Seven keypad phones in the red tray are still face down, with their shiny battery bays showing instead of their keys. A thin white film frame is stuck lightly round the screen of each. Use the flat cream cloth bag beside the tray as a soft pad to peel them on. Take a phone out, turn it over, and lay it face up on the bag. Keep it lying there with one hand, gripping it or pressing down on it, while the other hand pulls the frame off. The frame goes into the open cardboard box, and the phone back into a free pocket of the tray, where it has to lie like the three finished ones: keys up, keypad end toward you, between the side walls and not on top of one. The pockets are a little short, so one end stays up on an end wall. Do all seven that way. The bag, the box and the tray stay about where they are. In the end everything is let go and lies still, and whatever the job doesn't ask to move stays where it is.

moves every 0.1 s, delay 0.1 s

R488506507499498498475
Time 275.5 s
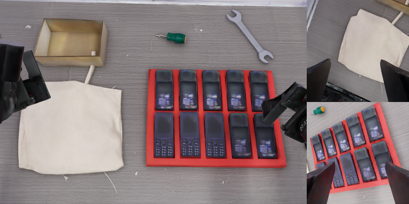C567 R576670320501556583589538473090 L427656322470573561592505540091

R477512515497497496475
R469517521496496495481
R468517526497498494500
R472515530499501494500
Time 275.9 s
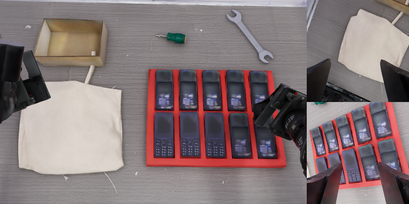C567 R568674322496561579592533479065 L427656322470573561592505540091

R473509531502502494500
R472501533504501495500
R471499536505501495500
R470495538505501496500
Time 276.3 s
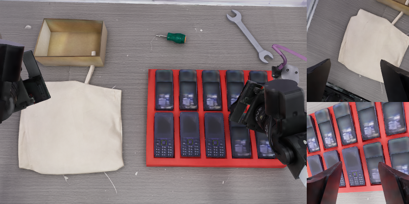C567 R558685326497570572595524481065 L427656322470573561592505540091

R467493539506500497500
R465493539506500497500
R465494538506500497500
R464496538505500497500
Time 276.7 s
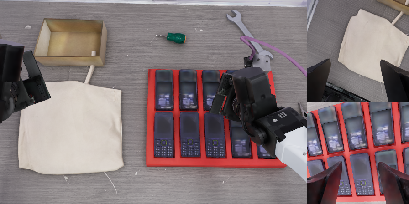C567 R547691335498573569598516485065 L427656322470573561592505540091

R463498538505499497500
R464498537505500497500
R463499536504499496500
R462500536503499496500
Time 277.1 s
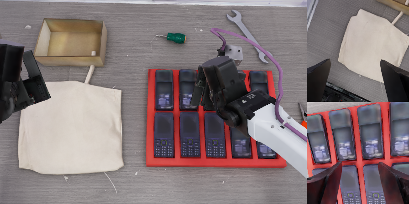C567 R538696342499575567599511489065 L427656322470573561592505540091

R463500535503499496500
R463502533502498496500
R465505529501498495500
R468506526500498494500
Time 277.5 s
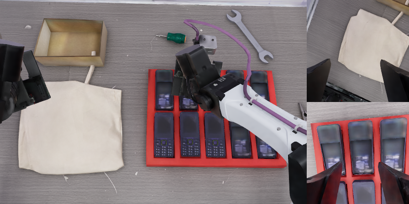C567 R525700352498576565600508494065 L427656322470573561592505540091

R477502520500499495500
R482501516500499495500
R486499513500499495500
R486498514501499495500
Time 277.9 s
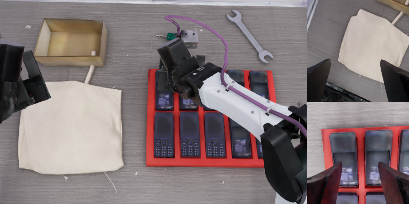C567 R519703356499577563600505496065 L427656322470573561592505540091

R486499513501499495500
R488500510501499495500
R491498509501500495500
R492497509501500496500
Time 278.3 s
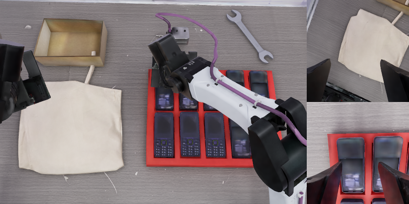C567 R514706359499578562600502498065 L427656322470573561592505540091

R492496509502500496500
R492496509502500496500
R492496508502499496500
R494495507502500496500
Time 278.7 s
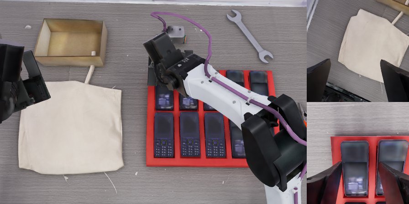C567 R512707361500579561600501499065 L427656322470573561592505540091

R497494506502500497500
R499493505502501497500
R499492505502501498500
R499492505503501498500
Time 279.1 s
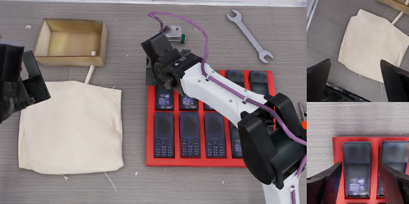C567 R512707361500579561600500499065 L427656322470573561592505540091

R498492506503501498500
R499494505503500498500
R499496503
hold
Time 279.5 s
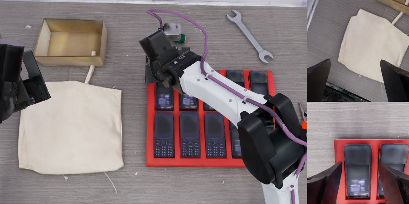C567 R511705362502578563600499499065 L427656322470573561592505540091

hold
hold
hold
hold
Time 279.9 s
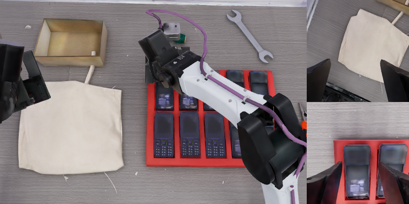C567 R511705362502578563600498499065 L427656322470573561592505540091

R498505498
R497508497
R496511496499501501500
R497512496
R498514498
R499514499
R499515500
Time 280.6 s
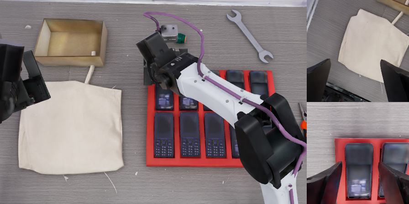C567 R510707362502578562600497500065 L427656322470573561592505540091

R499516500
R500514500
R501512498
R501510498
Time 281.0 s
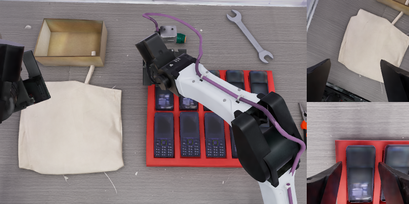C567 R510709362502578563600497500065 L427656322470573561592505540091

R501509497
R502509497
R502509497
R502508497
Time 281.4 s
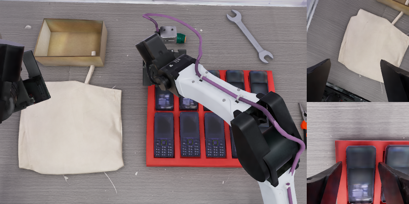C567 R510710362502578562600498500065 L427656322470573561592505540091

R501504499
hold
hold
hold
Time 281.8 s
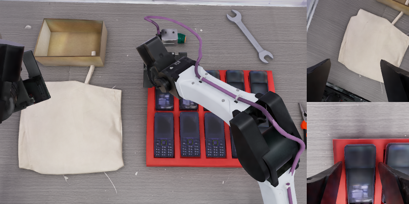C567 R510711362502578562600498498065 L427656322470573561592505540091

hold
hold
R501500500500500499460 L500500500500500500484
R501500500500500499460 L500500500500500500484
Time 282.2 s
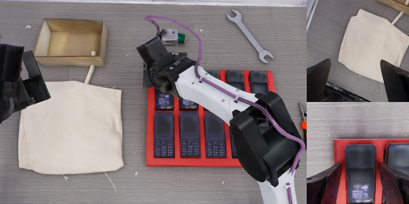C567 R510711362502578563600499498060 L427656322470573561592505540089

R501500500500500499460 L500500500500500500487
R500500500500500500460
R500500500500500500460
R500500499500500499460
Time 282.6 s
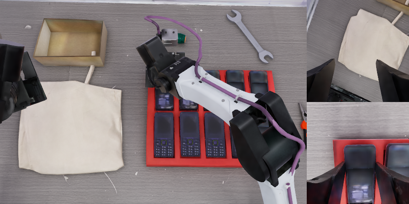C567 R510711362502578563600499498053 L427656322470573561592505540075

hold
R499485501
R498471503
R493459504498498504490 L506504502501502493500
R487449505498496510490 L513509505501504487500
R482457501496494517490 L520513508502507479500
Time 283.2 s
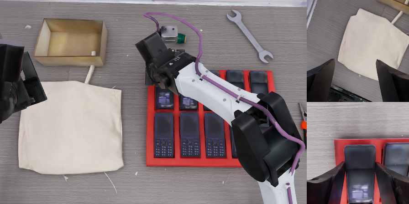C567 R509707362503579562600498498053 L427657321472574560592503539075

R479467494493491523490 L525511511505508474500
R478471492491490528490 L530508514507509471500
R476467493492490531490 L533505516509510470500
R474463492493490533490 L535504518510511469500
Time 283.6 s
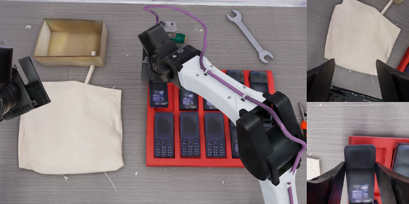C567 R505705361488583555599513503053 L432664322490580559592485536075

R469461492494490535490 L536504518510511468500
R466459492494489536490 L536502519510511468500
R465458493495489537490 L537500519511511468500
R466457493495489537490 L537498520511511468500
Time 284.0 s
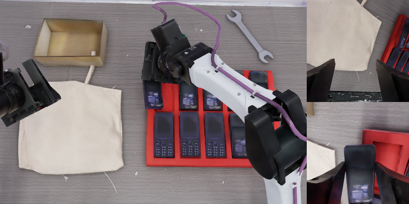C567 R500704359465582545593536505053 L439671324515579560587461530075

R467456493495488537490 L536497519511511467500
R467454493496488537490 L536495519511511467500
R467452493496488538490 L535496519511511467500
R468455492496488537490 L535497519511511468500
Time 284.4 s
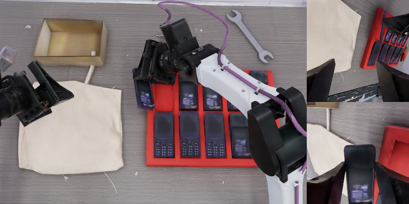C567 R493701357442573536580560506053 L447675327540569560574437524075

R469457491495487537490 L534496518511511468500
R470458491495487537490 L533494518512511468500
R471462491494486537490 L532492518513511467500
R474469489493486536490 L531490518513511467500
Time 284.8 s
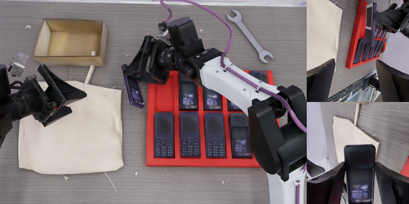C567 R486694356422555529559580506053 L456681329561555558555419520075

R476473488492485535490 L530489517513511467500
R483474490495487527490 L521481514513509476500
R485470491497488526490 L520479511514509478500
R488467491499488524490 L518476509515508480500
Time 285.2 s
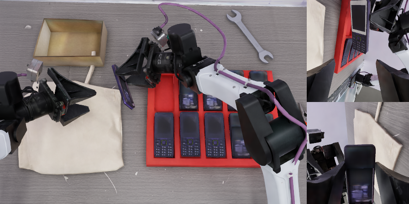C567 R479694355409536520537593500053 L462686333575536556532407518075

R488468490499489524490 L518482507514508480500
R492475490500490518490 L515487503510508485500
R494479489500490516490 L514483501511507487500
R496479490500490514490 L513480501512507488500
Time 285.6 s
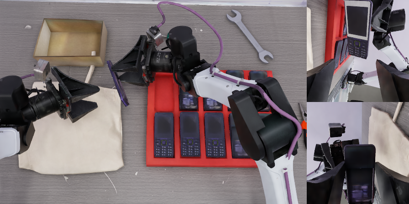C567 R476690355404521517521598498053 L466687336581522555517402514075

R495479490501490515490 L513484500511507488500
R495481489500490514490 L513490499508507488500
R494481489501490514490 L512490498508507489500
R494480489501491513490 L511487498509506490500
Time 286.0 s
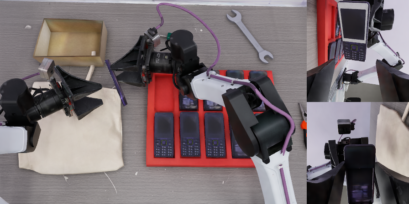C567 R475689355402511514510599494053 L469687338584511553506401511075

R495478489503491511490 L509486497509505493500
R496478490505492508490 L506485496509504495500
R498478490506493506490 L504485495508504497500
R498479492506493505490 L504488495507504498500
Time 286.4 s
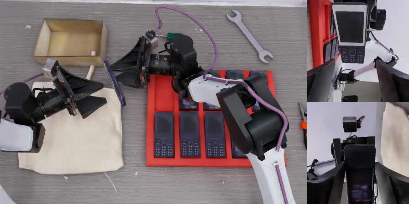C567 R474689354401506512505600492053 L470685338585504552500400507075

R499481492506493504490 L504492495505504499500
R499483493505494504490 L503494496505503499500
R498486495505496503490 L503495496504503500500
R498489498504498502490 L502497497503502500500
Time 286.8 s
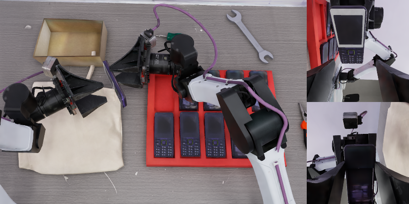C567 R474686352400503508503600495053 L470684337586502551500400504075

R499493500 L501498499
R500496501
R501497502
R501498502
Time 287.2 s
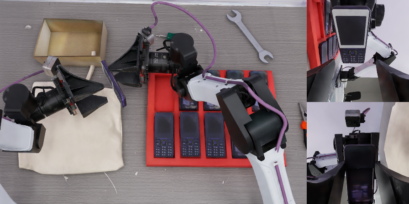C567 R473684352400501505501600497053 L471683337587500549499400502075

R501498502
R501498502
R501498502
R501499502
R501498502
R501498502
R501498501
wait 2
R501498501
R500498501
hold
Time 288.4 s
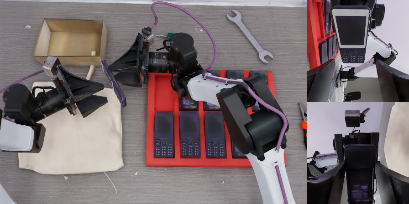C567 R473684352400502505501600497053 L471683337587501549499400502075

hold
hold
hold
L506500503
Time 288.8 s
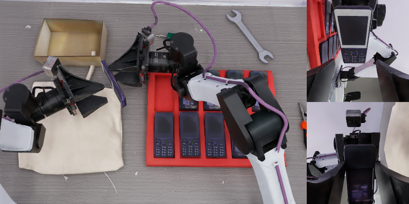C567 R473684352400502506501600497053 L471683337587501549500400503075

L511501505
L514501506
L511502506
L508503507
L506503507
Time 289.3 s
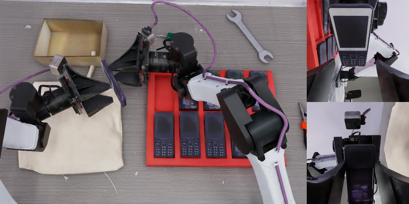C567 R473684352400502506501600497053 L475683337588501548500400502075

L508503508
L509503507
L509504507
L507504506
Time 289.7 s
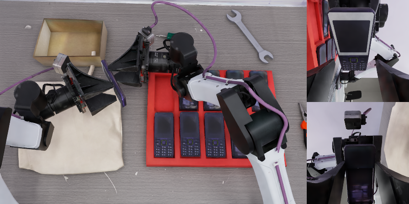C567 R473684352400502506501600497053 L477684338588501548500400502075

L504503505
L502502504
L501502504
L501501503
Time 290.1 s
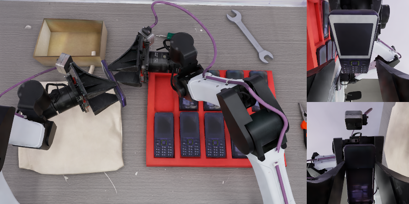C567 R473684352400502506501600497053 L478684339588501548500400502075

L501501503
L501501502
hold
hold
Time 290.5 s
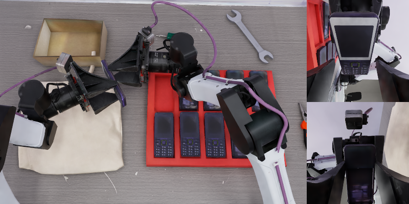C567 R473684352400502506501600497053 L478684339587501549500400502075

hold
hold
hold
L500500500500500500460
L500500500500500500460
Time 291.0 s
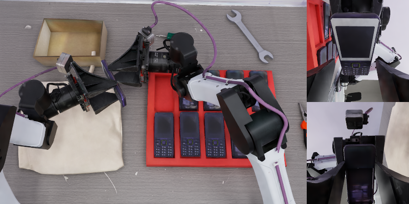C567 R473684352400502506501600497053 L479685340587501549500400502071

L500500500500500500460
L500500500500500500460
L500500500500500500460
L500500500500500500460
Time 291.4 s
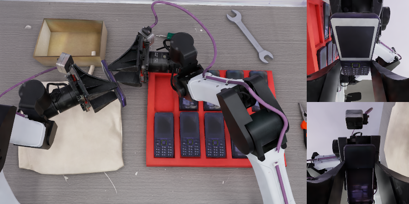C567 R473684352400502506501600497053 L479685340587501549500400502054

hold
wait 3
R500500500499500500522
R500500500499500500522
R500500500500500500521
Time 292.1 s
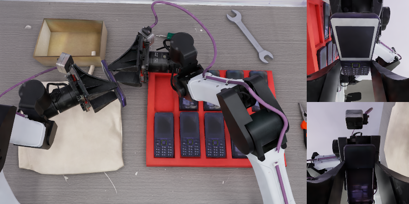C567 R473684352400502506501600498062 L479685340587501549500400502054

hold
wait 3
R516502498
R531502496500500498500
R543503493
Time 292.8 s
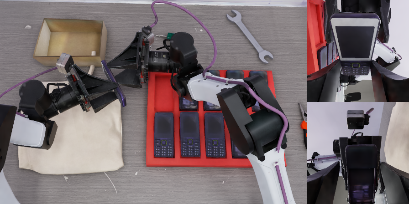C567 R474684352400502506501600497074 L479685340587501549500400503054

R537508484506500491500 L497503496496500507490
R522513475511499485500 L493506493492500513490
R503520464514498479500 L490508489489500520490
R492526458515498476500 L488507486489500523490
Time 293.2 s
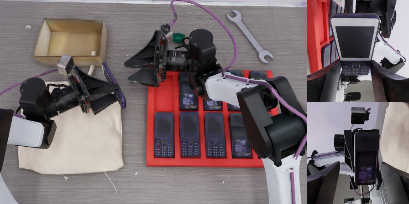C567 R485681351401507510508600503074 L478686339587509549506400507054

R489536458514499473500 L487514485486500525490
R492545459512500471500 L485524483482499527490
R495550462511502470500 L484530480479499527490
R498550463511503469500 L483530477479499528490
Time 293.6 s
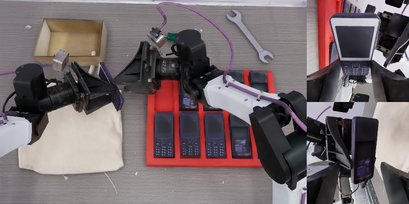C567 R479682339405527513530593522074 L475687337581535548531406517054

R499547464512503469500 L483526476480500527490
R500544464513503470500 L484522475481501527490
R501542465513503470500 L485519474482501527490
R503542466513503469500 L484517474482501527490
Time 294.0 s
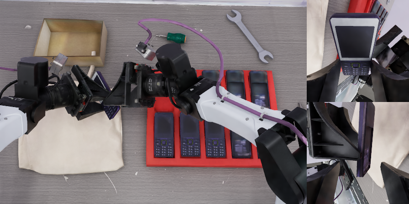C567 R475687329414546520551579534074 L471693333568561540553421531054

R503542467513503469500 L483516473482500527490
R505542468514503469500 L482515474482500527490
R506540469514504469500 L481516474482500527490
R507538470515504469500 L480518474481499527490
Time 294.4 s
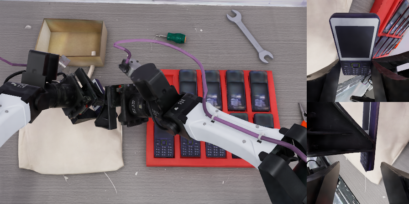C567 R471693319427562529567560543074 L468695329551580532570440539054

R507536472515504469500 L479520473480499527490
R507532474516504469500 L479520472480498527490
R505527477517505470500 L478518472480498528490
R504526479518505471500 L478516473480498528490
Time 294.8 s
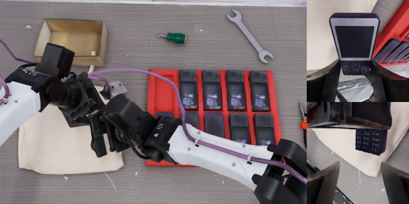C567 R470698309442572537578538549074 L465699326532592521581462545054

R505532479518505469500 L478519474480497527490
R508539480516506468500 L477521474481497526490
R513540487512506472500 L479518476484496521490
R517534496508505479500 L483518480488496515490
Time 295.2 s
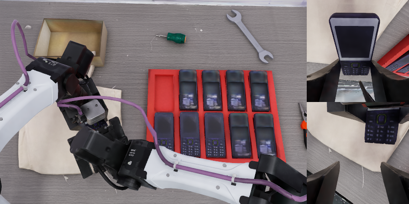C567 R465700299458575551584511553074 L462705321508600506588490547054

R519527504504505485500 L487515485492496509490
R516521507502505489500 L490514488495497506490
R513521506501504491500 L491515488495497504490
R511520505501503492500 L492517488495497504490
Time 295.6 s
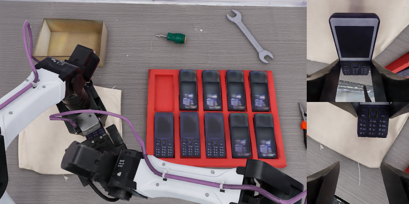C567 R467701299464576554585504552074 L460707321503600505588495548054

R510521504500503492500 L492519486494498504490
R509520503500502493500 L492520486494498504490
R507515502500502495500 L492519486494498503490
R504507501 L493516486495498503490
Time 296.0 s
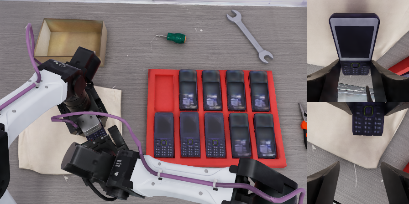C567 R469705300469578555586499550074 L460710321502600504587496548054

L493513486495498503490
L493510486495498503490
L492509486494498503490
L492509485494498503490
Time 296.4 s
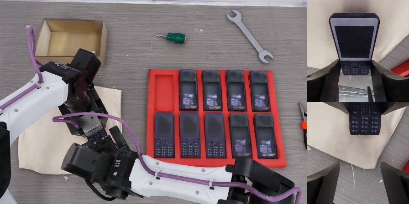C567 R469706300470578556587498549074 L460712321502600505587496548054

L493508486494498503490
L494505489495498503490
L496502493497499502490
L497500495
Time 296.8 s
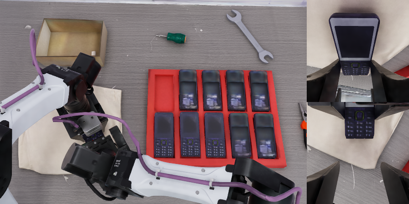C567 R469706300470578556587498549074 L459714318500600501587499550054

L498499497
L499499498
hold
hold
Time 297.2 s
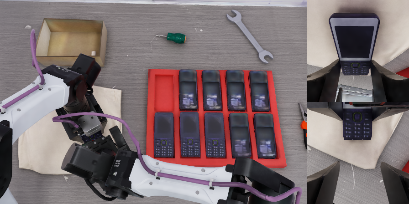C567 R469707300470578556587498549074 L458714317499600500587501550054

hold
hold
R499498500
R499498500
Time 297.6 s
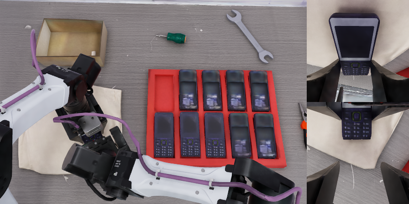C567 R470707300471578556587498549074 L458714317499600500587501550054

R499498500 L500499501501500500514
R499498500 L500499501501500500514
L500499501501500500513
hold
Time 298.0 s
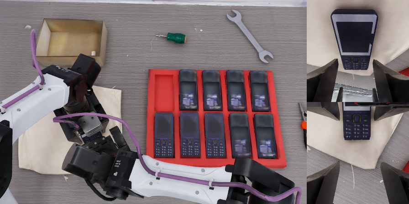C567 R470707300470578556587498549074 L458714317499600500587501550065

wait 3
L500490500
L500481500
R496499506 L498479515500500499500
R491499512 L496479533
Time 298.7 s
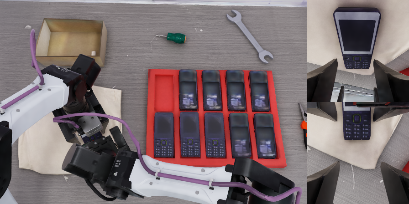C567 R470707300470578556587498549074 L457713316498600498587503550066

R491499512 L497483535
R483500521 L494497538499501499500
R478506526 L492508534496502499500
R477512528498497497500 L493510537495502499500
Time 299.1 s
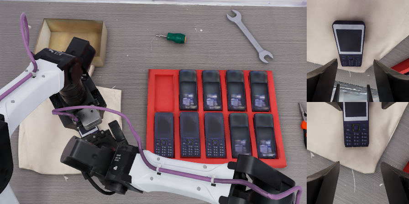C567 R466703305468575558588501547074 L456708326499600500586501551066

R480519527497497495500 L496507529498502498500
R486521521497497494500 L499503516499502498500
R488520517497496494500 L503499504499503498500
R489519512497496494500 L504499504499502498500
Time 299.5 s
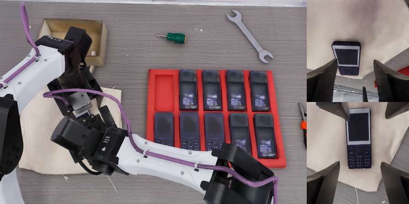C567 R460705314468575558588501547074 L454711333498600498586502552066

R492517509497496495500 L504499505500502498500
R495520505497497495500 L504499506500502498500
R499523502497497495500 L504499506
R499525500497497495500 L504501504
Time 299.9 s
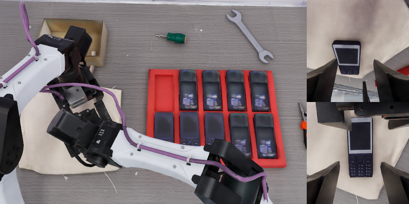C567 R458705317468575557588501548074 L454710334499600499586502551066

R498526500498497496500 L502502501
R498526500498498496500 L501502499
R498525501498498497500
R498524501498498497500
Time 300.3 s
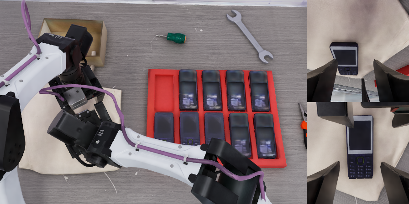C567 R458708317469576557588500548074 L455711334499600498587501550066

R498522500498498497500
R499521500498498497500
R500521500498498497500
R500521500498498497500
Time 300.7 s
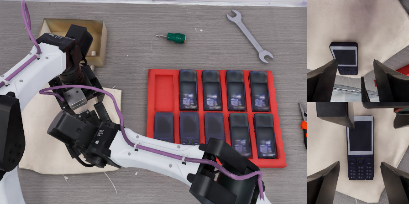C567 R458708317469576557588500548074 L455711334500600498587501550066

R500521500498498497500
R501519499498498496500
R501514499498499497500
R500505499
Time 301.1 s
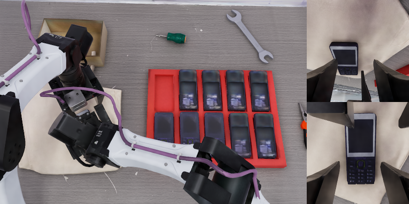C567 R458713317470578555587498549074 L455711334500600498587501550066

R499497500
R499494501
R499494501
R499494501
R499494501
R499494501
R499494501
R499495500
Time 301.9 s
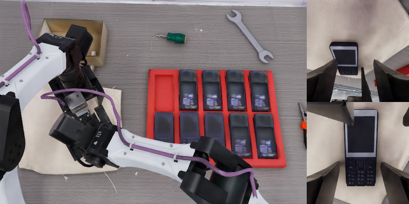C567 R458715317471579555587498550074 L455711334500600498587501550066

R500495500
R500497500
R500497500
R500497500
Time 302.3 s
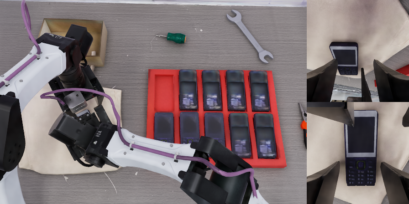C567 R458715317471579554587498550074 L455711334500600498587501550066

R499497500
R499497500501500501460 L500500500500500500460
R499497500501500501460 L500500500500500500460
R499497500501500501460 L500500500500500500464
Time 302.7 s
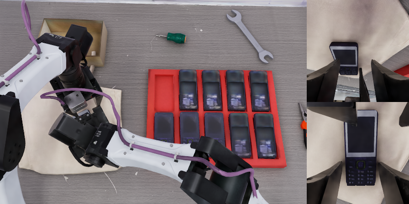C567 R458715317471579555587498550053 L455711334500600498587501550028

R499497500501500501460 L500500500500500500492
R499497500500500501460 L500500500500500500495
R499497500500500501460
R499497500
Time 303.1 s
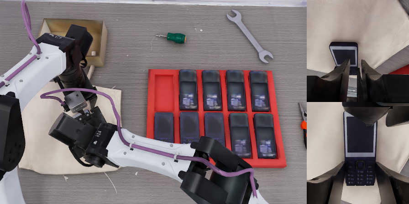C567 R458714317471579555587498550053 L455711334500600498587501550022

R499497500
R499497500 L500504500
R499498500 L500507500
R499498500 L500509499
R499498500 L500512498
L500515498
L499517497499499500500
L499518496
L499515496
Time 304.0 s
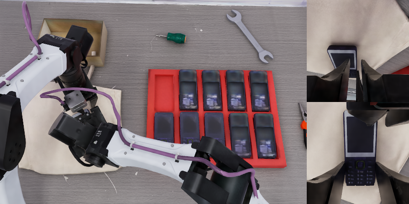C567 R458714317470578555587498550053 L455712335500600499587501550022

L500512497
L500510497
L499509497
L499509496
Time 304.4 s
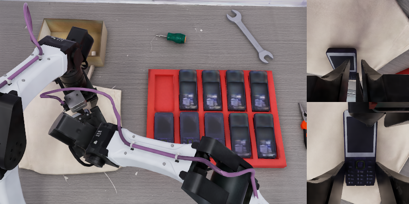C567 R458714317470578555587498550053 L455713335500600499587501550022

L499509496
L499508496
L500506498
L500503500
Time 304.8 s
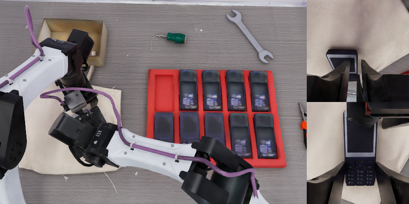C567 R458714317470579554587498550053 L455715334500600497587502550022

L500502500
L500502501
hold
R500500502
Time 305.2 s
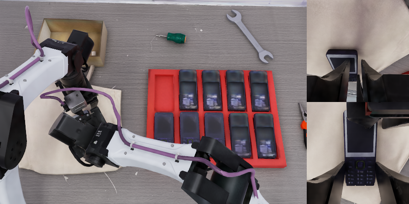C567 R458714316470579554586498550053 L455715333500600497586502550022

R500500502
L500501501500500500479
R499500502 L500500501500500500479
R498499501 L501500501501500499486
L498500499
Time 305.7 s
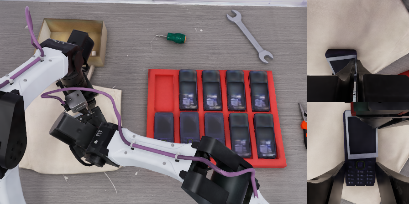C567 R458714317471579554587498550053 L456715334501600498586500551004

L499500498
L499500498
L499493499
L498486500
L491476510
L486466521
L487467521
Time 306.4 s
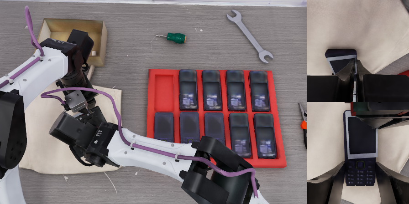C567 R458714317470578555587499550053 L455714335501600498586500551004

R504503498 L489475514
R506504497499499497490 L494486498498502501497
R506504496499499497490 L497490493497502501497
R506504497498499497490 L499490496498502501497
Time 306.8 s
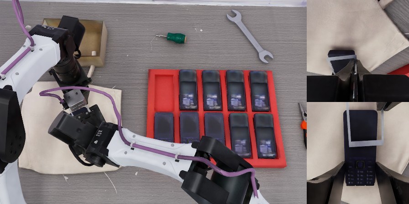C567 R457713318468577556587500549053 L452709340501600499585499552004

R506504497499499497490 L499490498
R506504497499499497490 L500490500
R505504496499499497490 L500492502
R504503497 L500495502
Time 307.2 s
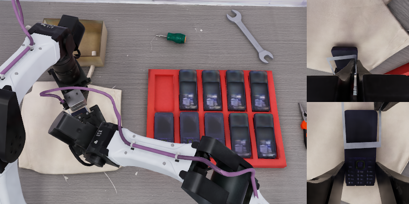C567 R457713318469577556587499549053 L452708339501600497586500551004

R503502498
hold
hold
L500499502
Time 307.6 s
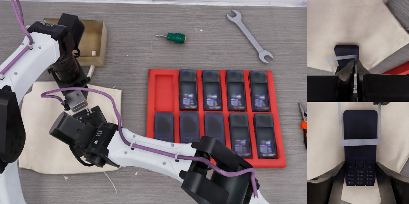C567 R458714317471578555587498550053 L452707339501600497586501551004

L500500502
hold
L501490505506505502498
L501479508512511504497
R499495501 L502469511517516506498
R498491502 L502459514522519506498
R498475501 L501454517525519507498
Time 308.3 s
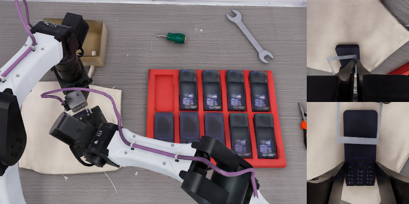C567 R459714317471578555587498550053 L452704340497600503591502542004

R497457501 L498456518525519507498
R506449507501503502490 L496466525523518507498
R514444515503506504490 L494476531520518506498
R518454516503507504490 L494485531516514505498
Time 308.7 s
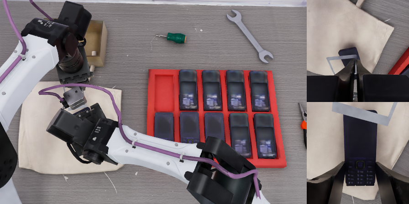C567 R460707317472579554587496550053 L453692345495597525597499524004

R526472522503510503490 L494489540515513503498
R534491526503512501490 L494490549515511501498
R540506527503514499490 L495490559516511500498
R530509522502512500490 L495495552513508500498
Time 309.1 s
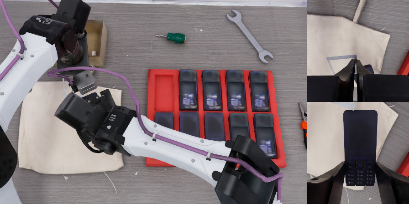C567 R468697322474577559590497544053 L453689353496593536599500510004

R525503524504512503490 L495499550512509499498
R523497526506512505490 L497499550512510499498
R528495529507514506490 L498496557513511498498
R522493526506512506490 L499495550512509497498
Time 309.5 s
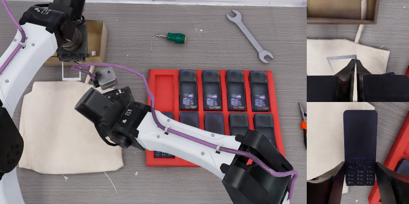C567 R481700327483577562594493534053 L451689368498590544600502501004

R523494529507513506490 L499495550512509497498
R524496529507513506490 L499495550512510496498
R529499529507514505490 L499493557514511496498
R523498525506512505490 L499495549512509496498
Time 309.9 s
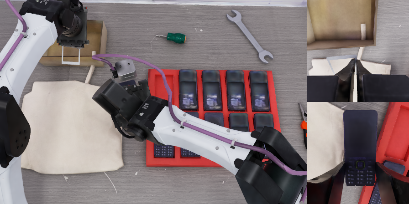C567 R489700333488575566597494525053 L450689378501587550600502495004

R524497528506513505490 L499506544511509497498
R525496529507513506490 L500514541510509497498
R530498530507514505490 L502519543511509497498
R525498526506512504490 L501515538510507496498
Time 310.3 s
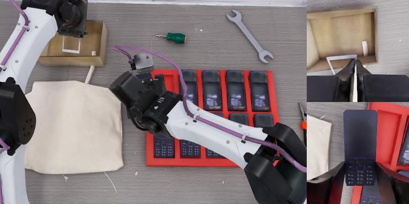C567 R498700339494572569599494515053 L449693388505584554599502488004

R517501523506510504490 L501515530510505496498
R509504517505508504490 L501511523509503496498
R507508514505506504490 L502509520509502496498
R506508512504506504490 L502515515507502496498
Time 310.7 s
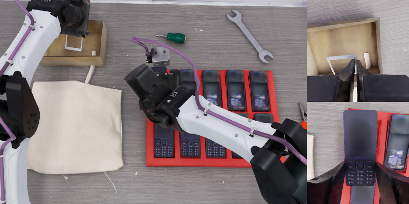C567 R506702344499570571600494506053 L449699394507582557599503484004

R504506513504506504490 L501519511505501496498
R504504513504506504490 L501519510504501496498
R503503513504505504490 L501516510504501496498
R503506511504505503490 L500515510504501496498
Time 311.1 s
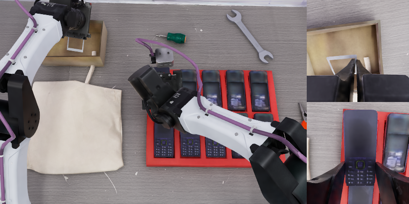C567 R508703345500569572600496504053 L450702395508581559599502484004

R503506510503505503490 L500516509503501497498
R503506511503505503490 L500517508503501497498
R502505510503504503490 L499516508502501497498
R501505509503504502490 L499513507503501497498
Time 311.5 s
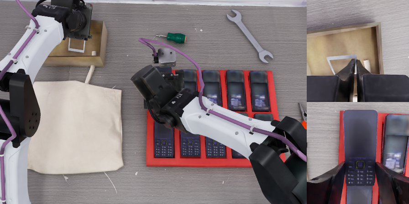C567 R509704346501569572600496503053 L450704396508580559599502483004

R500505507503504502490 L499509507503501497498
R499503507502503502490 L499507506503501497498
R499504506502503502490 L499505506503501497498
R499504506502503502490 L499506506503501497498
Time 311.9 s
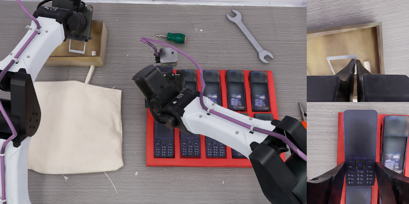C567 R510704347501568573600496502053 L450706396508580559599502483004

R499504505502503501490 L499505505502501497498
R500505504 L500502505502500498498
R501506502 L501499505
R501507501 L502500503
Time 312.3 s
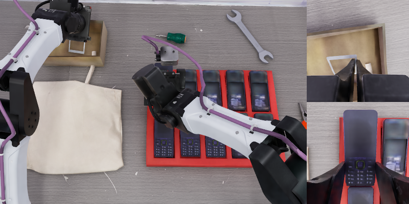C567 R509703348501566575600499499053 L449707397510579561599500483004

R501508500 L502501500
R500506499 L502501499
R500503499
hold
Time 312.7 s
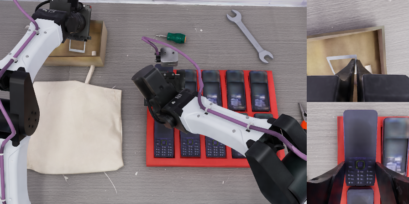C567 R509705348503567574600498499053 L449707398510579561599500483004

hold
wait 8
R501502500 L499500500500500500520
R501506499 L499500500500500500520
R502508499 L500500500500500500517
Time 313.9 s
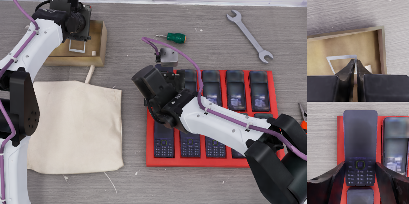C567 R509706348503567574600498499053 L449707398510579561599500483021

R502508499
R501510500
R500511502
R499513503
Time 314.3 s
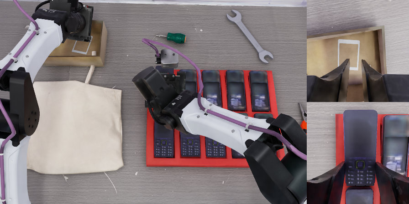C567 R510707348503567574600497499053 L449707398510579561599500483022

R500513502
R501512501
R501509501
R501507501
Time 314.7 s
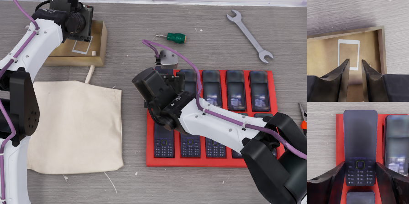C567 R509708348503567574600498499053 L449707398510579561599500483022

R501507501
R501507501
R501505500
R500502500
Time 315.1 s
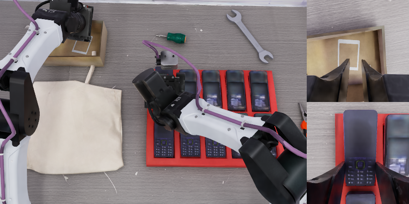C567 R510710349503567574600498498053 L449707398510579561599500483022

hold
hold
hold
R499499500500499500514 L499485496
R499499499500499501513 L499471493
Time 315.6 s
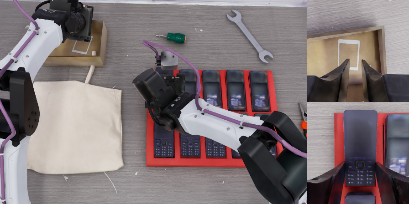C567 R510710349503567574600498498053 L449707398510579561599500483022

R499500499500500501512 L500460492
R499487501 L502442487501500495500
R499473504499500500500 L504424484504500491500
R499473504 L504430486505500491500
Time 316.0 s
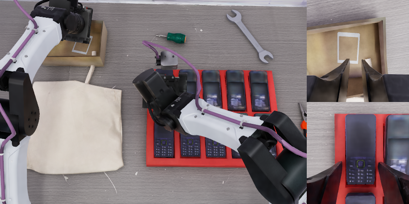C567 R510710349503567574600497499065 L449706394510582556599499483022

R510473513496500501500 L508436485505500488500
R523478519494499502500 L507450484505500485500
R532483521492499501500 L507465481502500484500
R523483516494498502500 L505475483501501487500
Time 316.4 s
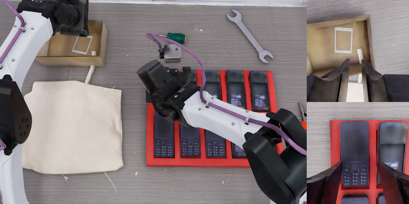C567 R514708353505570572600496497065 L451693390517580557598490484022

R514483512495497503500 L505475488502501488500
R506483509495495503500 L507474491504501489500
R504484508495495503500 L507474490504501489500
R507484510496496503500 L506471492505501490500
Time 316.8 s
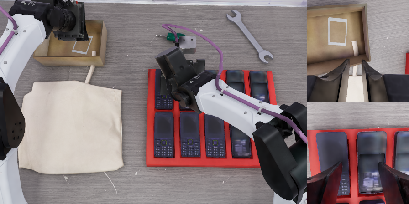C567 R522708357506574567600496496065 L451693385524581553597481486022

R508487509496498503500 L505469496507501491500
R505490506496497502500 L504470498507501492500
R501491505497497502500 L504472498507501493500
R500491505497497502500 L504473499506501493500
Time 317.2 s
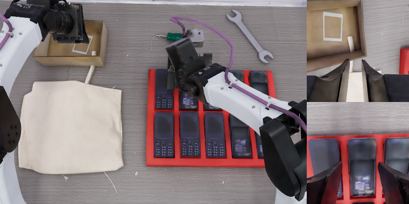C567 R527707359505576565600497497065 L452692383528580553596475487022

R501493505497497502500 L504474499506501494500
R503494506497498502500 L503474498506501494500
R501494504497498502500 L503474498507501495500
R498495503498498502500 L502474499507501495500
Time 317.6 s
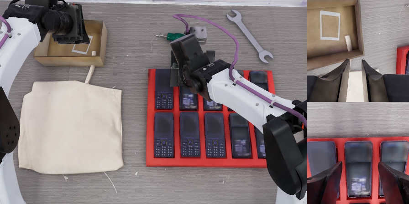C567 R529706361504577564600497497065 L453692381531580552595471487022

R495495501498498502500 L502474501507501496500
R494495501498498502500 L502474503507501497500
R494495501 L501475503507501497500
R494495501 L501475503507502497500
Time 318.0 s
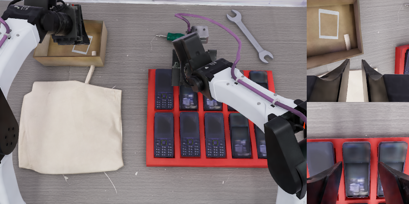C567 R529706361503578563600498498065 L453691381532579552595470487022

R495496501 L501476503507501498500
R497499500 L501482502506501498500
R499502498 L501492501503501499500
R500503498 L501503500
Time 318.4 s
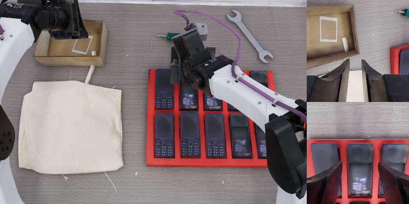C567 R528705362501578563600499499065 L453683382534574558594469485022

L500510499
L500511499
L499511499
L499510499
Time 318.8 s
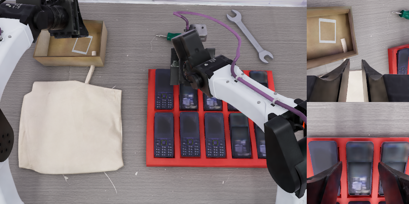C567 R528705361501579562600499499065 L454683382535573558593468484022

L499509500
L499509500
L500508500
L500507500
L500504500
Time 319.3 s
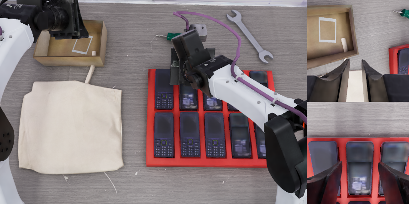C567 R528705361501579562600499499065 L453685382535574557594468484022

hold
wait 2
R500504501
R500508502
R501511502
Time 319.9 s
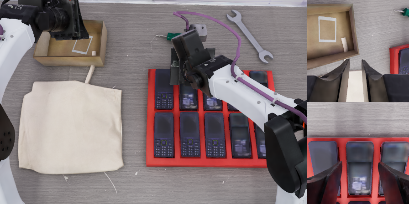C567 R528705361501578562600499499065 L453685382535575557594468484022

R501512501501501499500
R502515500
R502517499
R503519498
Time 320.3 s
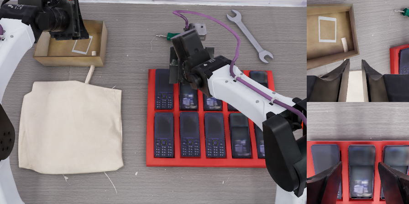C567 R527706363500577564600500499065 L453685382535575557594468484022

R504521497
R505518496
R505515496
R505512496
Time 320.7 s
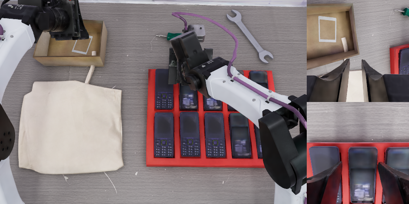C567 R527708363500577564600500499065 L453685382535575557594468484022

R505511496
R506511495
R506511495
R505511495
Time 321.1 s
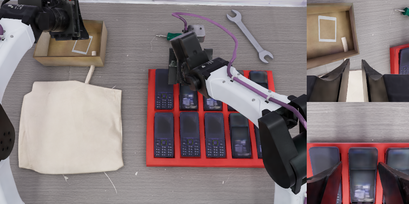C567 R527709363501577564600500499065 L453685382535575556594468484022

R504507497
R502503499
hold
hold
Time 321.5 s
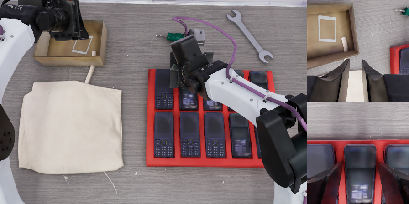C567 R528711362503578563600498498065 L453685382535575556594468484022

hold
hold
hold
R500499500500500500460 L500498501500500500540
R500499500500500501460 L500498501500500500540
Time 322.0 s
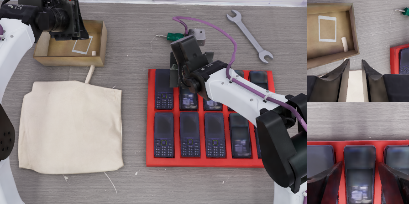C567 R528711362503578563600498498060 L453685382535575556594469484027

R500499500500500501460 L500499501500500500540
R500499500500500500460 L500499501501500500515
R499499499500500500460 L500501500500500500511
R499499499500500500460
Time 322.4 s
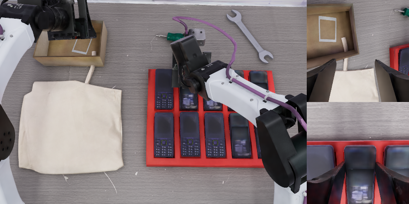C567 R528711362503578563600498498053 L453685382535575556594469484074

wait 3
R499485502
R498471504
R492459504498498505490
R485448506498497510490
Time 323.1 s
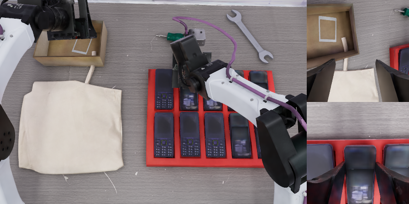C567 R528710362504579561600497498053 L453685382535575556594469484074

R475452503496494518490
R469462497494492524490
R466469492492491528490
R463471491492490530490
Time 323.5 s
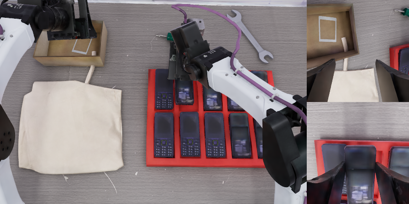C567 R523704363492581558600508502053 L453685382535575556594469484074

R459467492493490532490 L502501495500500496500
R457464493494489533490 L503501489499500493500
R455462495494489534490 L507501478498500485500
R454461497495489535490 L510495470497500477500
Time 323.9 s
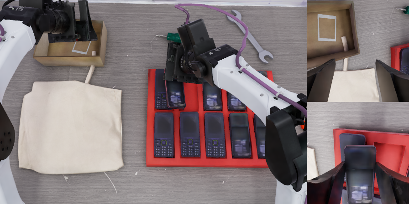C567 R515703359468583546594534505053 L454690379536577553593466486074

R453461498496489536490 L513482467500499471500
R453462498496489536490 L515473469502499468500
R453466497495488535490 L518472470503500467500
R455471495493488535490 L521474469502501467500
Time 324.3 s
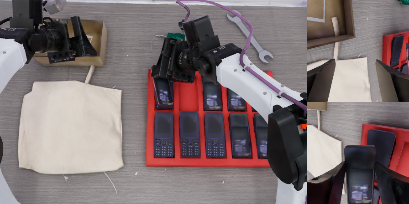C567 R505696358443572540581559508053 L454691368551569551583445491074

R456477493492487534490 L521478468501501466500
R458479492491487534490 L521479467501502466500
R460478491492487534490 L520477467501502466500
R461477489492487534490 L519475468502502466500
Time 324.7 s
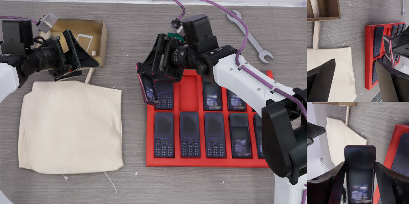C567 R494694357424557531561579507053 L458692357567555550565424497074

R462477487492486534490 L518474468502502466500
R462476487492485534490 L517474467502502467500
R463475486492485534490 L516474467502502467500
R463474484493484533490 L515473466503503467500
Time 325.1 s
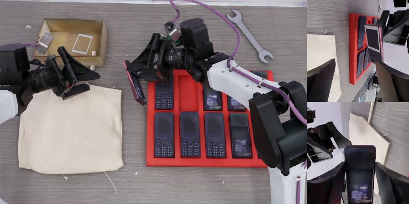C567 R486692358410536523538593502053 L462692347578537550541409503074

R462473480493484533490 L514473466503503467500
R462472478494483533490 L513472466504503467500
R473473481497486526490 L520474477504503472500
R484474485500488518490 L525479487503503478500
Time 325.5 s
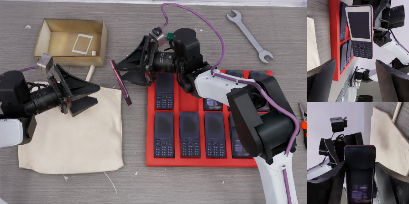C567 R477692355402516515515599495053 L465690338584517551517402505074

R493471490504491512490 L527479495504503484500
R497469494507493509490 L526480500505503489500
R497474495507494506490 L518485504503500493500
R497478495506494505490 L512490507502499496500
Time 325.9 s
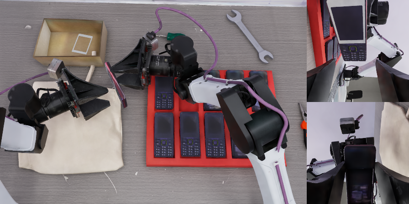C567 R474690354401507511506600492053 L473687336588504548503400504074

R498482496506495504490 L510492509501498498500
R498486497504496503490 L510493510
R499493498502498501490 L510495511
R499498499 L510497510
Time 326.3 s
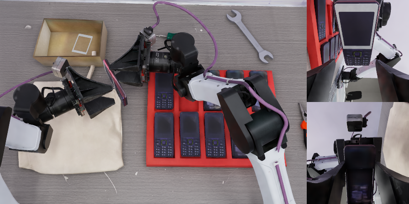C567 R474685353400502507502600498053 L476686337588502548501400502074

L509498510
L507499508
L504499506
L502499505
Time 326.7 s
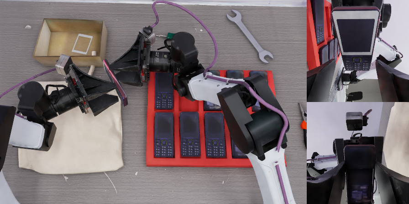C567 R474684352400502506502600498053 L478685339587501549501400501074

L502500505
L502500504
L502499504
L502499503
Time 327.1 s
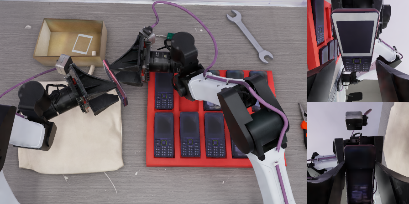C567 R474685352400502506502600497053 L478685339587501549501400502074

L502499502
hold
hold
hold
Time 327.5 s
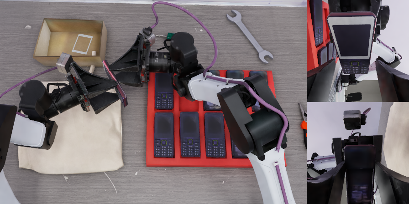C567 R474685352400503506502600496053 L479685340587501549500400502074

hold
hold
hold
hold
L500500500501500500460
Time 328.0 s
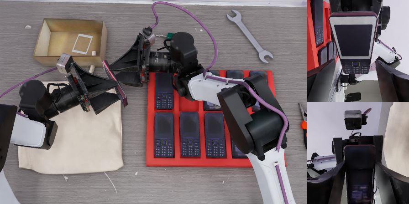C567 R474685352400503506502600496053 L479685340587502549500400503074

L500500500501500500460
L500500500501500500460
L500500500501500500460
L500500500501500500460
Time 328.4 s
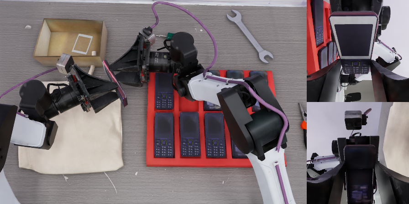C567 R474685352400503506503600497053 L479685340587502549500400503054

L500500500501500500460
hold
hold
hold
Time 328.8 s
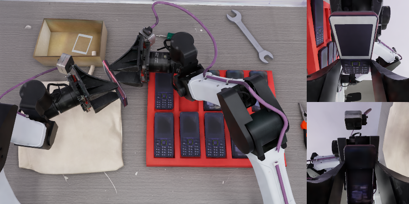C567 R474685352400503506503600497053 L479685340587501549500400502054

hold
R500499500500500500522
R500499500500500500522
R500499500500500500521
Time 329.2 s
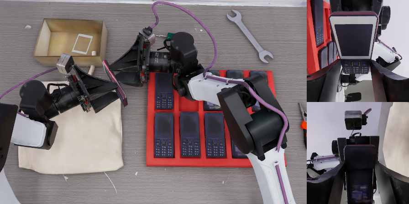C567 R474685352400503506503600497062 L479686340587501549500400503054

hold
L500497500
R500502500 L500497500
R500502500 L500497500
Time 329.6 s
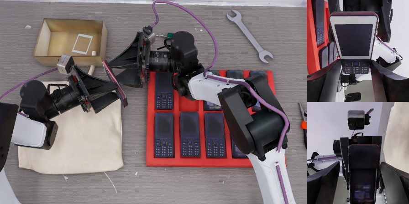C567 R474684352400502506502600498074 L479686340587502549500400503054

R515503498 L500497500
R530503496501500498500 L500497500
R544504495 L500497500
R537508486506500491500 L497501496497500507490
R526513480511500486500 L493505493493500514490
R508521469514499480500 L491508489489500520490
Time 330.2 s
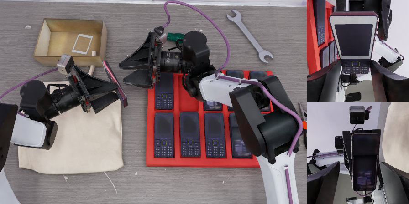C567 R482683351401505509505600500074 L479686340587504549502400504054

R497527462514499476500 L488512486486500524490
R493536461513500474500 L487523485482500526490
R494544462512501471500 L485532483479499527490
R497548465511502470500 L484537480477499528490
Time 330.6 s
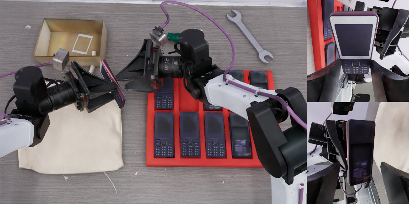C567 R480681342403520511522596518074 L477684338584523549522403508054

R500548468512503470500 L484536477476499528490
R502546468512503470500 L483531476478500528490
R503545468513503470500 L484526475479500528490
R503543468513504470500 L484524473479501527490
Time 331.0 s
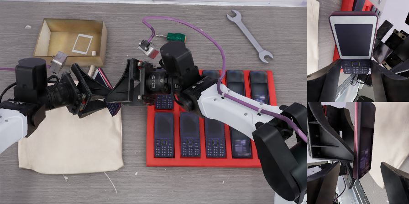C567 R476688331412543518547583531074 L472691335571555544548416526054

R504542469513504470500 L484522472480501527490
R505541470513504470500 L483521472480500527490
R506541472514504470500 L482521472480500528490
R508541473514505470500 L481521473479499528490
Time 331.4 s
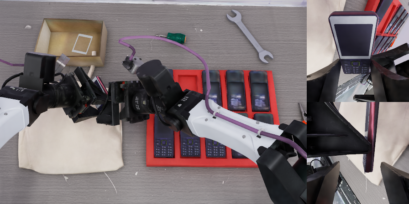C567 R472692322422557525562567541074 L470695331558573536565432534054

R509540474514505469500 L480522473479499528490
R509538474514506469500 L479525473478499528490
R509535476515506469500 L478526470477499528490
R507530480517506471500 L478523470478498529490
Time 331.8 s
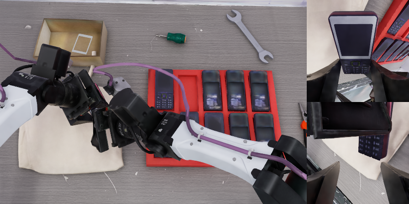C567 R470700309440572536577541548074 L466699327535591524580458542054

R504526483518506471500 L477520471478498529490
R505530484517506470500 L477522471479497529490
R508537485516506469500 L477524472480497527490
R513539491511506473500 L479522474482496522490
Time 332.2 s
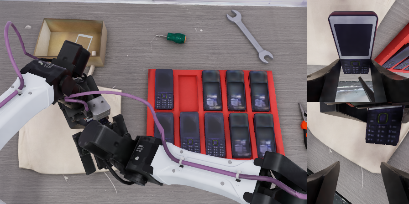C567 R465699301454574549583517553074 L463703323513599511588484544054

R518534499507506479500 L482521478486496516490
R519527507504506485500 L485518484490496510490
R516521509503505490500 L488518487493496507490
R512520508501504492500 L490518487493497505490
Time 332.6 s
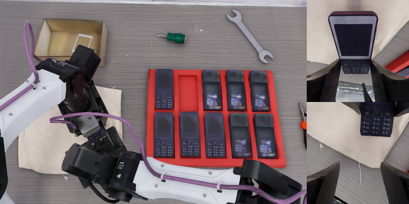C567 R467703298463576554585504553074 L461707321503600506589495546054

R510520507501504493500 L491520486493497505490
R510520507500504493500 L491522484492497505490
R509519505500503493500 L490523483492497505490
R507515504499502495500 L491523483492497505490
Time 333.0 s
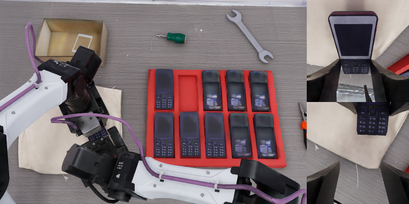C567 R468706299467577555586500551074 L461710321502600506589495546054

R504507503500501497500 L491520484492497505490
R501500502 L491517484492497504490
R499497501 L491514484493498504490
R498497500 L491513483493498504490
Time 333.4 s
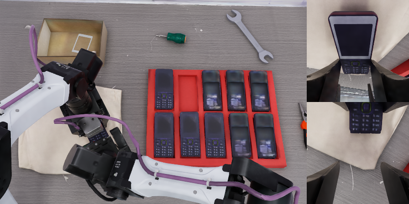C567 R470709300471578555587497550074 L461712321502600506588496546054

R498498500 L491512482492498504490
R498498500 L491511482492498504490
R498498499 L492509484493498504490
R499498499 L493507487494498503490
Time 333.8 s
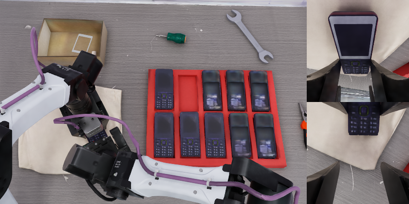C567 R470708300471578556587497550074 L460714320501600504588497547054

R499499499 L495503491496499503490
L497501495497499502490
L498500498
hold
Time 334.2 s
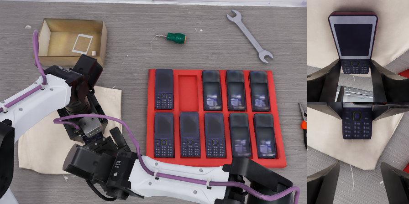C567 R470708300471578556587497550074 L459715317498600500588502548054

hold
L501498502
L501498503
L501498503
L501498503
L501498503
L501498503
L501498503
L501498503502500499514
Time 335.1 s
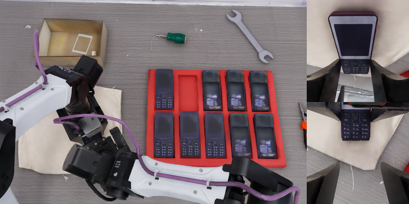C567 R470708300471578556587497550074 L458715317497600499588503548054

L501498503501500499514
L501498502501500499513
L501498501
L502498501
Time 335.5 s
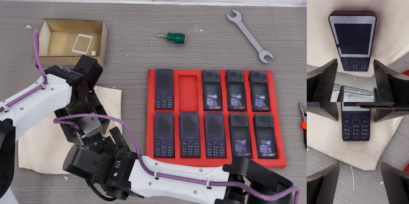C567 R469708300470578556587497550074 L458715317498600499588503548066

L501498501
hold
L501490500
L501482500
R496500506 L498480514
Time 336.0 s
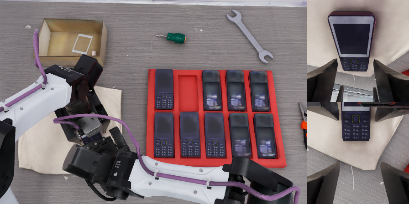C567 R469708300470578556587497550074 L459714317498600499588502548066

R491500512 L493481527500499498500
R483500522 L490490538
R475501531 L486504540496499498500
R477508531 L487515530493500499500
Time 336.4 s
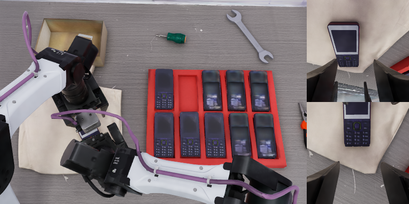C567 R465705306468575558587500549074 L457707330500600504586498551066

R482516526497498496500 L493515512492502499500
R488520519496497494500 L498509500494503499500
R488518515496497494500 L501503494496503499500
R489516512496497495500 L501502495497502499500
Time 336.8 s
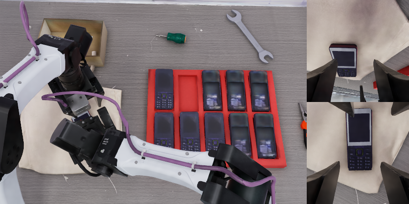C567 R460706314468575558588500548074 L454710335499600500586501551066

R493515508497498495500 L502503496497502498500
R498519503497498496500 L502503497498501498500
R500522501497498496500 L502503498
R501524500497498496500 L502503498
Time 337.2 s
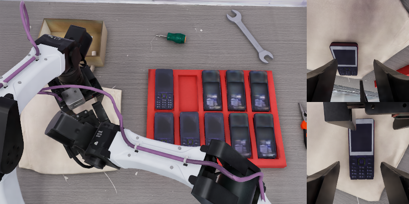C567 R457706317468575558587500548074 L455710334499600499586501550066

R500526500497498496500 L501503498
R500528500497498496500 L500503499
R500528500497498497500 L499503499
R500524500497499497500 L499502499
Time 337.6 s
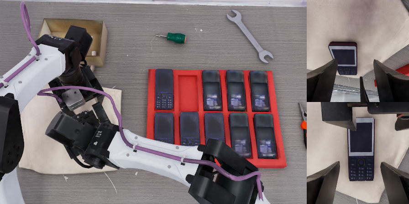C567 R457709317469576557587499549074 L455711334500600498587501550066

R500522500497499498500
R501521499497499497500
R501521499497499497500
R502521499497499497500
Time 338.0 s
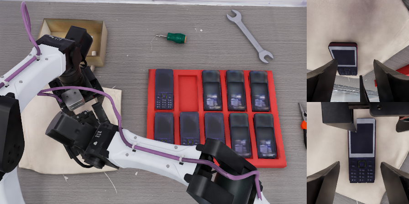C567 R457709317468575558587499549074 L455711334500600498587501550066

R502521499497499497500
R502518499497499497500
R502512499498499498500
R500504499
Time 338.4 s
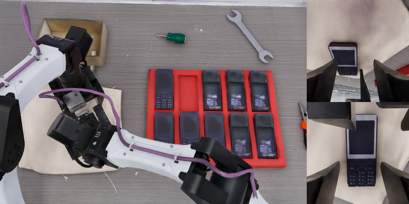C567 R457714317470578556587498549074 L455711334500600498587501550066

R499498499
R499497499
R499497500
R500497500
R500497500
R500497500
R500497500
R500497500
R500497500
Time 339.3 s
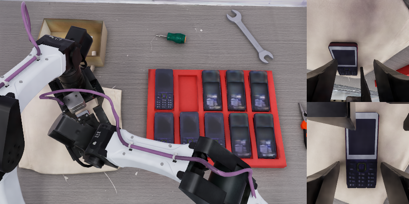C567 R457715317470578555587498550074 L455711333500600498587501550066

R500497499
R500497499
R500497500500500500460 L500499500500500500460
R500497500500500500460 L500499500500500500460
R500498500500500500460 L500499500500500500464
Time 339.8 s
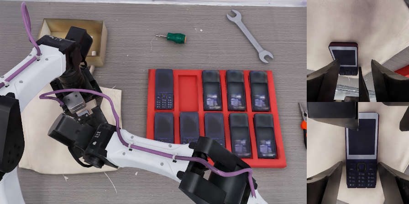C567 R457715317470578555587498550059 L455711333500600498587501550043

R500498500500500500460 L500499501500500500492
R500498500500500500460 L500499501500500500495
R500498500500500500460
R500498500
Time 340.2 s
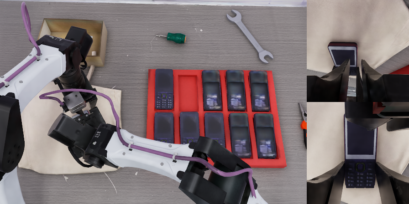C567 R457715317470578555587498550053 L455711333500600498587501550022

R500498500
R500498500 L500503502
R500498500 L500506502
R500498500 L499507502
L499510501
L498513501
L498516501
L498515501
L499513501
L500510502
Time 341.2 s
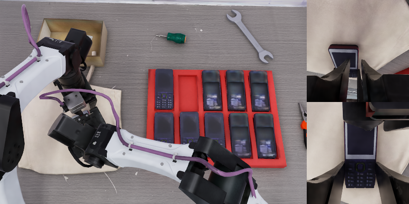C567 R457715317470578555587498550053 L454713333500600498586501550022

L500509502
L500509501
L500508501
L500508501
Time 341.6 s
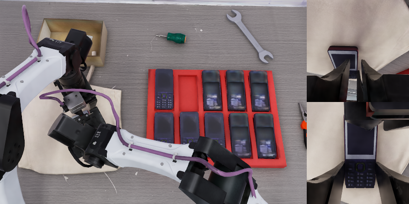C567 R457715317470578555587498550053 L455714333500600498586501550022

L500505500
L500502501
hold
hold
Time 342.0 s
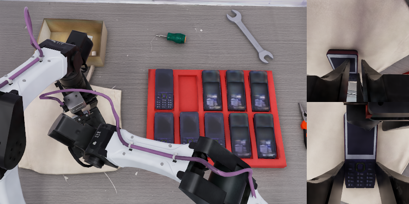C567 R457715317470578555587498550053 L455715333500600497587501550022

L500500500500500500479
L500500500500499500479
L500500501501499500486
hold
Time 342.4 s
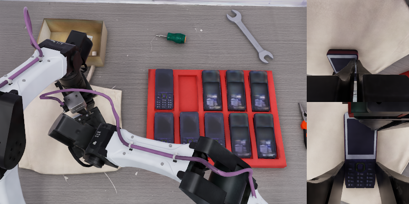C567 R458715317470578555587498550053 L455715333501600497587500550004

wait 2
L499493501
L499486502
L492476512
L486466522
L487468523
L489478516
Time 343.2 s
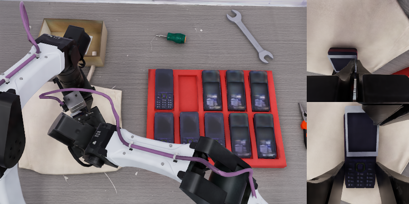C567 R457714317470578555587498550053 L454711337502600499586499551004

L494491499497502502498
L497495493495502502498
L499495495497503502498
L500493499499502501498
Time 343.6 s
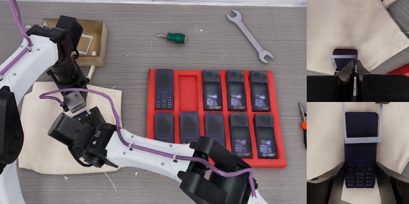C567 R458715317471579554587498550053 L451709339502600498585500552004

L500493501
L500494501
L501497500
hold
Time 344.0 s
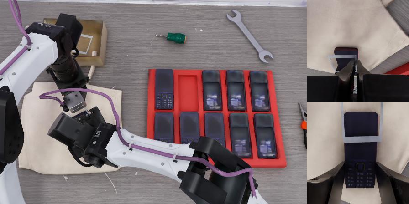C567 R458715317471579554587498550053 L451707340501600498586500551004

hold
hold
hold
hold
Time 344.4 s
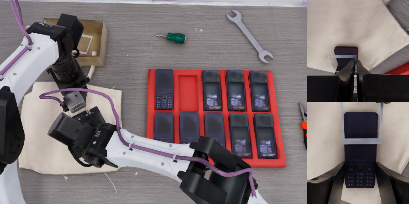C567 R457714317470578555587498550053 L451707339501600498586501551004

hold
hold
hold
R501502500
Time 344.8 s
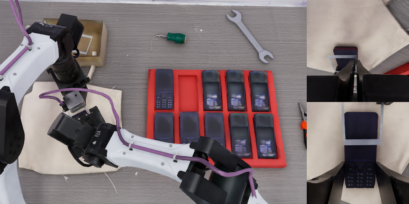C567 R457714317470578555587498550053 L451707339500600498586501551004

R501502500 L500489504506505502498
R501502500 L500478507511510505498
R500497500 L501467511517515507498
R499493501 L502458514522518508498
R500474500 L501453518525519507498
R501455500 L498455520525519508498
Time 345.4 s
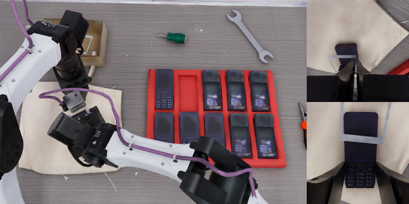C567 R457714317470578555587498550053 L452700341496599509592500539004

R514452506501503500490 L493467528522517507498
R529455511502506500490 L489478536520516507498
R538467513502507499490 L488486540517514506498
R549487518501510497490 L486489548516512504498
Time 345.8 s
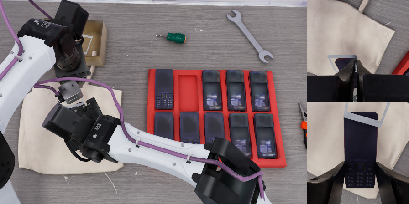C567 R459697319467575558587502548053 L452691347494595530598500521004

R554506520501511495490 L484490555516510502498
R555517520500511494490 L483491562516509501498
R540516515501509496490 L487496551513508501498
R535508517502509499490 L490498549512509500498
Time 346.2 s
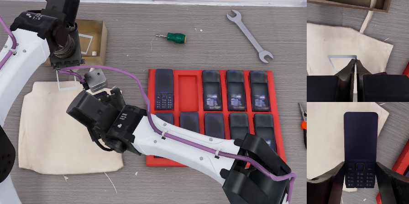C567 R473698324475576560591498541053 L447689358494592539599501514004

R534502518504509501490 L492496550512510499498
R541501521504510501490 L491494558513510498498
R534501519503509501490 L492494551512508498498
R536501521504510501490 L491495550512509498498
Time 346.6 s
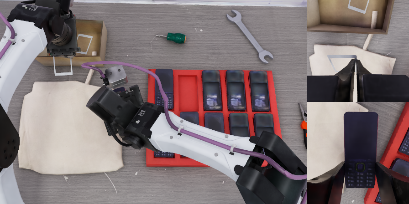C567 R483699328479575563594498534053 L444689370496589546600501507004

R536504520504510501490 L492495550512510498498
R543508520503510500490 L491493557514511498497
R535507516502508499490 L493494550513509498498
R536504519503509499490 L493504544512508498498
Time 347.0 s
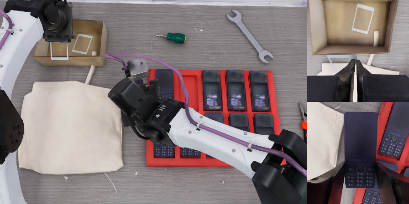C567 R494699334484573567597499525053 L440689382498586552600502500004

R536504519504508499490 L495511541511508498498
R543507519504509499490 L496517545512508497497
R535507515503507499490 L496513541511507497498
R537506518503508499490 L497520533510505497498
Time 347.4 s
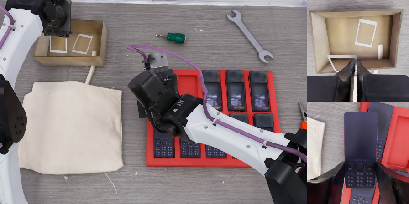C567 R505699339489571570599499517053 L438695390501584555600502495004

R535505518503508499490 L500523526509504497498
R538507518503508499490 L503526524509503497498
R535507515502508499490 L504531518507503497498
R530511513502506499490 L503527514505502497498
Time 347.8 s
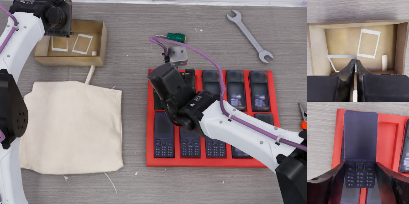C567 R516699344495569572600499508053 L437701395503581558600502493004

R522514509501504499490 L502517512505502497498
R517517506501503499490 L502506512505502497498
R514517505 L502501512506502497498
R512515504500502499490 L502502510505502498498
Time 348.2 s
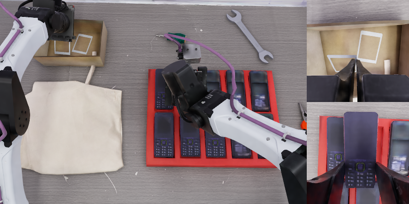C567 R522701347498567574600499503053 L437706395503581558600502492004

R510515503 L501502509504502498498
R509516502499502499490 L501503508504501498498
R510517502 L500503505502501498498
R510518501 L500504503
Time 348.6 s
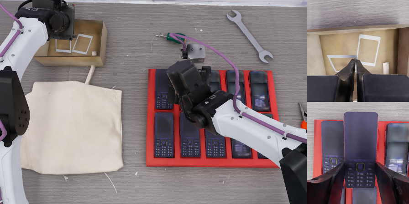C567 R525702349499566575600500501053 L438706397505579561600501491004

R509518501498501498490 L500503501
R507518499498501498490
R504517498498500498490
R504517497497500498490
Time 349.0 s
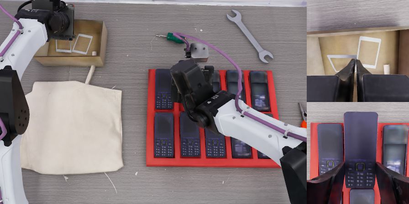C567 R526702350500565576600500500053 L438707398506579561600499491004

R504517496497500498490
R504517496497500497490
R504516497497500498490
R503513498497500498490
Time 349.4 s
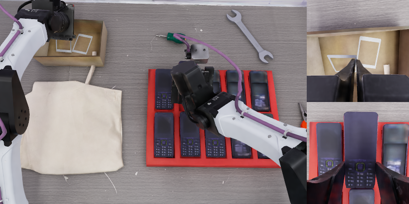C567 R527703350500565576600500500053 L438707398506579561600499491004

R502510499
R501506499
R500502499
hold
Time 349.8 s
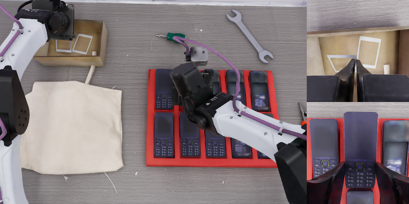C567 R527706349501567574600499500053 L438707398506579561600499491004

hold
R500503499 L499499500500500501520
R501506498 L499499500500500500520
R501509498 L499499500500500500517
R500510500
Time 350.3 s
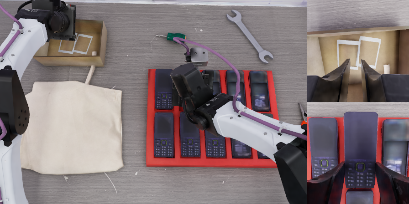C567 R528707349501567574600498500053 L438707398506579561600499491022

R498509502
R498508504
R498504504
R498501503
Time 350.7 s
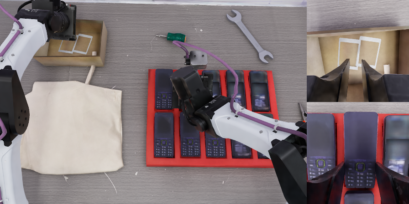C567 R528710349502568574600498500053 L438707398506579561600499491022

R498499502
R498499501
R498499501
hold
hold
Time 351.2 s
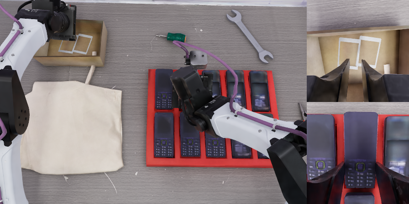C567 R528710349502567574600498500053 L438707398506579561600500491022

hold
R499500500500500500514 L500484497
R499500500500500500513 L500470494
R499500500500500500512 L501459492
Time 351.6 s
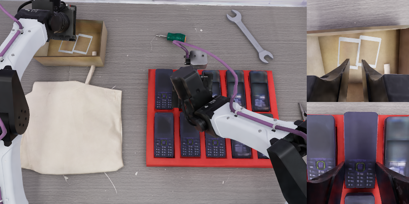C567 R528710350501567574600498500064 L438708396506580559600500491022

R499487502 L503442488502500496500
R499475504 L506428482504500492500
R512475512496501500500 L509431477504500487500
R523475520494501500500 L512439477504500483500
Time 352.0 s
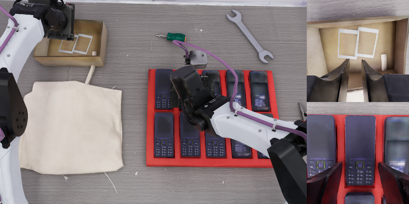C567 R528709350502568573600498500065 L439698392509582557599496489022

R532479523492501501500 L511456478503499482500
R526487513493500500500 L508480480499499486500
R518494507492498500500 L508493481497499488500
R513498503492496499500 L509495484498499489500
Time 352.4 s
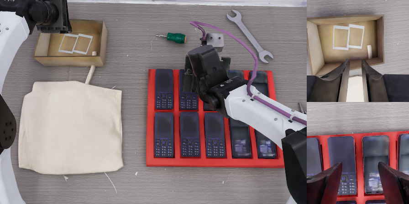C567 R538705357505570571600499494065 L440688389518578560598485489022

R511498505493496500500 L508491485499499489500
R513498508494497500500 L506484487501499490500
R513500507494499500500 L505477492503499491500
R509500505495498500500 L504477494504499492500
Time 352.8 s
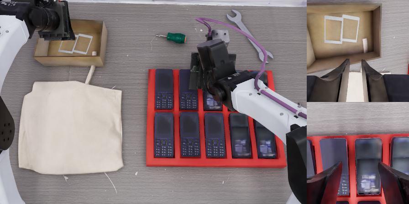C567 R542705359503574567600499496065 L442691385524580555597478491022

R505498504495498500500 L505479494504499493500
R505497503496498500500 L504483493503499493500
R506496505496498500500 L504483494503499494500
R507497505496499500500 L503482496504499494500
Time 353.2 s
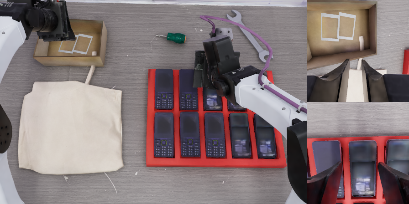C567 R544706360503576565600499497065 L443689383527579555596474491022

R505497503497499500500 L502482497504499495500
R502497502 L502482498504499495500
R499496500 L502482499505499496500
R498496499 L501483500505499497500
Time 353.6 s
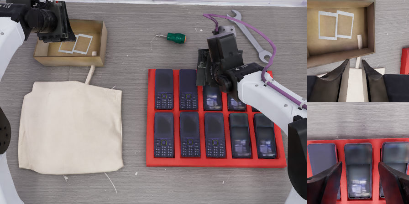C567 R546706361503577564600499497065 L443689382529579554595471491022

R499496500 L501483500505499497500
R499496500 L501483501505499497500
R499496500 L500487502504500498500
R499497500 L500496501
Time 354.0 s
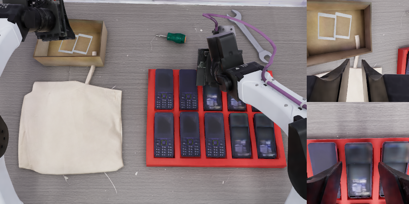C567 R546706361502577563600499498065 L444684382530575558595469491022

L500503500
L501507499
L501507499
L500506499
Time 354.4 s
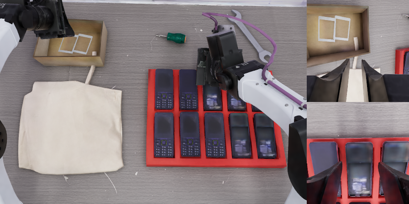C567 R546706361502578562600499498065 L444683382531575559594469490022

L500506499
L500506500
L500505500
L500505500
L500505500
R500504501 L500505500
R500508501 L500505500
R500511501 L500505500
R500511501 L500504500
R500512500 L500502499
R500513500
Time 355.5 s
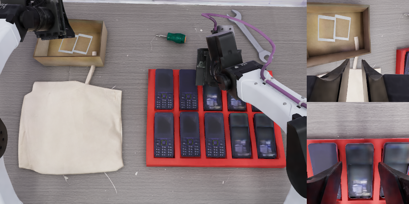C567 R545707361502578563600499498065 L444685382531575558594469491022

R500515500
R501517499
R501515497
R502512496
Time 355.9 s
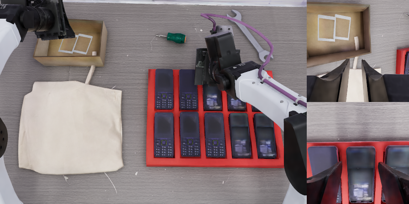C567 R545709363502578563600499498065 L444685382531575558594469491022

R502509495
R502509495
R502510494
R502509494
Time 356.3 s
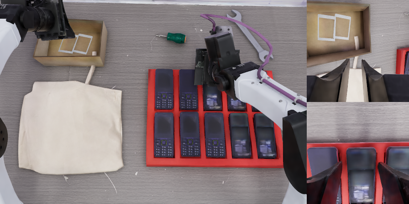C567 R545709363502577563600499498065 L444685382531576558594469491022

R502505497
hold
hold
hold
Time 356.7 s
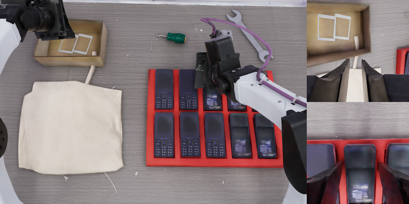C567 R545711362502578563600499498065 L444685382531576558594469491022

hold
hold
hold
R500500500500500500460 L500498500500499500540
R500500500500500500460 L500498500500499500540
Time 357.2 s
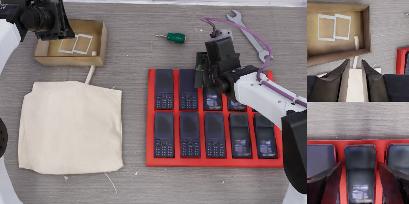C567 R545711362502578563600499498055 L444685382531576558595469491031

R500500500500500500460 L500498500500499500540
R500500500500500500460 L499498501500499500515
R500500500500500500460 L499498501500499500511
R500500500500500500460 L499498501
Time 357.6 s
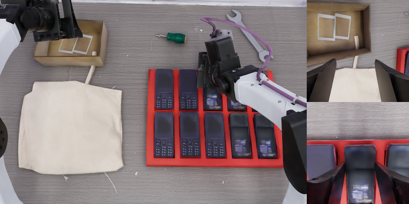C567 R545711362502578563600499498053 L444685382531576557595469491072

L500498501
L500498502
L500498502
R500485502 L500498502
R499471504 L500498502
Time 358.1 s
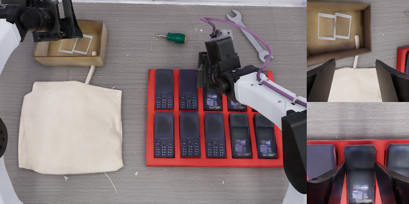C567 R545711362502578563600499498053 L443685382530576557595469491074

R491460504498498504490 L500497502
R482449505498496509490 L500497502
R470453502496494517490 L500498502
R463463495494493522490
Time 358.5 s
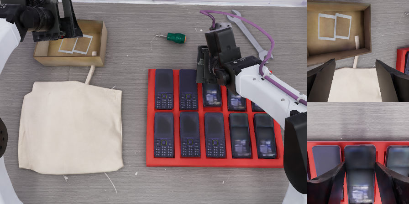C567 R543705363498579561600502500053 L443685382530576558595469491074

R458472489492492526490
R454476487491492528490
R452475489491492530490 L503501495500501496500
R449473492491492531490 L505501489499501492500
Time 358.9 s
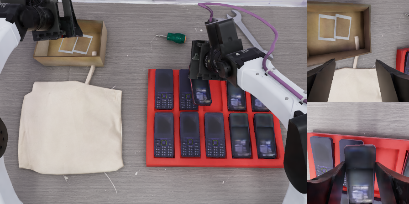C567 R532701361476581553597525507053 L443684382530576558595469491074

R449474492491492531490 L511502478498501485500
R449478492490491531490 L517502468498502478500
R448481491489491531490 L520498464499502473500
R447478493490491532490 L523492466501502470500
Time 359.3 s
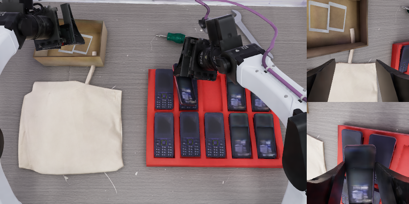C567 R522698359455577545588546509053 L445688375538575554591459494074

R445474495492491533490 L525489468502503468500
R444469496493490534490 L526490468502503467500
R444467496494490534490 L527491466502504467500
R444468494494489534490 L526491465501504467500
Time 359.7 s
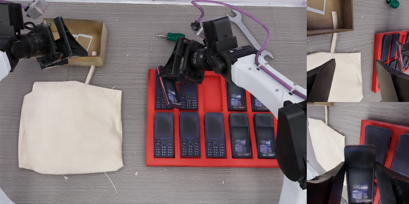C567 R511697357435567535573567507053 L450688365555564553577436498074

R442467492493488534490 L526490465502504467500
R442467490493487534490 L526488465502504467500
R443468488493487534490 L525488465502504467500
R445468487493487534490 L524486464503505467500
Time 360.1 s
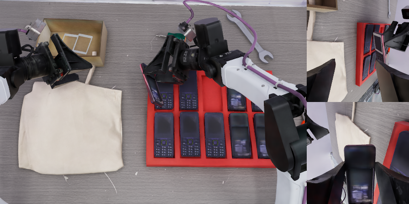C567 R498695357417549526552585505053 L456689354570549552556417502074

R447466487493487534490 L522485464503505468500
R449467485493487533490 L521485463504505468500
R451468483492486532490 L521484462504504468500
R453467483492486532490 L520483461504504469500
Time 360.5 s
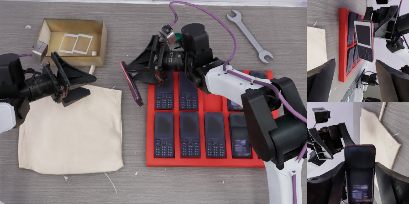C567 R484692356405526518527596501053 L462689344581529552530405506074

R466467487496489525490 L527484473505505474500
R478464491500491518490 L530488482504505479500
R490462494504494512490 L533489489504505484500
R494463497506496509490 L522490490504503490500
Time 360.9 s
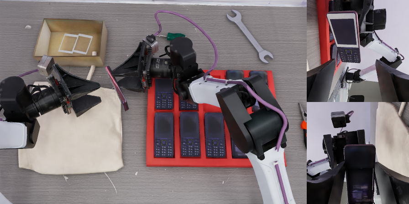C567 R475693353401509510508599492053 L468687339586509551507400506074

R495470498505496507490 L514493496504500494500
R495475498504497505490 L510498500502499497500
R495479498504497504490 L512504501
R496486497503498502490 L512507502
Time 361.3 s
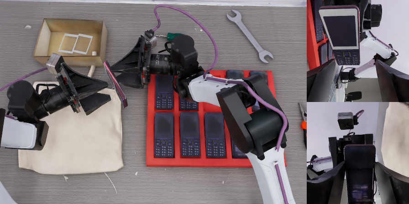C567 R474687353400503508503600495053 L474683338587501549500400502074

R497492497 L511505503
R498495497 L509504505
R498496498 L509504505
R499496499 L509506505
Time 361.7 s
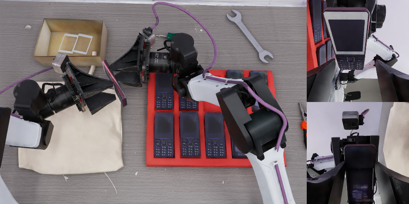C567 R473685352400502506502600497053 L477683339587501548500400502074

R500496500 L507507503
R500496501 L505506502
R500496501 L503506500
R500496501 L502506500
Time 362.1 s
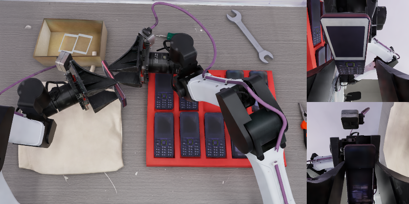C567 R473685352400502506502600497053 L478683340587501549500400502074

R500497501 L502506499
L502506499
L502506499
R500502501 L501504499
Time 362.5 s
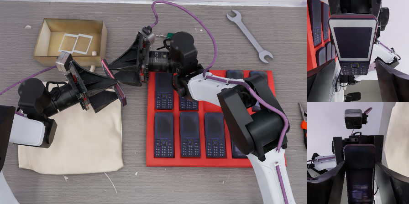C567 R473684352400502506502600497053 L479684340587501549500400503074

R500502501 L500502499
R500502501
hold
hold
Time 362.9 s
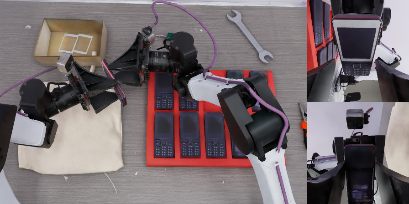C567 R473684352400502506502600497053 L479685340587501549500400503074

hold
L500502499
L500502499
L500502499
L500502499
L500502499
L500502499500500500460
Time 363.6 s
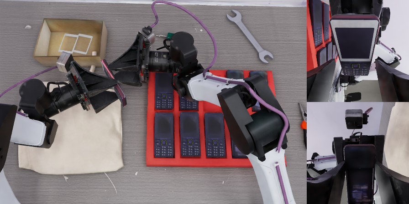C567 R473684352400502506502600497053 L479684340587501549500400502074

L500502499500500500460
L500501499500500500460
L500501499499500500460
L500501499499500500460
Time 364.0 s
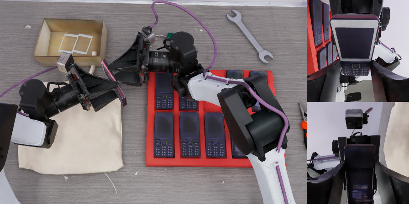C567 R473684352400502506502600498053 L479685340587501549500400502053

L500501499499500500460
hold
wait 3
R500500500499500500522
R500501500499500500522
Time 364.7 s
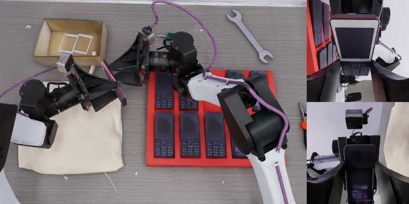C567 R473684352400502506502600498053 L479685340587500549500400502054

R500501500499500500521
hold
L500497501
L500497501
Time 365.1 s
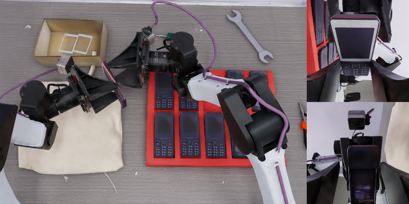C567 R473684352400502506502600496074 L479686340587502549500400504054

L500497501
R515502498 L500497501
R530502497502500499500 L500497501
R544503495502500498500 L500497501
R538507486506500491500 L497501498498500507490
R526505479512501485500 L494505494494500514490
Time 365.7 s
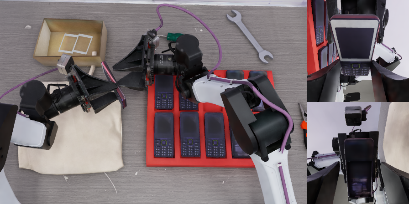C567 R481686351400504508504600496074 L479686340587503549501400504054

R508508469516500480500 L491508490490500520490
R497514462516499477500 L488509488488500524490
R493526461515500474500 L487518488485499526490
R494539462512502471500 L485526488482499527490
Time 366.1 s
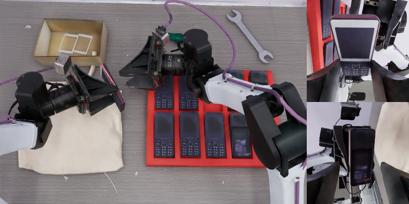C567 R481681345402515510516598513074 L478685337586518548516402509054

R498545463511503470500 L484529485480499527490
R501544465511504469500 L484528483480499528490
R503540466513504469500 L483524482481500528490
R503536466514504470500 L484519482483500527490
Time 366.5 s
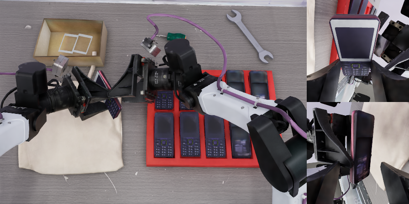C567 R477687335408535515538589526074 L473692334577547544540412525054

R503537463514503469500 L485515481484501527490
R504539464513503469500 L486513479484501526490
R507539467513504469500 L484513479484501527490
R510537471514505469500 L482513480484500527490
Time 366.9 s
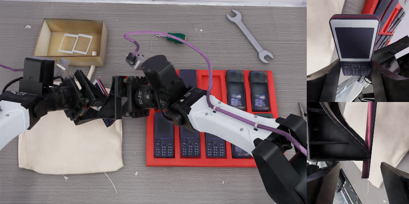C567 R472692325418553522557573538074 L470697330562570535560429536054

R512536472514506469500 L481514480483499527490
R513534472515506469500 L481516479482499527490
R513531473516506469500 L480519478481499528490
R513528475516506469500 L479520478481499528490
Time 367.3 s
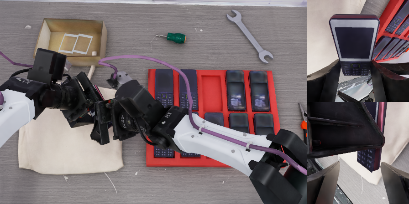C567 R469698314432567531572551546074 L467699327543586526575449542054

R512524478517506469500 L479518478481499528490
R510520481518506470500 L478516479481498528490
R509523483518506470500 L478518479482497528490
R512531483517506469500 L478520479483497527490
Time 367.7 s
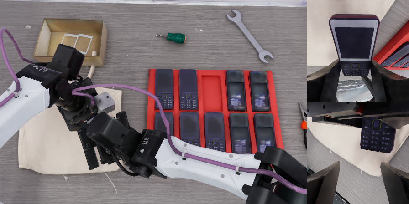C567 R466700304448573544581527552074 L464703322521597513585475546054

R518533490513506472500 L481517481486496521490
R522528499508506478500 L484516486490496515490
R524520507505506485500 L487514491493496509490
R520514510503506489500 L490513495496497506490
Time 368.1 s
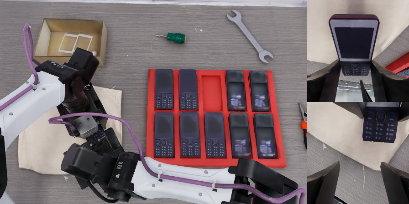C567 R465705297461576552584507554074 L460709319504600503588495547054

R517512509503505491500 L492515494496497505490
R515512508502504492500 L493516494496497504490
R514513507501504492500 L493517493496497504490
R513512506501503493500 L493518491495497504490
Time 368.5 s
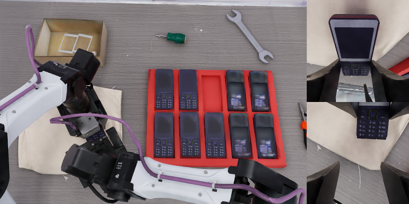C567 R467705299465576554585503552074 L460711319503600503588496548054

R510511504500502495500 L493518491495497504490
R507506502500502497500 L493516491495497504490
R503502501 L493513491496498504490
L493510491496498504490
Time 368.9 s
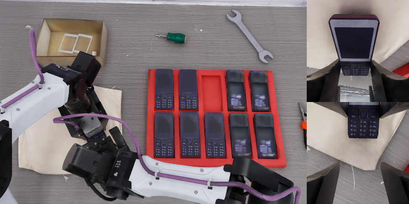C567 R469708300470578556587498550074 L460714319502600503588497548054

L493508491496498504490
L493507491496498504490
L493507490495498504490
L494507491495498503490
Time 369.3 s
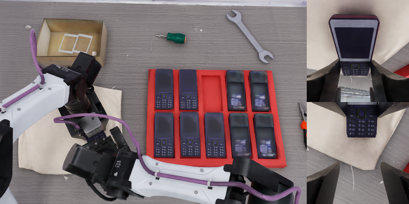C567 R470708300470578556587498549074 L459715319501600503587498548054

L495505492496498503490
L496502493497499502490
L497500495
L498499497
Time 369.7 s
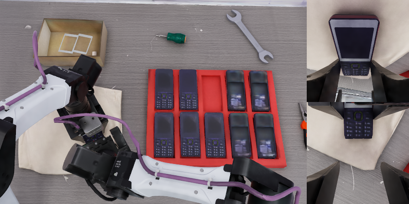C567 R470708300470578556587498549074 L459716318499600500587500550054

L499498498
hold
hold
hold
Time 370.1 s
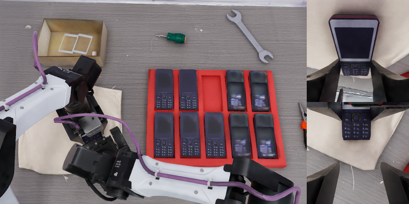C567 R470708300470578556587498549074 L458716317499600499587502550054

L501498501
L501499501
L501498502
L501499501
L501499501
L501499501
L500499501501500499514
L500499501500500499514
L500499501500500499513
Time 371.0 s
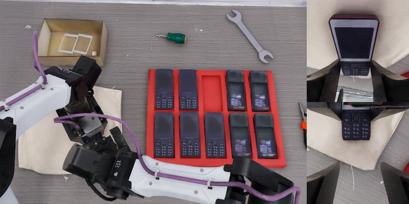C567 R470708300470578556587498549074 L458717317499600499587502550059

L500498501
L501498501
L501498501
L501498501
L501490501
L502481501
R496501505 L499478516
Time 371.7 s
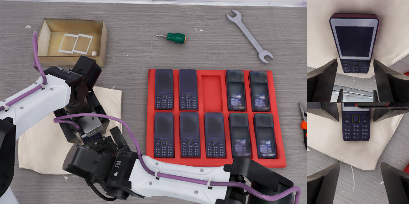C567 R470708300470577556587498549074 L458716317498600499587502550066

R491500511 L497478532
R483500521 L494487545
R475495531 L490501547497500499500
R472489533 L489512536494501500500
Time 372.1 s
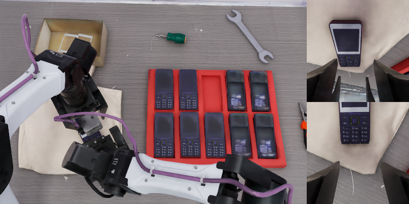C567 R468711303472578555588497548074 L458708327501600503586498551066

R475489530 L493513520493502500500
R481492524500496499500 L497508507495502500500
R484495518500496498500 L501504501497502500500
R487497515499496498500 L501503501
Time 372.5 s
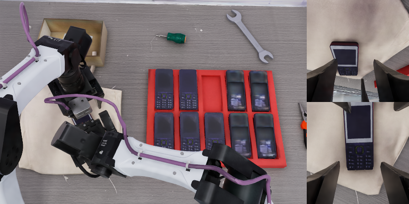C567 R461710312470577556588499547074 L455711333499600499586501551066

R491496512499497498500 L502503503
R494497508500497499500 L502503504
R496498505 L502504503
R497500503 L501505502
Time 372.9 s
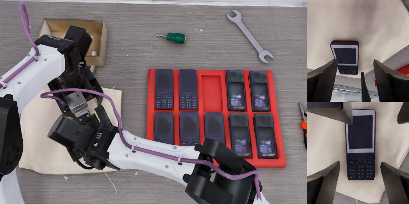C567 R459712316471578556588499548074 L455710334500600499586501550066

R496503503 L501504500
R496505503
R495506503
R496503503 L500499502
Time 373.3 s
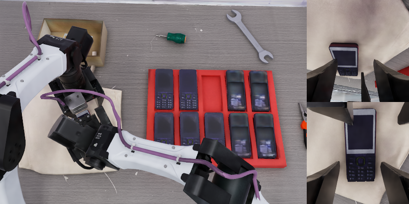C567 R458713316471578555588498548074 L455712334500600497587502550066

R497501503
R498499503
R498499502
R498499502
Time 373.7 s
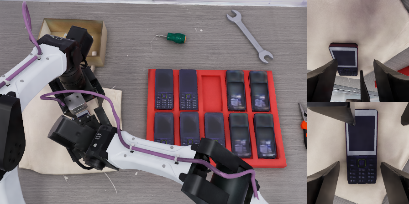C567 R458714316470578556587498549074 L455712334500600498587502550066

R499499502
R499499502
R499499501
R498499501
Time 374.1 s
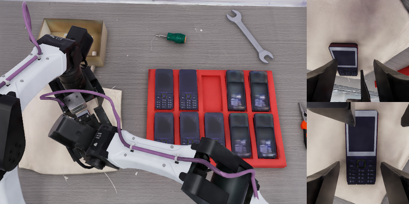C567 R458714316470578555587498550074 L455712334500600498587502550066

R498499500
R498499500
R498497500
R498497500
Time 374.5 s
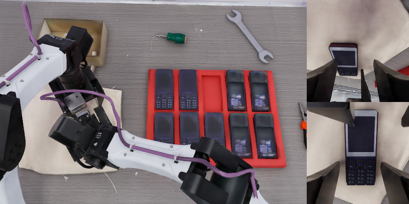C567 R458715316470578555587498550074 L455712334500600498587502550066

R498497500
R498497500500500501460 L500500500500500500460
R498497500500500501460 L500500500500500500460
R498497500500500501460 L500499500500500500463
R498497500500500501460 L500500500500500500492
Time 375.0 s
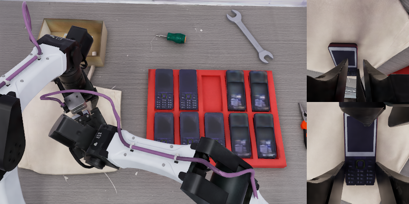C567 R458715316470578555586498550053 L455712334500600498587502550026

R498497500500500501460 L500499500500500500495
R498497500500500501460
R498497500
R499497501
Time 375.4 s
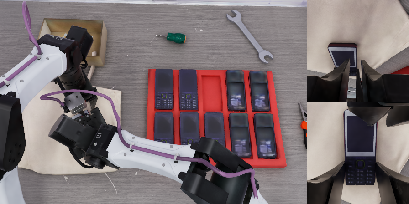C567 R458714316470578555586498550053 L455711334500600498587501550022

R499498501 L500503500
L500506500
L500507500
L499510498
L499513498
R501500500 L499516498
L499517497
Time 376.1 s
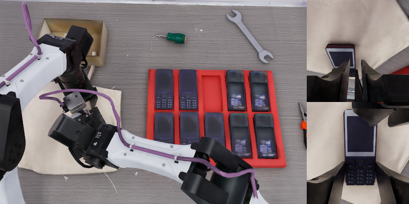C567 R457714316469578555586498550053 L455712335500600499587501550022

L499516495
L499514494
L499512494
L498511494
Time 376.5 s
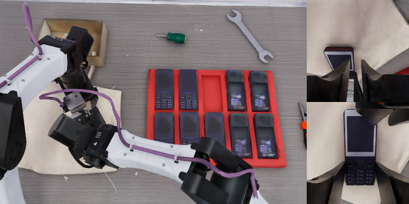C567 R457714316469578555586498550053 L455713335500600499587500550022

L498511494
L498510494
L499506497
L500503499
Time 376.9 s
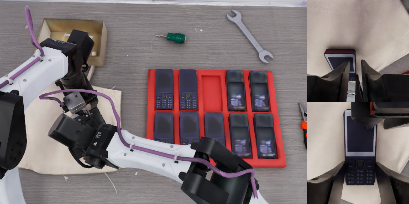C567 R457714316469578554586499550053 L455715334500600497587502550022

hold
hold
L500501500500500500479
L500501500500500500479
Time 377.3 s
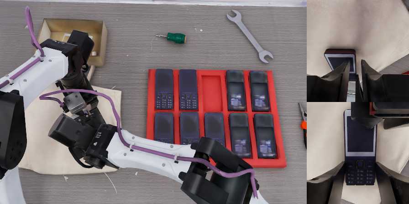C567 R458714316470578554586498550053 L455715333500600497587502550015

L500500501500500500486
hold
hold
hold
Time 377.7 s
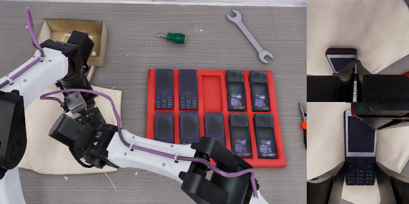C567 R458714316470578554586498550053 L455716333500600497587501549004

L500493502
L500486503
L493476513
L487466524
L488469522
R504502499 L489477511
R504502498 L493488495
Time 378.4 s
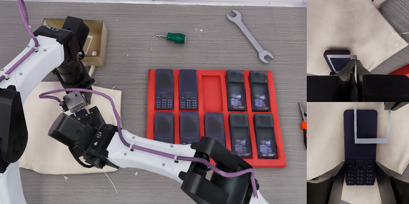C567 R457714317468577555587500550053 L453710341501600501586499551004

R504502498 L497491491496501501498
R504502498 L499491494
R504502499 L499492496
R504502499 L500492498
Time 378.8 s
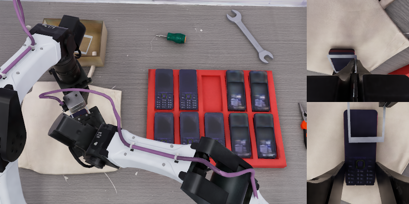C567 R457714317468577555587499550053 L452709340500600498586501551004

R503502499 L500493500
R502501499 L501494502
L501496502
L501497502
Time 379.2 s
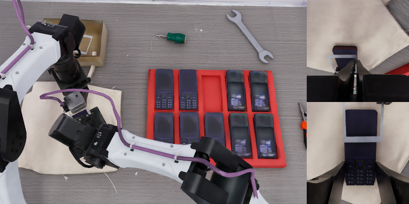C567 R458714317470578555586498550053 L452708339500600496586502551004

L500498501
hold
hold
L501488504507506502497
L501478507513511504497
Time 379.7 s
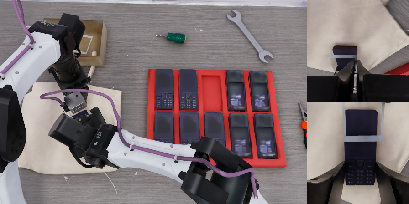C567 R458714317470578555586498550053 L452708339500600497586502550004

R498495500 L501468510518515506497
R497491501 L500460514522518508497
R498475501 L497461515523518509497
R498458501 L495466515522518510497
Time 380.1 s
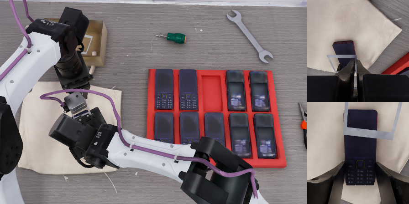C567 R458714316470578555586498550053 L454698342498599511593497538004

R508449505501502501490 L491475525521517510497
R516443510502504503490 L489481534520516509497
R520447511503504504490 L489487537518513507497
R528461516503506504490 L488491544516511505497
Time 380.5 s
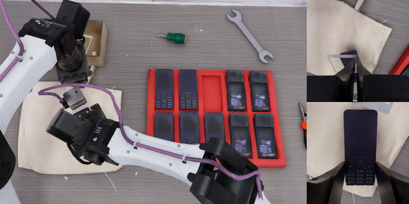C567 R461703317471579555587498549053 L453690347496595529598499518004

R537480518503507502490 L488492552516510504497
R544497517502508500490 L485492560516509502497
R531501515503506500490 L487497553513506502497
R526495517504506503490 L489502551512507502497
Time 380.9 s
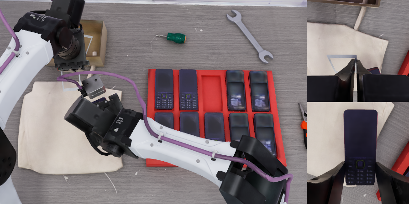C567 R473701320477579556590496543053 L451688357497592539600499510004

R523488519506506506490 L492502551511508501497
R530486521506507507490 L492499559513509500497
R523485519506506506490 L493499551512507499497
R523485523507506506490 L490499551512507499497
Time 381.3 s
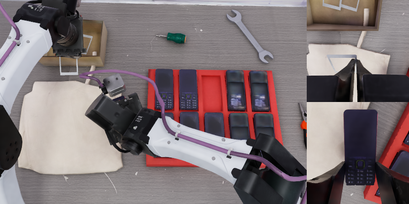C567 R484702323481579558593495537053 L449688369499589546600500503004

R523488522507505505490 L491499551512509499497
R532493521506506504490 L492497559514510499497
R524492518505504504490 L494499550512508499497
R525489521506505504490 L494509546511507499497
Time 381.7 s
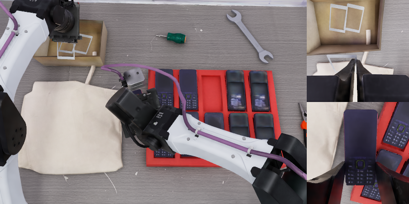C567 R497702327485577562595495530053 L445688383503585553600500495004

R526489522507505505490 L495516544510507499497
R533491522506506504490 L495522549511508499497
R524492518505504503490 L495517541510506499497
R523491520506504504490 L496524532509504498497
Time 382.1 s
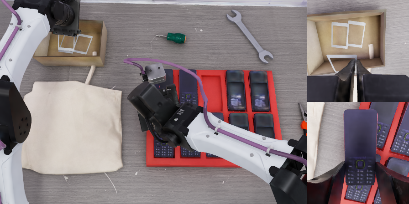C567 R508701332489575565597495522053 L444695391506583556599501488004

R522492520506503504490 L498528524508502498497
R530495519506504504490 L500537522508501498497
R523493518505503503490 L499538516506500498497
R524491520505504504490 L499530513504500498497
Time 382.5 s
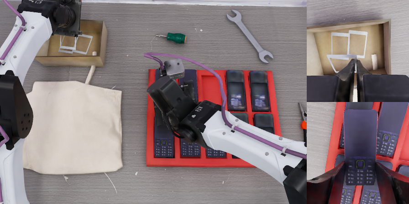C567 R519702335494574567599494515053 L444702394507581558599501487004

R523492520505503505490 L498518512504500498497
R530494520505503504490 L498507513505500498497
R522495516504502504490 L498505512505500498497
R522494518505502504490 L497506511504500499497
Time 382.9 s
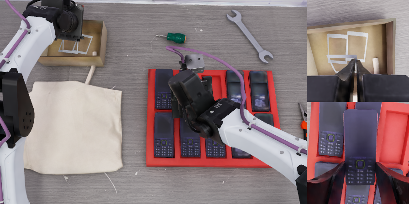C567 R528701339498572569599495509053 L444705395507581558599501486004

R519494518505501505490 L497507510504500499497
R522495518505501505490 L497507508503500499497
R521494518505501504490 L498508506
R515497516505500504490 L500506503
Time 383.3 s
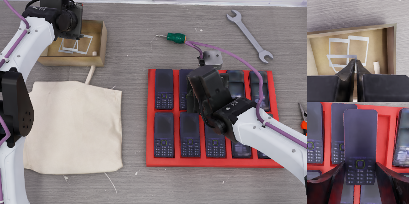C567 R538702342502571570600495503053 L444705397508579561599500487004

R506501513505498504490 L501503501
R502504512504498504490 L502500499
R500504511504497504490 L502499499
R500502512504498504490 L501498499
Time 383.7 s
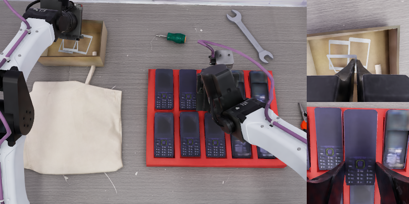C567 R544704344503570572600495500053 L443707398508579561599500487004

R499503511504498504490 L501498499
R498504510503497503490 L501498499
R498505510503497503490 L501498499
R499505510502498503490 L500498499
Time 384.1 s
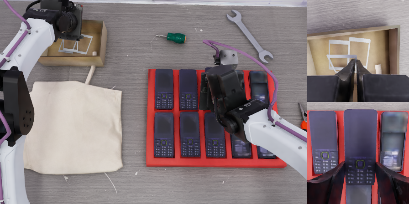C567 R546704345504568573600496499053 L443707398508579561599500487004

R497505509502498503490 L500498499
R495505508501497503490 L500498499
R493505507501496502490 L500498499
R493505506501496502490 L499498499
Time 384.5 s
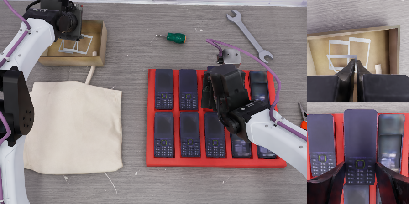C567 R547704346504568574600497498053 L443707398508579561599500487004

R494506505501497502490 L499498499
R494506505500497502490 L500498499
R494505504500497502490 L500498499
R496503504 L500498499
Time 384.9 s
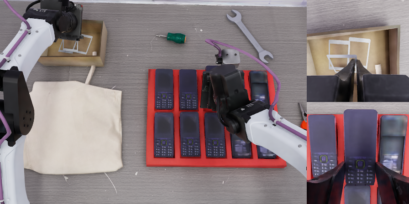C567 R546705347502567574600498499053 L443707398508579561599500487004

R497500503 L499498499
R498497502 L500498499
R499498501 L500498500
L500497500
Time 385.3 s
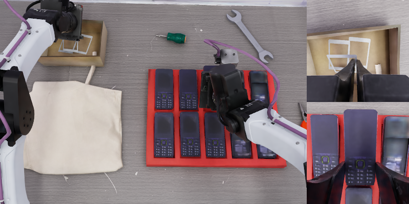C567 R545706348500567574600499501053 L443707398508579561599500487004

L500497500
R500503500500502499490 L500497500501499500519
R501506500 L500497500501499500519
R501509500 L499497501501499500517
R502508501500503499490 L499496502
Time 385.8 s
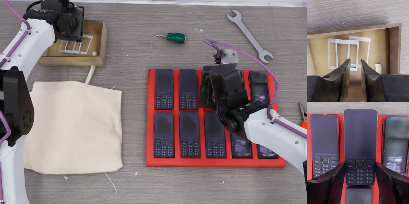C567 R545707348500567574600499501053 L443708397508579560599500487021

R502509501500503499490 L499495502
R502509501 L500495502
R502510501501503499490 L500495502
R502508500501503499490 L500495502
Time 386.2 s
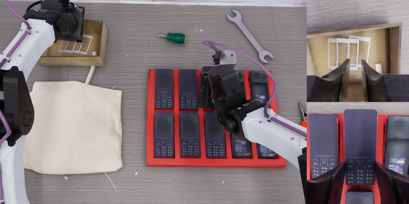C567 R545709348500568574600499501053 L443708397508580560599500487022

R503506499501503499490 L500495502
R504503500501503499490 L500496502
R504501500501503499490 L500498502
R504502499500503499490
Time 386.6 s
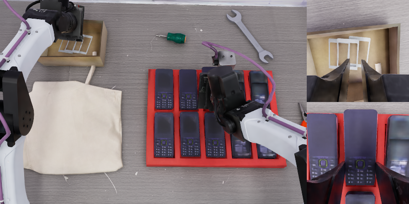C567 R545710349499567574600499501053 L443707397508579561599500487022

R503503498500503499490
R503503498
R503503498
R501502499
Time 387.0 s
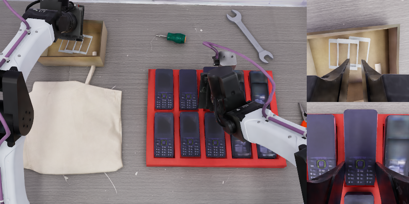C567 R546710349501567574600498499053 L443707397508579561599500487022

hold
hold
hold
R499500499500500500514 L500486496
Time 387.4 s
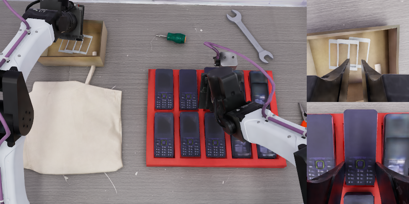C567 R546710349502567574600499498053 L443706398508579561599500487022

R499500499500499500513 L500472493
R499500499500499500512 L500462491
R499487502 L502448484499500496500
R499475504 L505439479499500492500
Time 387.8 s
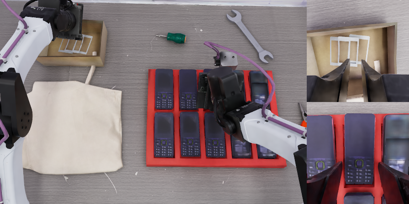C567 R546710349503567575600499498065 L443702396508579561599499487022

R511475512495499500500 L507450473498501487500
R522473521494499500500 L510464471497502484500
R528476526493498501500 L511482472495502483500
R531488521491498501500 L509501473492502485500
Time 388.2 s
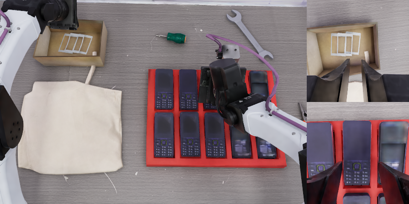C567 R549706353504568573600498496065 L445684392516575564599491487022

R523500512489495500500 L508511477491502487500
R515507507489494500500 L509512480492502489500
R511506504490494500500 L509507484494502490500
R508500506493494501500 L507500487496502491500
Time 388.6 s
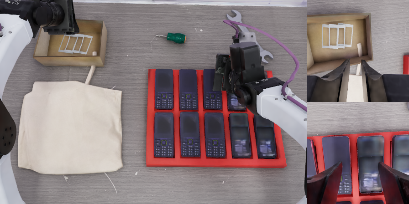C567 R558705358506573568600498494065 L446685386523576560597480488022

R508496507495495501500 L506497490498502493500
R507495507496495502500 L504498491498502494500
R506496507496495502500 L504500491498502494500
R506496507496496502500 L504501492498502494500
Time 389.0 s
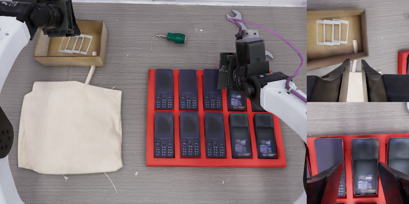C567 R561707359504576565600498496065 L448684384528576559596474488022

R506496507496496502500 L504502492498501494500
R503495505497496501500 L503501494498501495500
R501495503498496501500 L503501496499501496500
R499494502498496501500 L503500498499502497500
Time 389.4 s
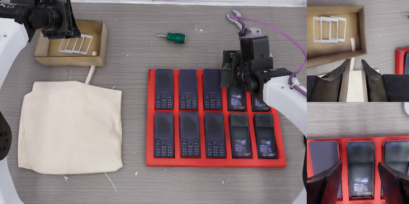C567 R563707360504577564600498496065 L448684382530575559595471489022

R499494502498497502500 L502501498499502498500
R499494502498497502500 L502501498499502498500
R498494503499497502500 L501501498
R499494503499497502500 L501501498
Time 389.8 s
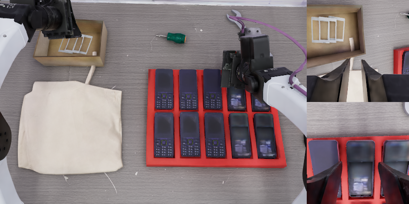C567 R563706361503578563600498497065 L448684382532575558594470488022

R500497501 L501502498
L501502498
L500502498
L500502498
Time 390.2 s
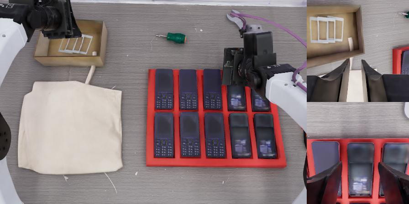C567 R563705361501578562600499499065 L449684382533575558594469487022

L500502499
L500502499
L500502499
R501504501 L500502499
R501508501 L500502499
R502511501501501500500 L500502499
R502510502 L500502499
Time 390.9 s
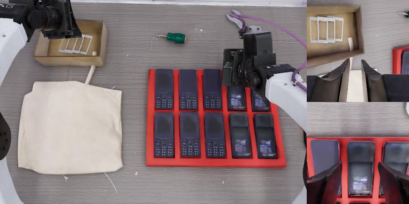C567 R563707361501579561600499499065 L449684382533575558594469487022

R502511502 L500502499
R501512501 L500502499
R502515500
R502516499
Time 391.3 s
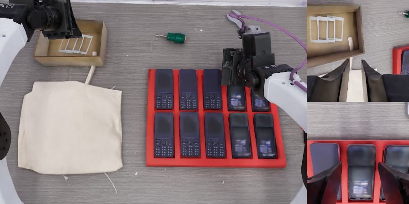C567 R563708362501578563600500499065 L449684382533575558594469488022

R502514498
R502511497
R502508496
R502507496
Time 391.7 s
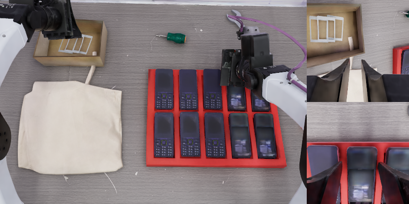C567 R563710363501578563600500499065 L449684382533575558594469487022

R502507495
R502506496
R501503498
hold
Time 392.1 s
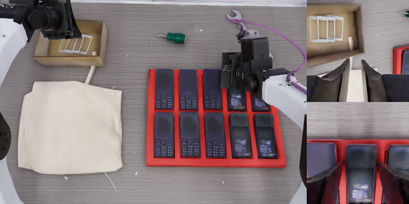C567 R563712361501579562600499499065 L449684382533575558594469487022

hold
hold
hold
hold
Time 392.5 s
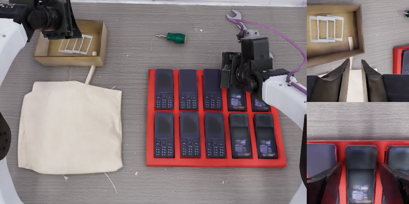C567 R563712362501578563600500499065 L449684382533575558594469487022

R500500499500500499460 L499500500500500500540
R500500499500500499460 L499500500500500500540
R500500499500500499460 L499500500500500500540
R500499499500500500460 L500500500500500500515
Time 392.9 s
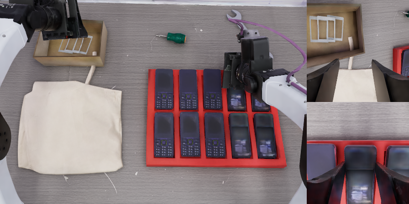C567 R563712362501578563600499499053 L449684382533575558594469487061

R500499499500500500460 L500500500500500500511
R500499499500500500460
hold
hold
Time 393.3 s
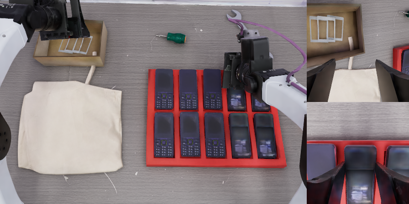C567 R563712362501578563600499499053 L449684382533575558594469487073

hold
R499485502
R499471504
R490459504498499504490
R480448506498497509490
R480451508500498509490
R469460504499496515490
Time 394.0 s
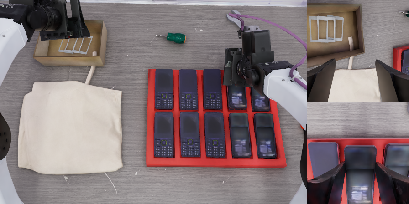C567 R562706362500580560600501499053 L449684382533575558594469487073

R459473496496494520490
R462481495495494518490
R454480496495493521490
R450479498495493523490
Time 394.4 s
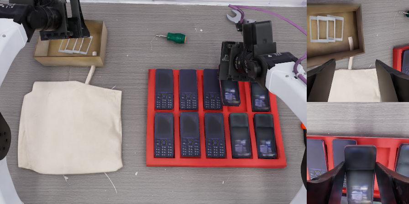C567 R555702361487582556599514502053 L449684382533575558594469487073

R457480500496494520490
R452482499495493522490 L502501495499500496500
R449486497493492524490 L504501490499500493500
R457489498494493520490 L504500491499500493500
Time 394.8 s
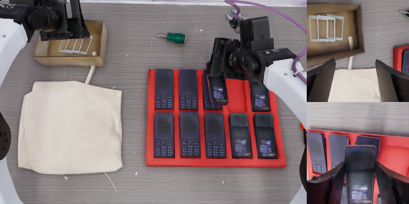C567 R545698360471580553595530506053 L449686381533576556594469488073

R452488497493492522490 L509492487501500486500
R449485497493492524490 L513484484503500479500
R456484500495493521490 L513483486504500480500
R451482500495492523490 L515481485504500477500
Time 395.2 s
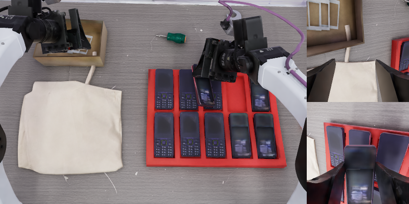C567 R535698358455577545588547508053 L449690373539576552591460491073

R447480501495491525490 L518480486504500474500
R455480504497493522490 L517484488503501478500
R450479503496492524490 L517484485502501476500
R448478501496491526490 L518482485504501474500
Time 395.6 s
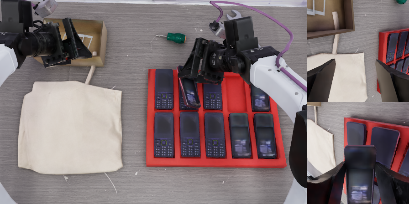C567 R523697356439570538578563508053 L452689366552568551582443494073

R456478503497492522490 L516484487504501478500
R451478502496491524490 L517483484503501476500
R448475501496491526490 L518480485504502474500
R456475503498492523490 L515482487504502478500
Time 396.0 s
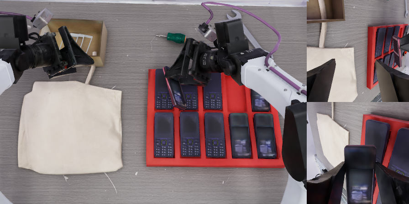C567 R514696355428562532567574507053 L455690360562560551571430497073

R452474500497491525490 L515482483503502476500
R449474498496490527490 L516480483504502474500
R458476500497491523490 L514481486504502478500
R454478497496490524490 L515481483503503477500
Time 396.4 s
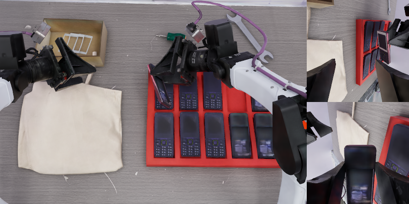C567 R501693355415546525549587506053 L459691351573547550554416501073

R452476495495489526490 L515479483504503475500
R461475498497491522490 L512481485504503479500
R457475495497490524490 L513481481503503477500
R454473494496489525490 L513478481504502475500
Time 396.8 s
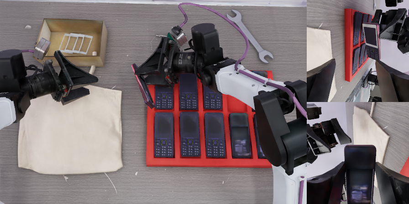C567 R492693354408534520535594502053 L461691346579536550540408503073

R463473497498491522490 L511480484505502479500
R458475495498490524490 L511481480504503477500
R457472494497490525490 L511478481506503476500
R464470498500491522490 L510483483505503480500
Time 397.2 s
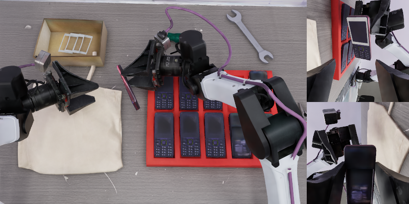C567 R481692353403518514518598497053 L464689339583521551521402505073

R476473497502492516490 L518488490503504483500
R488475497503494510490 L524484500504503486500
R495475500505496508490 L528485503505503488500
R496480502505497506490 L526491505503502491500
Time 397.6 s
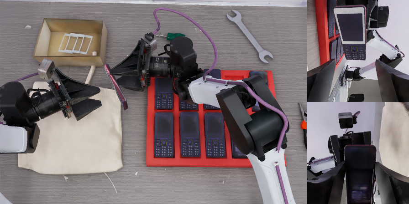C567 R474689352401506509506600494053 L469687336586507550506400505073

R497483502504497505490 L518493509503500494500
R497486502504497504490 L513493512503498496500
R498489502504498503490 L510494514503498498500
R499496501 L510495515503498498500
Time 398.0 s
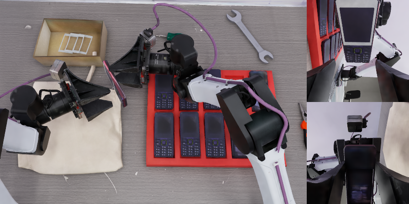C567 R473685352400502508502600497053 L475686335588503548501400505073

R500503500 L510495515503499499500
R500505500 L510497515
R500505501 L511497514
R500502501 L508499513
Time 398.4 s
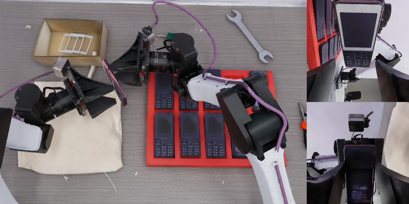C567 R473685352400501506501600499053 L477685337588502548501400503073

L506500511
L503501510
L503501509
L503501509
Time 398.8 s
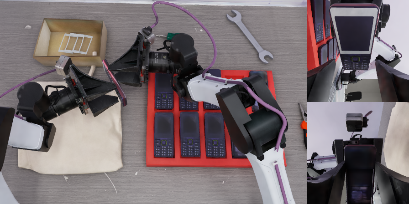C567 R473685352400501506501600499053 L478685338587502549501400502073

L503501509
L503500507
L502499504
L501498501
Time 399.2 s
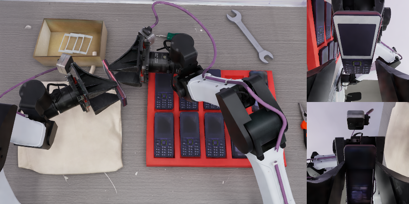C567 R473685352400501506501600499053 L479686340587502549500400503073

hold
hold
hold
hold
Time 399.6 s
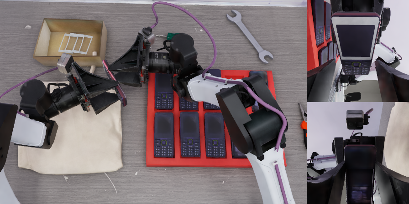C567 R473685352400501506501600498053 L479686340587502549500400503073

hold
L500499500501500500460
L500499500500500500460
L500500500500500500460
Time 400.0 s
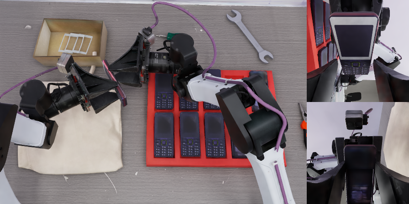C567 R473685352400501506501600498053 L479685340587501549500400502054

L500500500500500500460
L500500500500500500460
L500500500500500500460
hold
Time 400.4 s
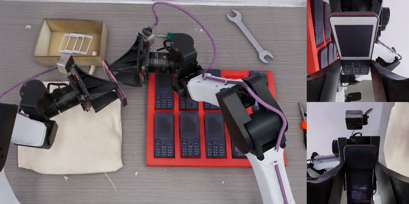C567 R473685352400501506501600498053 L479685340587501549500400502054

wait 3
R500499500500500500522
R500499500500500500522
R500499500500500500521
hold
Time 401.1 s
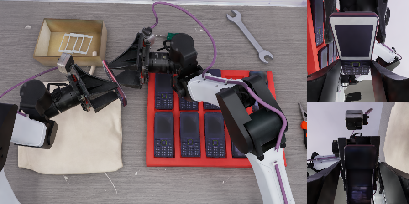C567 R473685352400501506501600498074 L479685340587501549500400502054

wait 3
R515500498501500499500
R530501497
R542501494502500498500
R536504485506500492500 L497503496496500507490
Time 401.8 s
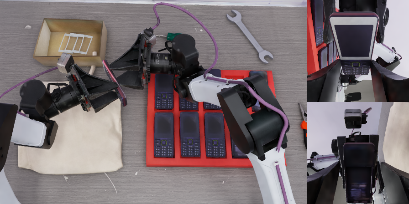C567 R478686352400503507503600496074 L479685340587501549500400502054

R522505476512500486500 L494507492492500514490
R504507465516498481500 L490510489489500520490
R493513459517498477500 L488510486488500524490
R489524459516499475500 L487517484486500526490
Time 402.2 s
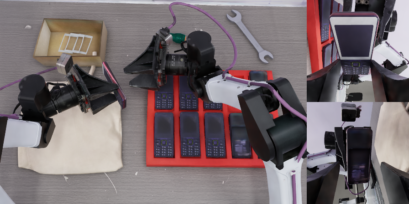C567 R484684348401512510513599508074 L478685339586513549510401507054

R491535461513501472500 L485527483482499528490
R495542463512503471500 L484531479479499529490
R497542465512504470500 L484531476479500529490
R499538465513504471500 L483527475480501528490
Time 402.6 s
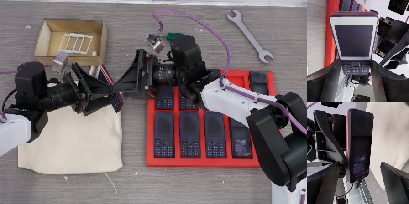C567 R479687337407534515536590525074 L474690336578542547536409521054

R497535462513502471500 L484521474482502528490
R499534464514503471500 L485519472482502528490
R501533467514504471500 L484518470482502528490
R503533469515505471500 L483517470482501528490
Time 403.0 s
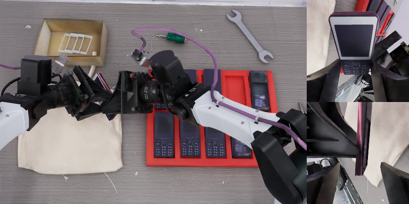C567 R475692327416550520554577535074 L471695334566564540555423532054

R504532470515505471500 L481516470482501528490
R506532471515505471500 L480516471482501528490
R507531472515505471500 L480517471481501528490
R507529474516506471500 L479520470479500528490
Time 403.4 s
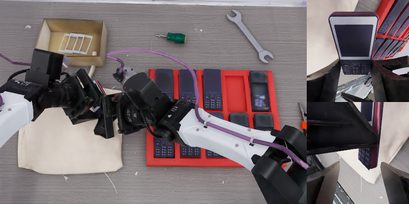C567 R471697317430565529570556545074 L468697330548582532572443539054

R506525475517506472500 L478522468478500528490
R504520478518506473500 L477520468479499529490
R502517481519506473500 L476517468479499529490
R502519482519507473500 L476519469480499529490
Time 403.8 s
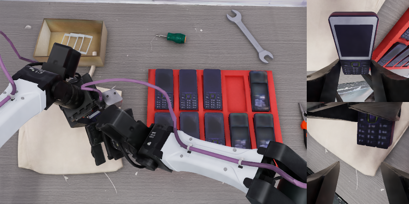C567 R469701305448575541581528552074 L465702325524596517584471545054

R505526483517507472500 L476520470480498527490
R511529489513507475500 L478517472483498522490
R515525498508507481500 L481516476487497515490
R516519506505507488500 L485513481491498510490
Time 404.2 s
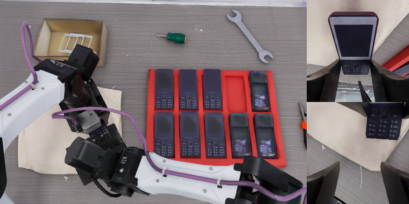C567 R466704299461577551584507554074 L462708321506600507588491547054

R513513508503506492500 L488513484493498507490
R509512507502505495500 L489515484493499505490
R508511505502505495500 L490517484493499505490
R507512505501504496500 L491517483493499504490
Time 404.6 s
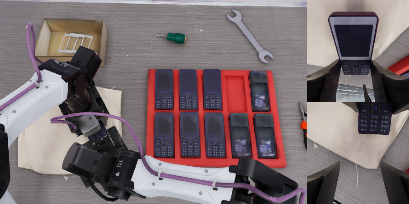C567 R468706299466577554585501553074 L461710322502600506588495548054

R506511504501504496500 L490517482493499504490
R504509502500502497500 L490517481493499504490
R503505502 L490515481493499504490
L490512482493499504490
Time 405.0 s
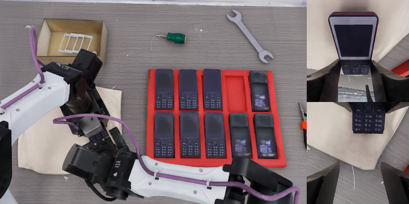C567 R470709300471578555587497550074 L461713321502600506588495548054

R499498501 L491510482493499504490
R499497501 L490508482493499504490
R499498500 L490508481493499505490
L490508481493499505490
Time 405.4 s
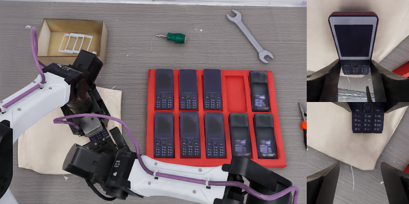C567 R470709300471578555587497550074 L461713322503600506588495548054

L490508480493499505490
L491507482493499504490
L493504485494500503490
L496501491496500502490
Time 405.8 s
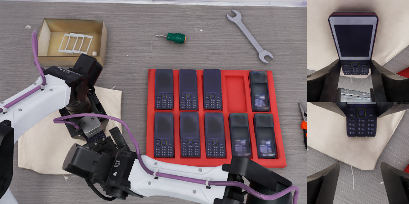C567 R470709300471578555587497550074 L459715319500600503587499549054

L498500494
L499500497
hold
hold
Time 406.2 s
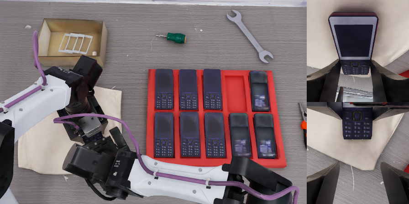C567 R470709300471578555587497550074 L458715317498600501587501549054

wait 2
L500500501500500500514
L500500501500500500514
L500500501500500499513
hold
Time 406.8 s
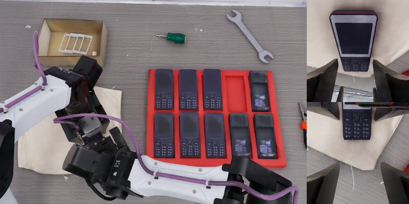C567 R470709300471578555587497550074 L458716317498600500587501549065

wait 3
L500490500
L501481500
R495499506 L498479515
R491499512 L496477532501500498500
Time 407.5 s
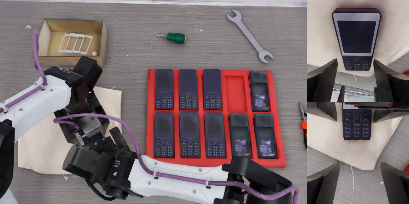C567 R470709300471578555587497550074 L458715316497600498587503548066

R490499512 L498481534502500497500
R484502519 L494492538
R481510522 L493499534498500498500
R480515523499498496500 L494500537498501497500
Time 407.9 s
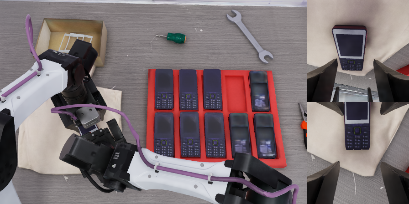C567 R465704306468575557588501548074 L456712326498600498587503550066

R483518523498498495500 L497498529500501497500
R488518519498498495500 L499495516501501497500
R489517515498498495500 L502492505501502498500
R490516512498497495500 L503491505502502497500
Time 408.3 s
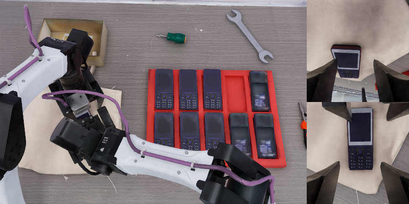C567 R460706314468575558588501548074 L454713333498600497586503551066

R494516507497497495500 L504491506502502497500
R497519503497497495500 L504491507502501497500
R500522499497498495500 L504492506503501498500
R501524498497498495500 L503494505
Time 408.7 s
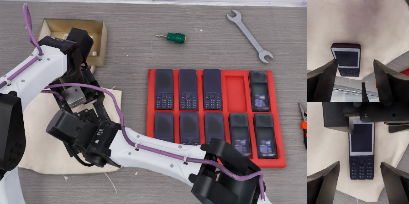C567 R457707318468575557588501548074 L455712333499600497587502550066

R500525497498498496500 L501497502
R500524498498498496500 L500498501
R499523498498498497500 L500498501
R499522498498499497500 L500498501
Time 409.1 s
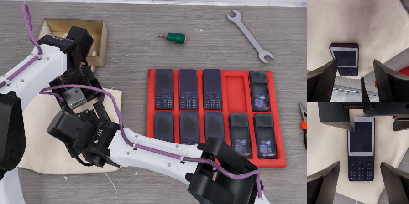C567 R457709317469576557587499549074 L455712334500600497587502550066

R499521498498499497500 L500498501
R500520498498499497500 L500498500
R500517498499499498500 L500498500
R499516498 L500498500
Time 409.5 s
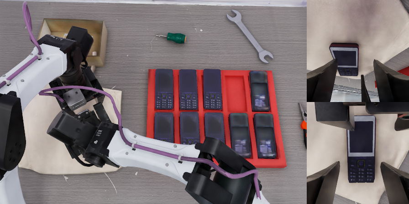C567 R457710317469577556587499549074 L455712334500600497587502550066

R500516498 L500498500
R501516498498499497500 L500498500
R502514497498499497500
R502508498
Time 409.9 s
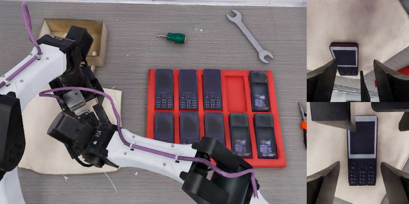C567 R457713317470577556587499549074 L455711334500600498587501550066

hold
R501497499
R501497500
R501497500
R501497500
R501497500
R501497500
R501497500
R501497500
R501497500
R500497500500500500460 L500501499499500500460
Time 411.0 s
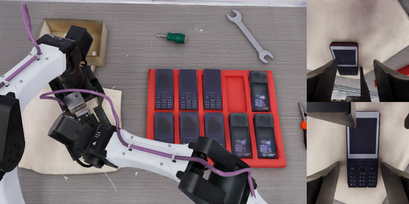C567 R457715317471578555587498549074 L455711334500600498587501550066

R500497500500500500460 L500501499499500500460
R500497500501500501460 L500501499499500500464
R499497500501500501460 L500501499499500500492
R499497500501500501460 L500501500499500500495
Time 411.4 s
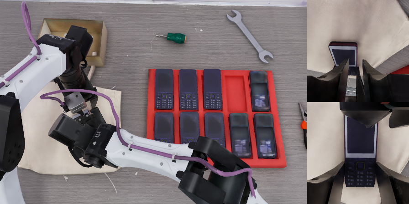C567 R458716317471578555587498550053 L455711334500600498587501550022

R499497500501500501460
R499497500
R499497500
R499497500 L500505500
R499497500 L499508500
R499497501 L499509500
R500497501 L499512499
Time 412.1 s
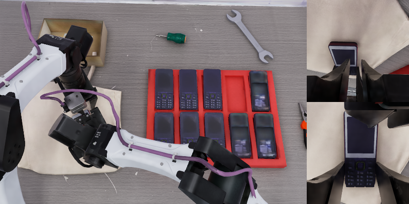C567 R458716317471578555587498550053 L455711334500600498587501550022

R499498501 L499515499
R499498501 L499517499
R499498501 L499517499
R499498502 L499515500
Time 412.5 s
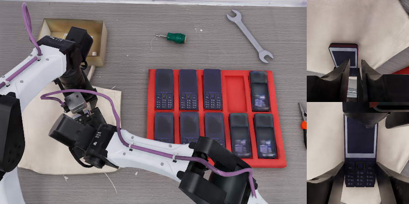C567 R458715317471578555587498550053 L455712334500600498587501550022

R499498502 L499513500
R499498501 L499512500
R499498501 L499511499
R499499501 L499511499
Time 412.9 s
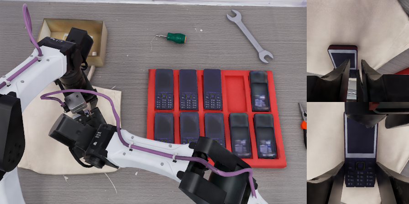C567 R458715317471578555587498550053 L455713334500600499587500550022

L499510499
L499506499
L499502500
hold
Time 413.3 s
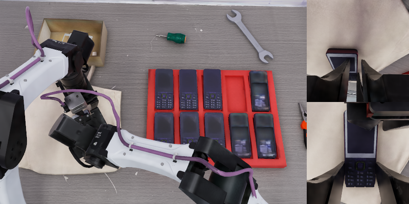C567 R458715317471578555587498550053 L455716333500600497587501550022

hold
R499498501
R499498501
R499498501
R499498501 L499500501500500500479
R499498501 L499500501500500500479
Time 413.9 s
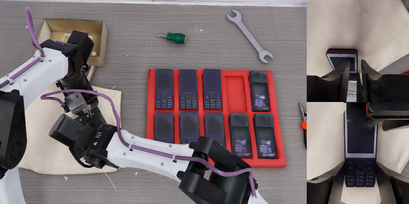C567 R458716317471578555587498550053 L455716333501600497587501549018

R498498501 L501500502501500500486
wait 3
L499493501
L498486502
L492476513
L486466523
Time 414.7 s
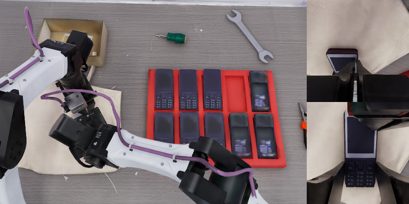C567 R458715317471578555587498549053 L455715334501600497587500549004

L487468523
R501502498 L490478514
R501503498 L494490497497501501498
R501503497 L498494492495501501498
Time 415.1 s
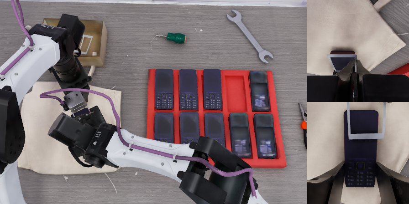C567 R457714318470577556587498549053 L452709341501600501586498551004

R501503497 L500494495497501500498
R501503498 L501494497
R501503498 L501493500
R501503498 L502494501
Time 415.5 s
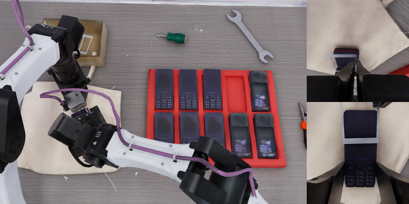C567 R457714318470577556587498549053 L451708339500600498586501551004

R501503497 L502495501
R501503498 L501498500
R501503498
R501502498
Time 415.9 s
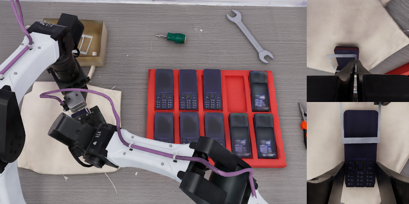C567 R457714318470577556587498549053 L451707340500600498586501550004

R501502498
R501502498
R502502499
R502502499
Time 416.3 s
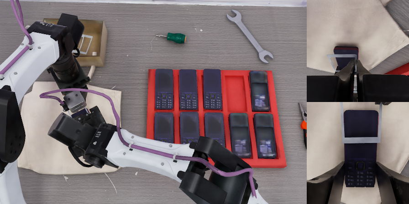C567 R457714318470577556587498549053 L451707340500600498586501550004

R502502500
R502502499 L502489503506506502498
R502502499 L502479507511511504498
R501497500 L502469510517516506498
R500493501 L501460514522518508498
R500474501 L498456517525519508498
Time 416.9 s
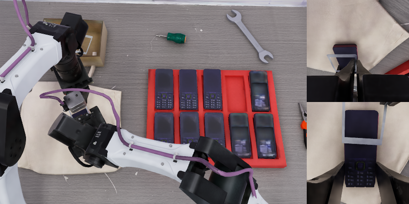C567 R457715317470578556587498549053 L453704340499600503591500542004

R499455500 L495459517524518509498
R509447505501502502490 L493470523521517509498
R520445510502504504490 L492478531520516509498
R527455512502505503490 L492485534517514507498
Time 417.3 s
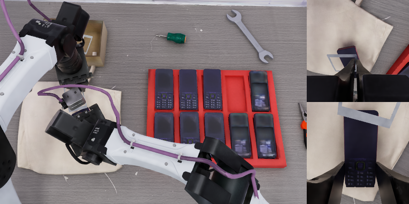C567 R459708317472579555587497549053 L454692344497597524597497524004

R538475515502506502490 L493487543517512505498
R544496516501507499490 L493487552517511504498
R549510515501507498490 L494488562518511502498
R532508513502505499490 L493494554515508502498
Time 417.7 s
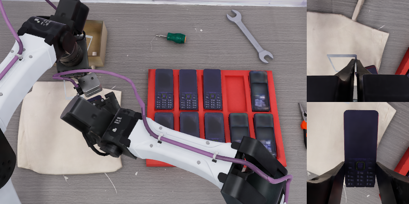C567 R473699320475578557590497543053 L453688354499593537600498509004

R527500516504505502490 L492499552513507502498
R525493519506505505490 L494499552512508501498
R534493521506506505490 L496495561514509500497
R527493518505505504490 L497494552513508499497
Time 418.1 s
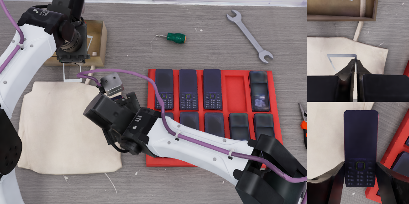C567 R485701322479578558592496539053 L452689366500590543600499501004

R527493521506506504490 L496495551513508499497
R526495520506505504490 L497495551513509499498
R535500519505506503490 L498493560515510499497
R527499516504505502490 L498495551513508499498
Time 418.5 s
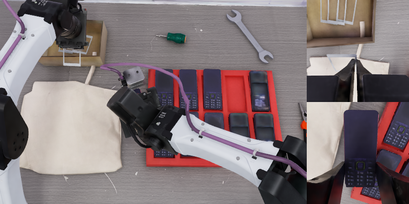C567 R494700326481577561594496534053 L451689377503587549600500494004

R528496519505505503490 L497504547512507499498
R528496519505505503490 L497510544511507499497
R535500518505505503490 L498515549512508498497
R527499516504504502490 L498511543511506498497
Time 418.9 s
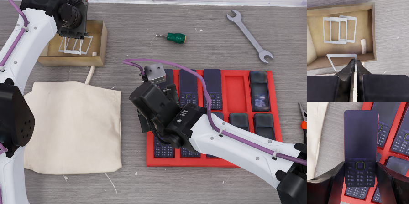C567 R506700329485575564596496528053 L450692387507584554599500487004

R527499518504504503490 L498519534510504498498
R527498518504504503490 L499525526509502498497
R534501518504504503490 L501532523509501498497
R528500516504503502490 L500532518507501498498
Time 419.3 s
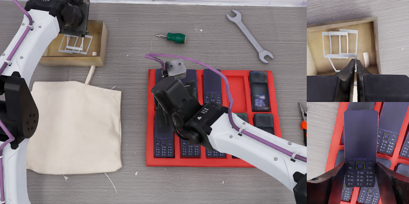C567 R517700333488574566598496522053 L450699393509582557599500483004

R528499518505504502490 L499524515505500499497
R527499518505503502490 L499512514506500498497
R533500518504504502490 L499503514506500498497
R527500516504503502490 L498501513506500498497
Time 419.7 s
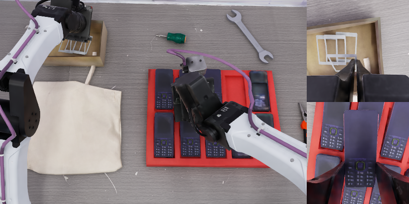C567 R528700336491573568599497516053 L450705394510582557598500483004

R529499518504504502490 L498502510505500499497
R528500517505503502490 L498502510504500499497
R534501518504503502490 L498503508504500499497
R528501516504503502490 L498502507
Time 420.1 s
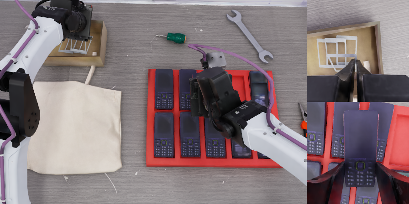C567 R539700339495572569599497510053 L450705396510580559598500482004

R528499518505503502490 L499503504
R527499518505502502490 L500502502
R529500518505502502490
R529499518504503502490 L501502499
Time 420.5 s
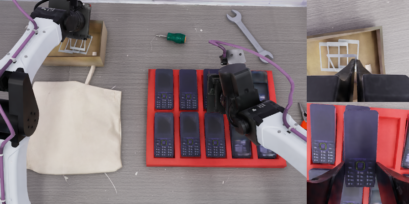C567 R550701342499571571600498504053 L450705398511578561598500483004

R521503516504502501490 L501502498
R513506513504500501490 L501502498
R509510512504499501490 L501502498
R508512511503499501490 L501502498
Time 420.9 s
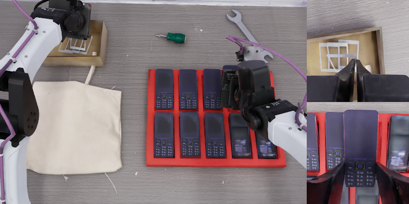C567 R558701345501570572600498500053 L450705398511578561598500482004

R507511511503500501490 L501501498
R505511511503500501490
R505513510
R505515509
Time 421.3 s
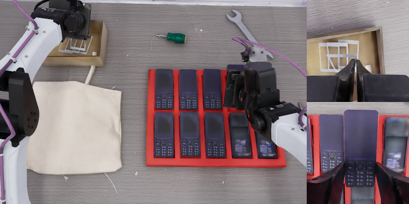C567 R561702346501568573600499499053 L450706398511578561598500482004

R506515509
R504514508
R502512507
R499510507
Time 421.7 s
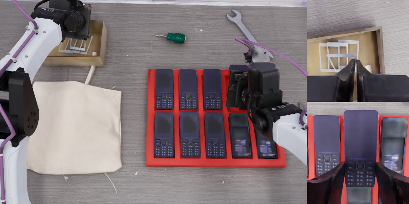C567 R563703347502568574600499499053 L450706398511578561598500482004

R498510506
R499510506
R499509505
R500505503
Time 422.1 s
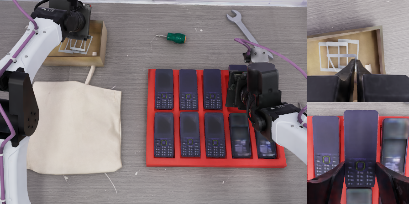C567 R563705348501568574600499500053 L450706397511579561598500482004

R500500502
R500498502
hold
hold
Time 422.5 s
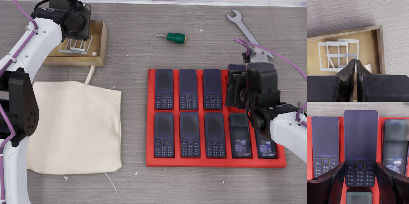C567 R563706349501567574600499500053 L450706397511579561598500482004

hold
R501503498 L499499501500499500519
R501506498 L499499501500499500519
R501509497 L500499501500499500517
R500509498
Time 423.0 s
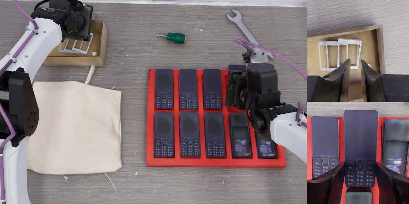C567 R563707348501567574600499500053 L450706397511579560598500482022

R500509500
R499508502 L499499502
R499509503 L500498502
R499507501 L500498502
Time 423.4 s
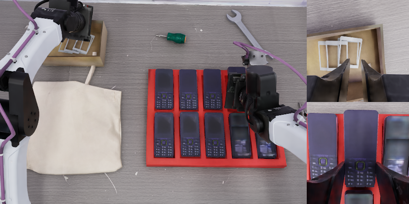C567 R563709348501567574600499500053 L450706397511579560598500482022

R499505500 L501499502
L500498502
L500498502
L500497502
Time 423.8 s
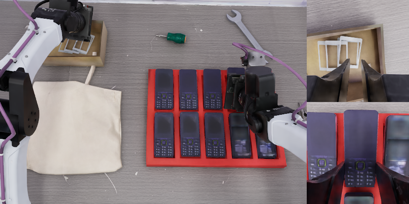C567 R563710349501567574600499500053 L450707397511579560598500483022

L500496502
L501497502
L500497501
hold
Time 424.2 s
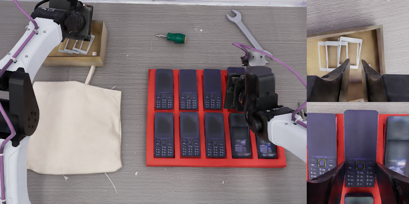C567 R563710349501567574600499500053 L450706397511579560599499483022

hold
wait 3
R500500500500500500514 L500485497
R501500500500500500513 L500470494
R501500500500500500512 L500460492
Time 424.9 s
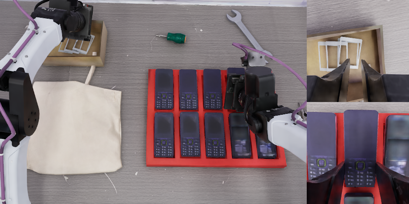C567 R563710349501567574600499500059 L450706397511579560599499483022

R500488502 L502445485501500496500
R500476504 L503434478501500492500
R513475512496500500500 L505438472500500487500
R523474521494500500500 L508446471501501483500
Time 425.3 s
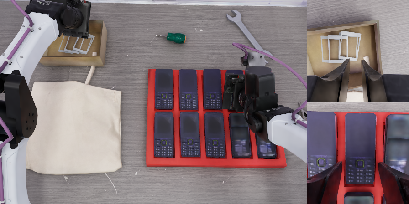C567 R563710348501568573600499500065 L450698394512581558599497484022

R531476526494501500500 L508461473500501482500
R530490520492500500500 L506480474498501484500
R522504509489498500500 L506490480497501486500
R515509503488497500500 L507493483498501488500
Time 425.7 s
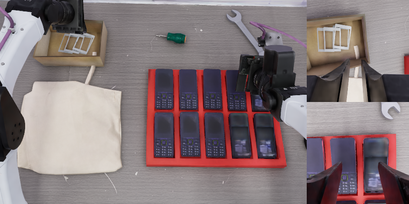C567 R573703357504569572600499496065 L451687388522578558597484484022

R512504504491497500500 L508489487500501490500
R510498506494497500500 L506484489502501491500
R509496506495498501500 L505479492504501492500
R508496506496498501500 L504479494504501493500
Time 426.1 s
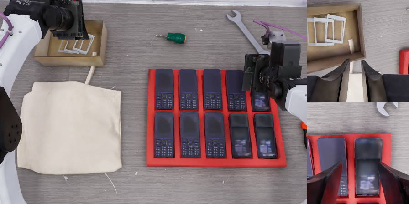C567 R578706359503575566600499497065 L453689384528579554596475486022

R508496506496499501500 L503481494504501494500
R507496505496499500500 L503483494503501494500
R507496505496499500500 L503485493503501494500
R505495504497499500500 L502485494503501495500
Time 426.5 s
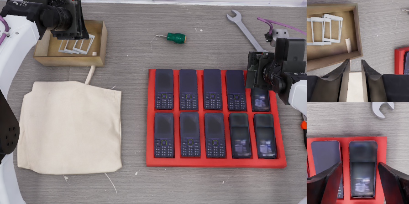C567 R580707360503576564600499497065 L453688383531578555595473486022

R503495503497499501500 L501485495503501496500
R501495501 L501485496504501497500
R500495501 L501485496504501497500
R501494502 L501485497504501497500
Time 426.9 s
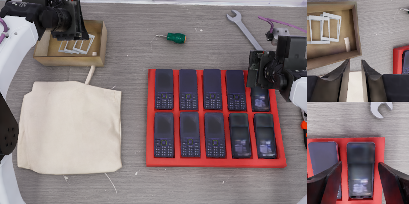C567 R580707360503577563600499497065 L453688382532577555595471486022

R501494502 L501485498503501498500
R501494502 L501489500503501498500
R500497500 L501497500
L501503500
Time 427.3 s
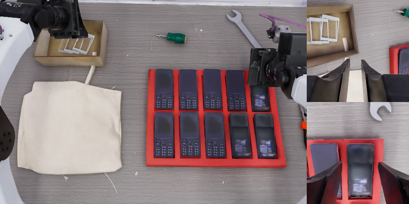C567 R581705361502578563600499498065 L453683382534575557594469484022

R500501498 L500505499
L500505499
L499504500
L500504500
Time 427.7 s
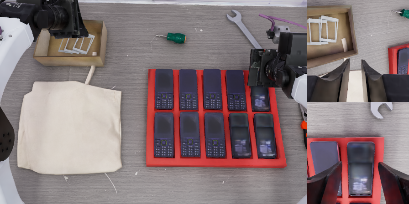C567 R581706360501579562600500498065 L454683382535574557594469484022

L499504500
L499504500
L500504500
L500504500
R500504501 L500504499
R501508501 L500504499
R501511500 L500504500
R501511500 L500504500
R500512500 L500503499
R500514499 L500504500
R500517498 L500504500
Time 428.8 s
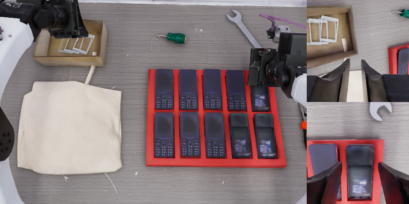C567 R581707362502578563600500498065 L453683382535574557594469484022

R500518497 L500503499
R500515496 L500503499
R499513495 L500503500
R499510495 L500503500
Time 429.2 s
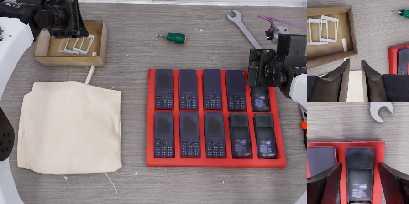C567 R581709362502578563600499498065 L453683382535574557594469484022

R499510495 L500503500
R499510494
R499510494
R499510494
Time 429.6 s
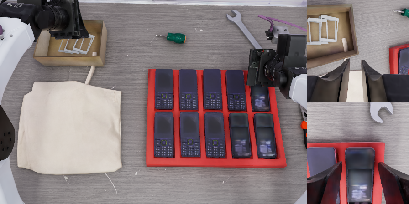C567 R581709362502578563600499498065 L453684382535575557594468484022

R499506496
R500502499
hold
hold
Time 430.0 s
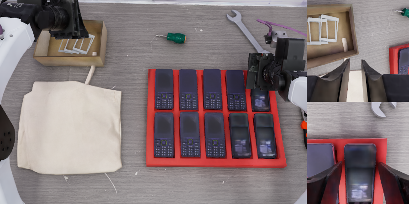C567 R581711361502579562600500498065 L453684382535575557594468484022

hold
hold
hold
R500499500501500500460 L500498500500500500540
R500499500501500500460 L500498500500500500540
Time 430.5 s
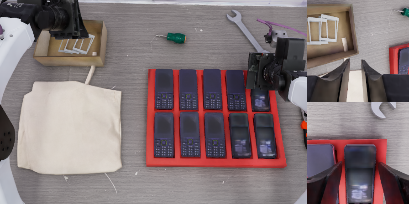C567 R581711361502578562600500498060 L453684382535575556594468484026

R500500500501500500460 L500498500500500500540
R500500500500500500460 L500498501501500500515
R500500500500500500460 L500498501501500500511
R500500500500500500460 L500498502
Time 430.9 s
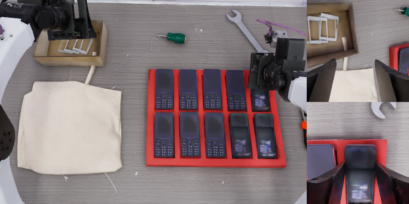C567 R581711361502578562600500498053 L453684381535575556594468484072

L500498501
L500497502
L500498501
R500485502 L500498501
R500471504 L500498501
R490460504499499504490 L500498501
R479450505498497508490 L500498501
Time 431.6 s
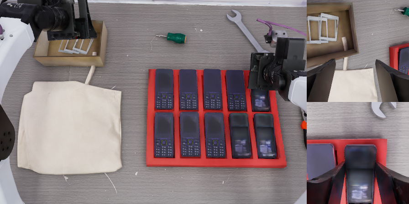C567 R581711361501579561600500498053 L453684381535575556594468484073

R478452506500497508490 L500498501
R468460501498497513490 L500498501
R457470495496495517490 L500498501
R454477493495495517490 L500498501
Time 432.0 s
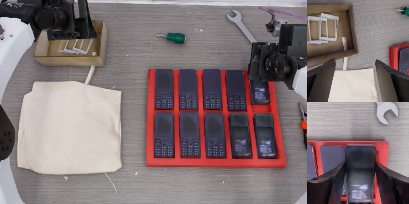C567 R577703363495580560600506500053 L453684381535575556594468484073

R449477494495494520490 L500498501
R447477495494494521490 L500498501
R452477497495495520490 L500498501
R449479497494495521490 L501498497500500497500
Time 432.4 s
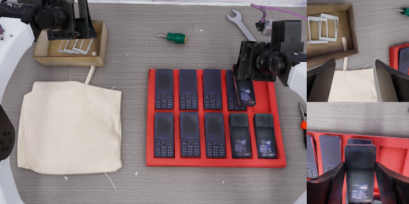C567 R563699361476580555597524506053 L453684382535575556594468484073

R447483495493494522490 L502499493500500495500
R451487494492495520490 L503499491499500494500
R448487493491494521490 L505500481498500488500
R446485494491494522490 L508496475498501482500
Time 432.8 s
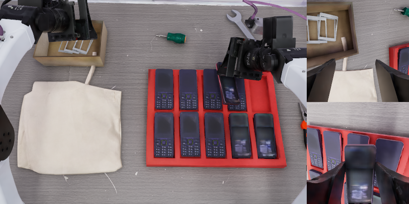C567 R552698360462578550592539509053 L454686381536575556593467485073

R451483495492494520490 L508493474498501481500
R448482495492494521490 L510489474499501478500
R446481495492493522490 L513488475500501477500
R450481497493494521490 L514492474499502478500
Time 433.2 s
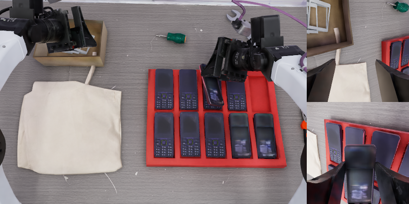C567 R539697357446573541583556509053 L454687373547570554586451489073

R447480498494494522490 L515492473499502477500
R445478499494494523490 L515490474499502476500
R450477500496494522490 L514491475499503478500
R447476499495493523490 L514490474499503477500
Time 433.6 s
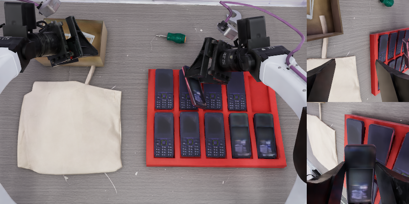C567 R527696356434567535573568509053 L457687366557563553577437492073

R446475499495493524490 L514490473499503476500
R450476500495493522490 L513491473499503478500
R448476499495493523490 L513490472499503477500
R446475498495492524490 L513488473500503476500
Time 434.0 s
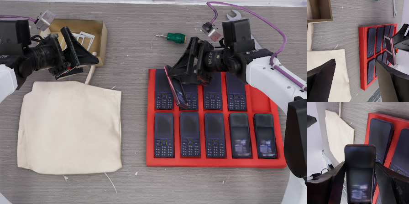C567 R515695355422556528560580508053 L459688359567553552564424494073

R451474499496493522490 L512489474500503478500
R449474497495492523490 L512489472499503477500
R448474496494492524490 L512488472499503476500
R453476496495492522490 L511489473500503478500
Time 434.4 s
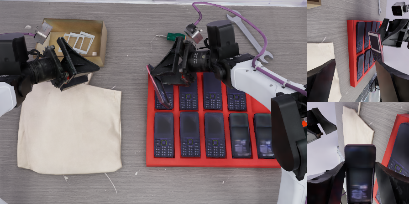C567 R502693354412542522544590506053 L461688353575541551549413497073

R451476495494491523490 L511489472500503477500
R450474494494491523490 L511488472500503477500
R454473496495492522490 L509487474501503479500
R452471496496492522490 L509487472500504478500
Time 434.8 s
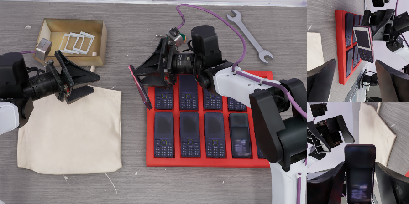C567 R489692353405527515527596501053 L464688345581527551531405501073

R450467497497492524490 L508486472501503477500
R455466498498492522490 L507491473500503480500
R468469499500494517490 L516496481499503482500
R483473498501496511490 L523495490499503485500
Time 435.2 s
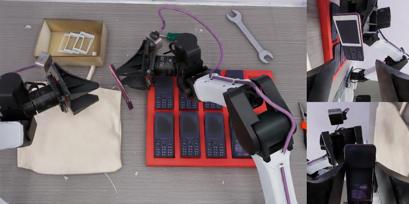C567 R476691352401510509510599496053 L466686339585512552512401502073

R493474501502498507490 L526495495500503488500
R495477503503498505490 L525497498499502492500
R496480503502499504490 L518499502499500495500
R496482503502499503490 L512501505499498497500
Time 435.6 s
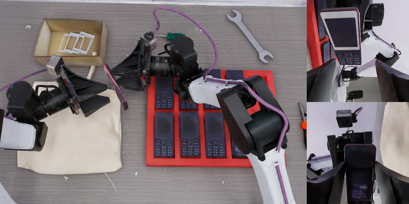C567 R474688351400505507505600495053 L474684337588501548501400501073

R496484503502499503490 L510504507
R497490502 L509505508
R498495501 L509504509
L509503509
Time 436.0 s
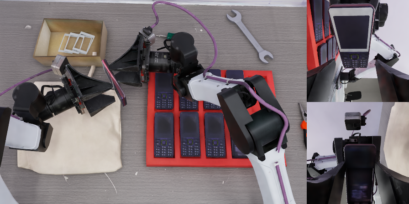C567 R473684352400502506502600497053 L476684338587501549500400502073

R500502499 L509504509
R499502499 L507505507
R500502499 L505506505
R500502499 L503506504
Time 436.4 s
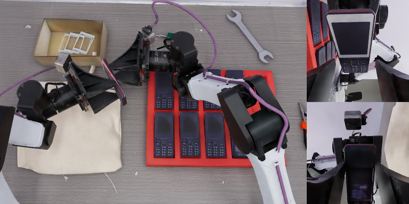C567 R473684352400502506501600498053 L478683339587500549499400501073

R500502499 L502506503
R500502499 L502506503
R500502500 L502506503
R500502499 L502505502
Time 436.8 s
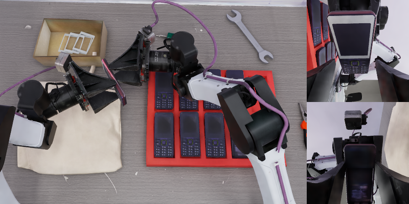C567 R473684352400502506501600498053 L478684340587500549499400501073

R500502499 L502503501
R500502499
R500502500
R500502500
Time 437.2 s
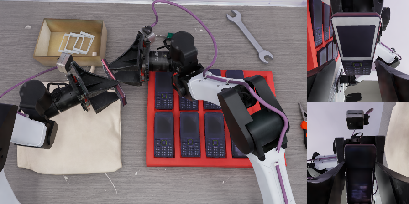C567 R473684352400502506501600498053 L479685340587500549500400502073

R500502500
R500502500
R500502500 L500501500499501500460
R500502500 L500501500499501500460
L499501500499501500460
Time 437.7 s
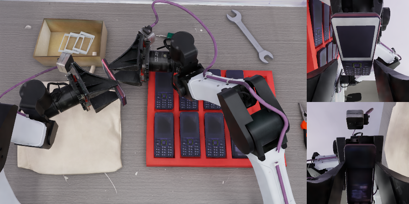C567 R473684352400502506502600498053 L479684340587500549499400502060

L499503500499500501460
L499502500499500501460
L499502500499500501460
L499502500
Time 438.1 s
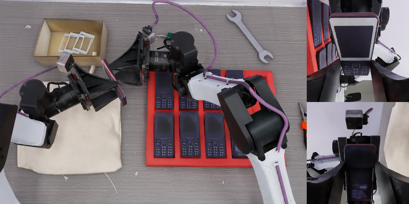C567 R473684352400502506502600498053 L479684340587500549499400502054

L499502500
L500502499
L500502499
L500502499
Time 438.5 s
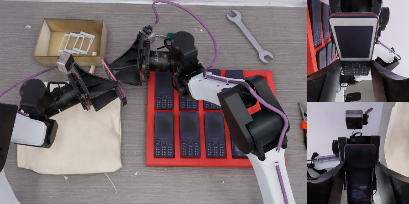C567 R474684353400502506502600498053 L479684340587500549499400502054

L500502499
L500502499
L500502499
L500502499
hold
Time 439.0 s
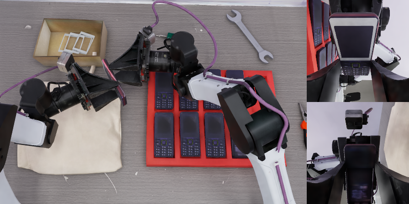C567 R473684353400502506502600497053 L479684340587501549499400503054

hold
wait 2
R499500499501500500522
R499500499501500500522
R499500499501500500521
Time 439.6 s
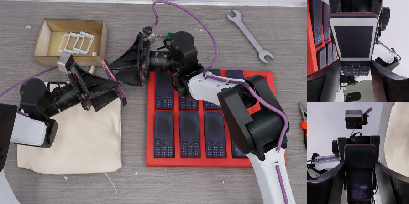C567 R473684352400502506502600497062 L479685340587502549501400503054

L499496499
R503499502 L499492500502500497490
R503499503 L499491500502500497490
R503500503 L500492499502500497490
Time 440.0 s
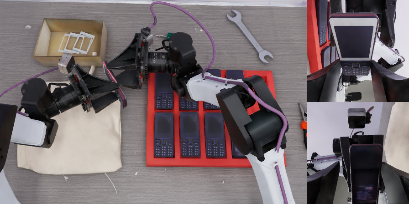C567 R473684352400502505502600497074 L479687340587504549502400504054

R518500501 L500493499502500497490
R532500499502501499500 L500494500
R544500496503500498500 L500497500
R536494490510501493500 L497503497497500507490
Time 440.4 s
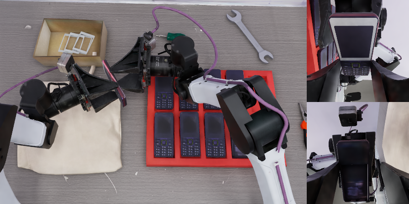C567 R476688350400504505504600493074 L479685340587502549500400504054

R523494482515500487500 L494504494495500514490
R504497472519499482500 L491509490490500521490
R492501466520499479500 L488513487487500525490
R489510466519500476500 L487522486484500527490
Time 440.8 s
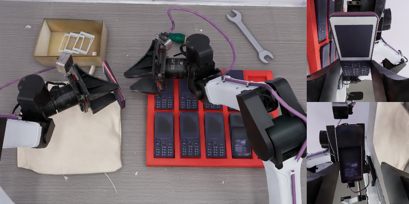C567 R484687346401514508514599504075 L478684338587511549509401506054

R491520467517502474500 L486530486480500529490
R494525470516503473500 L485531484479500529490
R493525467517502472500 L486527482480500530490
R491523462517500472500 L486522481482501529490
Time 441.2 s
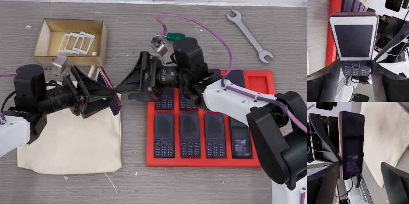C567 R481690338407533514536591519075 L474690336580538547533408520054

R492522463517500472500 L487517479483502529490
R497521468517502472500 L488515476483503528490
R501520474518504473500 L486516474482503529490
R502518477518505473500 L484515472481502529490
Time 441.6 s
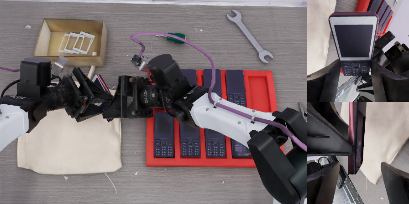C567 R475696324418555518558574535075 L470696333564566539557425534054

R502517477519505473500 L483513472482502529490
R502516477519505473500 L482514472481502529490
R503514478519505473500 L481515471480502529490
R503511480520506474500 L480517471479502529490
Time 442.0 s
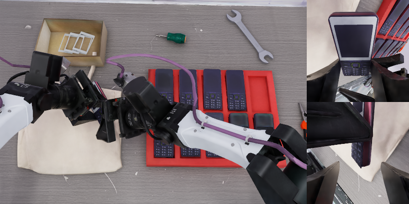C567 R472702315431568526571555543075 L468698329548582532571442540054

R503508483520506475500 L479518470478502529490
R500503486521506476500 L479516469478501529490
R498501488522506476500 L478514469479501530490
R497504488522506475500 L478516469479501529490
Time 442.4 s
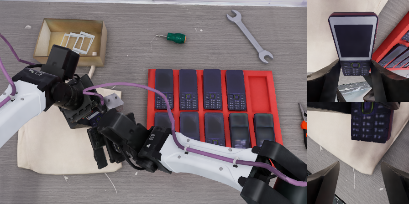C567 R470705304450577539582527551075 L464704325525595517583470546054

R500511488520507475500 L478516470480500528490
R506514493515507478500 L479513473483500522490
R511510502511507484500 L482512477487499516490
R512502511507507490500 L486509481491500511490
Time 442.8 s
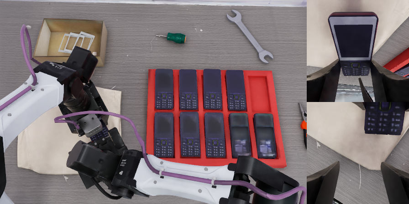C567 R467709297462579549584506554075 L462709321507599507587490548054

R508497513505506495500 L489509485493500508490
R504495512504505497500 L491511484492500507490
R503496511504505498500 L492513484492501506490
R503496510503505498500 L492514482492501505490
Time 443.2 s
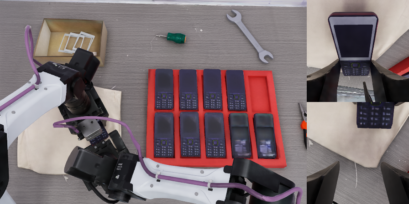C567 R469709297467579552585500553075 L460711322503600507587494549054

R502497509503504499500 L492514482492501505490
R502500506502503499500 L492513482492501505490
R503502503 L492511483493501505490
R502503501 L492508483493501505490
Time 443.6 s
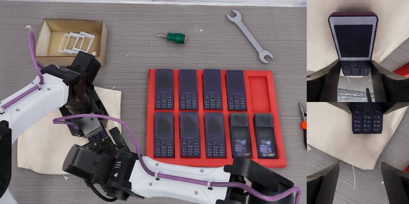C567 R469708300470577556587498550075 L460714321503600506587495549054

L492505482493501505490
L493503483493501505490
L492503482492501505490
L492503482492501505490
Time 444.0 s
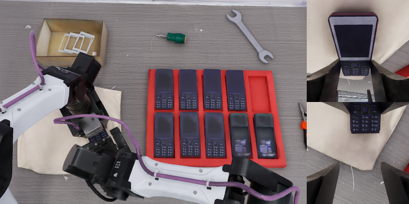C567 R470709300471578556587497549075 L460715322503600507587494549054

L492503482492501505490
L493502483493501504490
L494501486494501503490
L496500490496500502490
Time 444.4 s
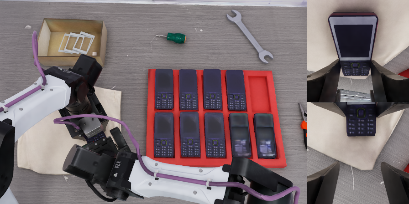C567 R470709300471578556587497549075 L459716318500600502587499549054

L498499495
L499499498
hold
hold
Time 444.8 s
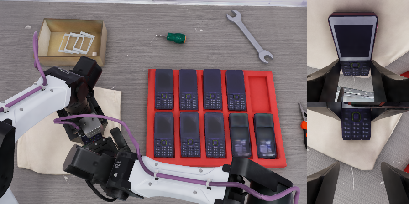C567 R470709300471578556587497549075 L458716317498600500587502549054

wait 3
L501500501500500500514
L501500501500500500514
L501500501500500500513
L500500501
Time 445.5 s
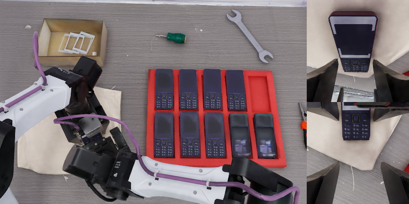C567 R470708300471577556587497549075 L458716317498600500587502549065

L500500501
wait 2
L500491501
L500482501
R496501505 L497479516500500499500
R492501511 L495477533501499498500
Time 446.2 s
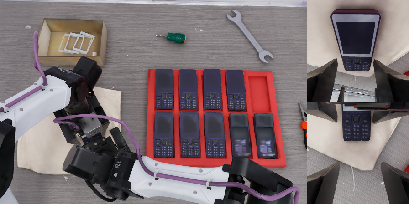C567 R469708300470577556587498549075 L458715316497600498587503548066

R491500511 L496482533
R483498520 L492494535499500498500
R476495526 L489501532497501498500
R473493528 L491502535497501498500
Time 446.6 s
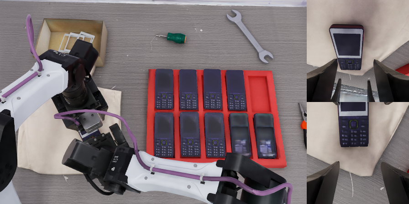C567 R467710305471577556588498548075 L457711327498600498586503550066

R477497528 L494500528499501497500
R483500522499497498500 L497496514500501497500
R486501517499497497500 L501494504500502497500
R487501513499497497500 L502493503500502497500
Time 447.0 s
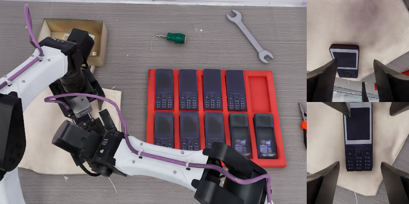C567 R460710314470577557588500548075 L454713333498600497586504551066

R491499509499497498500 L503494504501502497500
R494502505499497498500 L503493504501502497500
R497504502499498498500 L503494505501501497500
R497506501 L502496503
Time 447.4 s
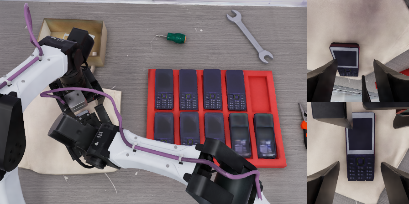C567 R458712316470577556587499549075 L455712333499600497587502550066

R497507501 L501498502
R496506502
R495505502
R495503502
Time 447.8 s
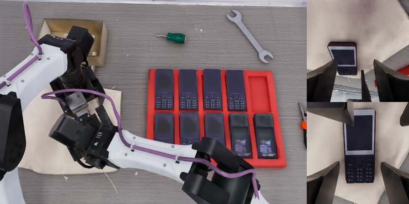C567 R459714316471578555587498549075 L455711334500600498587501549066

R495501502
R495500502
R495499502
R496499502
R496499502
R496499502
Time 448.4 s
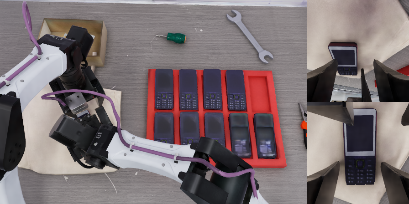C567 R458715316471578555587498549075 L455711334500600498587501550066

R496498502
R496496501
R497496501
R498497501
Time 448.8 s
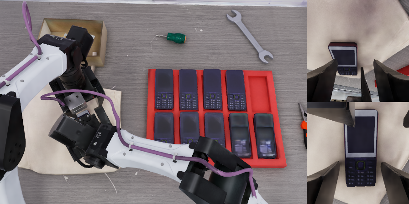C567 R458715317471578555587498550075 L455711334500600498587501550066

R499498500
hold
hold
hold
R500500500500500500460 L500500500500500500460
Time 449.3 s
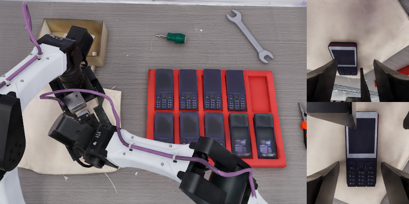C567 R457715317470578555587498550075 L455711334500600498587501550066

R500499500500500500460 L500500500500500500460
R500499500500500500460 L500500500500500500463
R500499500500500500460 L500500500500500500492
R500499500500500500460 L500500500500500500495
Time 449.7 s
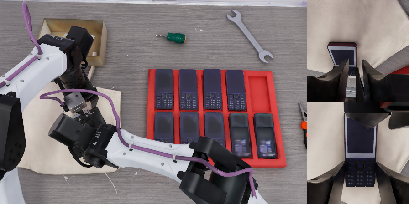C567 R457715317470578555587498550053 L455711334500600498587501550024

R500499500500500500460
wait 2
L499504499
L499507499
L499508499
R500500500 L498511498
L498514498
L497517497
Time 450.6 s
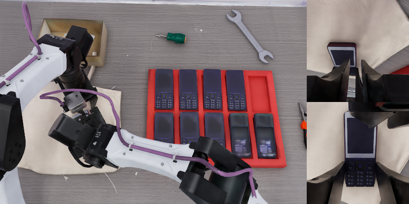C567 R457715317470578555587498550053 L455712334500600498587501550022

L497516496
L498514496
L499511497
L499509497
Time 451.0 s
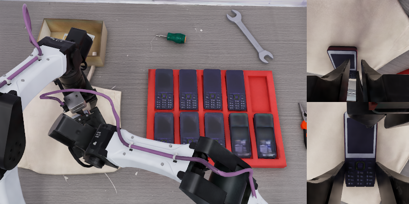C567 R457715317470578555587498550053 L455714334500600498586501550022

L499509496
L499509496
L499508496
L499505498
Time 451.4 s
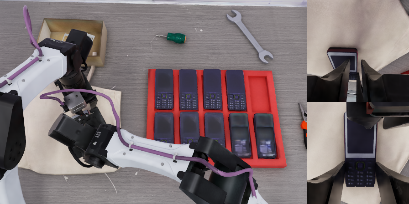C567 R457715317470578555587498550053 L454715334500600498586501550022

hold
hold
hold
L500500500501499500479
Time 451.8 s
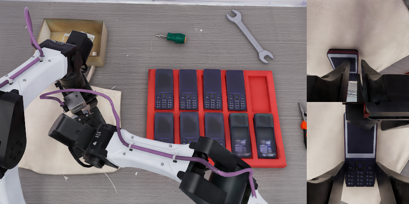C567 R457715317470578555587498550053 L454716333500600497587501550022

L500500500501499500479
L501500501501499500486
hold
hold
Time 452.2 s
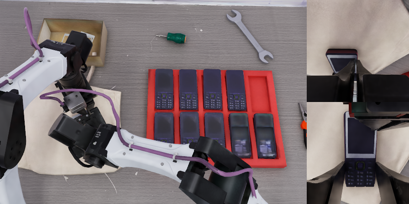C567 R457715317470578555587498550053 L455716333501600497587500550004

hold
L498492501
L498485501
L491476512
L486466523
L487467523
L489478516
L493491499497502501498
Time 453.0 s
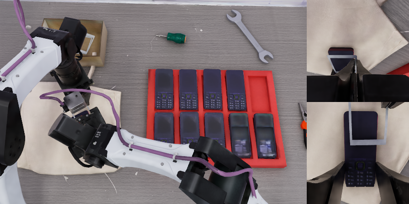C567 R457715317470578555587498550053 L452709340502600501585498552004

L497496493495503501498
L499496496497503501498
L500495500
L500495502
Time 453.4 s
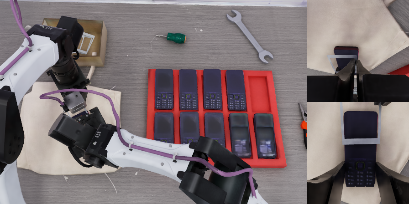C567 R457715317470578555587498550053 L451709339500600497586501552004

L501496503
L501498502
hold
hold
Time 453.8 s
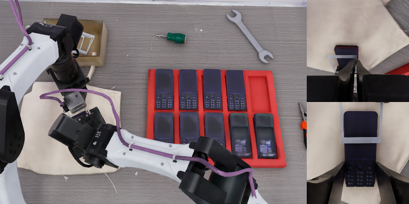C567 R457715317470578555587498550053 L451708339500600497586501551004

hold
hold
hold
hold
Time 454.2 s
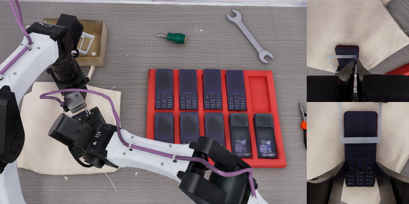C567 R457715317470578555587498550053 L451708339500600497586501551004

hold
L501489504506505502497
L501478507512510504498
R499496500 L501468511517514506498
R498491500 L501458514522517507498
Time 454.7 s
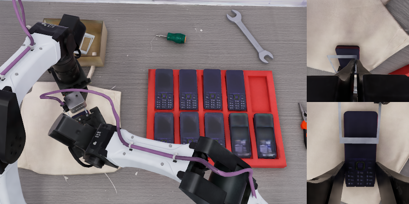C567 R457715317470578555587498550053 L451707339498600499588503547004

R499471500 L499452517525518507497
R500451500 L497454518525518508497
R514450503501501501490 L493465525522517507497
R530455506501503501490 L489476532519515506498
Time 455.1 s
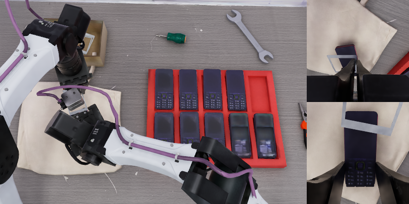C567 R457710318471578555587498550053 L453694344494598521595499531004

R542462507501504500490 L487484536517513505498
R551474511501506500490 L485487544516512503497
R552486513501506500490 L483487552516510502498
R553496511502505499490 L482488559516509501498
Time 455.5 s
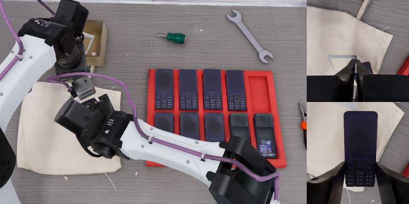C567 R467700320472577557589499546053 L451690350494594533599501517004

R538497509502503500490 L486494550513507500498
R533493510503503502490 L488498547512508500498
R532490512504504504490 L490497547512509500498
R540490513504504504490 L489494555513510499498
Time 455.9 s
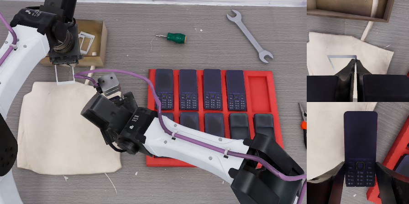C567 R481701322478578558591496541053 L446690363494591541599502511004

R534490512504504504490 L491493549512509498497
R533490513504504504490 L490494548512509498498
R533491512504503504490 L490494547512509498497
R540495511504503503490 L490493554514510497498
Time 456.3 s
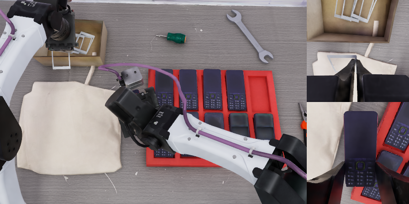C567 R493700326481577561594496535053 L442690374496588547600502504004

R533495508503502503490 L492493548513509497497
R533494511503503504490 L492500545512509497498
R531494510503502504490 L492506542511508498497
R538497510503502504490 L493510546512509498497
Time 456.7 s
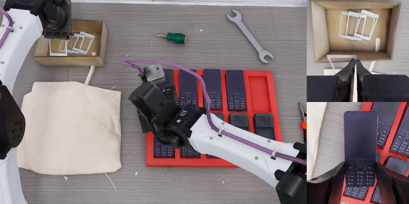C567 R505700329484575564595495529053 L439691385499585553600502498004

R531497507502501503490 L494509541511507497498
R531497508502501504490 L496517532510506497498
R529496508502501504490 L498522525509504497498
R535499508502501504490 L501529522509503497497
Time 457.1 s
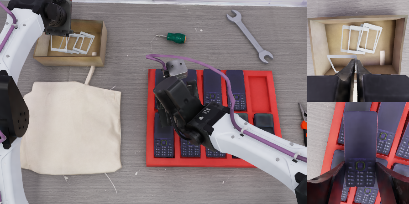C567 R517699333488574567597494523053 L437697393502583556600502493004

R529499506501500504490 L501530516507503497498
R530499507502500504490 L501525513505502497497
R529499507502499504490 L500513511505502497497
R535500508502500504490 L500502512506502497497
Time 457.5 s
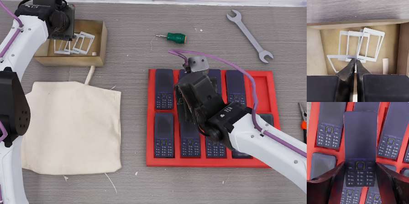C567 R529699336492573568598495518053 L438705395503582557600502492004

R528500506502500504490 L500499510506502497498
R528499507502500504490 L499500508505501497497
R527499507503499504490 L499501507504501497498
R533500508503499504490 L499500506504501498498
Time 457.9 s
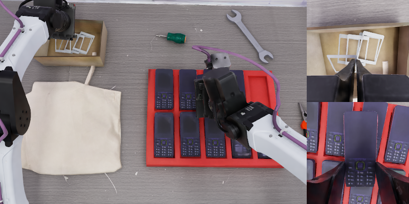C567 R541700338495572569599495512053 L438706396504581559600501492004

R528500507503499503490 L499497506503501498498
R527499508503499503490 L500497504
R526499509503498504490 L501496502
R531500510503499504490 L501497501
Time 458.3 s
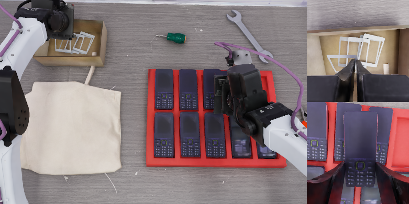C567 R554700341499571570600495507053 L438706397506579561600500491004

R527500508503499504490 L501498500
R526500508503499503490
R525499508504497504490
R527499509504498504490 L500498499
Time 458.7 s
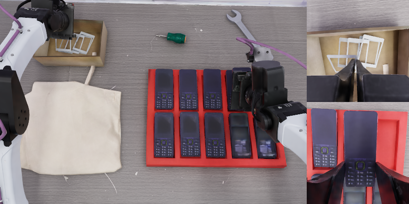C567 R566700344501570571600496502053 L438706398506579561600499491004

R526500508504498503490
R518505507503497503490
R509510505503495503490
R505514504502495503490
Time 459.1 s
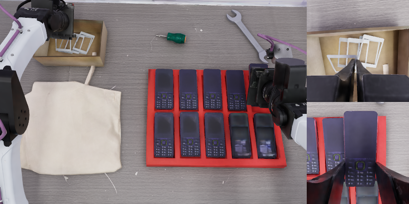C567 R576699346505569573600496496053 L438706398506579561600499491004

R503517503501496503490
R502516503501496503490
R500513503501496503490
R500512503501496503490
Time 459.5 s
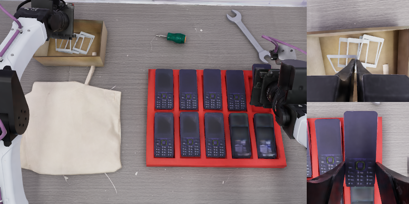C567 R580702347505568573600496496053 L438706398506579561600499491004

R500512502501496503490
R500513502501496503490
R499512501501496503490
R496510500501496503490
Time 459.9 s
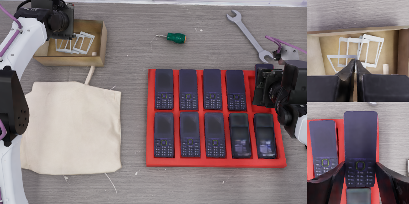C567 R582703348506568573600497496053 L438706398506579561600499491004

R494508500501496503490
R493508499500496503490 L500498501
R493508499500496503490 L500498501
R493508499500496503490 L500498501
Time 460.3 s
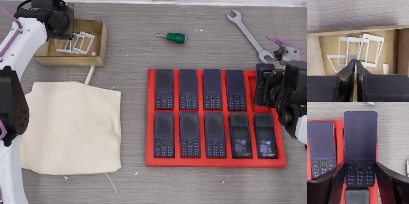C567 R582704348505567574600497496053 L438706397506579560600499491004

R494507498500496503490 L500498501
R496505499500497502490 L500498501
R498501500 L500498501
R499499502 L500498501
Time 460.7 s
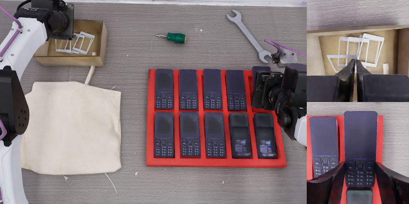C567 R581706348501568574600499499053 L438706397506579560600499491004

L500498501
L500498501
L500498501
L500498501
R501504499 L500498501501500500520
R501507498 L500498501501500500520
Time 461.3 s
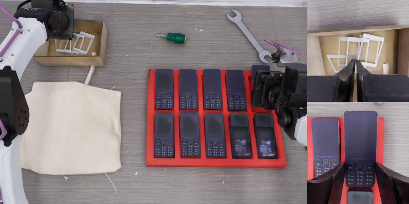C567 R580706348500567574600500500053 L438706397506579560600499491004

R501510498 L500498501501500500517
R501508498 L500498501
R501507500 L500498501
R501506503 L500498501
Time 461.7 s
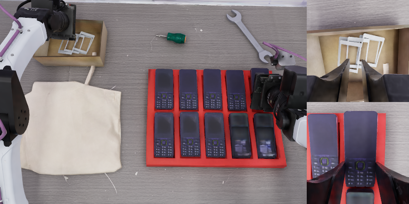C567 R580708347500568573600500500053 L438706397506579560600499491023

R501507504 L500498501
R501506502
R501503501
hold
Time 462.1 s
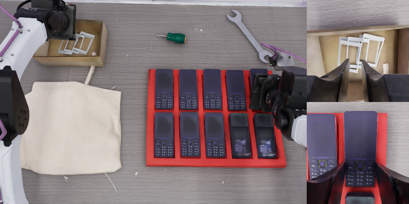C567 R580711348500568573600500500053 L438706397506579561600499491023

hold
hold
hold
L500502499
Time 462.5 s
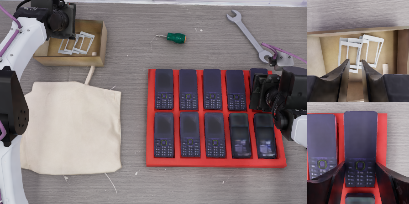C567 R580710348500567574600500500053 L438705398506579561600499491023

L500503499
L500503499
L500503499
L500503499
L500503499
L500503499
R500500500500500500514 L500488496
R500500500500500500513 L500473492
R500500500500500500512 L500463490
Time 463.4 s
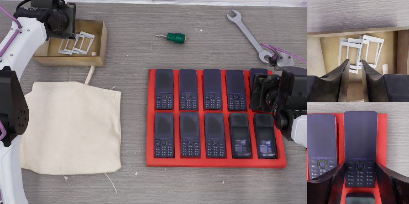C567 R580710348500567574600500500058 L438705398506579561600499491023

R500486501 L502449483499500496500
R500473501 L505439480500500492500
R500474486496500500500 L508449476499500488500
R500474473494500500500 L512463475498500484500
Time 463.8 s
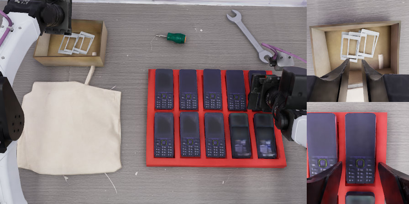C567 R580709348500568573600500500065 L438693394508578562599498490023

R500483463492501500500 L512480476496500483500
R500494466491501500500 L509499480494500486500
R500508463489501500500 L509509481492500487500
R500516463487501500500 L509511483492500488500
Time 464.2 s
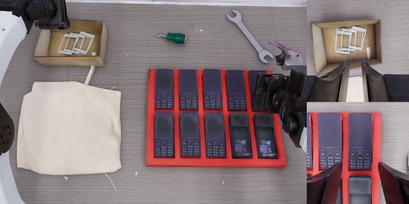C567 R580700343501567574600500500065 L440682389517575564599486490023

R500516463488501500500 L509507483493501489500
R501510468490501500500 L508500486496500490500
R501506474492501500500 L507496488497500491500
R501506477493501500500 L506497490497500491500
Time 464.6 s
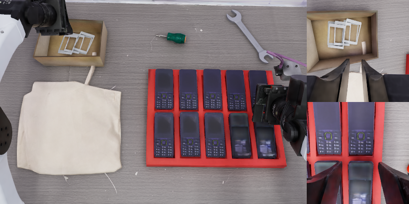C567 R580703335500573569600500499065 L442685385523577560597479490023

R501508478493501500500 L506498493498500492500
R500508478493501500500 L505501493497500493500
R501507480493501500500 L504502493497500493500
R501506481493501500500 L505500495498500493500
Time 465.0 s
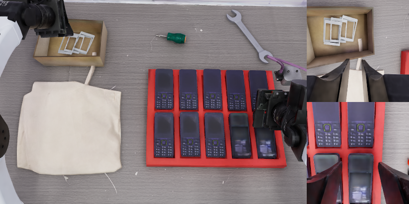C567 R580704331500574567600500499065 L443684383526576559596475490023

R501506483494501500500 L504499495498500494500
R501506485494501500500 L503499497499500495500
R500506487495501500500 L503499498499500496500
R500505490495501500500 L502500499499500496500
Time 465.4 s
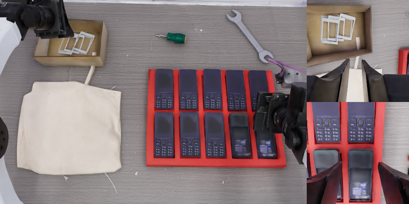C567 R580704329501575566600500499065 L443684382528576558596472490023

R500505490495501500500 L502500499499500497500
R501504491496501500500 L501500499499500497500
R501504492496501500500
R501502495
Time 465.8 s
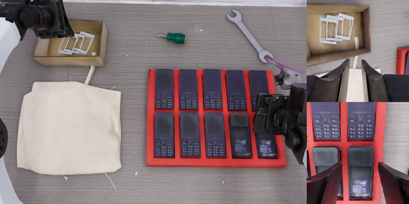C567 R580705327500577564600500499065 L443683382530576558595470490023

R501501497
hold
hold
R500499502
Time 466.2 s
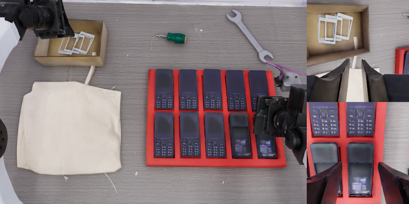C567 R580705326501579562600500499065 L444683382531575558594469490023

R500498502
R500499502
R500499502
R500498502
R500498502
R500499502
R500499502
R500504501
R500508500
R500511500
R500512499
R500512500
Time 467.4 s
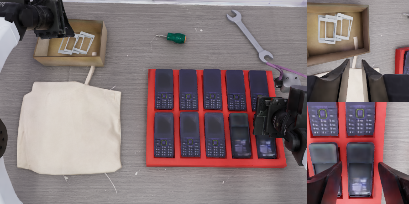C567 R580706326501578562600500498065 L444683382531575558594469490023

R500512502
R500514502
R500516502
R500513502
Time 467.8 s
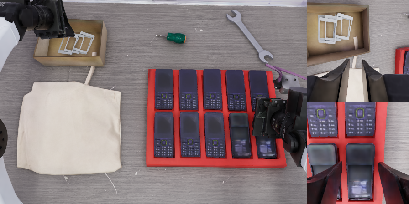C567 R580709326501578563600500498065 L444683382531575558594469490023

R500510501
R500507501
R500506500
R500507499
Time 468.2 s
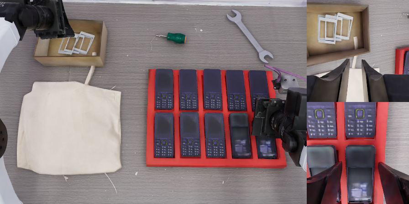C567 R580709327501577563600500498065 L444683382531575558594469490023

R500508498
R500507498
R500505499
hold
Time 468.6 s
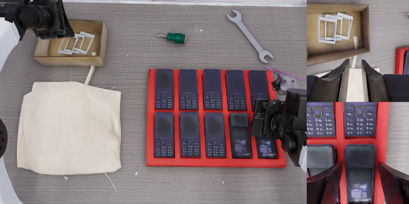C567 R580711326501578562600500498065 L444683382531576558594469490023

hold
hold
hold
hold
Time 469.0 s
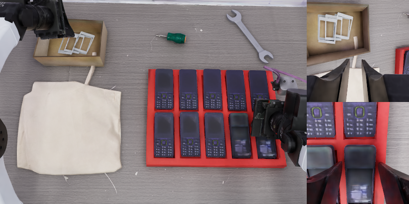C567 R580711327501578563600500498065 L444683382531576558594469490023

hold
R499500500500500499460 L500501501500499500540
R499500500500500499460 L500501501500499500540
R499500499500500500460 L500500501500499500540
R500500499500500500460 L500500501500500500515
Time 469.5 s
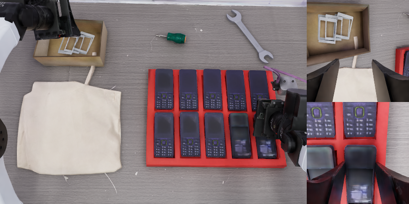C567 R580711327501578563600500498053 L444683382531576558595469491064

R500500499500500500460 L500500501500500500510
R499500500500500500460
hold
hold
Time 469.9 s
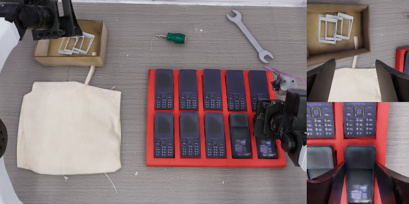C567 R580711326501578563600500498053 L443683382531576558595469491073

hold
R501485502
R501471504
R490460508499499504490
R480451513499497508490
R479458512499497508490
R467472508496495513490
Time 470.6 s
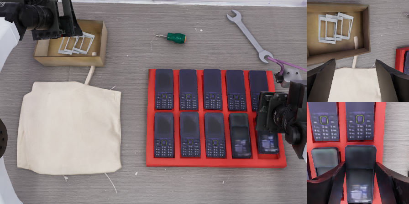C567 R579703329501578562600501497053 L443683382531576558595469491073

R456485503493493517490
R455490503492493518490
R449489507493492521490 L500502500
R448486509494492522490 L500502500
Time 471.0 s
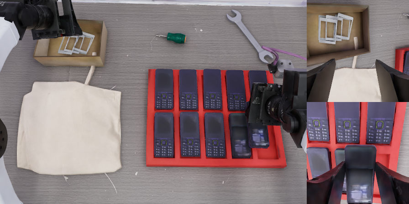C567 R569700331487581557599514502053 L443683382531575558595469491074

R451484509495493521490 L500502500
R448482510495492522490 L502502496499500497500
R445482510494492523490 L504503491499500494500
R449482509494493522490 L505503490499500493500
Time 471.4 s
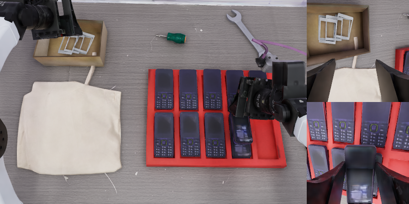C567 R559699333473581553596529505053 L444683382531575558594469491074

R446482509494492523490 L510504481498501487500
R445480509494492524490 L513498476500501482500
R449479510495492522490 L513490476502501481500
R446477512496492523490 L515482476504501479500
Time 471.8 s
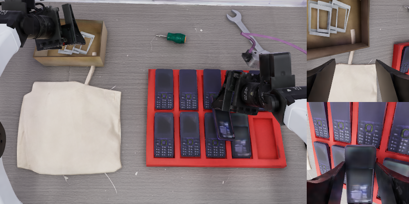C567 R546699335457579545589545506053 L445690376537577552591460495074

R444476513497492525490 L518476479506502477500
R448476513498492523490 L518479479506503478500
R445475513497491525490 L519483477504503477500
R444473514497491525490 L519485475504503477500
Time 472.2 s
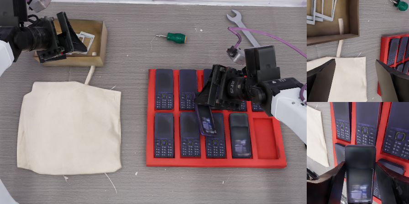C567 R534698338443573538580560506053 L448688370549570552583444497074

R447472514498492524490 L518485476504502478500
R445471513498491525490 L518484475504503477500
R444471512497491526490 L518481476505503476500
R449471512498491524490 L517482477505503478500
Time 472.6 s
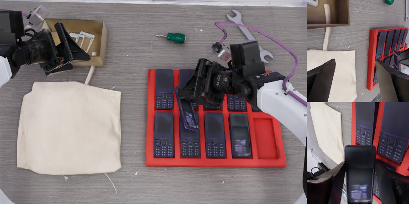C567 R521697341430564532568573505053 L452689363561561551571430499074

R447470512498490525490 L517483474504503477500
R446469511497490526490 L518482474505503477500
R449468510498490525490 L516482475505503478500
R447468510498490525490 L516482474505503478500
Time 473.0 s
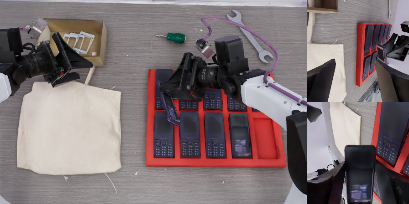C567 R509696344418551526554584503053 L456690356570550551557418502074

R447467508498489526490 L516481473505503477500
R451467509499490524490 L515482474505503479500
R450467509498489525490 L515482472505504478500
R450466508498489526490 L515481473506504477500
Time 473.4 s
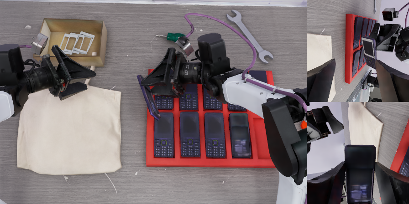C567 R494695348408535519536593500053 L460690348579536551538408505074

R454466507499490524490 L514481473506503479500
R453467506499489525490 L514482471506503478500
R452466504498489525490 L515482471506504478500
R456465505500489524490 L514484472506504479500
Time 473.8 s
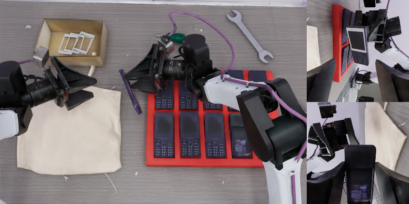C567 R483693351403520515520598496053 L463689343583522552522403506074

R470469501501491517490 L521488479504504482500
R484471497502493512490 L528487486505504485500
R494472497504495508490 L531486490506504488500
R497474499506495506490 L521488492505502492500
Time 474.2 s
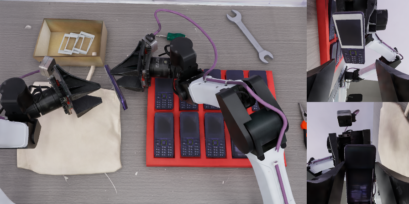C567 R474691353401507510506599492053 L469688339586508550505400506074

R497478499506495504490 L514491498504499495500
R497481499505496504490 L510492501504498498500
R497484499505497503490 L511496502503498499500
R499491498503498502490 L512498503
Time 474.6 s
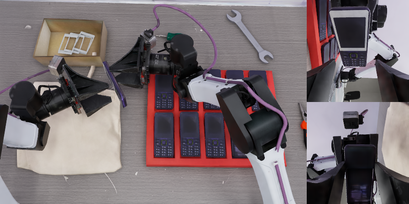C567 R474687353400503508503600496053 L474686338588502548500400504074

R499496498 L510497504
R499497499 L509496506503499500500
R499497500 L508496506503499500500
R499498500 L509497505
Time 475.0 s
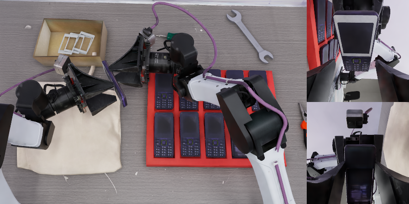C567 R474685352400502506502600497053 L477686339588502548500400504074

L506500503
L504501501
hold
hold
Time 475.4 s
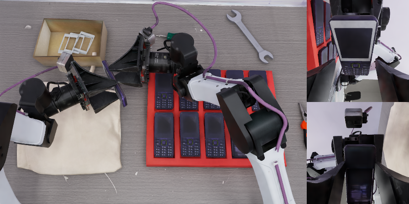C567 R473685352400502506502600497053 L478686341588502548500400503074

L502499499
L502499499
L501499499
hold
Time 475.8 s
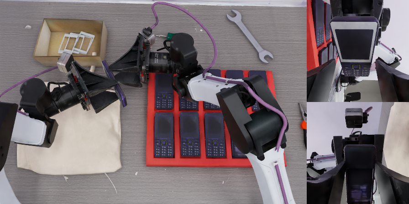C567 R473685352400502506502600497053 L479686341587502549500400503074

hold
hold
hold
hold
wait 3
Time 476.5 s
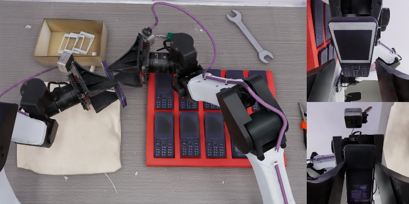C567 R473685352400502506502600497053 L479685341587501549500400503074

hold
L500501498500500500460
L500501499500500500460
L500501499500500500460
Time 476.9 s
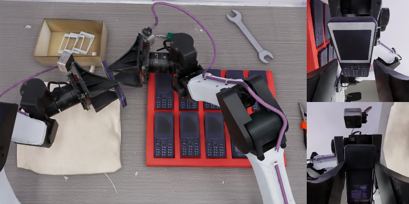C567 R473685352400502506502600497053 L479685341587501549500400502060

L500500499500500500460
L500500499500500500460
L500500499500500500460
hold
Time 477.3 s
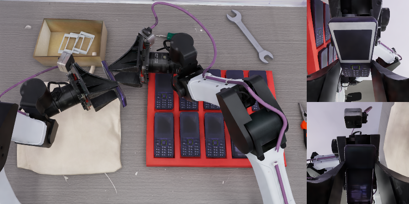C567 R473685352400502506502600497053 L479685341587501549500400502054

hold
hold
hold
R501500501500500500522
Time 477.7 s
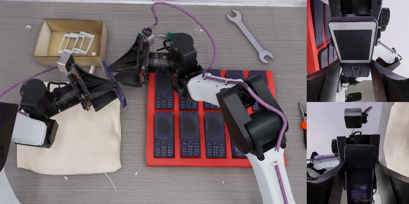C567 R473685352400502506502600497053 L479685341587501549500400502054

R501500501500500500522
R501500501500500500521
hold
hold
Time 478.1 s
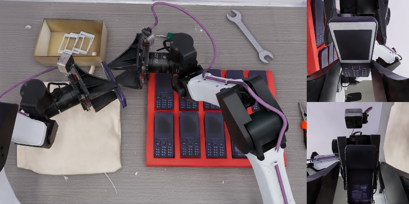C567 R473685352400502506502600497074 L479686340587501549500400502054

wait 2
R515500499500500499500
R530501497501500498500
R543502494
R536508486506500491500 L497504497496500507490
R522515479510500485500 L494508493492500514490
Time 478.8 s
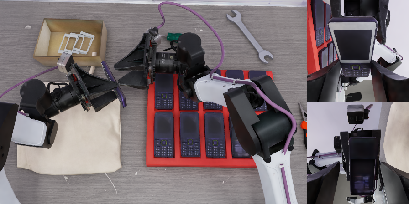C567 R480684351400503508503600498074 L479686340587502549500400503054

R504521468513499479500 L490511489489500520490
R493527462514499476500 L488513487487500524490
R489535461513500474500 L487522486484499526490
R491543463512501472500 L485529488480499528490
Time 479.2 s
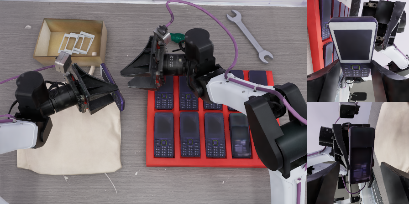C567 R482681343402518510519597516074 L477685337585521548519402509054

R494548465511503470500 L484530487480499528490
R497548467511504470500 L484528484480500529490
R498545468512504470500 L484525481481500528490
R499541468513504470500 L483523480481500528490
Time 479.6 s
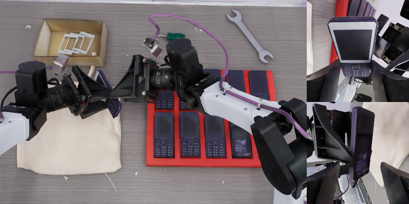C567 R478687334408536515539588527074 L473691335577545545540411522054

R499540469513504470500 L485520479482501528490
R501540470513504470500 L485518479482501528490
R502541471513504470500 L484516479483501528490
R504542471513505470500 L483515479483501528490
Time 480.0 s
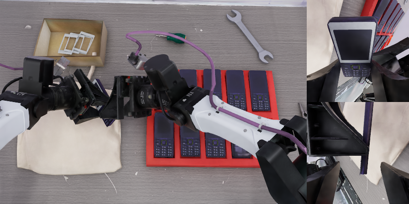C567 R473691323420555524560569540074 L470697331560572535563430535054

R506541472514505469500 L481516478482500528490
R507539472514505469500 L481518478481500528490
R507537473515506469500 L480520478480500529490
R507533476516506470500 L479521477480499529490
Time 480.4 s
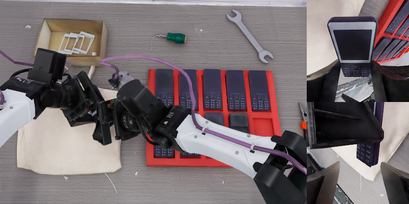C567 R471698314433568531573550547074 L467699327543586527576449540054

R505528479517506471500 L479518477480499529490
R502525482518506472500 L478516476481499529490
R501526484518507472500 L478518477481498529490
R504534484516507471500 L478520477482498527490
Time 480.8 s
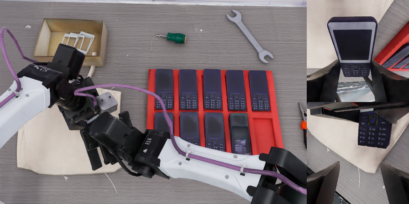C567 R468700304448574544581526552074 L464704323521597514586475544054

R510536490512507474500 L481517480485497522490
R515532498508507480500 L484516484489497515490
R516525506505507486500 L487514490493497510490
R513520508503506490500 L491513493495497507490
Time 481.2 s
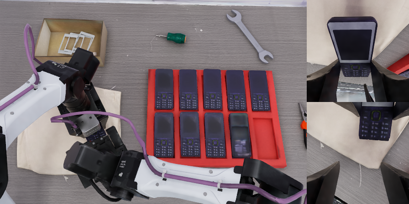C567 R467704298462576552584505554074 L460710320504600504589495545054

R509519507502505492500 L493515493495498506490
R507519506501504493500 L493516492495498505490
R506518504500504494500 L494517491495498504490
R505514502499502496500 L493517490494498504490
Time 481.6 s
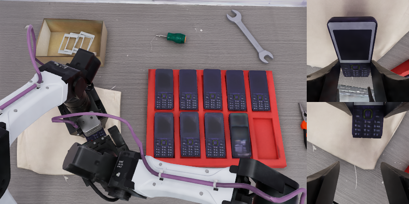C567 R468706300467577555586500551074 L460712320502600504589496546054

R503506501 L494517490494498504490
L494516490494498504490
R499497501 L493513489495498504490
R499497501 L493510489495498504490
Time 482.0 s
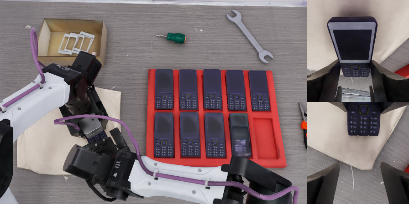C567 R470709300471578555587497550074 L460715320502600504589497546054

R499497501 L493508489495498504490
R499497500 L493506490495498504490
R498497500 L493506490495498504490
R498497499 L493506489494498504490
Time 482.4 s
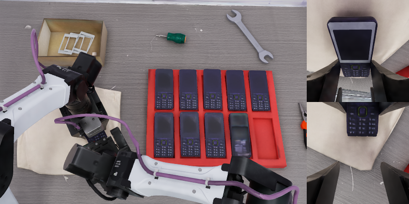C567 R470709300471578555587497550074 L460715321502600504589496546054

R498497499 L494506489494499504490
R498497499 L494505489494499504490
R498497499 L495503491496499503490
R498497499 L497500494
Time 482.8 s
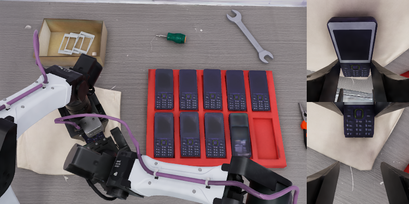C567 R470709300471578555587497550074 L458717319499600501588501547054

R498497499 L499499497
R498497499
R498497499 L501498501
R498498499 L502498501
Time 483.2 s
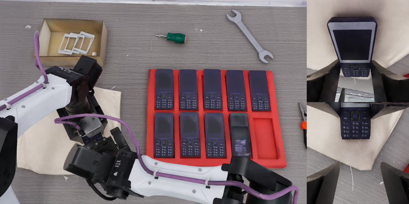C567 R470709300471578555587497550074 L458717318497600499588503548054

R499498499 L502498502
R499498499 L501498502
R499498500 L501498502
R499498499 L500498502
L500499502
L500499502
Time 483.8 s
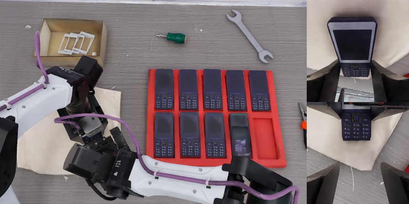C567 R470709300470578555587498550074 L458717318497600499588503548054

L500499502
L500499501
L500499501
hold
L500499501500500499514
L500499501500500499513
L500499501500501499513
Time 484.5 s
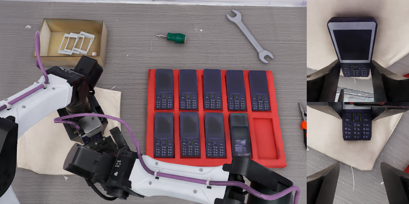C567 R470709300470578555587498550074 L458717318497600499588503548059

hold
L501499500
hold
L501499500
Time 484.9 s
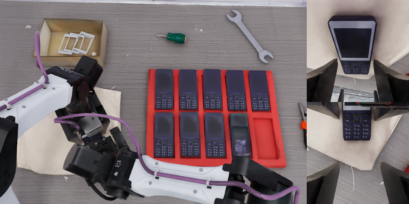C567 R470709300470578555587498550074 L458717318497600499588503547066

L501490500
L502482500
R497500507 L499478514500499499500
R492501513 L497477530500498498500
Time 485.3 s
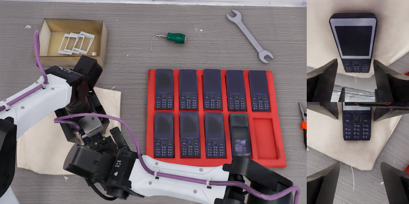C567 R470709300470578555587498550074 L458715317497600499588503547066

R484501523 L494486543500497498500
R479504532 L490499546497497498500
R483514532500500496500 L490512534494498500500
R489525527498499492500 L494513517493499500500
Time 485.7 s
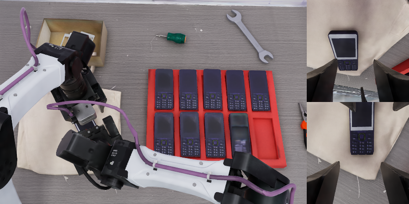C567 R461702309465574558587504548074 L456709333500600503586499550066

R494530520497498490500 L498509505495500500500
R494528516497497491500 L501504500496501500500
R495525514498498492500 L501503501
R500524510498498493500 L502504502
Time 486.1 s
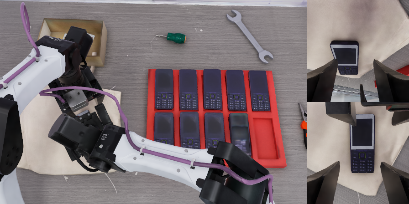C567 R458704315466575557587502549074 L455710333500600499586501550066

R502526506498498493500 L502505502
R504529502497499493500 L502506501
R504531501497499493500 L501505500
R504533501498499494500 L500502501
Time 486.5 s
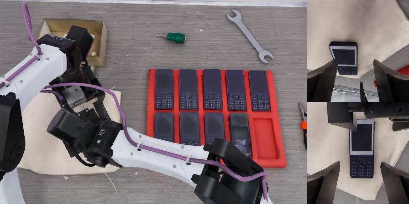C567 R457706317467575557587501549074 L455711334499600498587501550066

R504532501498499494500
R503531502498499495500
R504530502498500495500
R504529501498500495500
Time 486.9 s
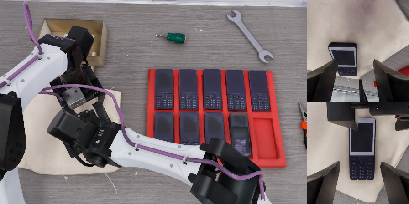C567 R457708317467576556587501550074 L455712334500600498587501550066

R504527501498500495500
R504525501498500496500
R504525501498500496500
R504525501498500495500
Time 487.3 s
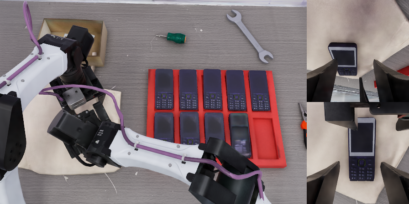C567 R457709317467576556587501550074 L455712334500600498587501550066

R505524500499500495500
R504517499499499496500
R502505499
R501498500
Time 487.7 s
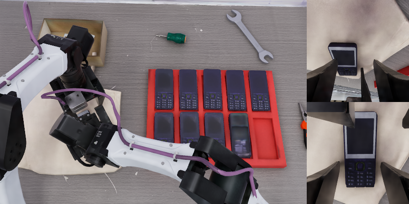C567 R458715317471578555587498550074 L455712334500600498587501550066

R501497500
R501497500
R501497499
R501497499
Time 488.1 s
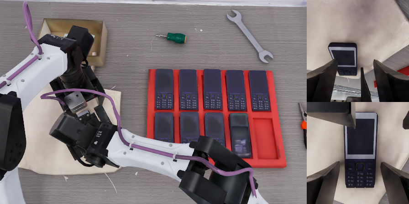C567 R458716317470578555586498550074 L455712334500600498587501550066

R501497500
R500496500
R500496500
R500496500
R500496500
R500496500500500501460 L500500500500500500460
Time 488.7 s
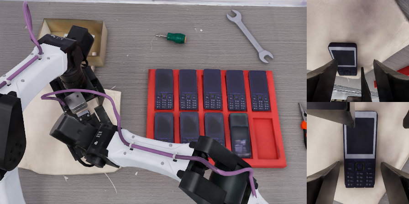C567 R458716317471578555586497550074 L455712334500600498587501550066

R500497500500500501460 L500500500500500500460
R500496500500500501460 L500500500500500500464
R500496500500500500460 L500500499500500500492
R500496500500501500460 L500500500500500500495
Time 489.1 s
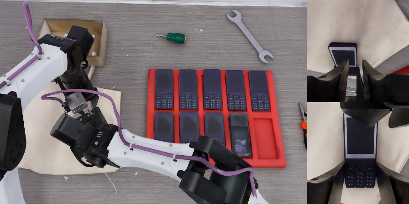C567 R458716317470578555586498550053 L455712334500600498587501550024

R500496500500501500460
R500496500
R500497500
R500497500 L500504499
R499497501 L500507499
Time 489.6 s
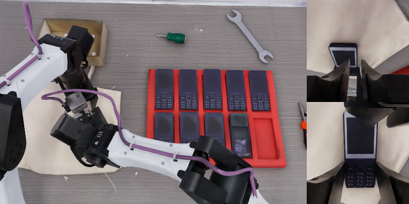C567 R458716317470579554586498550053 L455712334500600498587501550022

R499497501 L500508499
R499497501 L500511498
R498498501 L500514498500499500500
R498498501 L499517498
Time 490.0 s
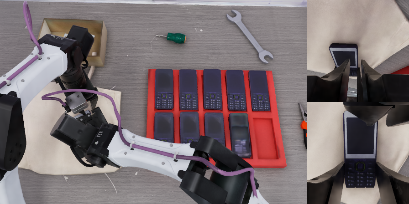C567 R459716317471579554586497550053 L455712334500600498587501550022

R498498501 L499516497
R498498502 L499513499
R497498502 L500510499
R497499502 L500508499
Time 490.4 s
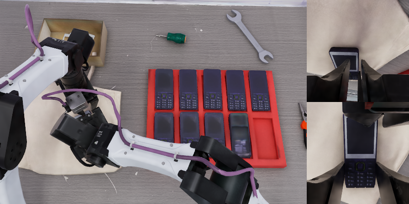C567 R459716317471579554586497550053 L455714334500600498587501550022

R497499502 L500508498
R498500501 L500508498
L499507498
L500504500
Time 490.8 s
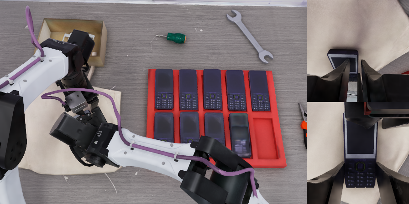C567 R459715317471579554587497550053 L455715334500600498587501550021

R499500501 L500502500
R498500501 L500502500
R498500501
R498500501
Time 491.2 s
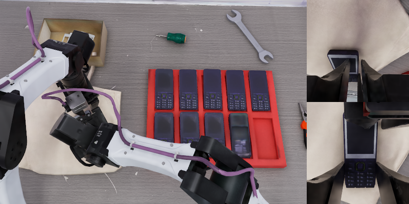C567 R459715317471579554587497550053 L456716334500600498587501550021

R498500502
R498500502
R498500502 L499501501500500500479
R498500502 L499501500500500500479
R496499501 L500501501500500500486
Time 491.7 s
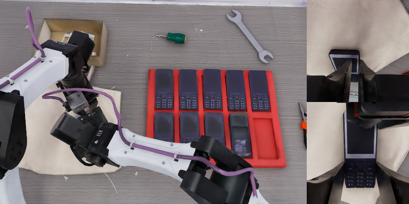C567 R459715317472579554587497550053 L456716334501600498586500550009

R498499502 L498501499
R498499502 L498501499
R498500502 L498501499
R498500502 L498494500
R498500502 L497487501
R499500502 L491477511
R499500502 L485467522
L488470520
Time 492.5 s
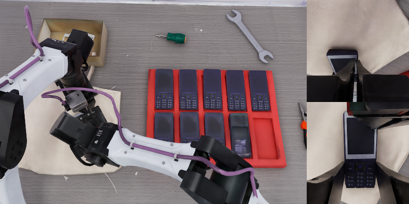C567 R458714318470577556587499549053 L455714335500600497586501551004

R506505496498499497490 L493476513
R510509492496498495490 L497483504
R510509491496498494490 L500486500
R510509491496498495490 L501486501
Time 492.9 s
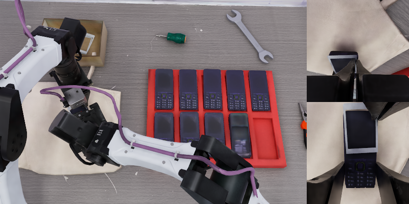C567 R456713320468575558588500548053 L452711339500600497585501553004

R510509492496498495490 L502486502
R507507493497498496490 L501487503
R505505494497498497490 L501490502
R503503496 L500494500
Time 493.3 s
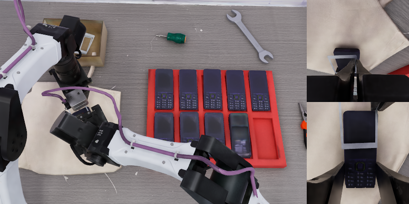C567 R458715319471578556587498549053 L452709340500600497586501551004

R501502498 L500496500
L501496500
L501496501
R499498501 L501496501
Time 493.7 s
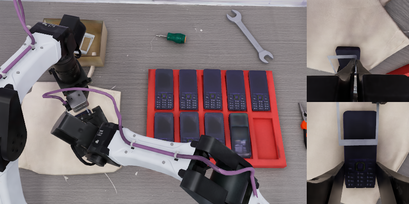C567 R459716318471579554587498550053 L452709339500600497586502551004

R499498501 L501497501
R499498501 L501497501
R499498501 L501497501
R499498501 L501497501
R499499501 L501498500
R499498501
R499499501
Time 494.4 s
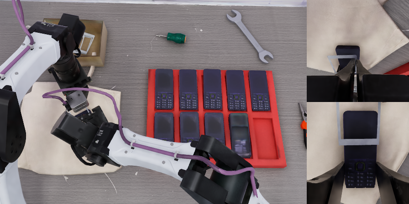C567 R459716318471579554587498550053 L452708340500600498586501551004

R499498501
R499498501
R498499500
R499499500
R498499500
R499499501
R499499501 L500491503505505502498
L501480506511510504498
R498494501 L501470509516515507498
R497490502 L500464513520518509498
R497471501 L497466515521519510498
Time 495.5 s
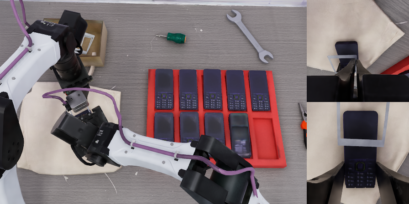C567 R459716318471579554587498550053 L453701340499600506590498544004

R498453501 L494471517521519511498
R511447501501502501490 L491480525519518510498
R525447501502504502490 L490484534518517509498
R533456500503505502490 L490490537516515508498
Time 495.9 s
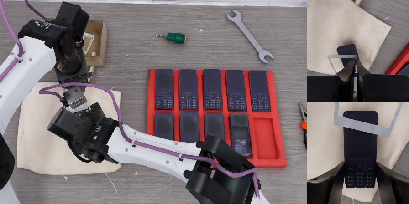C567 R459708317471579554586498550053 L454690344496597526596496527004

R542473500503506501490 L489495546515513507498
R549493503502508498490 L488496555515512505498
R554508505502509496490 L487496563515511504498
R540510507502508497490 L488500556513508503498
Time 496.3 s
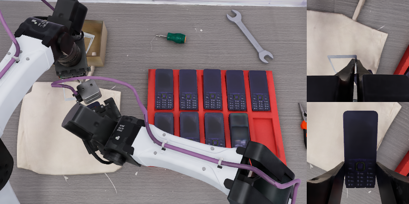C567 R471697315470577556588499548053 L452687352497593536599498513004

R536503508503509500490 L488505555511508503498
R534497508505509502490 L490505554511509502498
R542496507505509503490 L491503562512510501498
R535496508505509502490 L492503554511508500498
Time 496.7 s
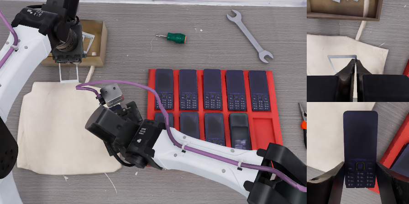C567 R483700314475578557590497544053 L449687364498590544600499506004

R534496510505509502490 L492503554511509500498
R535498510505509502490 L492503554511510500498
R544503506504510501490 L492502561513511500498
R538503506503509500490 L493503553511509500498
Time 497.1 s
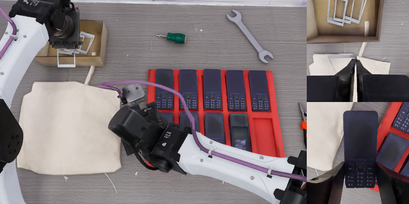C567 R497699314477576560592498538053 L447687377502586551600499498004

R536500508504509500490 L492511550510508500498
R535500508505508501490 L494517548510508500498
R545504506504509500490 L494521553511509500498
R538504506503508499490 L494519546510507500498
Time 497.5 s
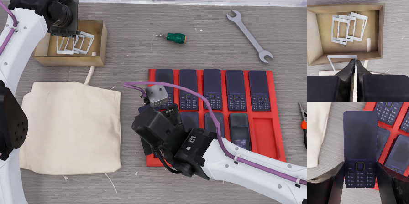C567 R508699314479575563595499532053 L445690387505583555600500492004

R537501507504507499490 L495527538509505500498
R536502507504507499490 L497534529508504500498
R546506504503507498490 L499542526508503499498
R539505504502506497490 L499543520505502499498
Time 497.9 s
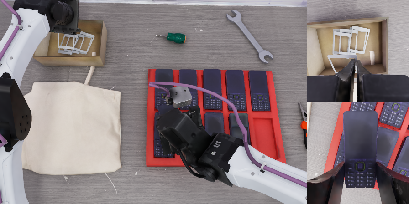C567 R518698315482573566596500527053 L444695393506581558599500489004

R537504504503506498490 L498535518504502499498
R536505503502505498490 L497522517504501499498
R545509502501506497490 L497513516505501500498
R537507502500505498490 L496512514504501500498
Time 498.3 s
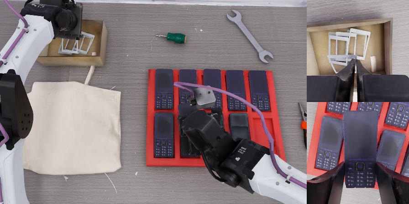C567 R533698315487571569598499519053 L445702394507580559599500488004

R534506501501504498490 L496513512503501500498
R534508499500503498490 L496513511
R542511498499503498490 L497513509
R534509500499503498490 L498511507
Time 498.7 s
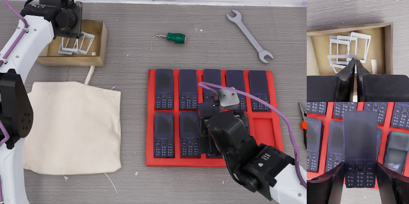C567 R543698315491569572599499514053 L444703396508579560599500487004

R533507500499502499490 L500506504
R532508499498501498490 L501501502
R540511497498502498490 L501498501
R533510498498502498490 L501498499
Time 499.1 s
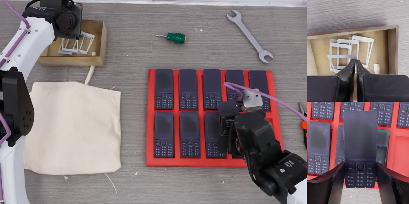C567 R555697316495567574600499508053 L443705398508579561599500487004

R531510497498501499490 L501498498
R531511497497500499490 L500499498
R534512496496500499490 L500498499
R531511497497501499490 L500498499
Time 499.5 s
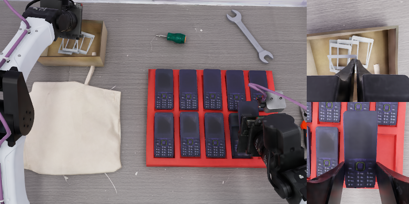C567 R569697315501565576600499499053 L444706398508579561599500487004

R520515497496498499490 L500497499
R512520496496496500490 L500497499
R509521497496496500490 L500497499
R508518500498497501490 L500498499
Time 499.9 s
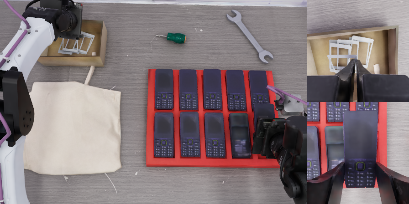C567 R576701314503567574600498498053 L444706398508579561599500487004

R506512503 L500498499
R504509505500498501490 L500498499
R504509504 L500498499
R504510504 L500498499
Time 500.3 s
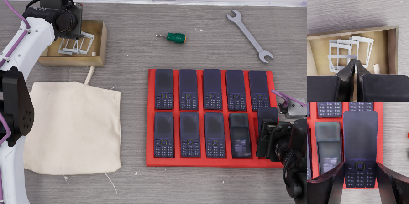C567 R579703314503566575600498498053 L444706398508579561599500487004

R505512502 L500498499
R503512502 L501498499
R500510502 L500497500
R497508502 L500497500
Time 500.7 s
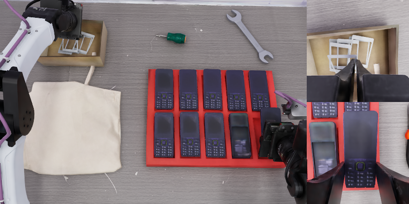C567 R581704314503566575600498497053 L444706397508579561599500487004

R497507502 L500497500
R498507502 L501497501
R498506501 L501497501
R499504500 L500497501
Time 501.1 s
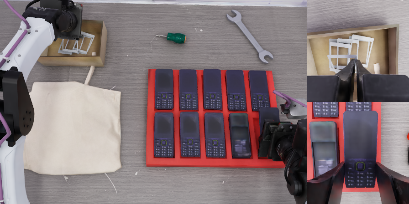C567 R581705314502567574600499499053 L443706397508579560599500487004

L500497501
L500497501
L500497501
L500497501
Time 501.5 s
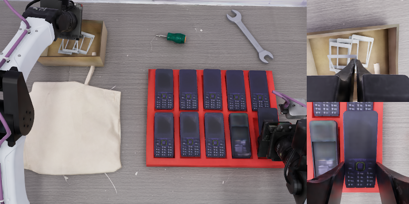C567 R580706314501567574600499499053 L443706397508579560599500487004

L499497501
L500497501
L500497501
R500504499 L500497501501500500520
R499507498 L500497501501500500520
R499509497 L500498501501500500517
R499506498 L500497501
R499505501 L500498501
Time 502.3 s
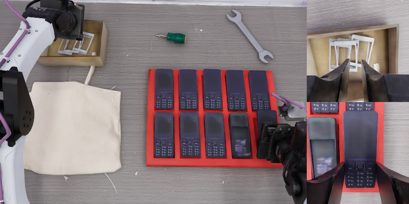C567 R580708313501568574600499499053 L443706397508579560599500487022

R500504504 L500498501
R500507504
R500506503
R499502503
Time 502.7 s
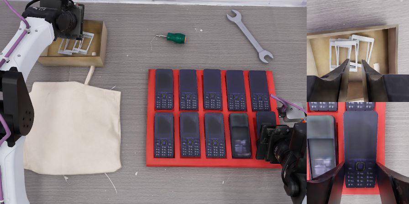C567 R580710313501568573600499499053 L443705397508579561599500487022

R499498503
R500497503
R500498502
R500499502
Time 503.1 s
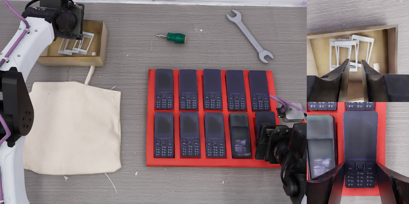C567 R580710314501568574600499499053 L443705397508579561599500487022

R500499502
hold
hold
hold
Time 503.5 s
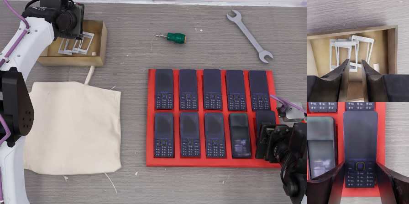C567 R580710314501567574600499499053 L444705398508579561599500487022

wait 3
L499502499
hold
R501499500500501500514 L500487496
R500499500500500500513 L500471493
R500499500500500500512 L500461491
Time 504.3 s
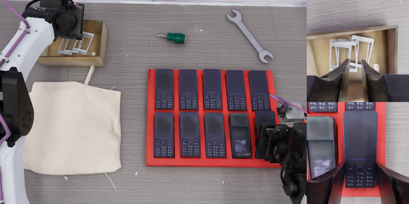C567 R580710314501567574600499499059 L443705397508579561599500487022

R500487502 L501447484499500496500
R499475504 L504438480500500492500
R487474513497500500500 L507449475498500487500
R476477520494500500500 L511464473497500483500
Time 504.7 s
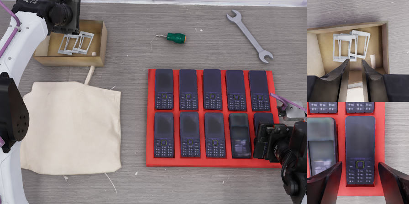C567 R580708315501567574600499499065 L444692394510578561599498487022

R470489519490500500500 L510481475496500482500
R475502513488503500500 L508499476493500484500
R484507507489505499500 L508508480492501486500
R489501506493506499500 L509508486494501488500
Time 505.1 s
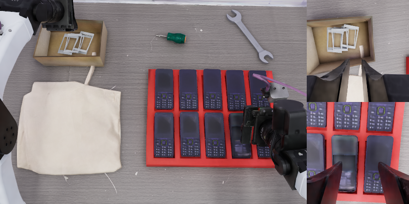C567 R570704322498572570600500503065 L445683387520576562598484487022

R490498508495505499500 L509504488495501490500
R492498508495504499500 L507499490497501491500
R494499505496503499500 L506495493499501492500
R496499504496503499500 L504496494499501493500
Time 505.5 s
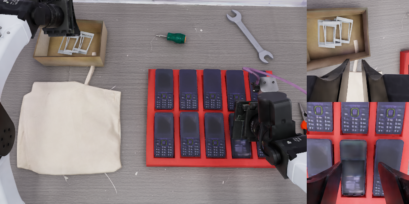C567 R565705325500575566600500501065 L447684384527577558596476487022

R496498503496502499500 L503497495499500494500
R496498504496502499500 L504498496499500494500
R495498504496501499500 L504500496499500494500
R498498501496501499500 L503500497499501495500
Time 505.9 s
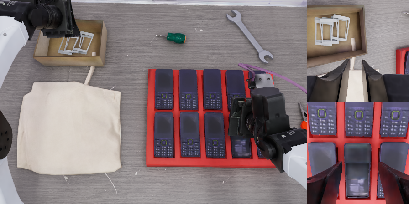C567 R563706327500576565600500500065 L448684382529576558595472488022

R500498500497501499500 L502499499499501496500
R502498499497501499500 L502499500500501497500
R502498499
R503498499
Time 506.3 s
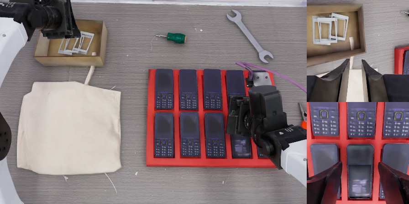C567 R563706327500577564600500500065 L448683382531576558595471488022

R502497499
R502497499
R502499498
R502501498
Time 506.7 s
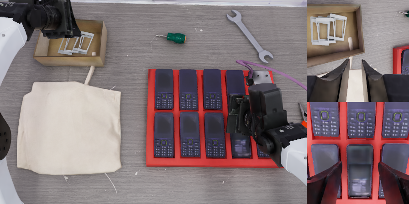C567 R563705327500577563600500500065 L448683382532575558594469487022

R502502498
hold
hold
hold
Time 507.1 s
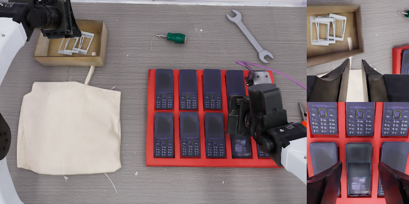C567 R563705326501578562600499500065 L449683382533575557594469487022

R500505500501501500500
R499509500
R499512499
R499512499
R499513498
R498515498
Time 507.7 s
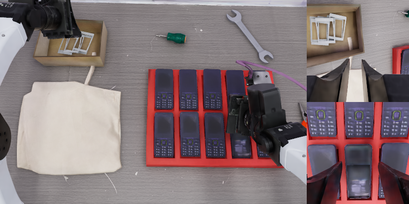C567 R563706327502578562600499498065 L449683382533575557594469487022

R498516498
R498517498
R498514498
R498510498
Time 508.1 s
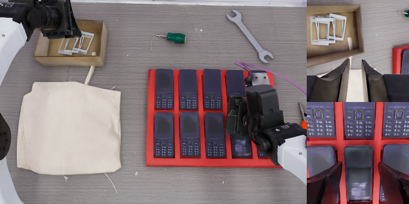C567 R563709327502578562600499498065 L449683382533575557594469487022

R498508497
R499507496
R499507495
R499508495
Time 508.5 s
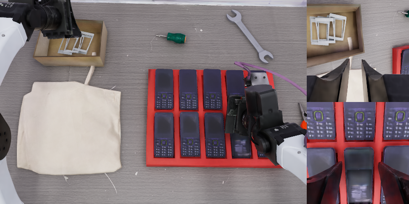C567 R563709328502578563600499498065 L449683382533575557594469487022

R499507495
R499503498
hold
R499499501
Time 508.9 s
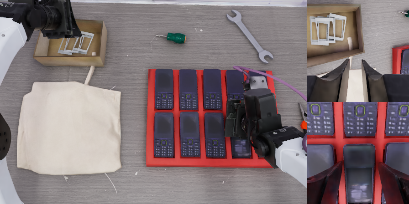C567 R563712326502578562600499499065 L449683382533575557594469487022

hold
hold
hold
hold
R501500499500501500460 L499500500500499500540
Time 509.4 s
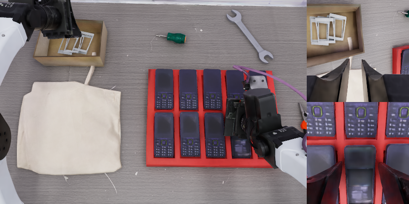C567 R563711327501578563600499499065 L449683382533575557594469487022

R501500499500501500460 L500500500499499500540
R501500499500501500460 L500500500500500500540
R501500500500501499460 L499499500500500500515
R501500500500501499460 L499499500500500500511
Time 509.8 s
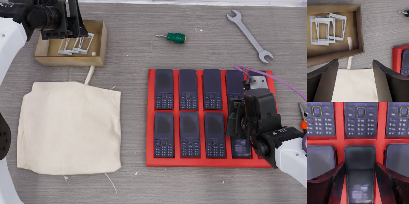C567 R563711327502578563600499498053 L449683382533575557594469487067

R501499500500500500460
R501500500
R500500499
hold
R500485502
R499471504
R490460508498499504490
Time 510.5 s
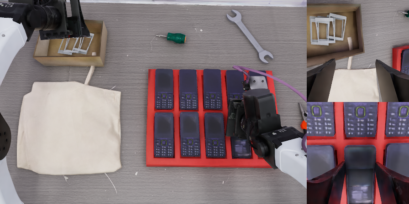C567 R563711326502578562600498498053 L449683382533575557594469487074

R479451514498497509490
R480460513499497509490
R469475509495494515490
R460488505492492519490
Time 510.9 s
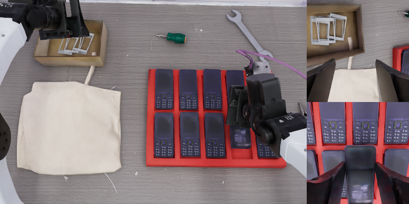C567 R560700331499577563600503498053 L448683382532575557594469487074

R463491504492492517490
R456489509493491520490
R451486510493490523490
R456486510495491520490
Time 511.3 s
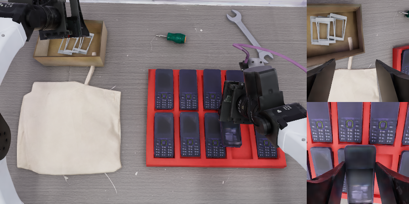C567 R552699332485581557599517501053 L448683382532575558594469487074

R452485511494491522490 L503500495499500496500
R448484511494490524490 L505501490499500493500
R455483511496491521490 L505501490499500493500
R451482512496490523490 L509502481498501486500
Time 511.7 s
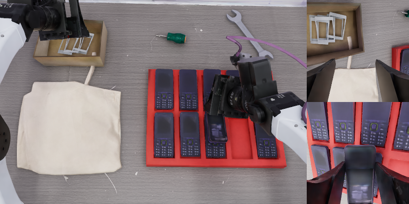C567 R542699334469581550594534504053 L448684381533575557594467488074

R448480513496490525490 L514500478499501480500
R453479514498491522490 L514501480499502482500
R449477517498490525490 L516499479499502479500
R446476516497490527490 L519496479501502477500
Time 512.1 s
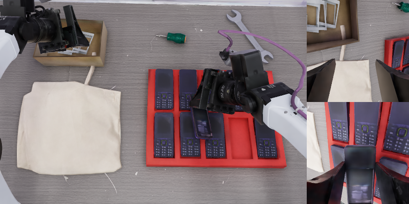C567 R531699336452577543586551505053 L450684373543572554588453492074

R454476515499491523490 L517499481501502480500
R449475515498490525490 L518498478500502478500
R447473513498489527490 L519495479501502476500
R453473513499490524490 L517497482501503479500
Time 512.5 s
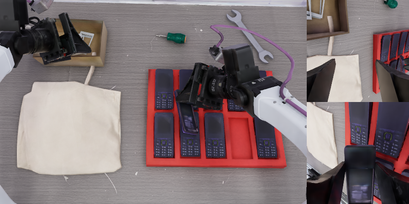C567 R522698339440570537577563505053 L452685367554565553580440494074

R450473514498489525490 L517498478500503477500
R448472513497489527490 L518495478501503475500
R455472512499490524490 L516497480501503479500
R452472511499489526490 L517496477500503478500
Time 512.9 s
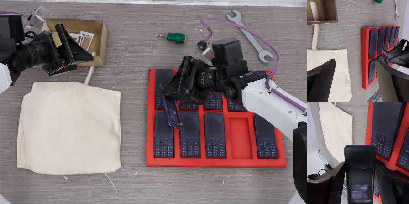C567 R509696343425558530562578504053 L456687358566554552564423497074

R451471510498488527490 L518493477502503476500
R457471511500489524490 L515495479502503480500
R453471511499488526490 L515496475501503478500
R452469509498488527490 L516493476501503476500
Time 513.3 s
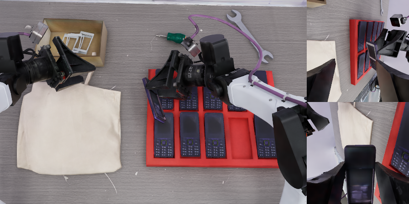C567 R499695346415546525548588502053 L459686352574542552550413499074

R459469508500489524490 L514494478502504480500
R456469508499488525490 L514494475501504478500
R455468507499488527490 L514491475502504476500
R463468508501489524490 L512493477502503480500
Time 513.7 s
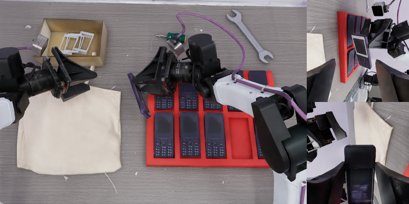C567 R489693349407532520533595498053 L462687346580530551535406501074

R460470506500488525490 L513494474501503478500
R459469504499487526490 L513492474502503477500
R465468505501489523490 L512497476501504481500
R477473500503491516490 L520501483500504484500
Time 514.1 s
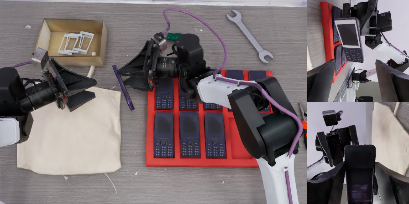C567 R478691353402514514513599494053 L464685340584514552515401502074

R491477493504492510490 L526496493502504487500
R497476496506494507490 L530496496503503489500
R498479498507495506490 L527502499500502492500
R498482498506495504490 L519502503500499495500
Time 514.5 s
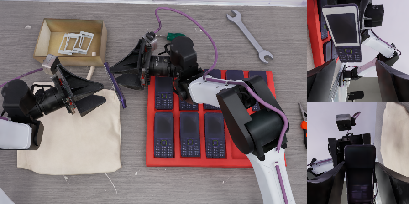C567 R474689353401505511505600493053 L472684337588502547502400502074

R498485499506496503490 L513503506500498498500
R499491499504497502490 L512504508
R500498499 L511506508
R500502499 L511506509
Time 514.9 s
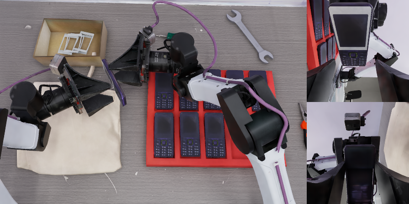C567 R473684352400501507501600498053 L475683338588500548500400501074

R500503501 L511508509
R500503501 L511509509
R500503502 L508510507
R500503501 L506511505498498500500
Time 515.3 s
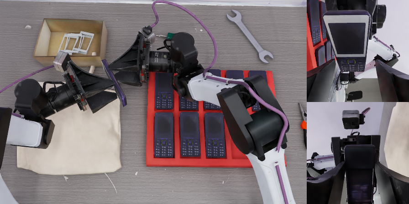C567 R473684352400501506501600499053 L477682339588500548500400500074

R500503501 L504511504497498500500
R500503501 L504510503
R500503501 L504510502
R500503501 L504510502
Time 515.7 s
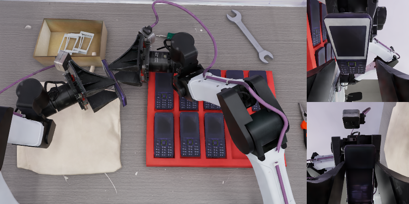C567 R473684352400501506501600499053 L478683340587500549500400501074

R500503501 L503509501
R500503501 L502505501
R500503501
R500503501 L500497500
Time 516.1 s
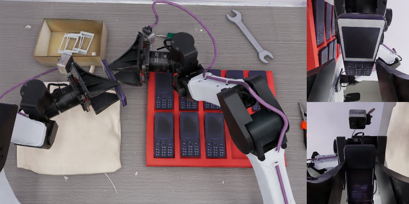C567 R473684352400501506501600499053 L479686340587502550500400504074

R500503500 L500497500
R500502500 L500498500
hold
hold
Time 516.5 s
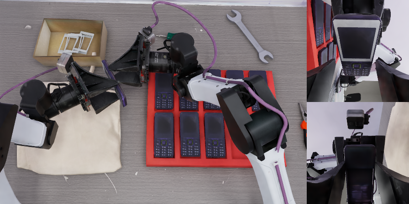C567 R473685352400502506501600498053 L479685340587501550500400503074

hold
L500499500501501500460
L500499500501501500460
L500500500500501500460
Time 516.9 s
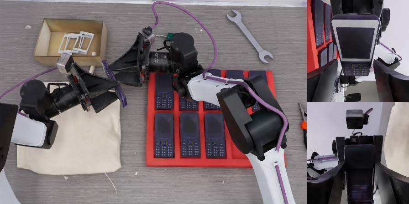C567 R473685352400502506502600498053 L479685340587501550500400503060

L500500500500500500460
L499500500500500500460
L499500500500500500460
hold
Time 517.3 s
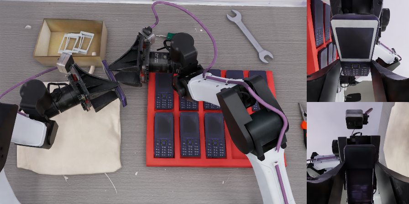C567 R473685352400502506502600498053 L479685340587501550500400503054

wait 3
R500500500500500500522
R500500500500500500522
R500500500500500500521
hold
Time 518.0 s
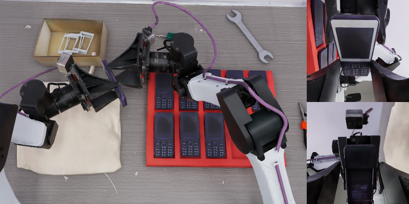C567 R473685352400502506502600498073 L479685340587501550500400503054

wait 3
R515500498
R530501497501500499500
R543501494502500498500
R537499485508500492500 L497504496496500507490
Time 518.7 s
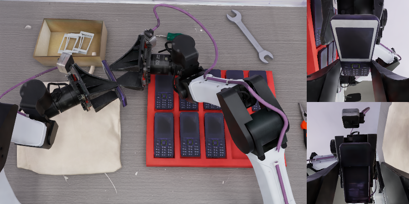C567 R476688352400503507503600495074 L479686340587501549500400503054

R524495477514499487500 L494505493494499514490
R506494467519498482500 L491509489490499520490
R493497461520497479500 L488511487488499524490
R489508459519498477500 L486520487484499527490
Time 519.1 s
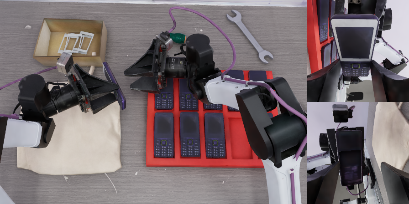C567 R484688348402514511515599504074 L478685338587512548510401506054

R491520461516499474500 L485530486480498528490
R495527463515501473500 L484536481478498529490
R493527458514499473500 L483534480478497530490
R490524452515497473500 L482529480480497530490
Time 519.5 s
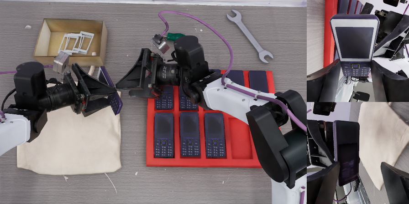C567 R482691342408534519538591519074 L475689336581537545532407518054

R488519447515495474500 L483523482483498530490
R487517444514494474500 L484518483485499530490
R485515439513492475500 L485514484487499530490
R482514436512491476500 L485511487488499530490
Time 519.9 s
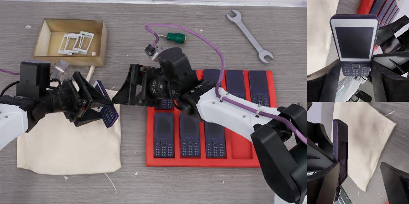C567 R481698336425557534566569530073 L470698329565569533558427537054

R480512433511489477500 L485508490490499529490
R479511431510489478500 L486505493491499527490
R479510431509489479500 L488504497492499525490
R480510433508490479500 L490505501493498524490
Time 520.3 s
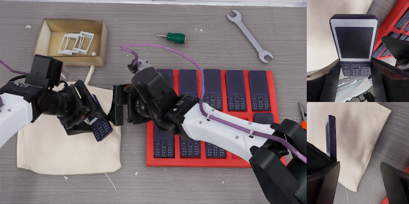C567 R479702328441568543580547536073 L465702321545587520575452544054

R479509434508490479500 L491503505494497523490
R479507436508491479500 L492501510497496523490
R477506439508491479500 L492499514498495523490
R475510440508491480500 L493505516499495522490
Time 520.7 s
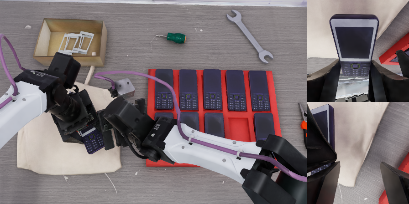C567 R477705318459574553589520541072 L460705314520598502587481545054

R476514441506492481500 L493510519500493521490
R479514447502492486500 L498509524505491514490
R482510457498493493500 L503509527509491507490
R484506466495493499500 L509508530512492501490
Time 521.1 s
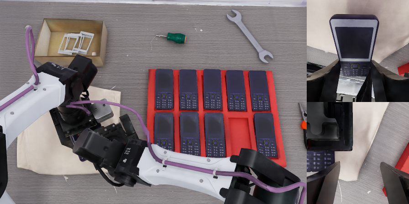C567 R474708308476574563590492543072 L455710310495599489590509543054

R484503471493494502500 L511509531513492498490
R486502479494496503500 L508510519508495498490
R493501492496499502500 L500512500500497501490
R497502497497501501500 L496514491496498503490
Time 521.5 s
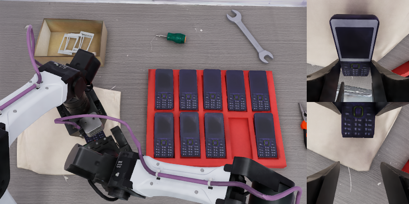C567 R470708301471577557587496550073 L459711321501600505588497548054

R499502498 L494516486494498504490
R500502499 L493517483493498504490
L492516480492499504490
L491514479492499504490
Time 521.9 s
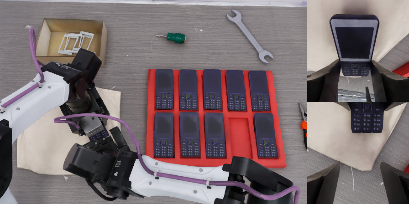C567 R470709300470578556587498549073 L460713323502600507587495549054

L491511479492499505490
L491510479492499504490
L491509479492499505490
L491509479492499505490
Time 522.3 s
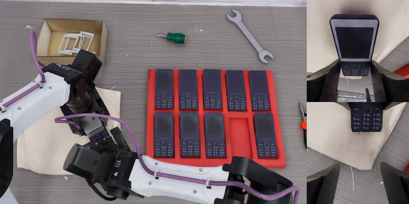C567 R470709300471578555587498549073 L460714323502600507587495549054

L492508480492499504490
L493505484494500504490
L495502489496500503490
L497500494498500502490
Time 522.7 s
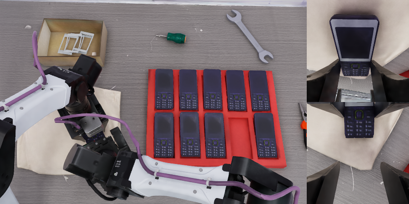C567 R470709300471578555587498549073 L459716319499600502587500550054

L498499498
L498499500
L499499501
hold
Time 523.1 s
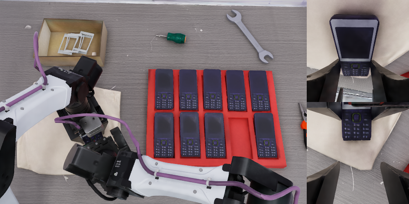C567 R470709300471578555587498549073 L458717317498600500587502550054

hold
hold
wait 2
L500499501500500500514
L500499501500500500514
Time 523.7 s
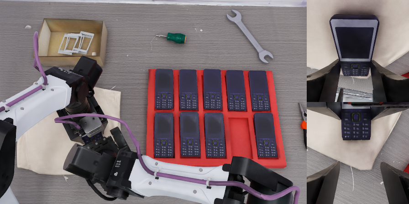C567 R470709300471578555587498549073 L458717318498600500587502550054

L500499501500500500513
hold
hold
hold
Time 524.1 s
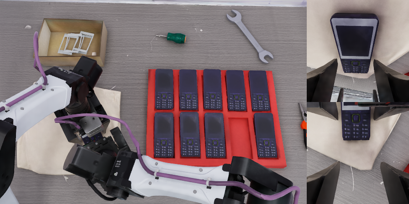C567 R470709300471578555587498549073 L458717317498600500587502550066

L500499502
L500491502
L501482502
R495500507 L498479517
R491500514 L496478533501500498500
R484500524 L493485545501500497500
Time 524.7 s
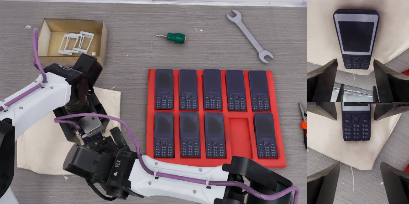C567 R469708301470578556587498549073 L458713318497600499587503550066

R483502531 L489498547498500497500
R485504530 L488507536495501498500
R487506526498498498500 L494506519495503498500
R489508519497496497500 L500501506497503497500
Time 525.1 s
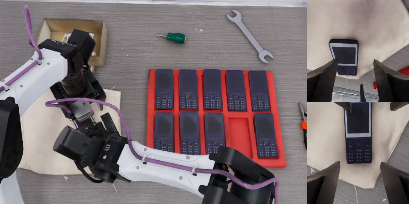C567 R462708311470576558588499547073 L455712333498600500585502552066

R490508514497496497500 L502497499498503497500
R492508511497496498500 L503497500499502496500
R496507507497497498500 L504497502500502497500
R499509502497497498500 L504497503501502496500
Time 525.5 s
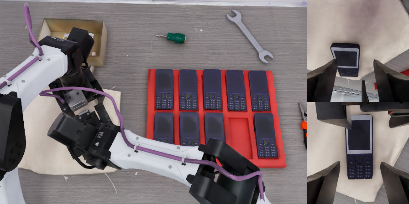C567 R458709317470576558588498548073 L455713333498600498586503551066

R500511500497498498500 L504497503501502497500
R501513498497498499500 L502498503
R500514498498498499500 L502498502
R500514498 L501499502
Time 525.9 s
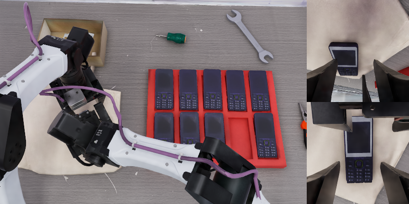C567 R458711318471577557587497548073 L455712334500600498587501550066

R500514499
R500512499
R501511498
R502510498
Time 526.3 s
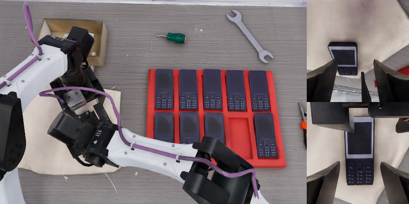C567 R458712318470577557587497549073 L456712334500600498587501549066

R502510498
R502510498
R503511497
R504510497
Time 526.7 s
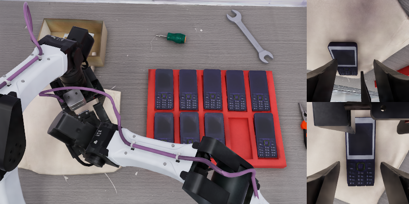C567 R457713318470577557587498549073 L456712334500600498587501549066

R503507498
R501502499
hold
R499498500
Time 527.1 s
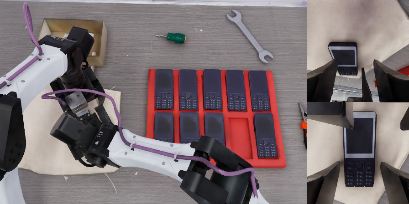C567 R458715317470578555587498550073 L456712334500600498587501549066

R500498500
R500498500
R500498500
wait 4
R500498500500500500460 L500500500500500500460
R500498500500500500460 L500500500500500500460
R500498500500500500460 L500500500500500500464
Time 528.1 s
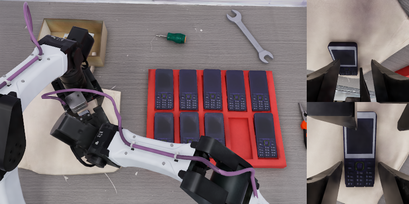C567 R458715317470578555587498550059 L456712334500600498587501549043

R500498501500500500460 L500500500500500500492
R500498501500500500460 L500500500500500500495
R500498500500500500460
hold
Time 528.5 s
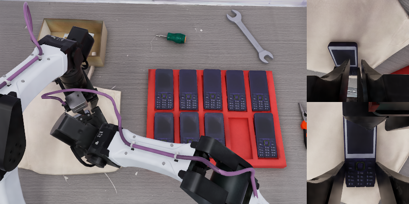C567 R458715317470578555587498550053 L456712334500600498587501549022

hold
L499503501
L500506501
L500507501
R500499501 L500510501500499500500
L499513501
L499516500
L499516498
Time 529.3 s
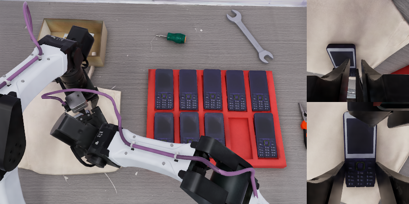C567 R458715317470578555587498550053 L456712335501600500587499550022

L498516496497499501500
L498516493496499501500
L498515492496499501500
L498514492496499501500
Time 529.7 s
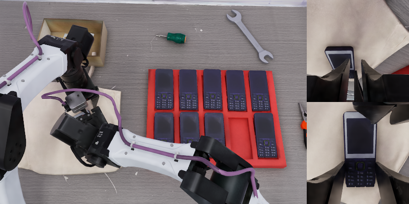C567 R458715317470578555587498550053 L456712336501600502587498550022

L498514492496499501500
L498513493496499501500
L498509495497499501500
L499503498
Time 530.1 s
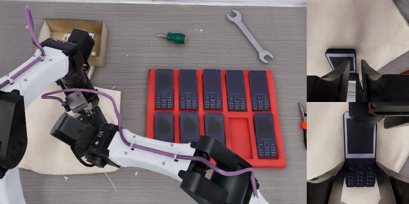C567 R458715317470578555586498550053 L456716334500600498586501550022

hold
hold
hold
L500500500500500500479
L500500500500500500479
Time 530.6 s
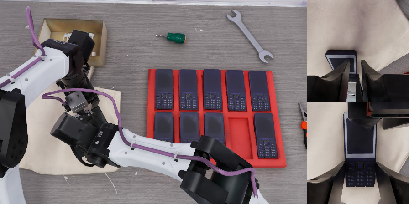C567 R458715317470578555586498550053 L455716334500600498586501551018

L501500501500500500486
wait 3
L500493502
L499486502
L493476513
L487466524
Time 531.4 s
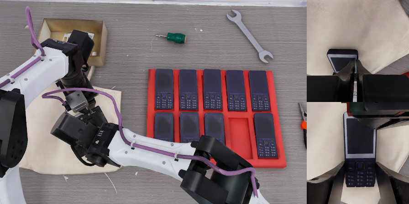C567 R459715318470578555586498550053 L455716334500600497586501551004

L488470522
L489479512
L493490496497502501498
L497494492497503501498
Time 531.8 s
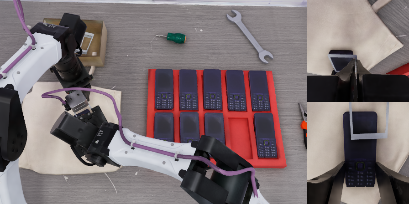C567 R458715318470578555587498550053 L453709342501600500584499553004

L498494495498503501498
L499494497
L499494498
L500495500
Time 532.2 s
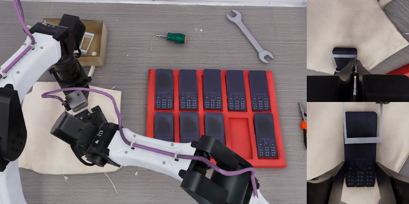C567 R458715318470578555587498550053 L452709340500600497585501552004

L500496502
L501497502
L500498502
hold
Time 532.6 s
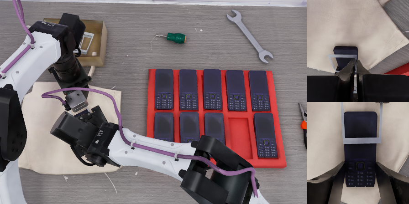C567 R458715318470578555587498550053 L452708340501600497586501551004

hold
hold
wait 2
L501490504506505502498
L501479507512511504498
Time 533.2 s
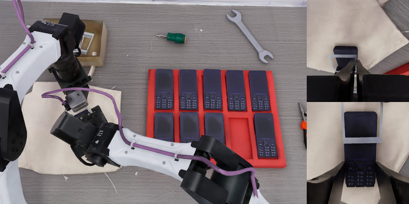C567 R458715318470578555587498550053 L452708340500600497586501551004

R499496500 L501469510517516506498
R498491501 L501460513521518506498
R499471500 L499457515523519507498
R501451500 L497461515522518507498
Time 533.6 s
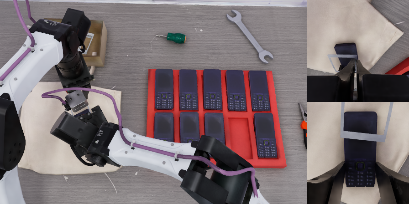C567 R458715318470578555587498550053 L453700342497599510592499538004

R515449500501502500490 L496471518520517507498
R531453499501505501490 L495479522517516506498
R543461497502506501490 L494485526516514506498
R552475497502507500490 L494490535515513504498
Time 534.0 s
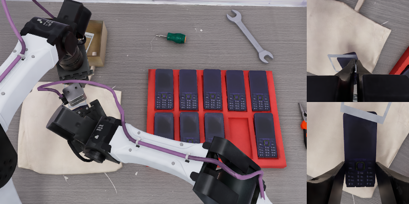C567 R462702317470577556587498549053 L453691347495596528598499520004

R554489500501509500490 L494490544515512502498
R553498500501509501490 L494490553515512501498
R539499501501508502490 L496492549514509500498
R536496502502508504490 L495498551512508500498
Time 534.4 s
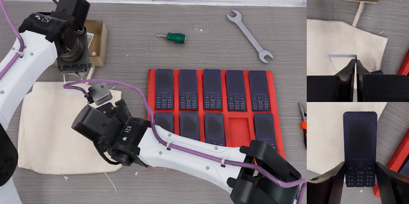C567 R478701316476578558590494544053 L453688356496592538600500510004

R534492503504508505490 L495502549511509499498
R542493502504509505490 L497500556512510498498
R536493502503508505490 L497499549511509498498
R535493503503508505490 L498498549512509497498
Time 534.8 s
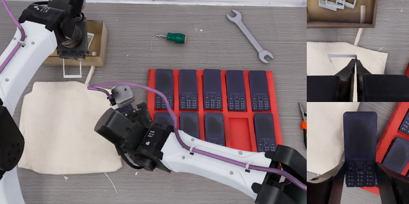C567 R490701316480577561592494538053 L451688367498589545600501502004

R536494503504508505490 L499497550512510497498
R543498501503509504490 L499496556513511497498
R537499501503508503490 L499497550512509497498
R536497502503508504490 L498504547511509497498
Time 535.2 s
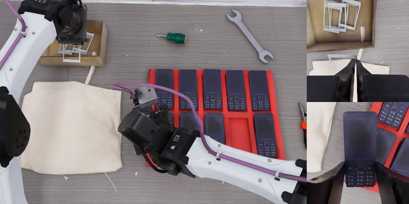C567 R504700316483575564595494531053 L450688381502585552600502493004

R537498502503508504490 L499510544510509497498
R545501500503508503490 L500513549512510497498
R538500501502508503490 L500511544511508497498
R537500501503507502490 L500520534509506497498
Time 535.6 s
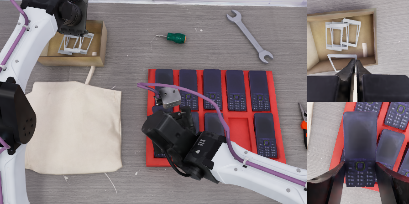C567 R516699315487573567597496524053 L449693390506583555599502486004

R537501501503507502490 L501526527508504496498
R545505499502507501490 L502533523508503496498
R539504499502506501490 L501534518506502496498
R538502499502505501490 L500529514504501497498
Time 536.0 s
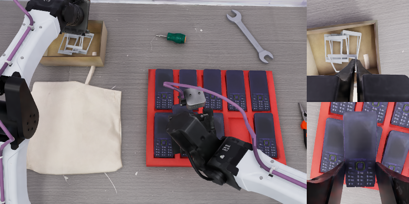C567 R526699315490571570598497517053 L450698394508581558599502484004

R537503499502504501490 L499517513504501497498
R543506497501505500490 L499507512505501497498
R536506497500504500490 L499504510505501497498
R533506496500502501490 L499505509504501497498
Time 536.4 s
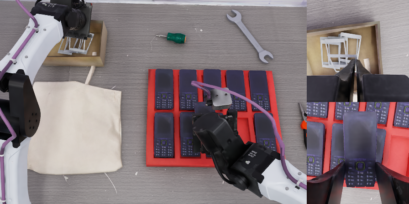C567 R539698316496568573600497508053 L450703396508581559599502483004

R533508495499501501490 L499506507503501497498
R537511494499502501490 L499504506503501497498
R532509494 L499503506502500498498
R522513495499499501490 L501501504
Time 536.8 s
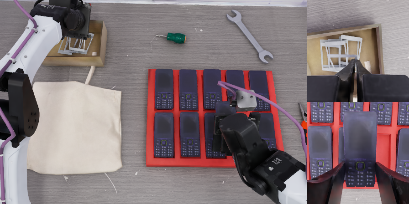C567 R554698316502566575600497500053 L449704397510579560599500483004

R514517495498497501490 L502500503
R510521495497497501490 L502500501
R507519496498497502490 L502501500
R503514498499497502490
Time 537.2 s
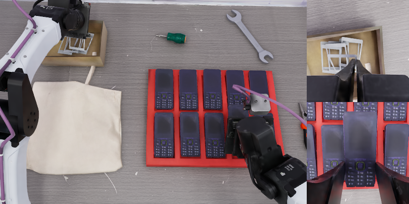C567 R560702314505567574600496498053 L449704397511579561599500483004

R501510499500497503490
R500509499500497503490
R501511499500497503490
R502512498499498503490 L500498501
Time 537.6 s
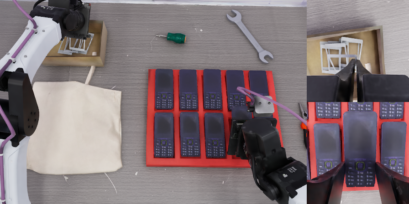C567 R562703315505566575600496497053 L449705397510579561599500483004

R500511498499497503490 L499498501
R497508499499497503490 L499498501
R495506499500496502490 L499497501
R494506499500496502490 L500496500
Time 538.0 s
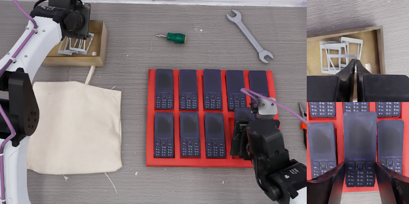C567 R564704314505566575600497496053 L449705397510579560599500483004

R494506498499496502490 L500497500
R494506498499497502490
R495506498499497502490
R496504499
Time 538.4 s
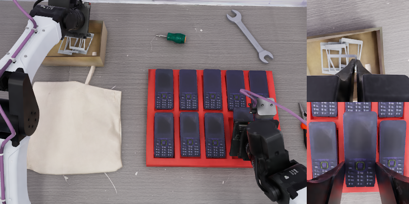C567 R563705314503566575600498498053 L449704398510579561599500483004

R497503499
hold
hold
hold
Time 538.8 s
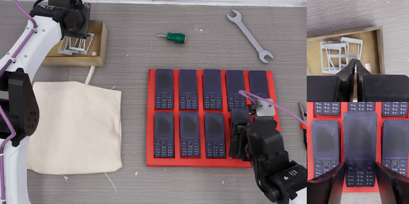C567 R562705314501566575600499499053 L449704398510579560599500483004

hold
R502504498 L500499500501500500520
R502507497499501500490 L500499500501500500520
R503510497 L500499500501500500517
R501507498
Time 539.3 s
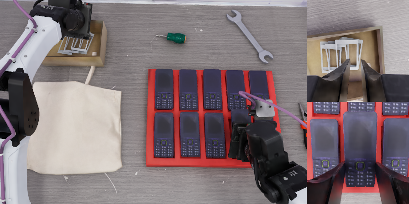C567 R562707313501567574600498500053 L449704398510579560599500483022

R500506501
R500505503
R499507504
R500506503
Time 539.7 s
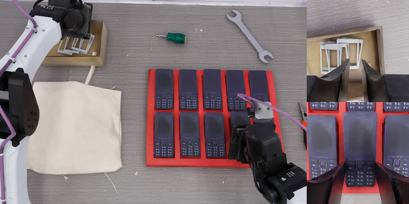C567 R562709313501567574600498500053 L449704398510579561599500483022

R500502502
R500499503
R500498502 L500497500
R501498502 L500496501
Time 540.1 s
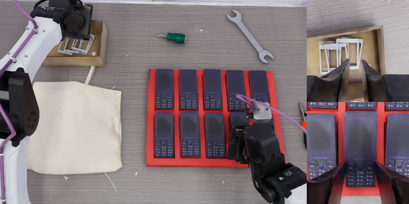C567 R562711314501567574600498500053 L449705397510579560599500483022

L500496501
L500496500
L500496500
L500496500
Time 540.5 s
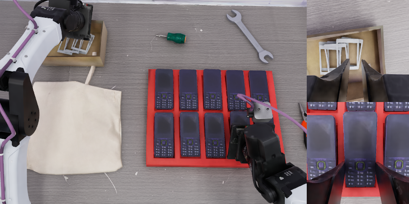C567 R562710314502567574600499499053 L449706397510579560599500483022

L500496500
L500496500
L500496500
L500497500
L500497500
hold
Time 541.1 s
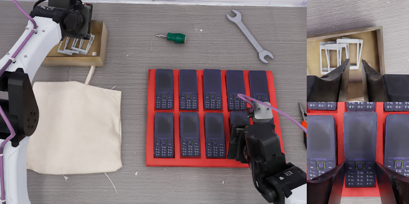C567 R562710314502567574600499499053 L449704398511578561599500483022

hold
hold
hold
R499499500500501500514 L500487497
R499500500500501500513 L500472493
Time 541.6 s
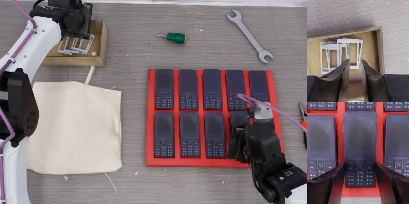C567 R562710314502567574600499499053 L449704398511578561599500483022

R500500500500501500512 L500462491
R500487502 L502448485500500495500
R500475504 L504438481500500491500
R499460502 L506451476498500487500
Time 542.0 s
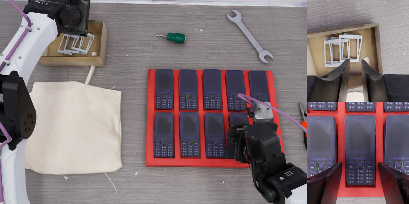C567 R562710314502567574600499499065 L449696395511579561599499483022

R499451500 L509466474497501484500
R501455494 L509484476495501483500
R504475489495501497500 L505502481494501487500
R505485486493501496500 L506510484493501489500
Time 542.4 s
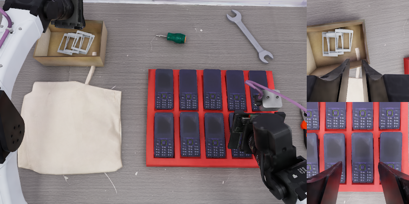C567 R561694317500562578600502499065 L451681389521575563598487483022

R505490485493501496500 L507511487494501490500
R504485487494501497500 L508507488495501490500
R503480491497501498500 L506500491497501491500
R503481492498501498500 L505496494499501492500
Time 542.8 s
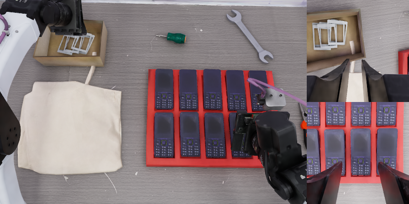C567 R562690314501565576600500499065 L452684385526577558597479484022

R503486492497501498500 L504497495500501493500
R503489492497501498500 L504500495499501493500
R502489494497501498500 L504501496499501494500
R502488494498501498500 L504501498499501494500
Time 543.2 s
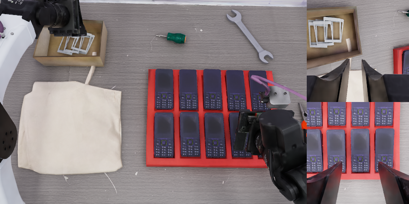C567 R562686313501566575600500498065 L452682383530576558595475484022

R501487495 L503501497499501494500
R501490495 L503501498499501495500
R502493496 L503501499500501496500
R502495497 L502501500500501497500
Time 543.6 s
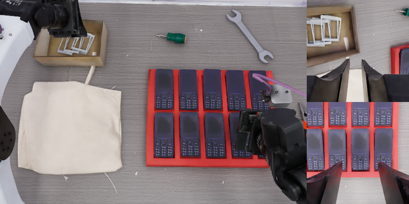C567 R562684313501566575600500499065 L453682382532576557595472485022

R502496497 L502502500
R502495498 L502502501
R502495498 L502502501
R501495499 L502503501
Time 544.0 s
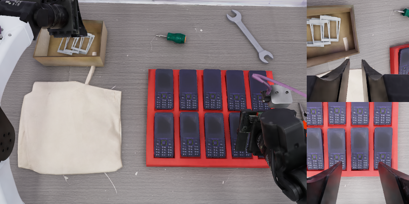C567 R562684312501567575600500498065 L453682382533575557594471484022

R501498499 L501503501
L501504500
R501502499 L500504500
L500504500
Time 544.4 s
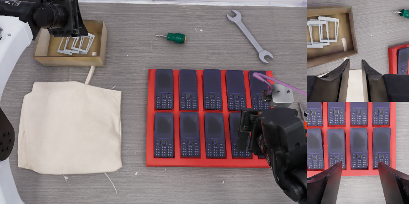C567 R563682312503567575600499498065 L453682382535574557594469484022

L500503500
L500503500
L500503500
L500503500
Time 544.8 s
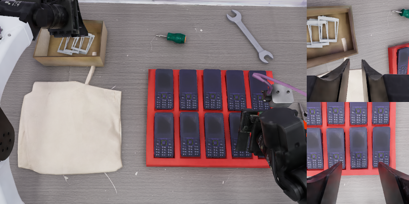C567 R563683312503567574600498497065 L453682382535574557594469484022

L500503500
L500503500
L500502500
L500502500
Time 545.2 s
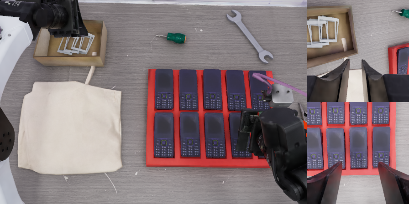C567 R563683312503567574600498497065 L453682382535574557594469484022

L500502500
L500502500
L500502500
L500502500
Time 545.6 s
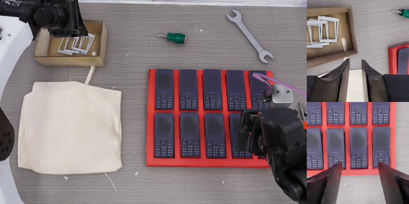C567 R563683312503567574600498497065 L453682382535574557594469484022

L500502500
done
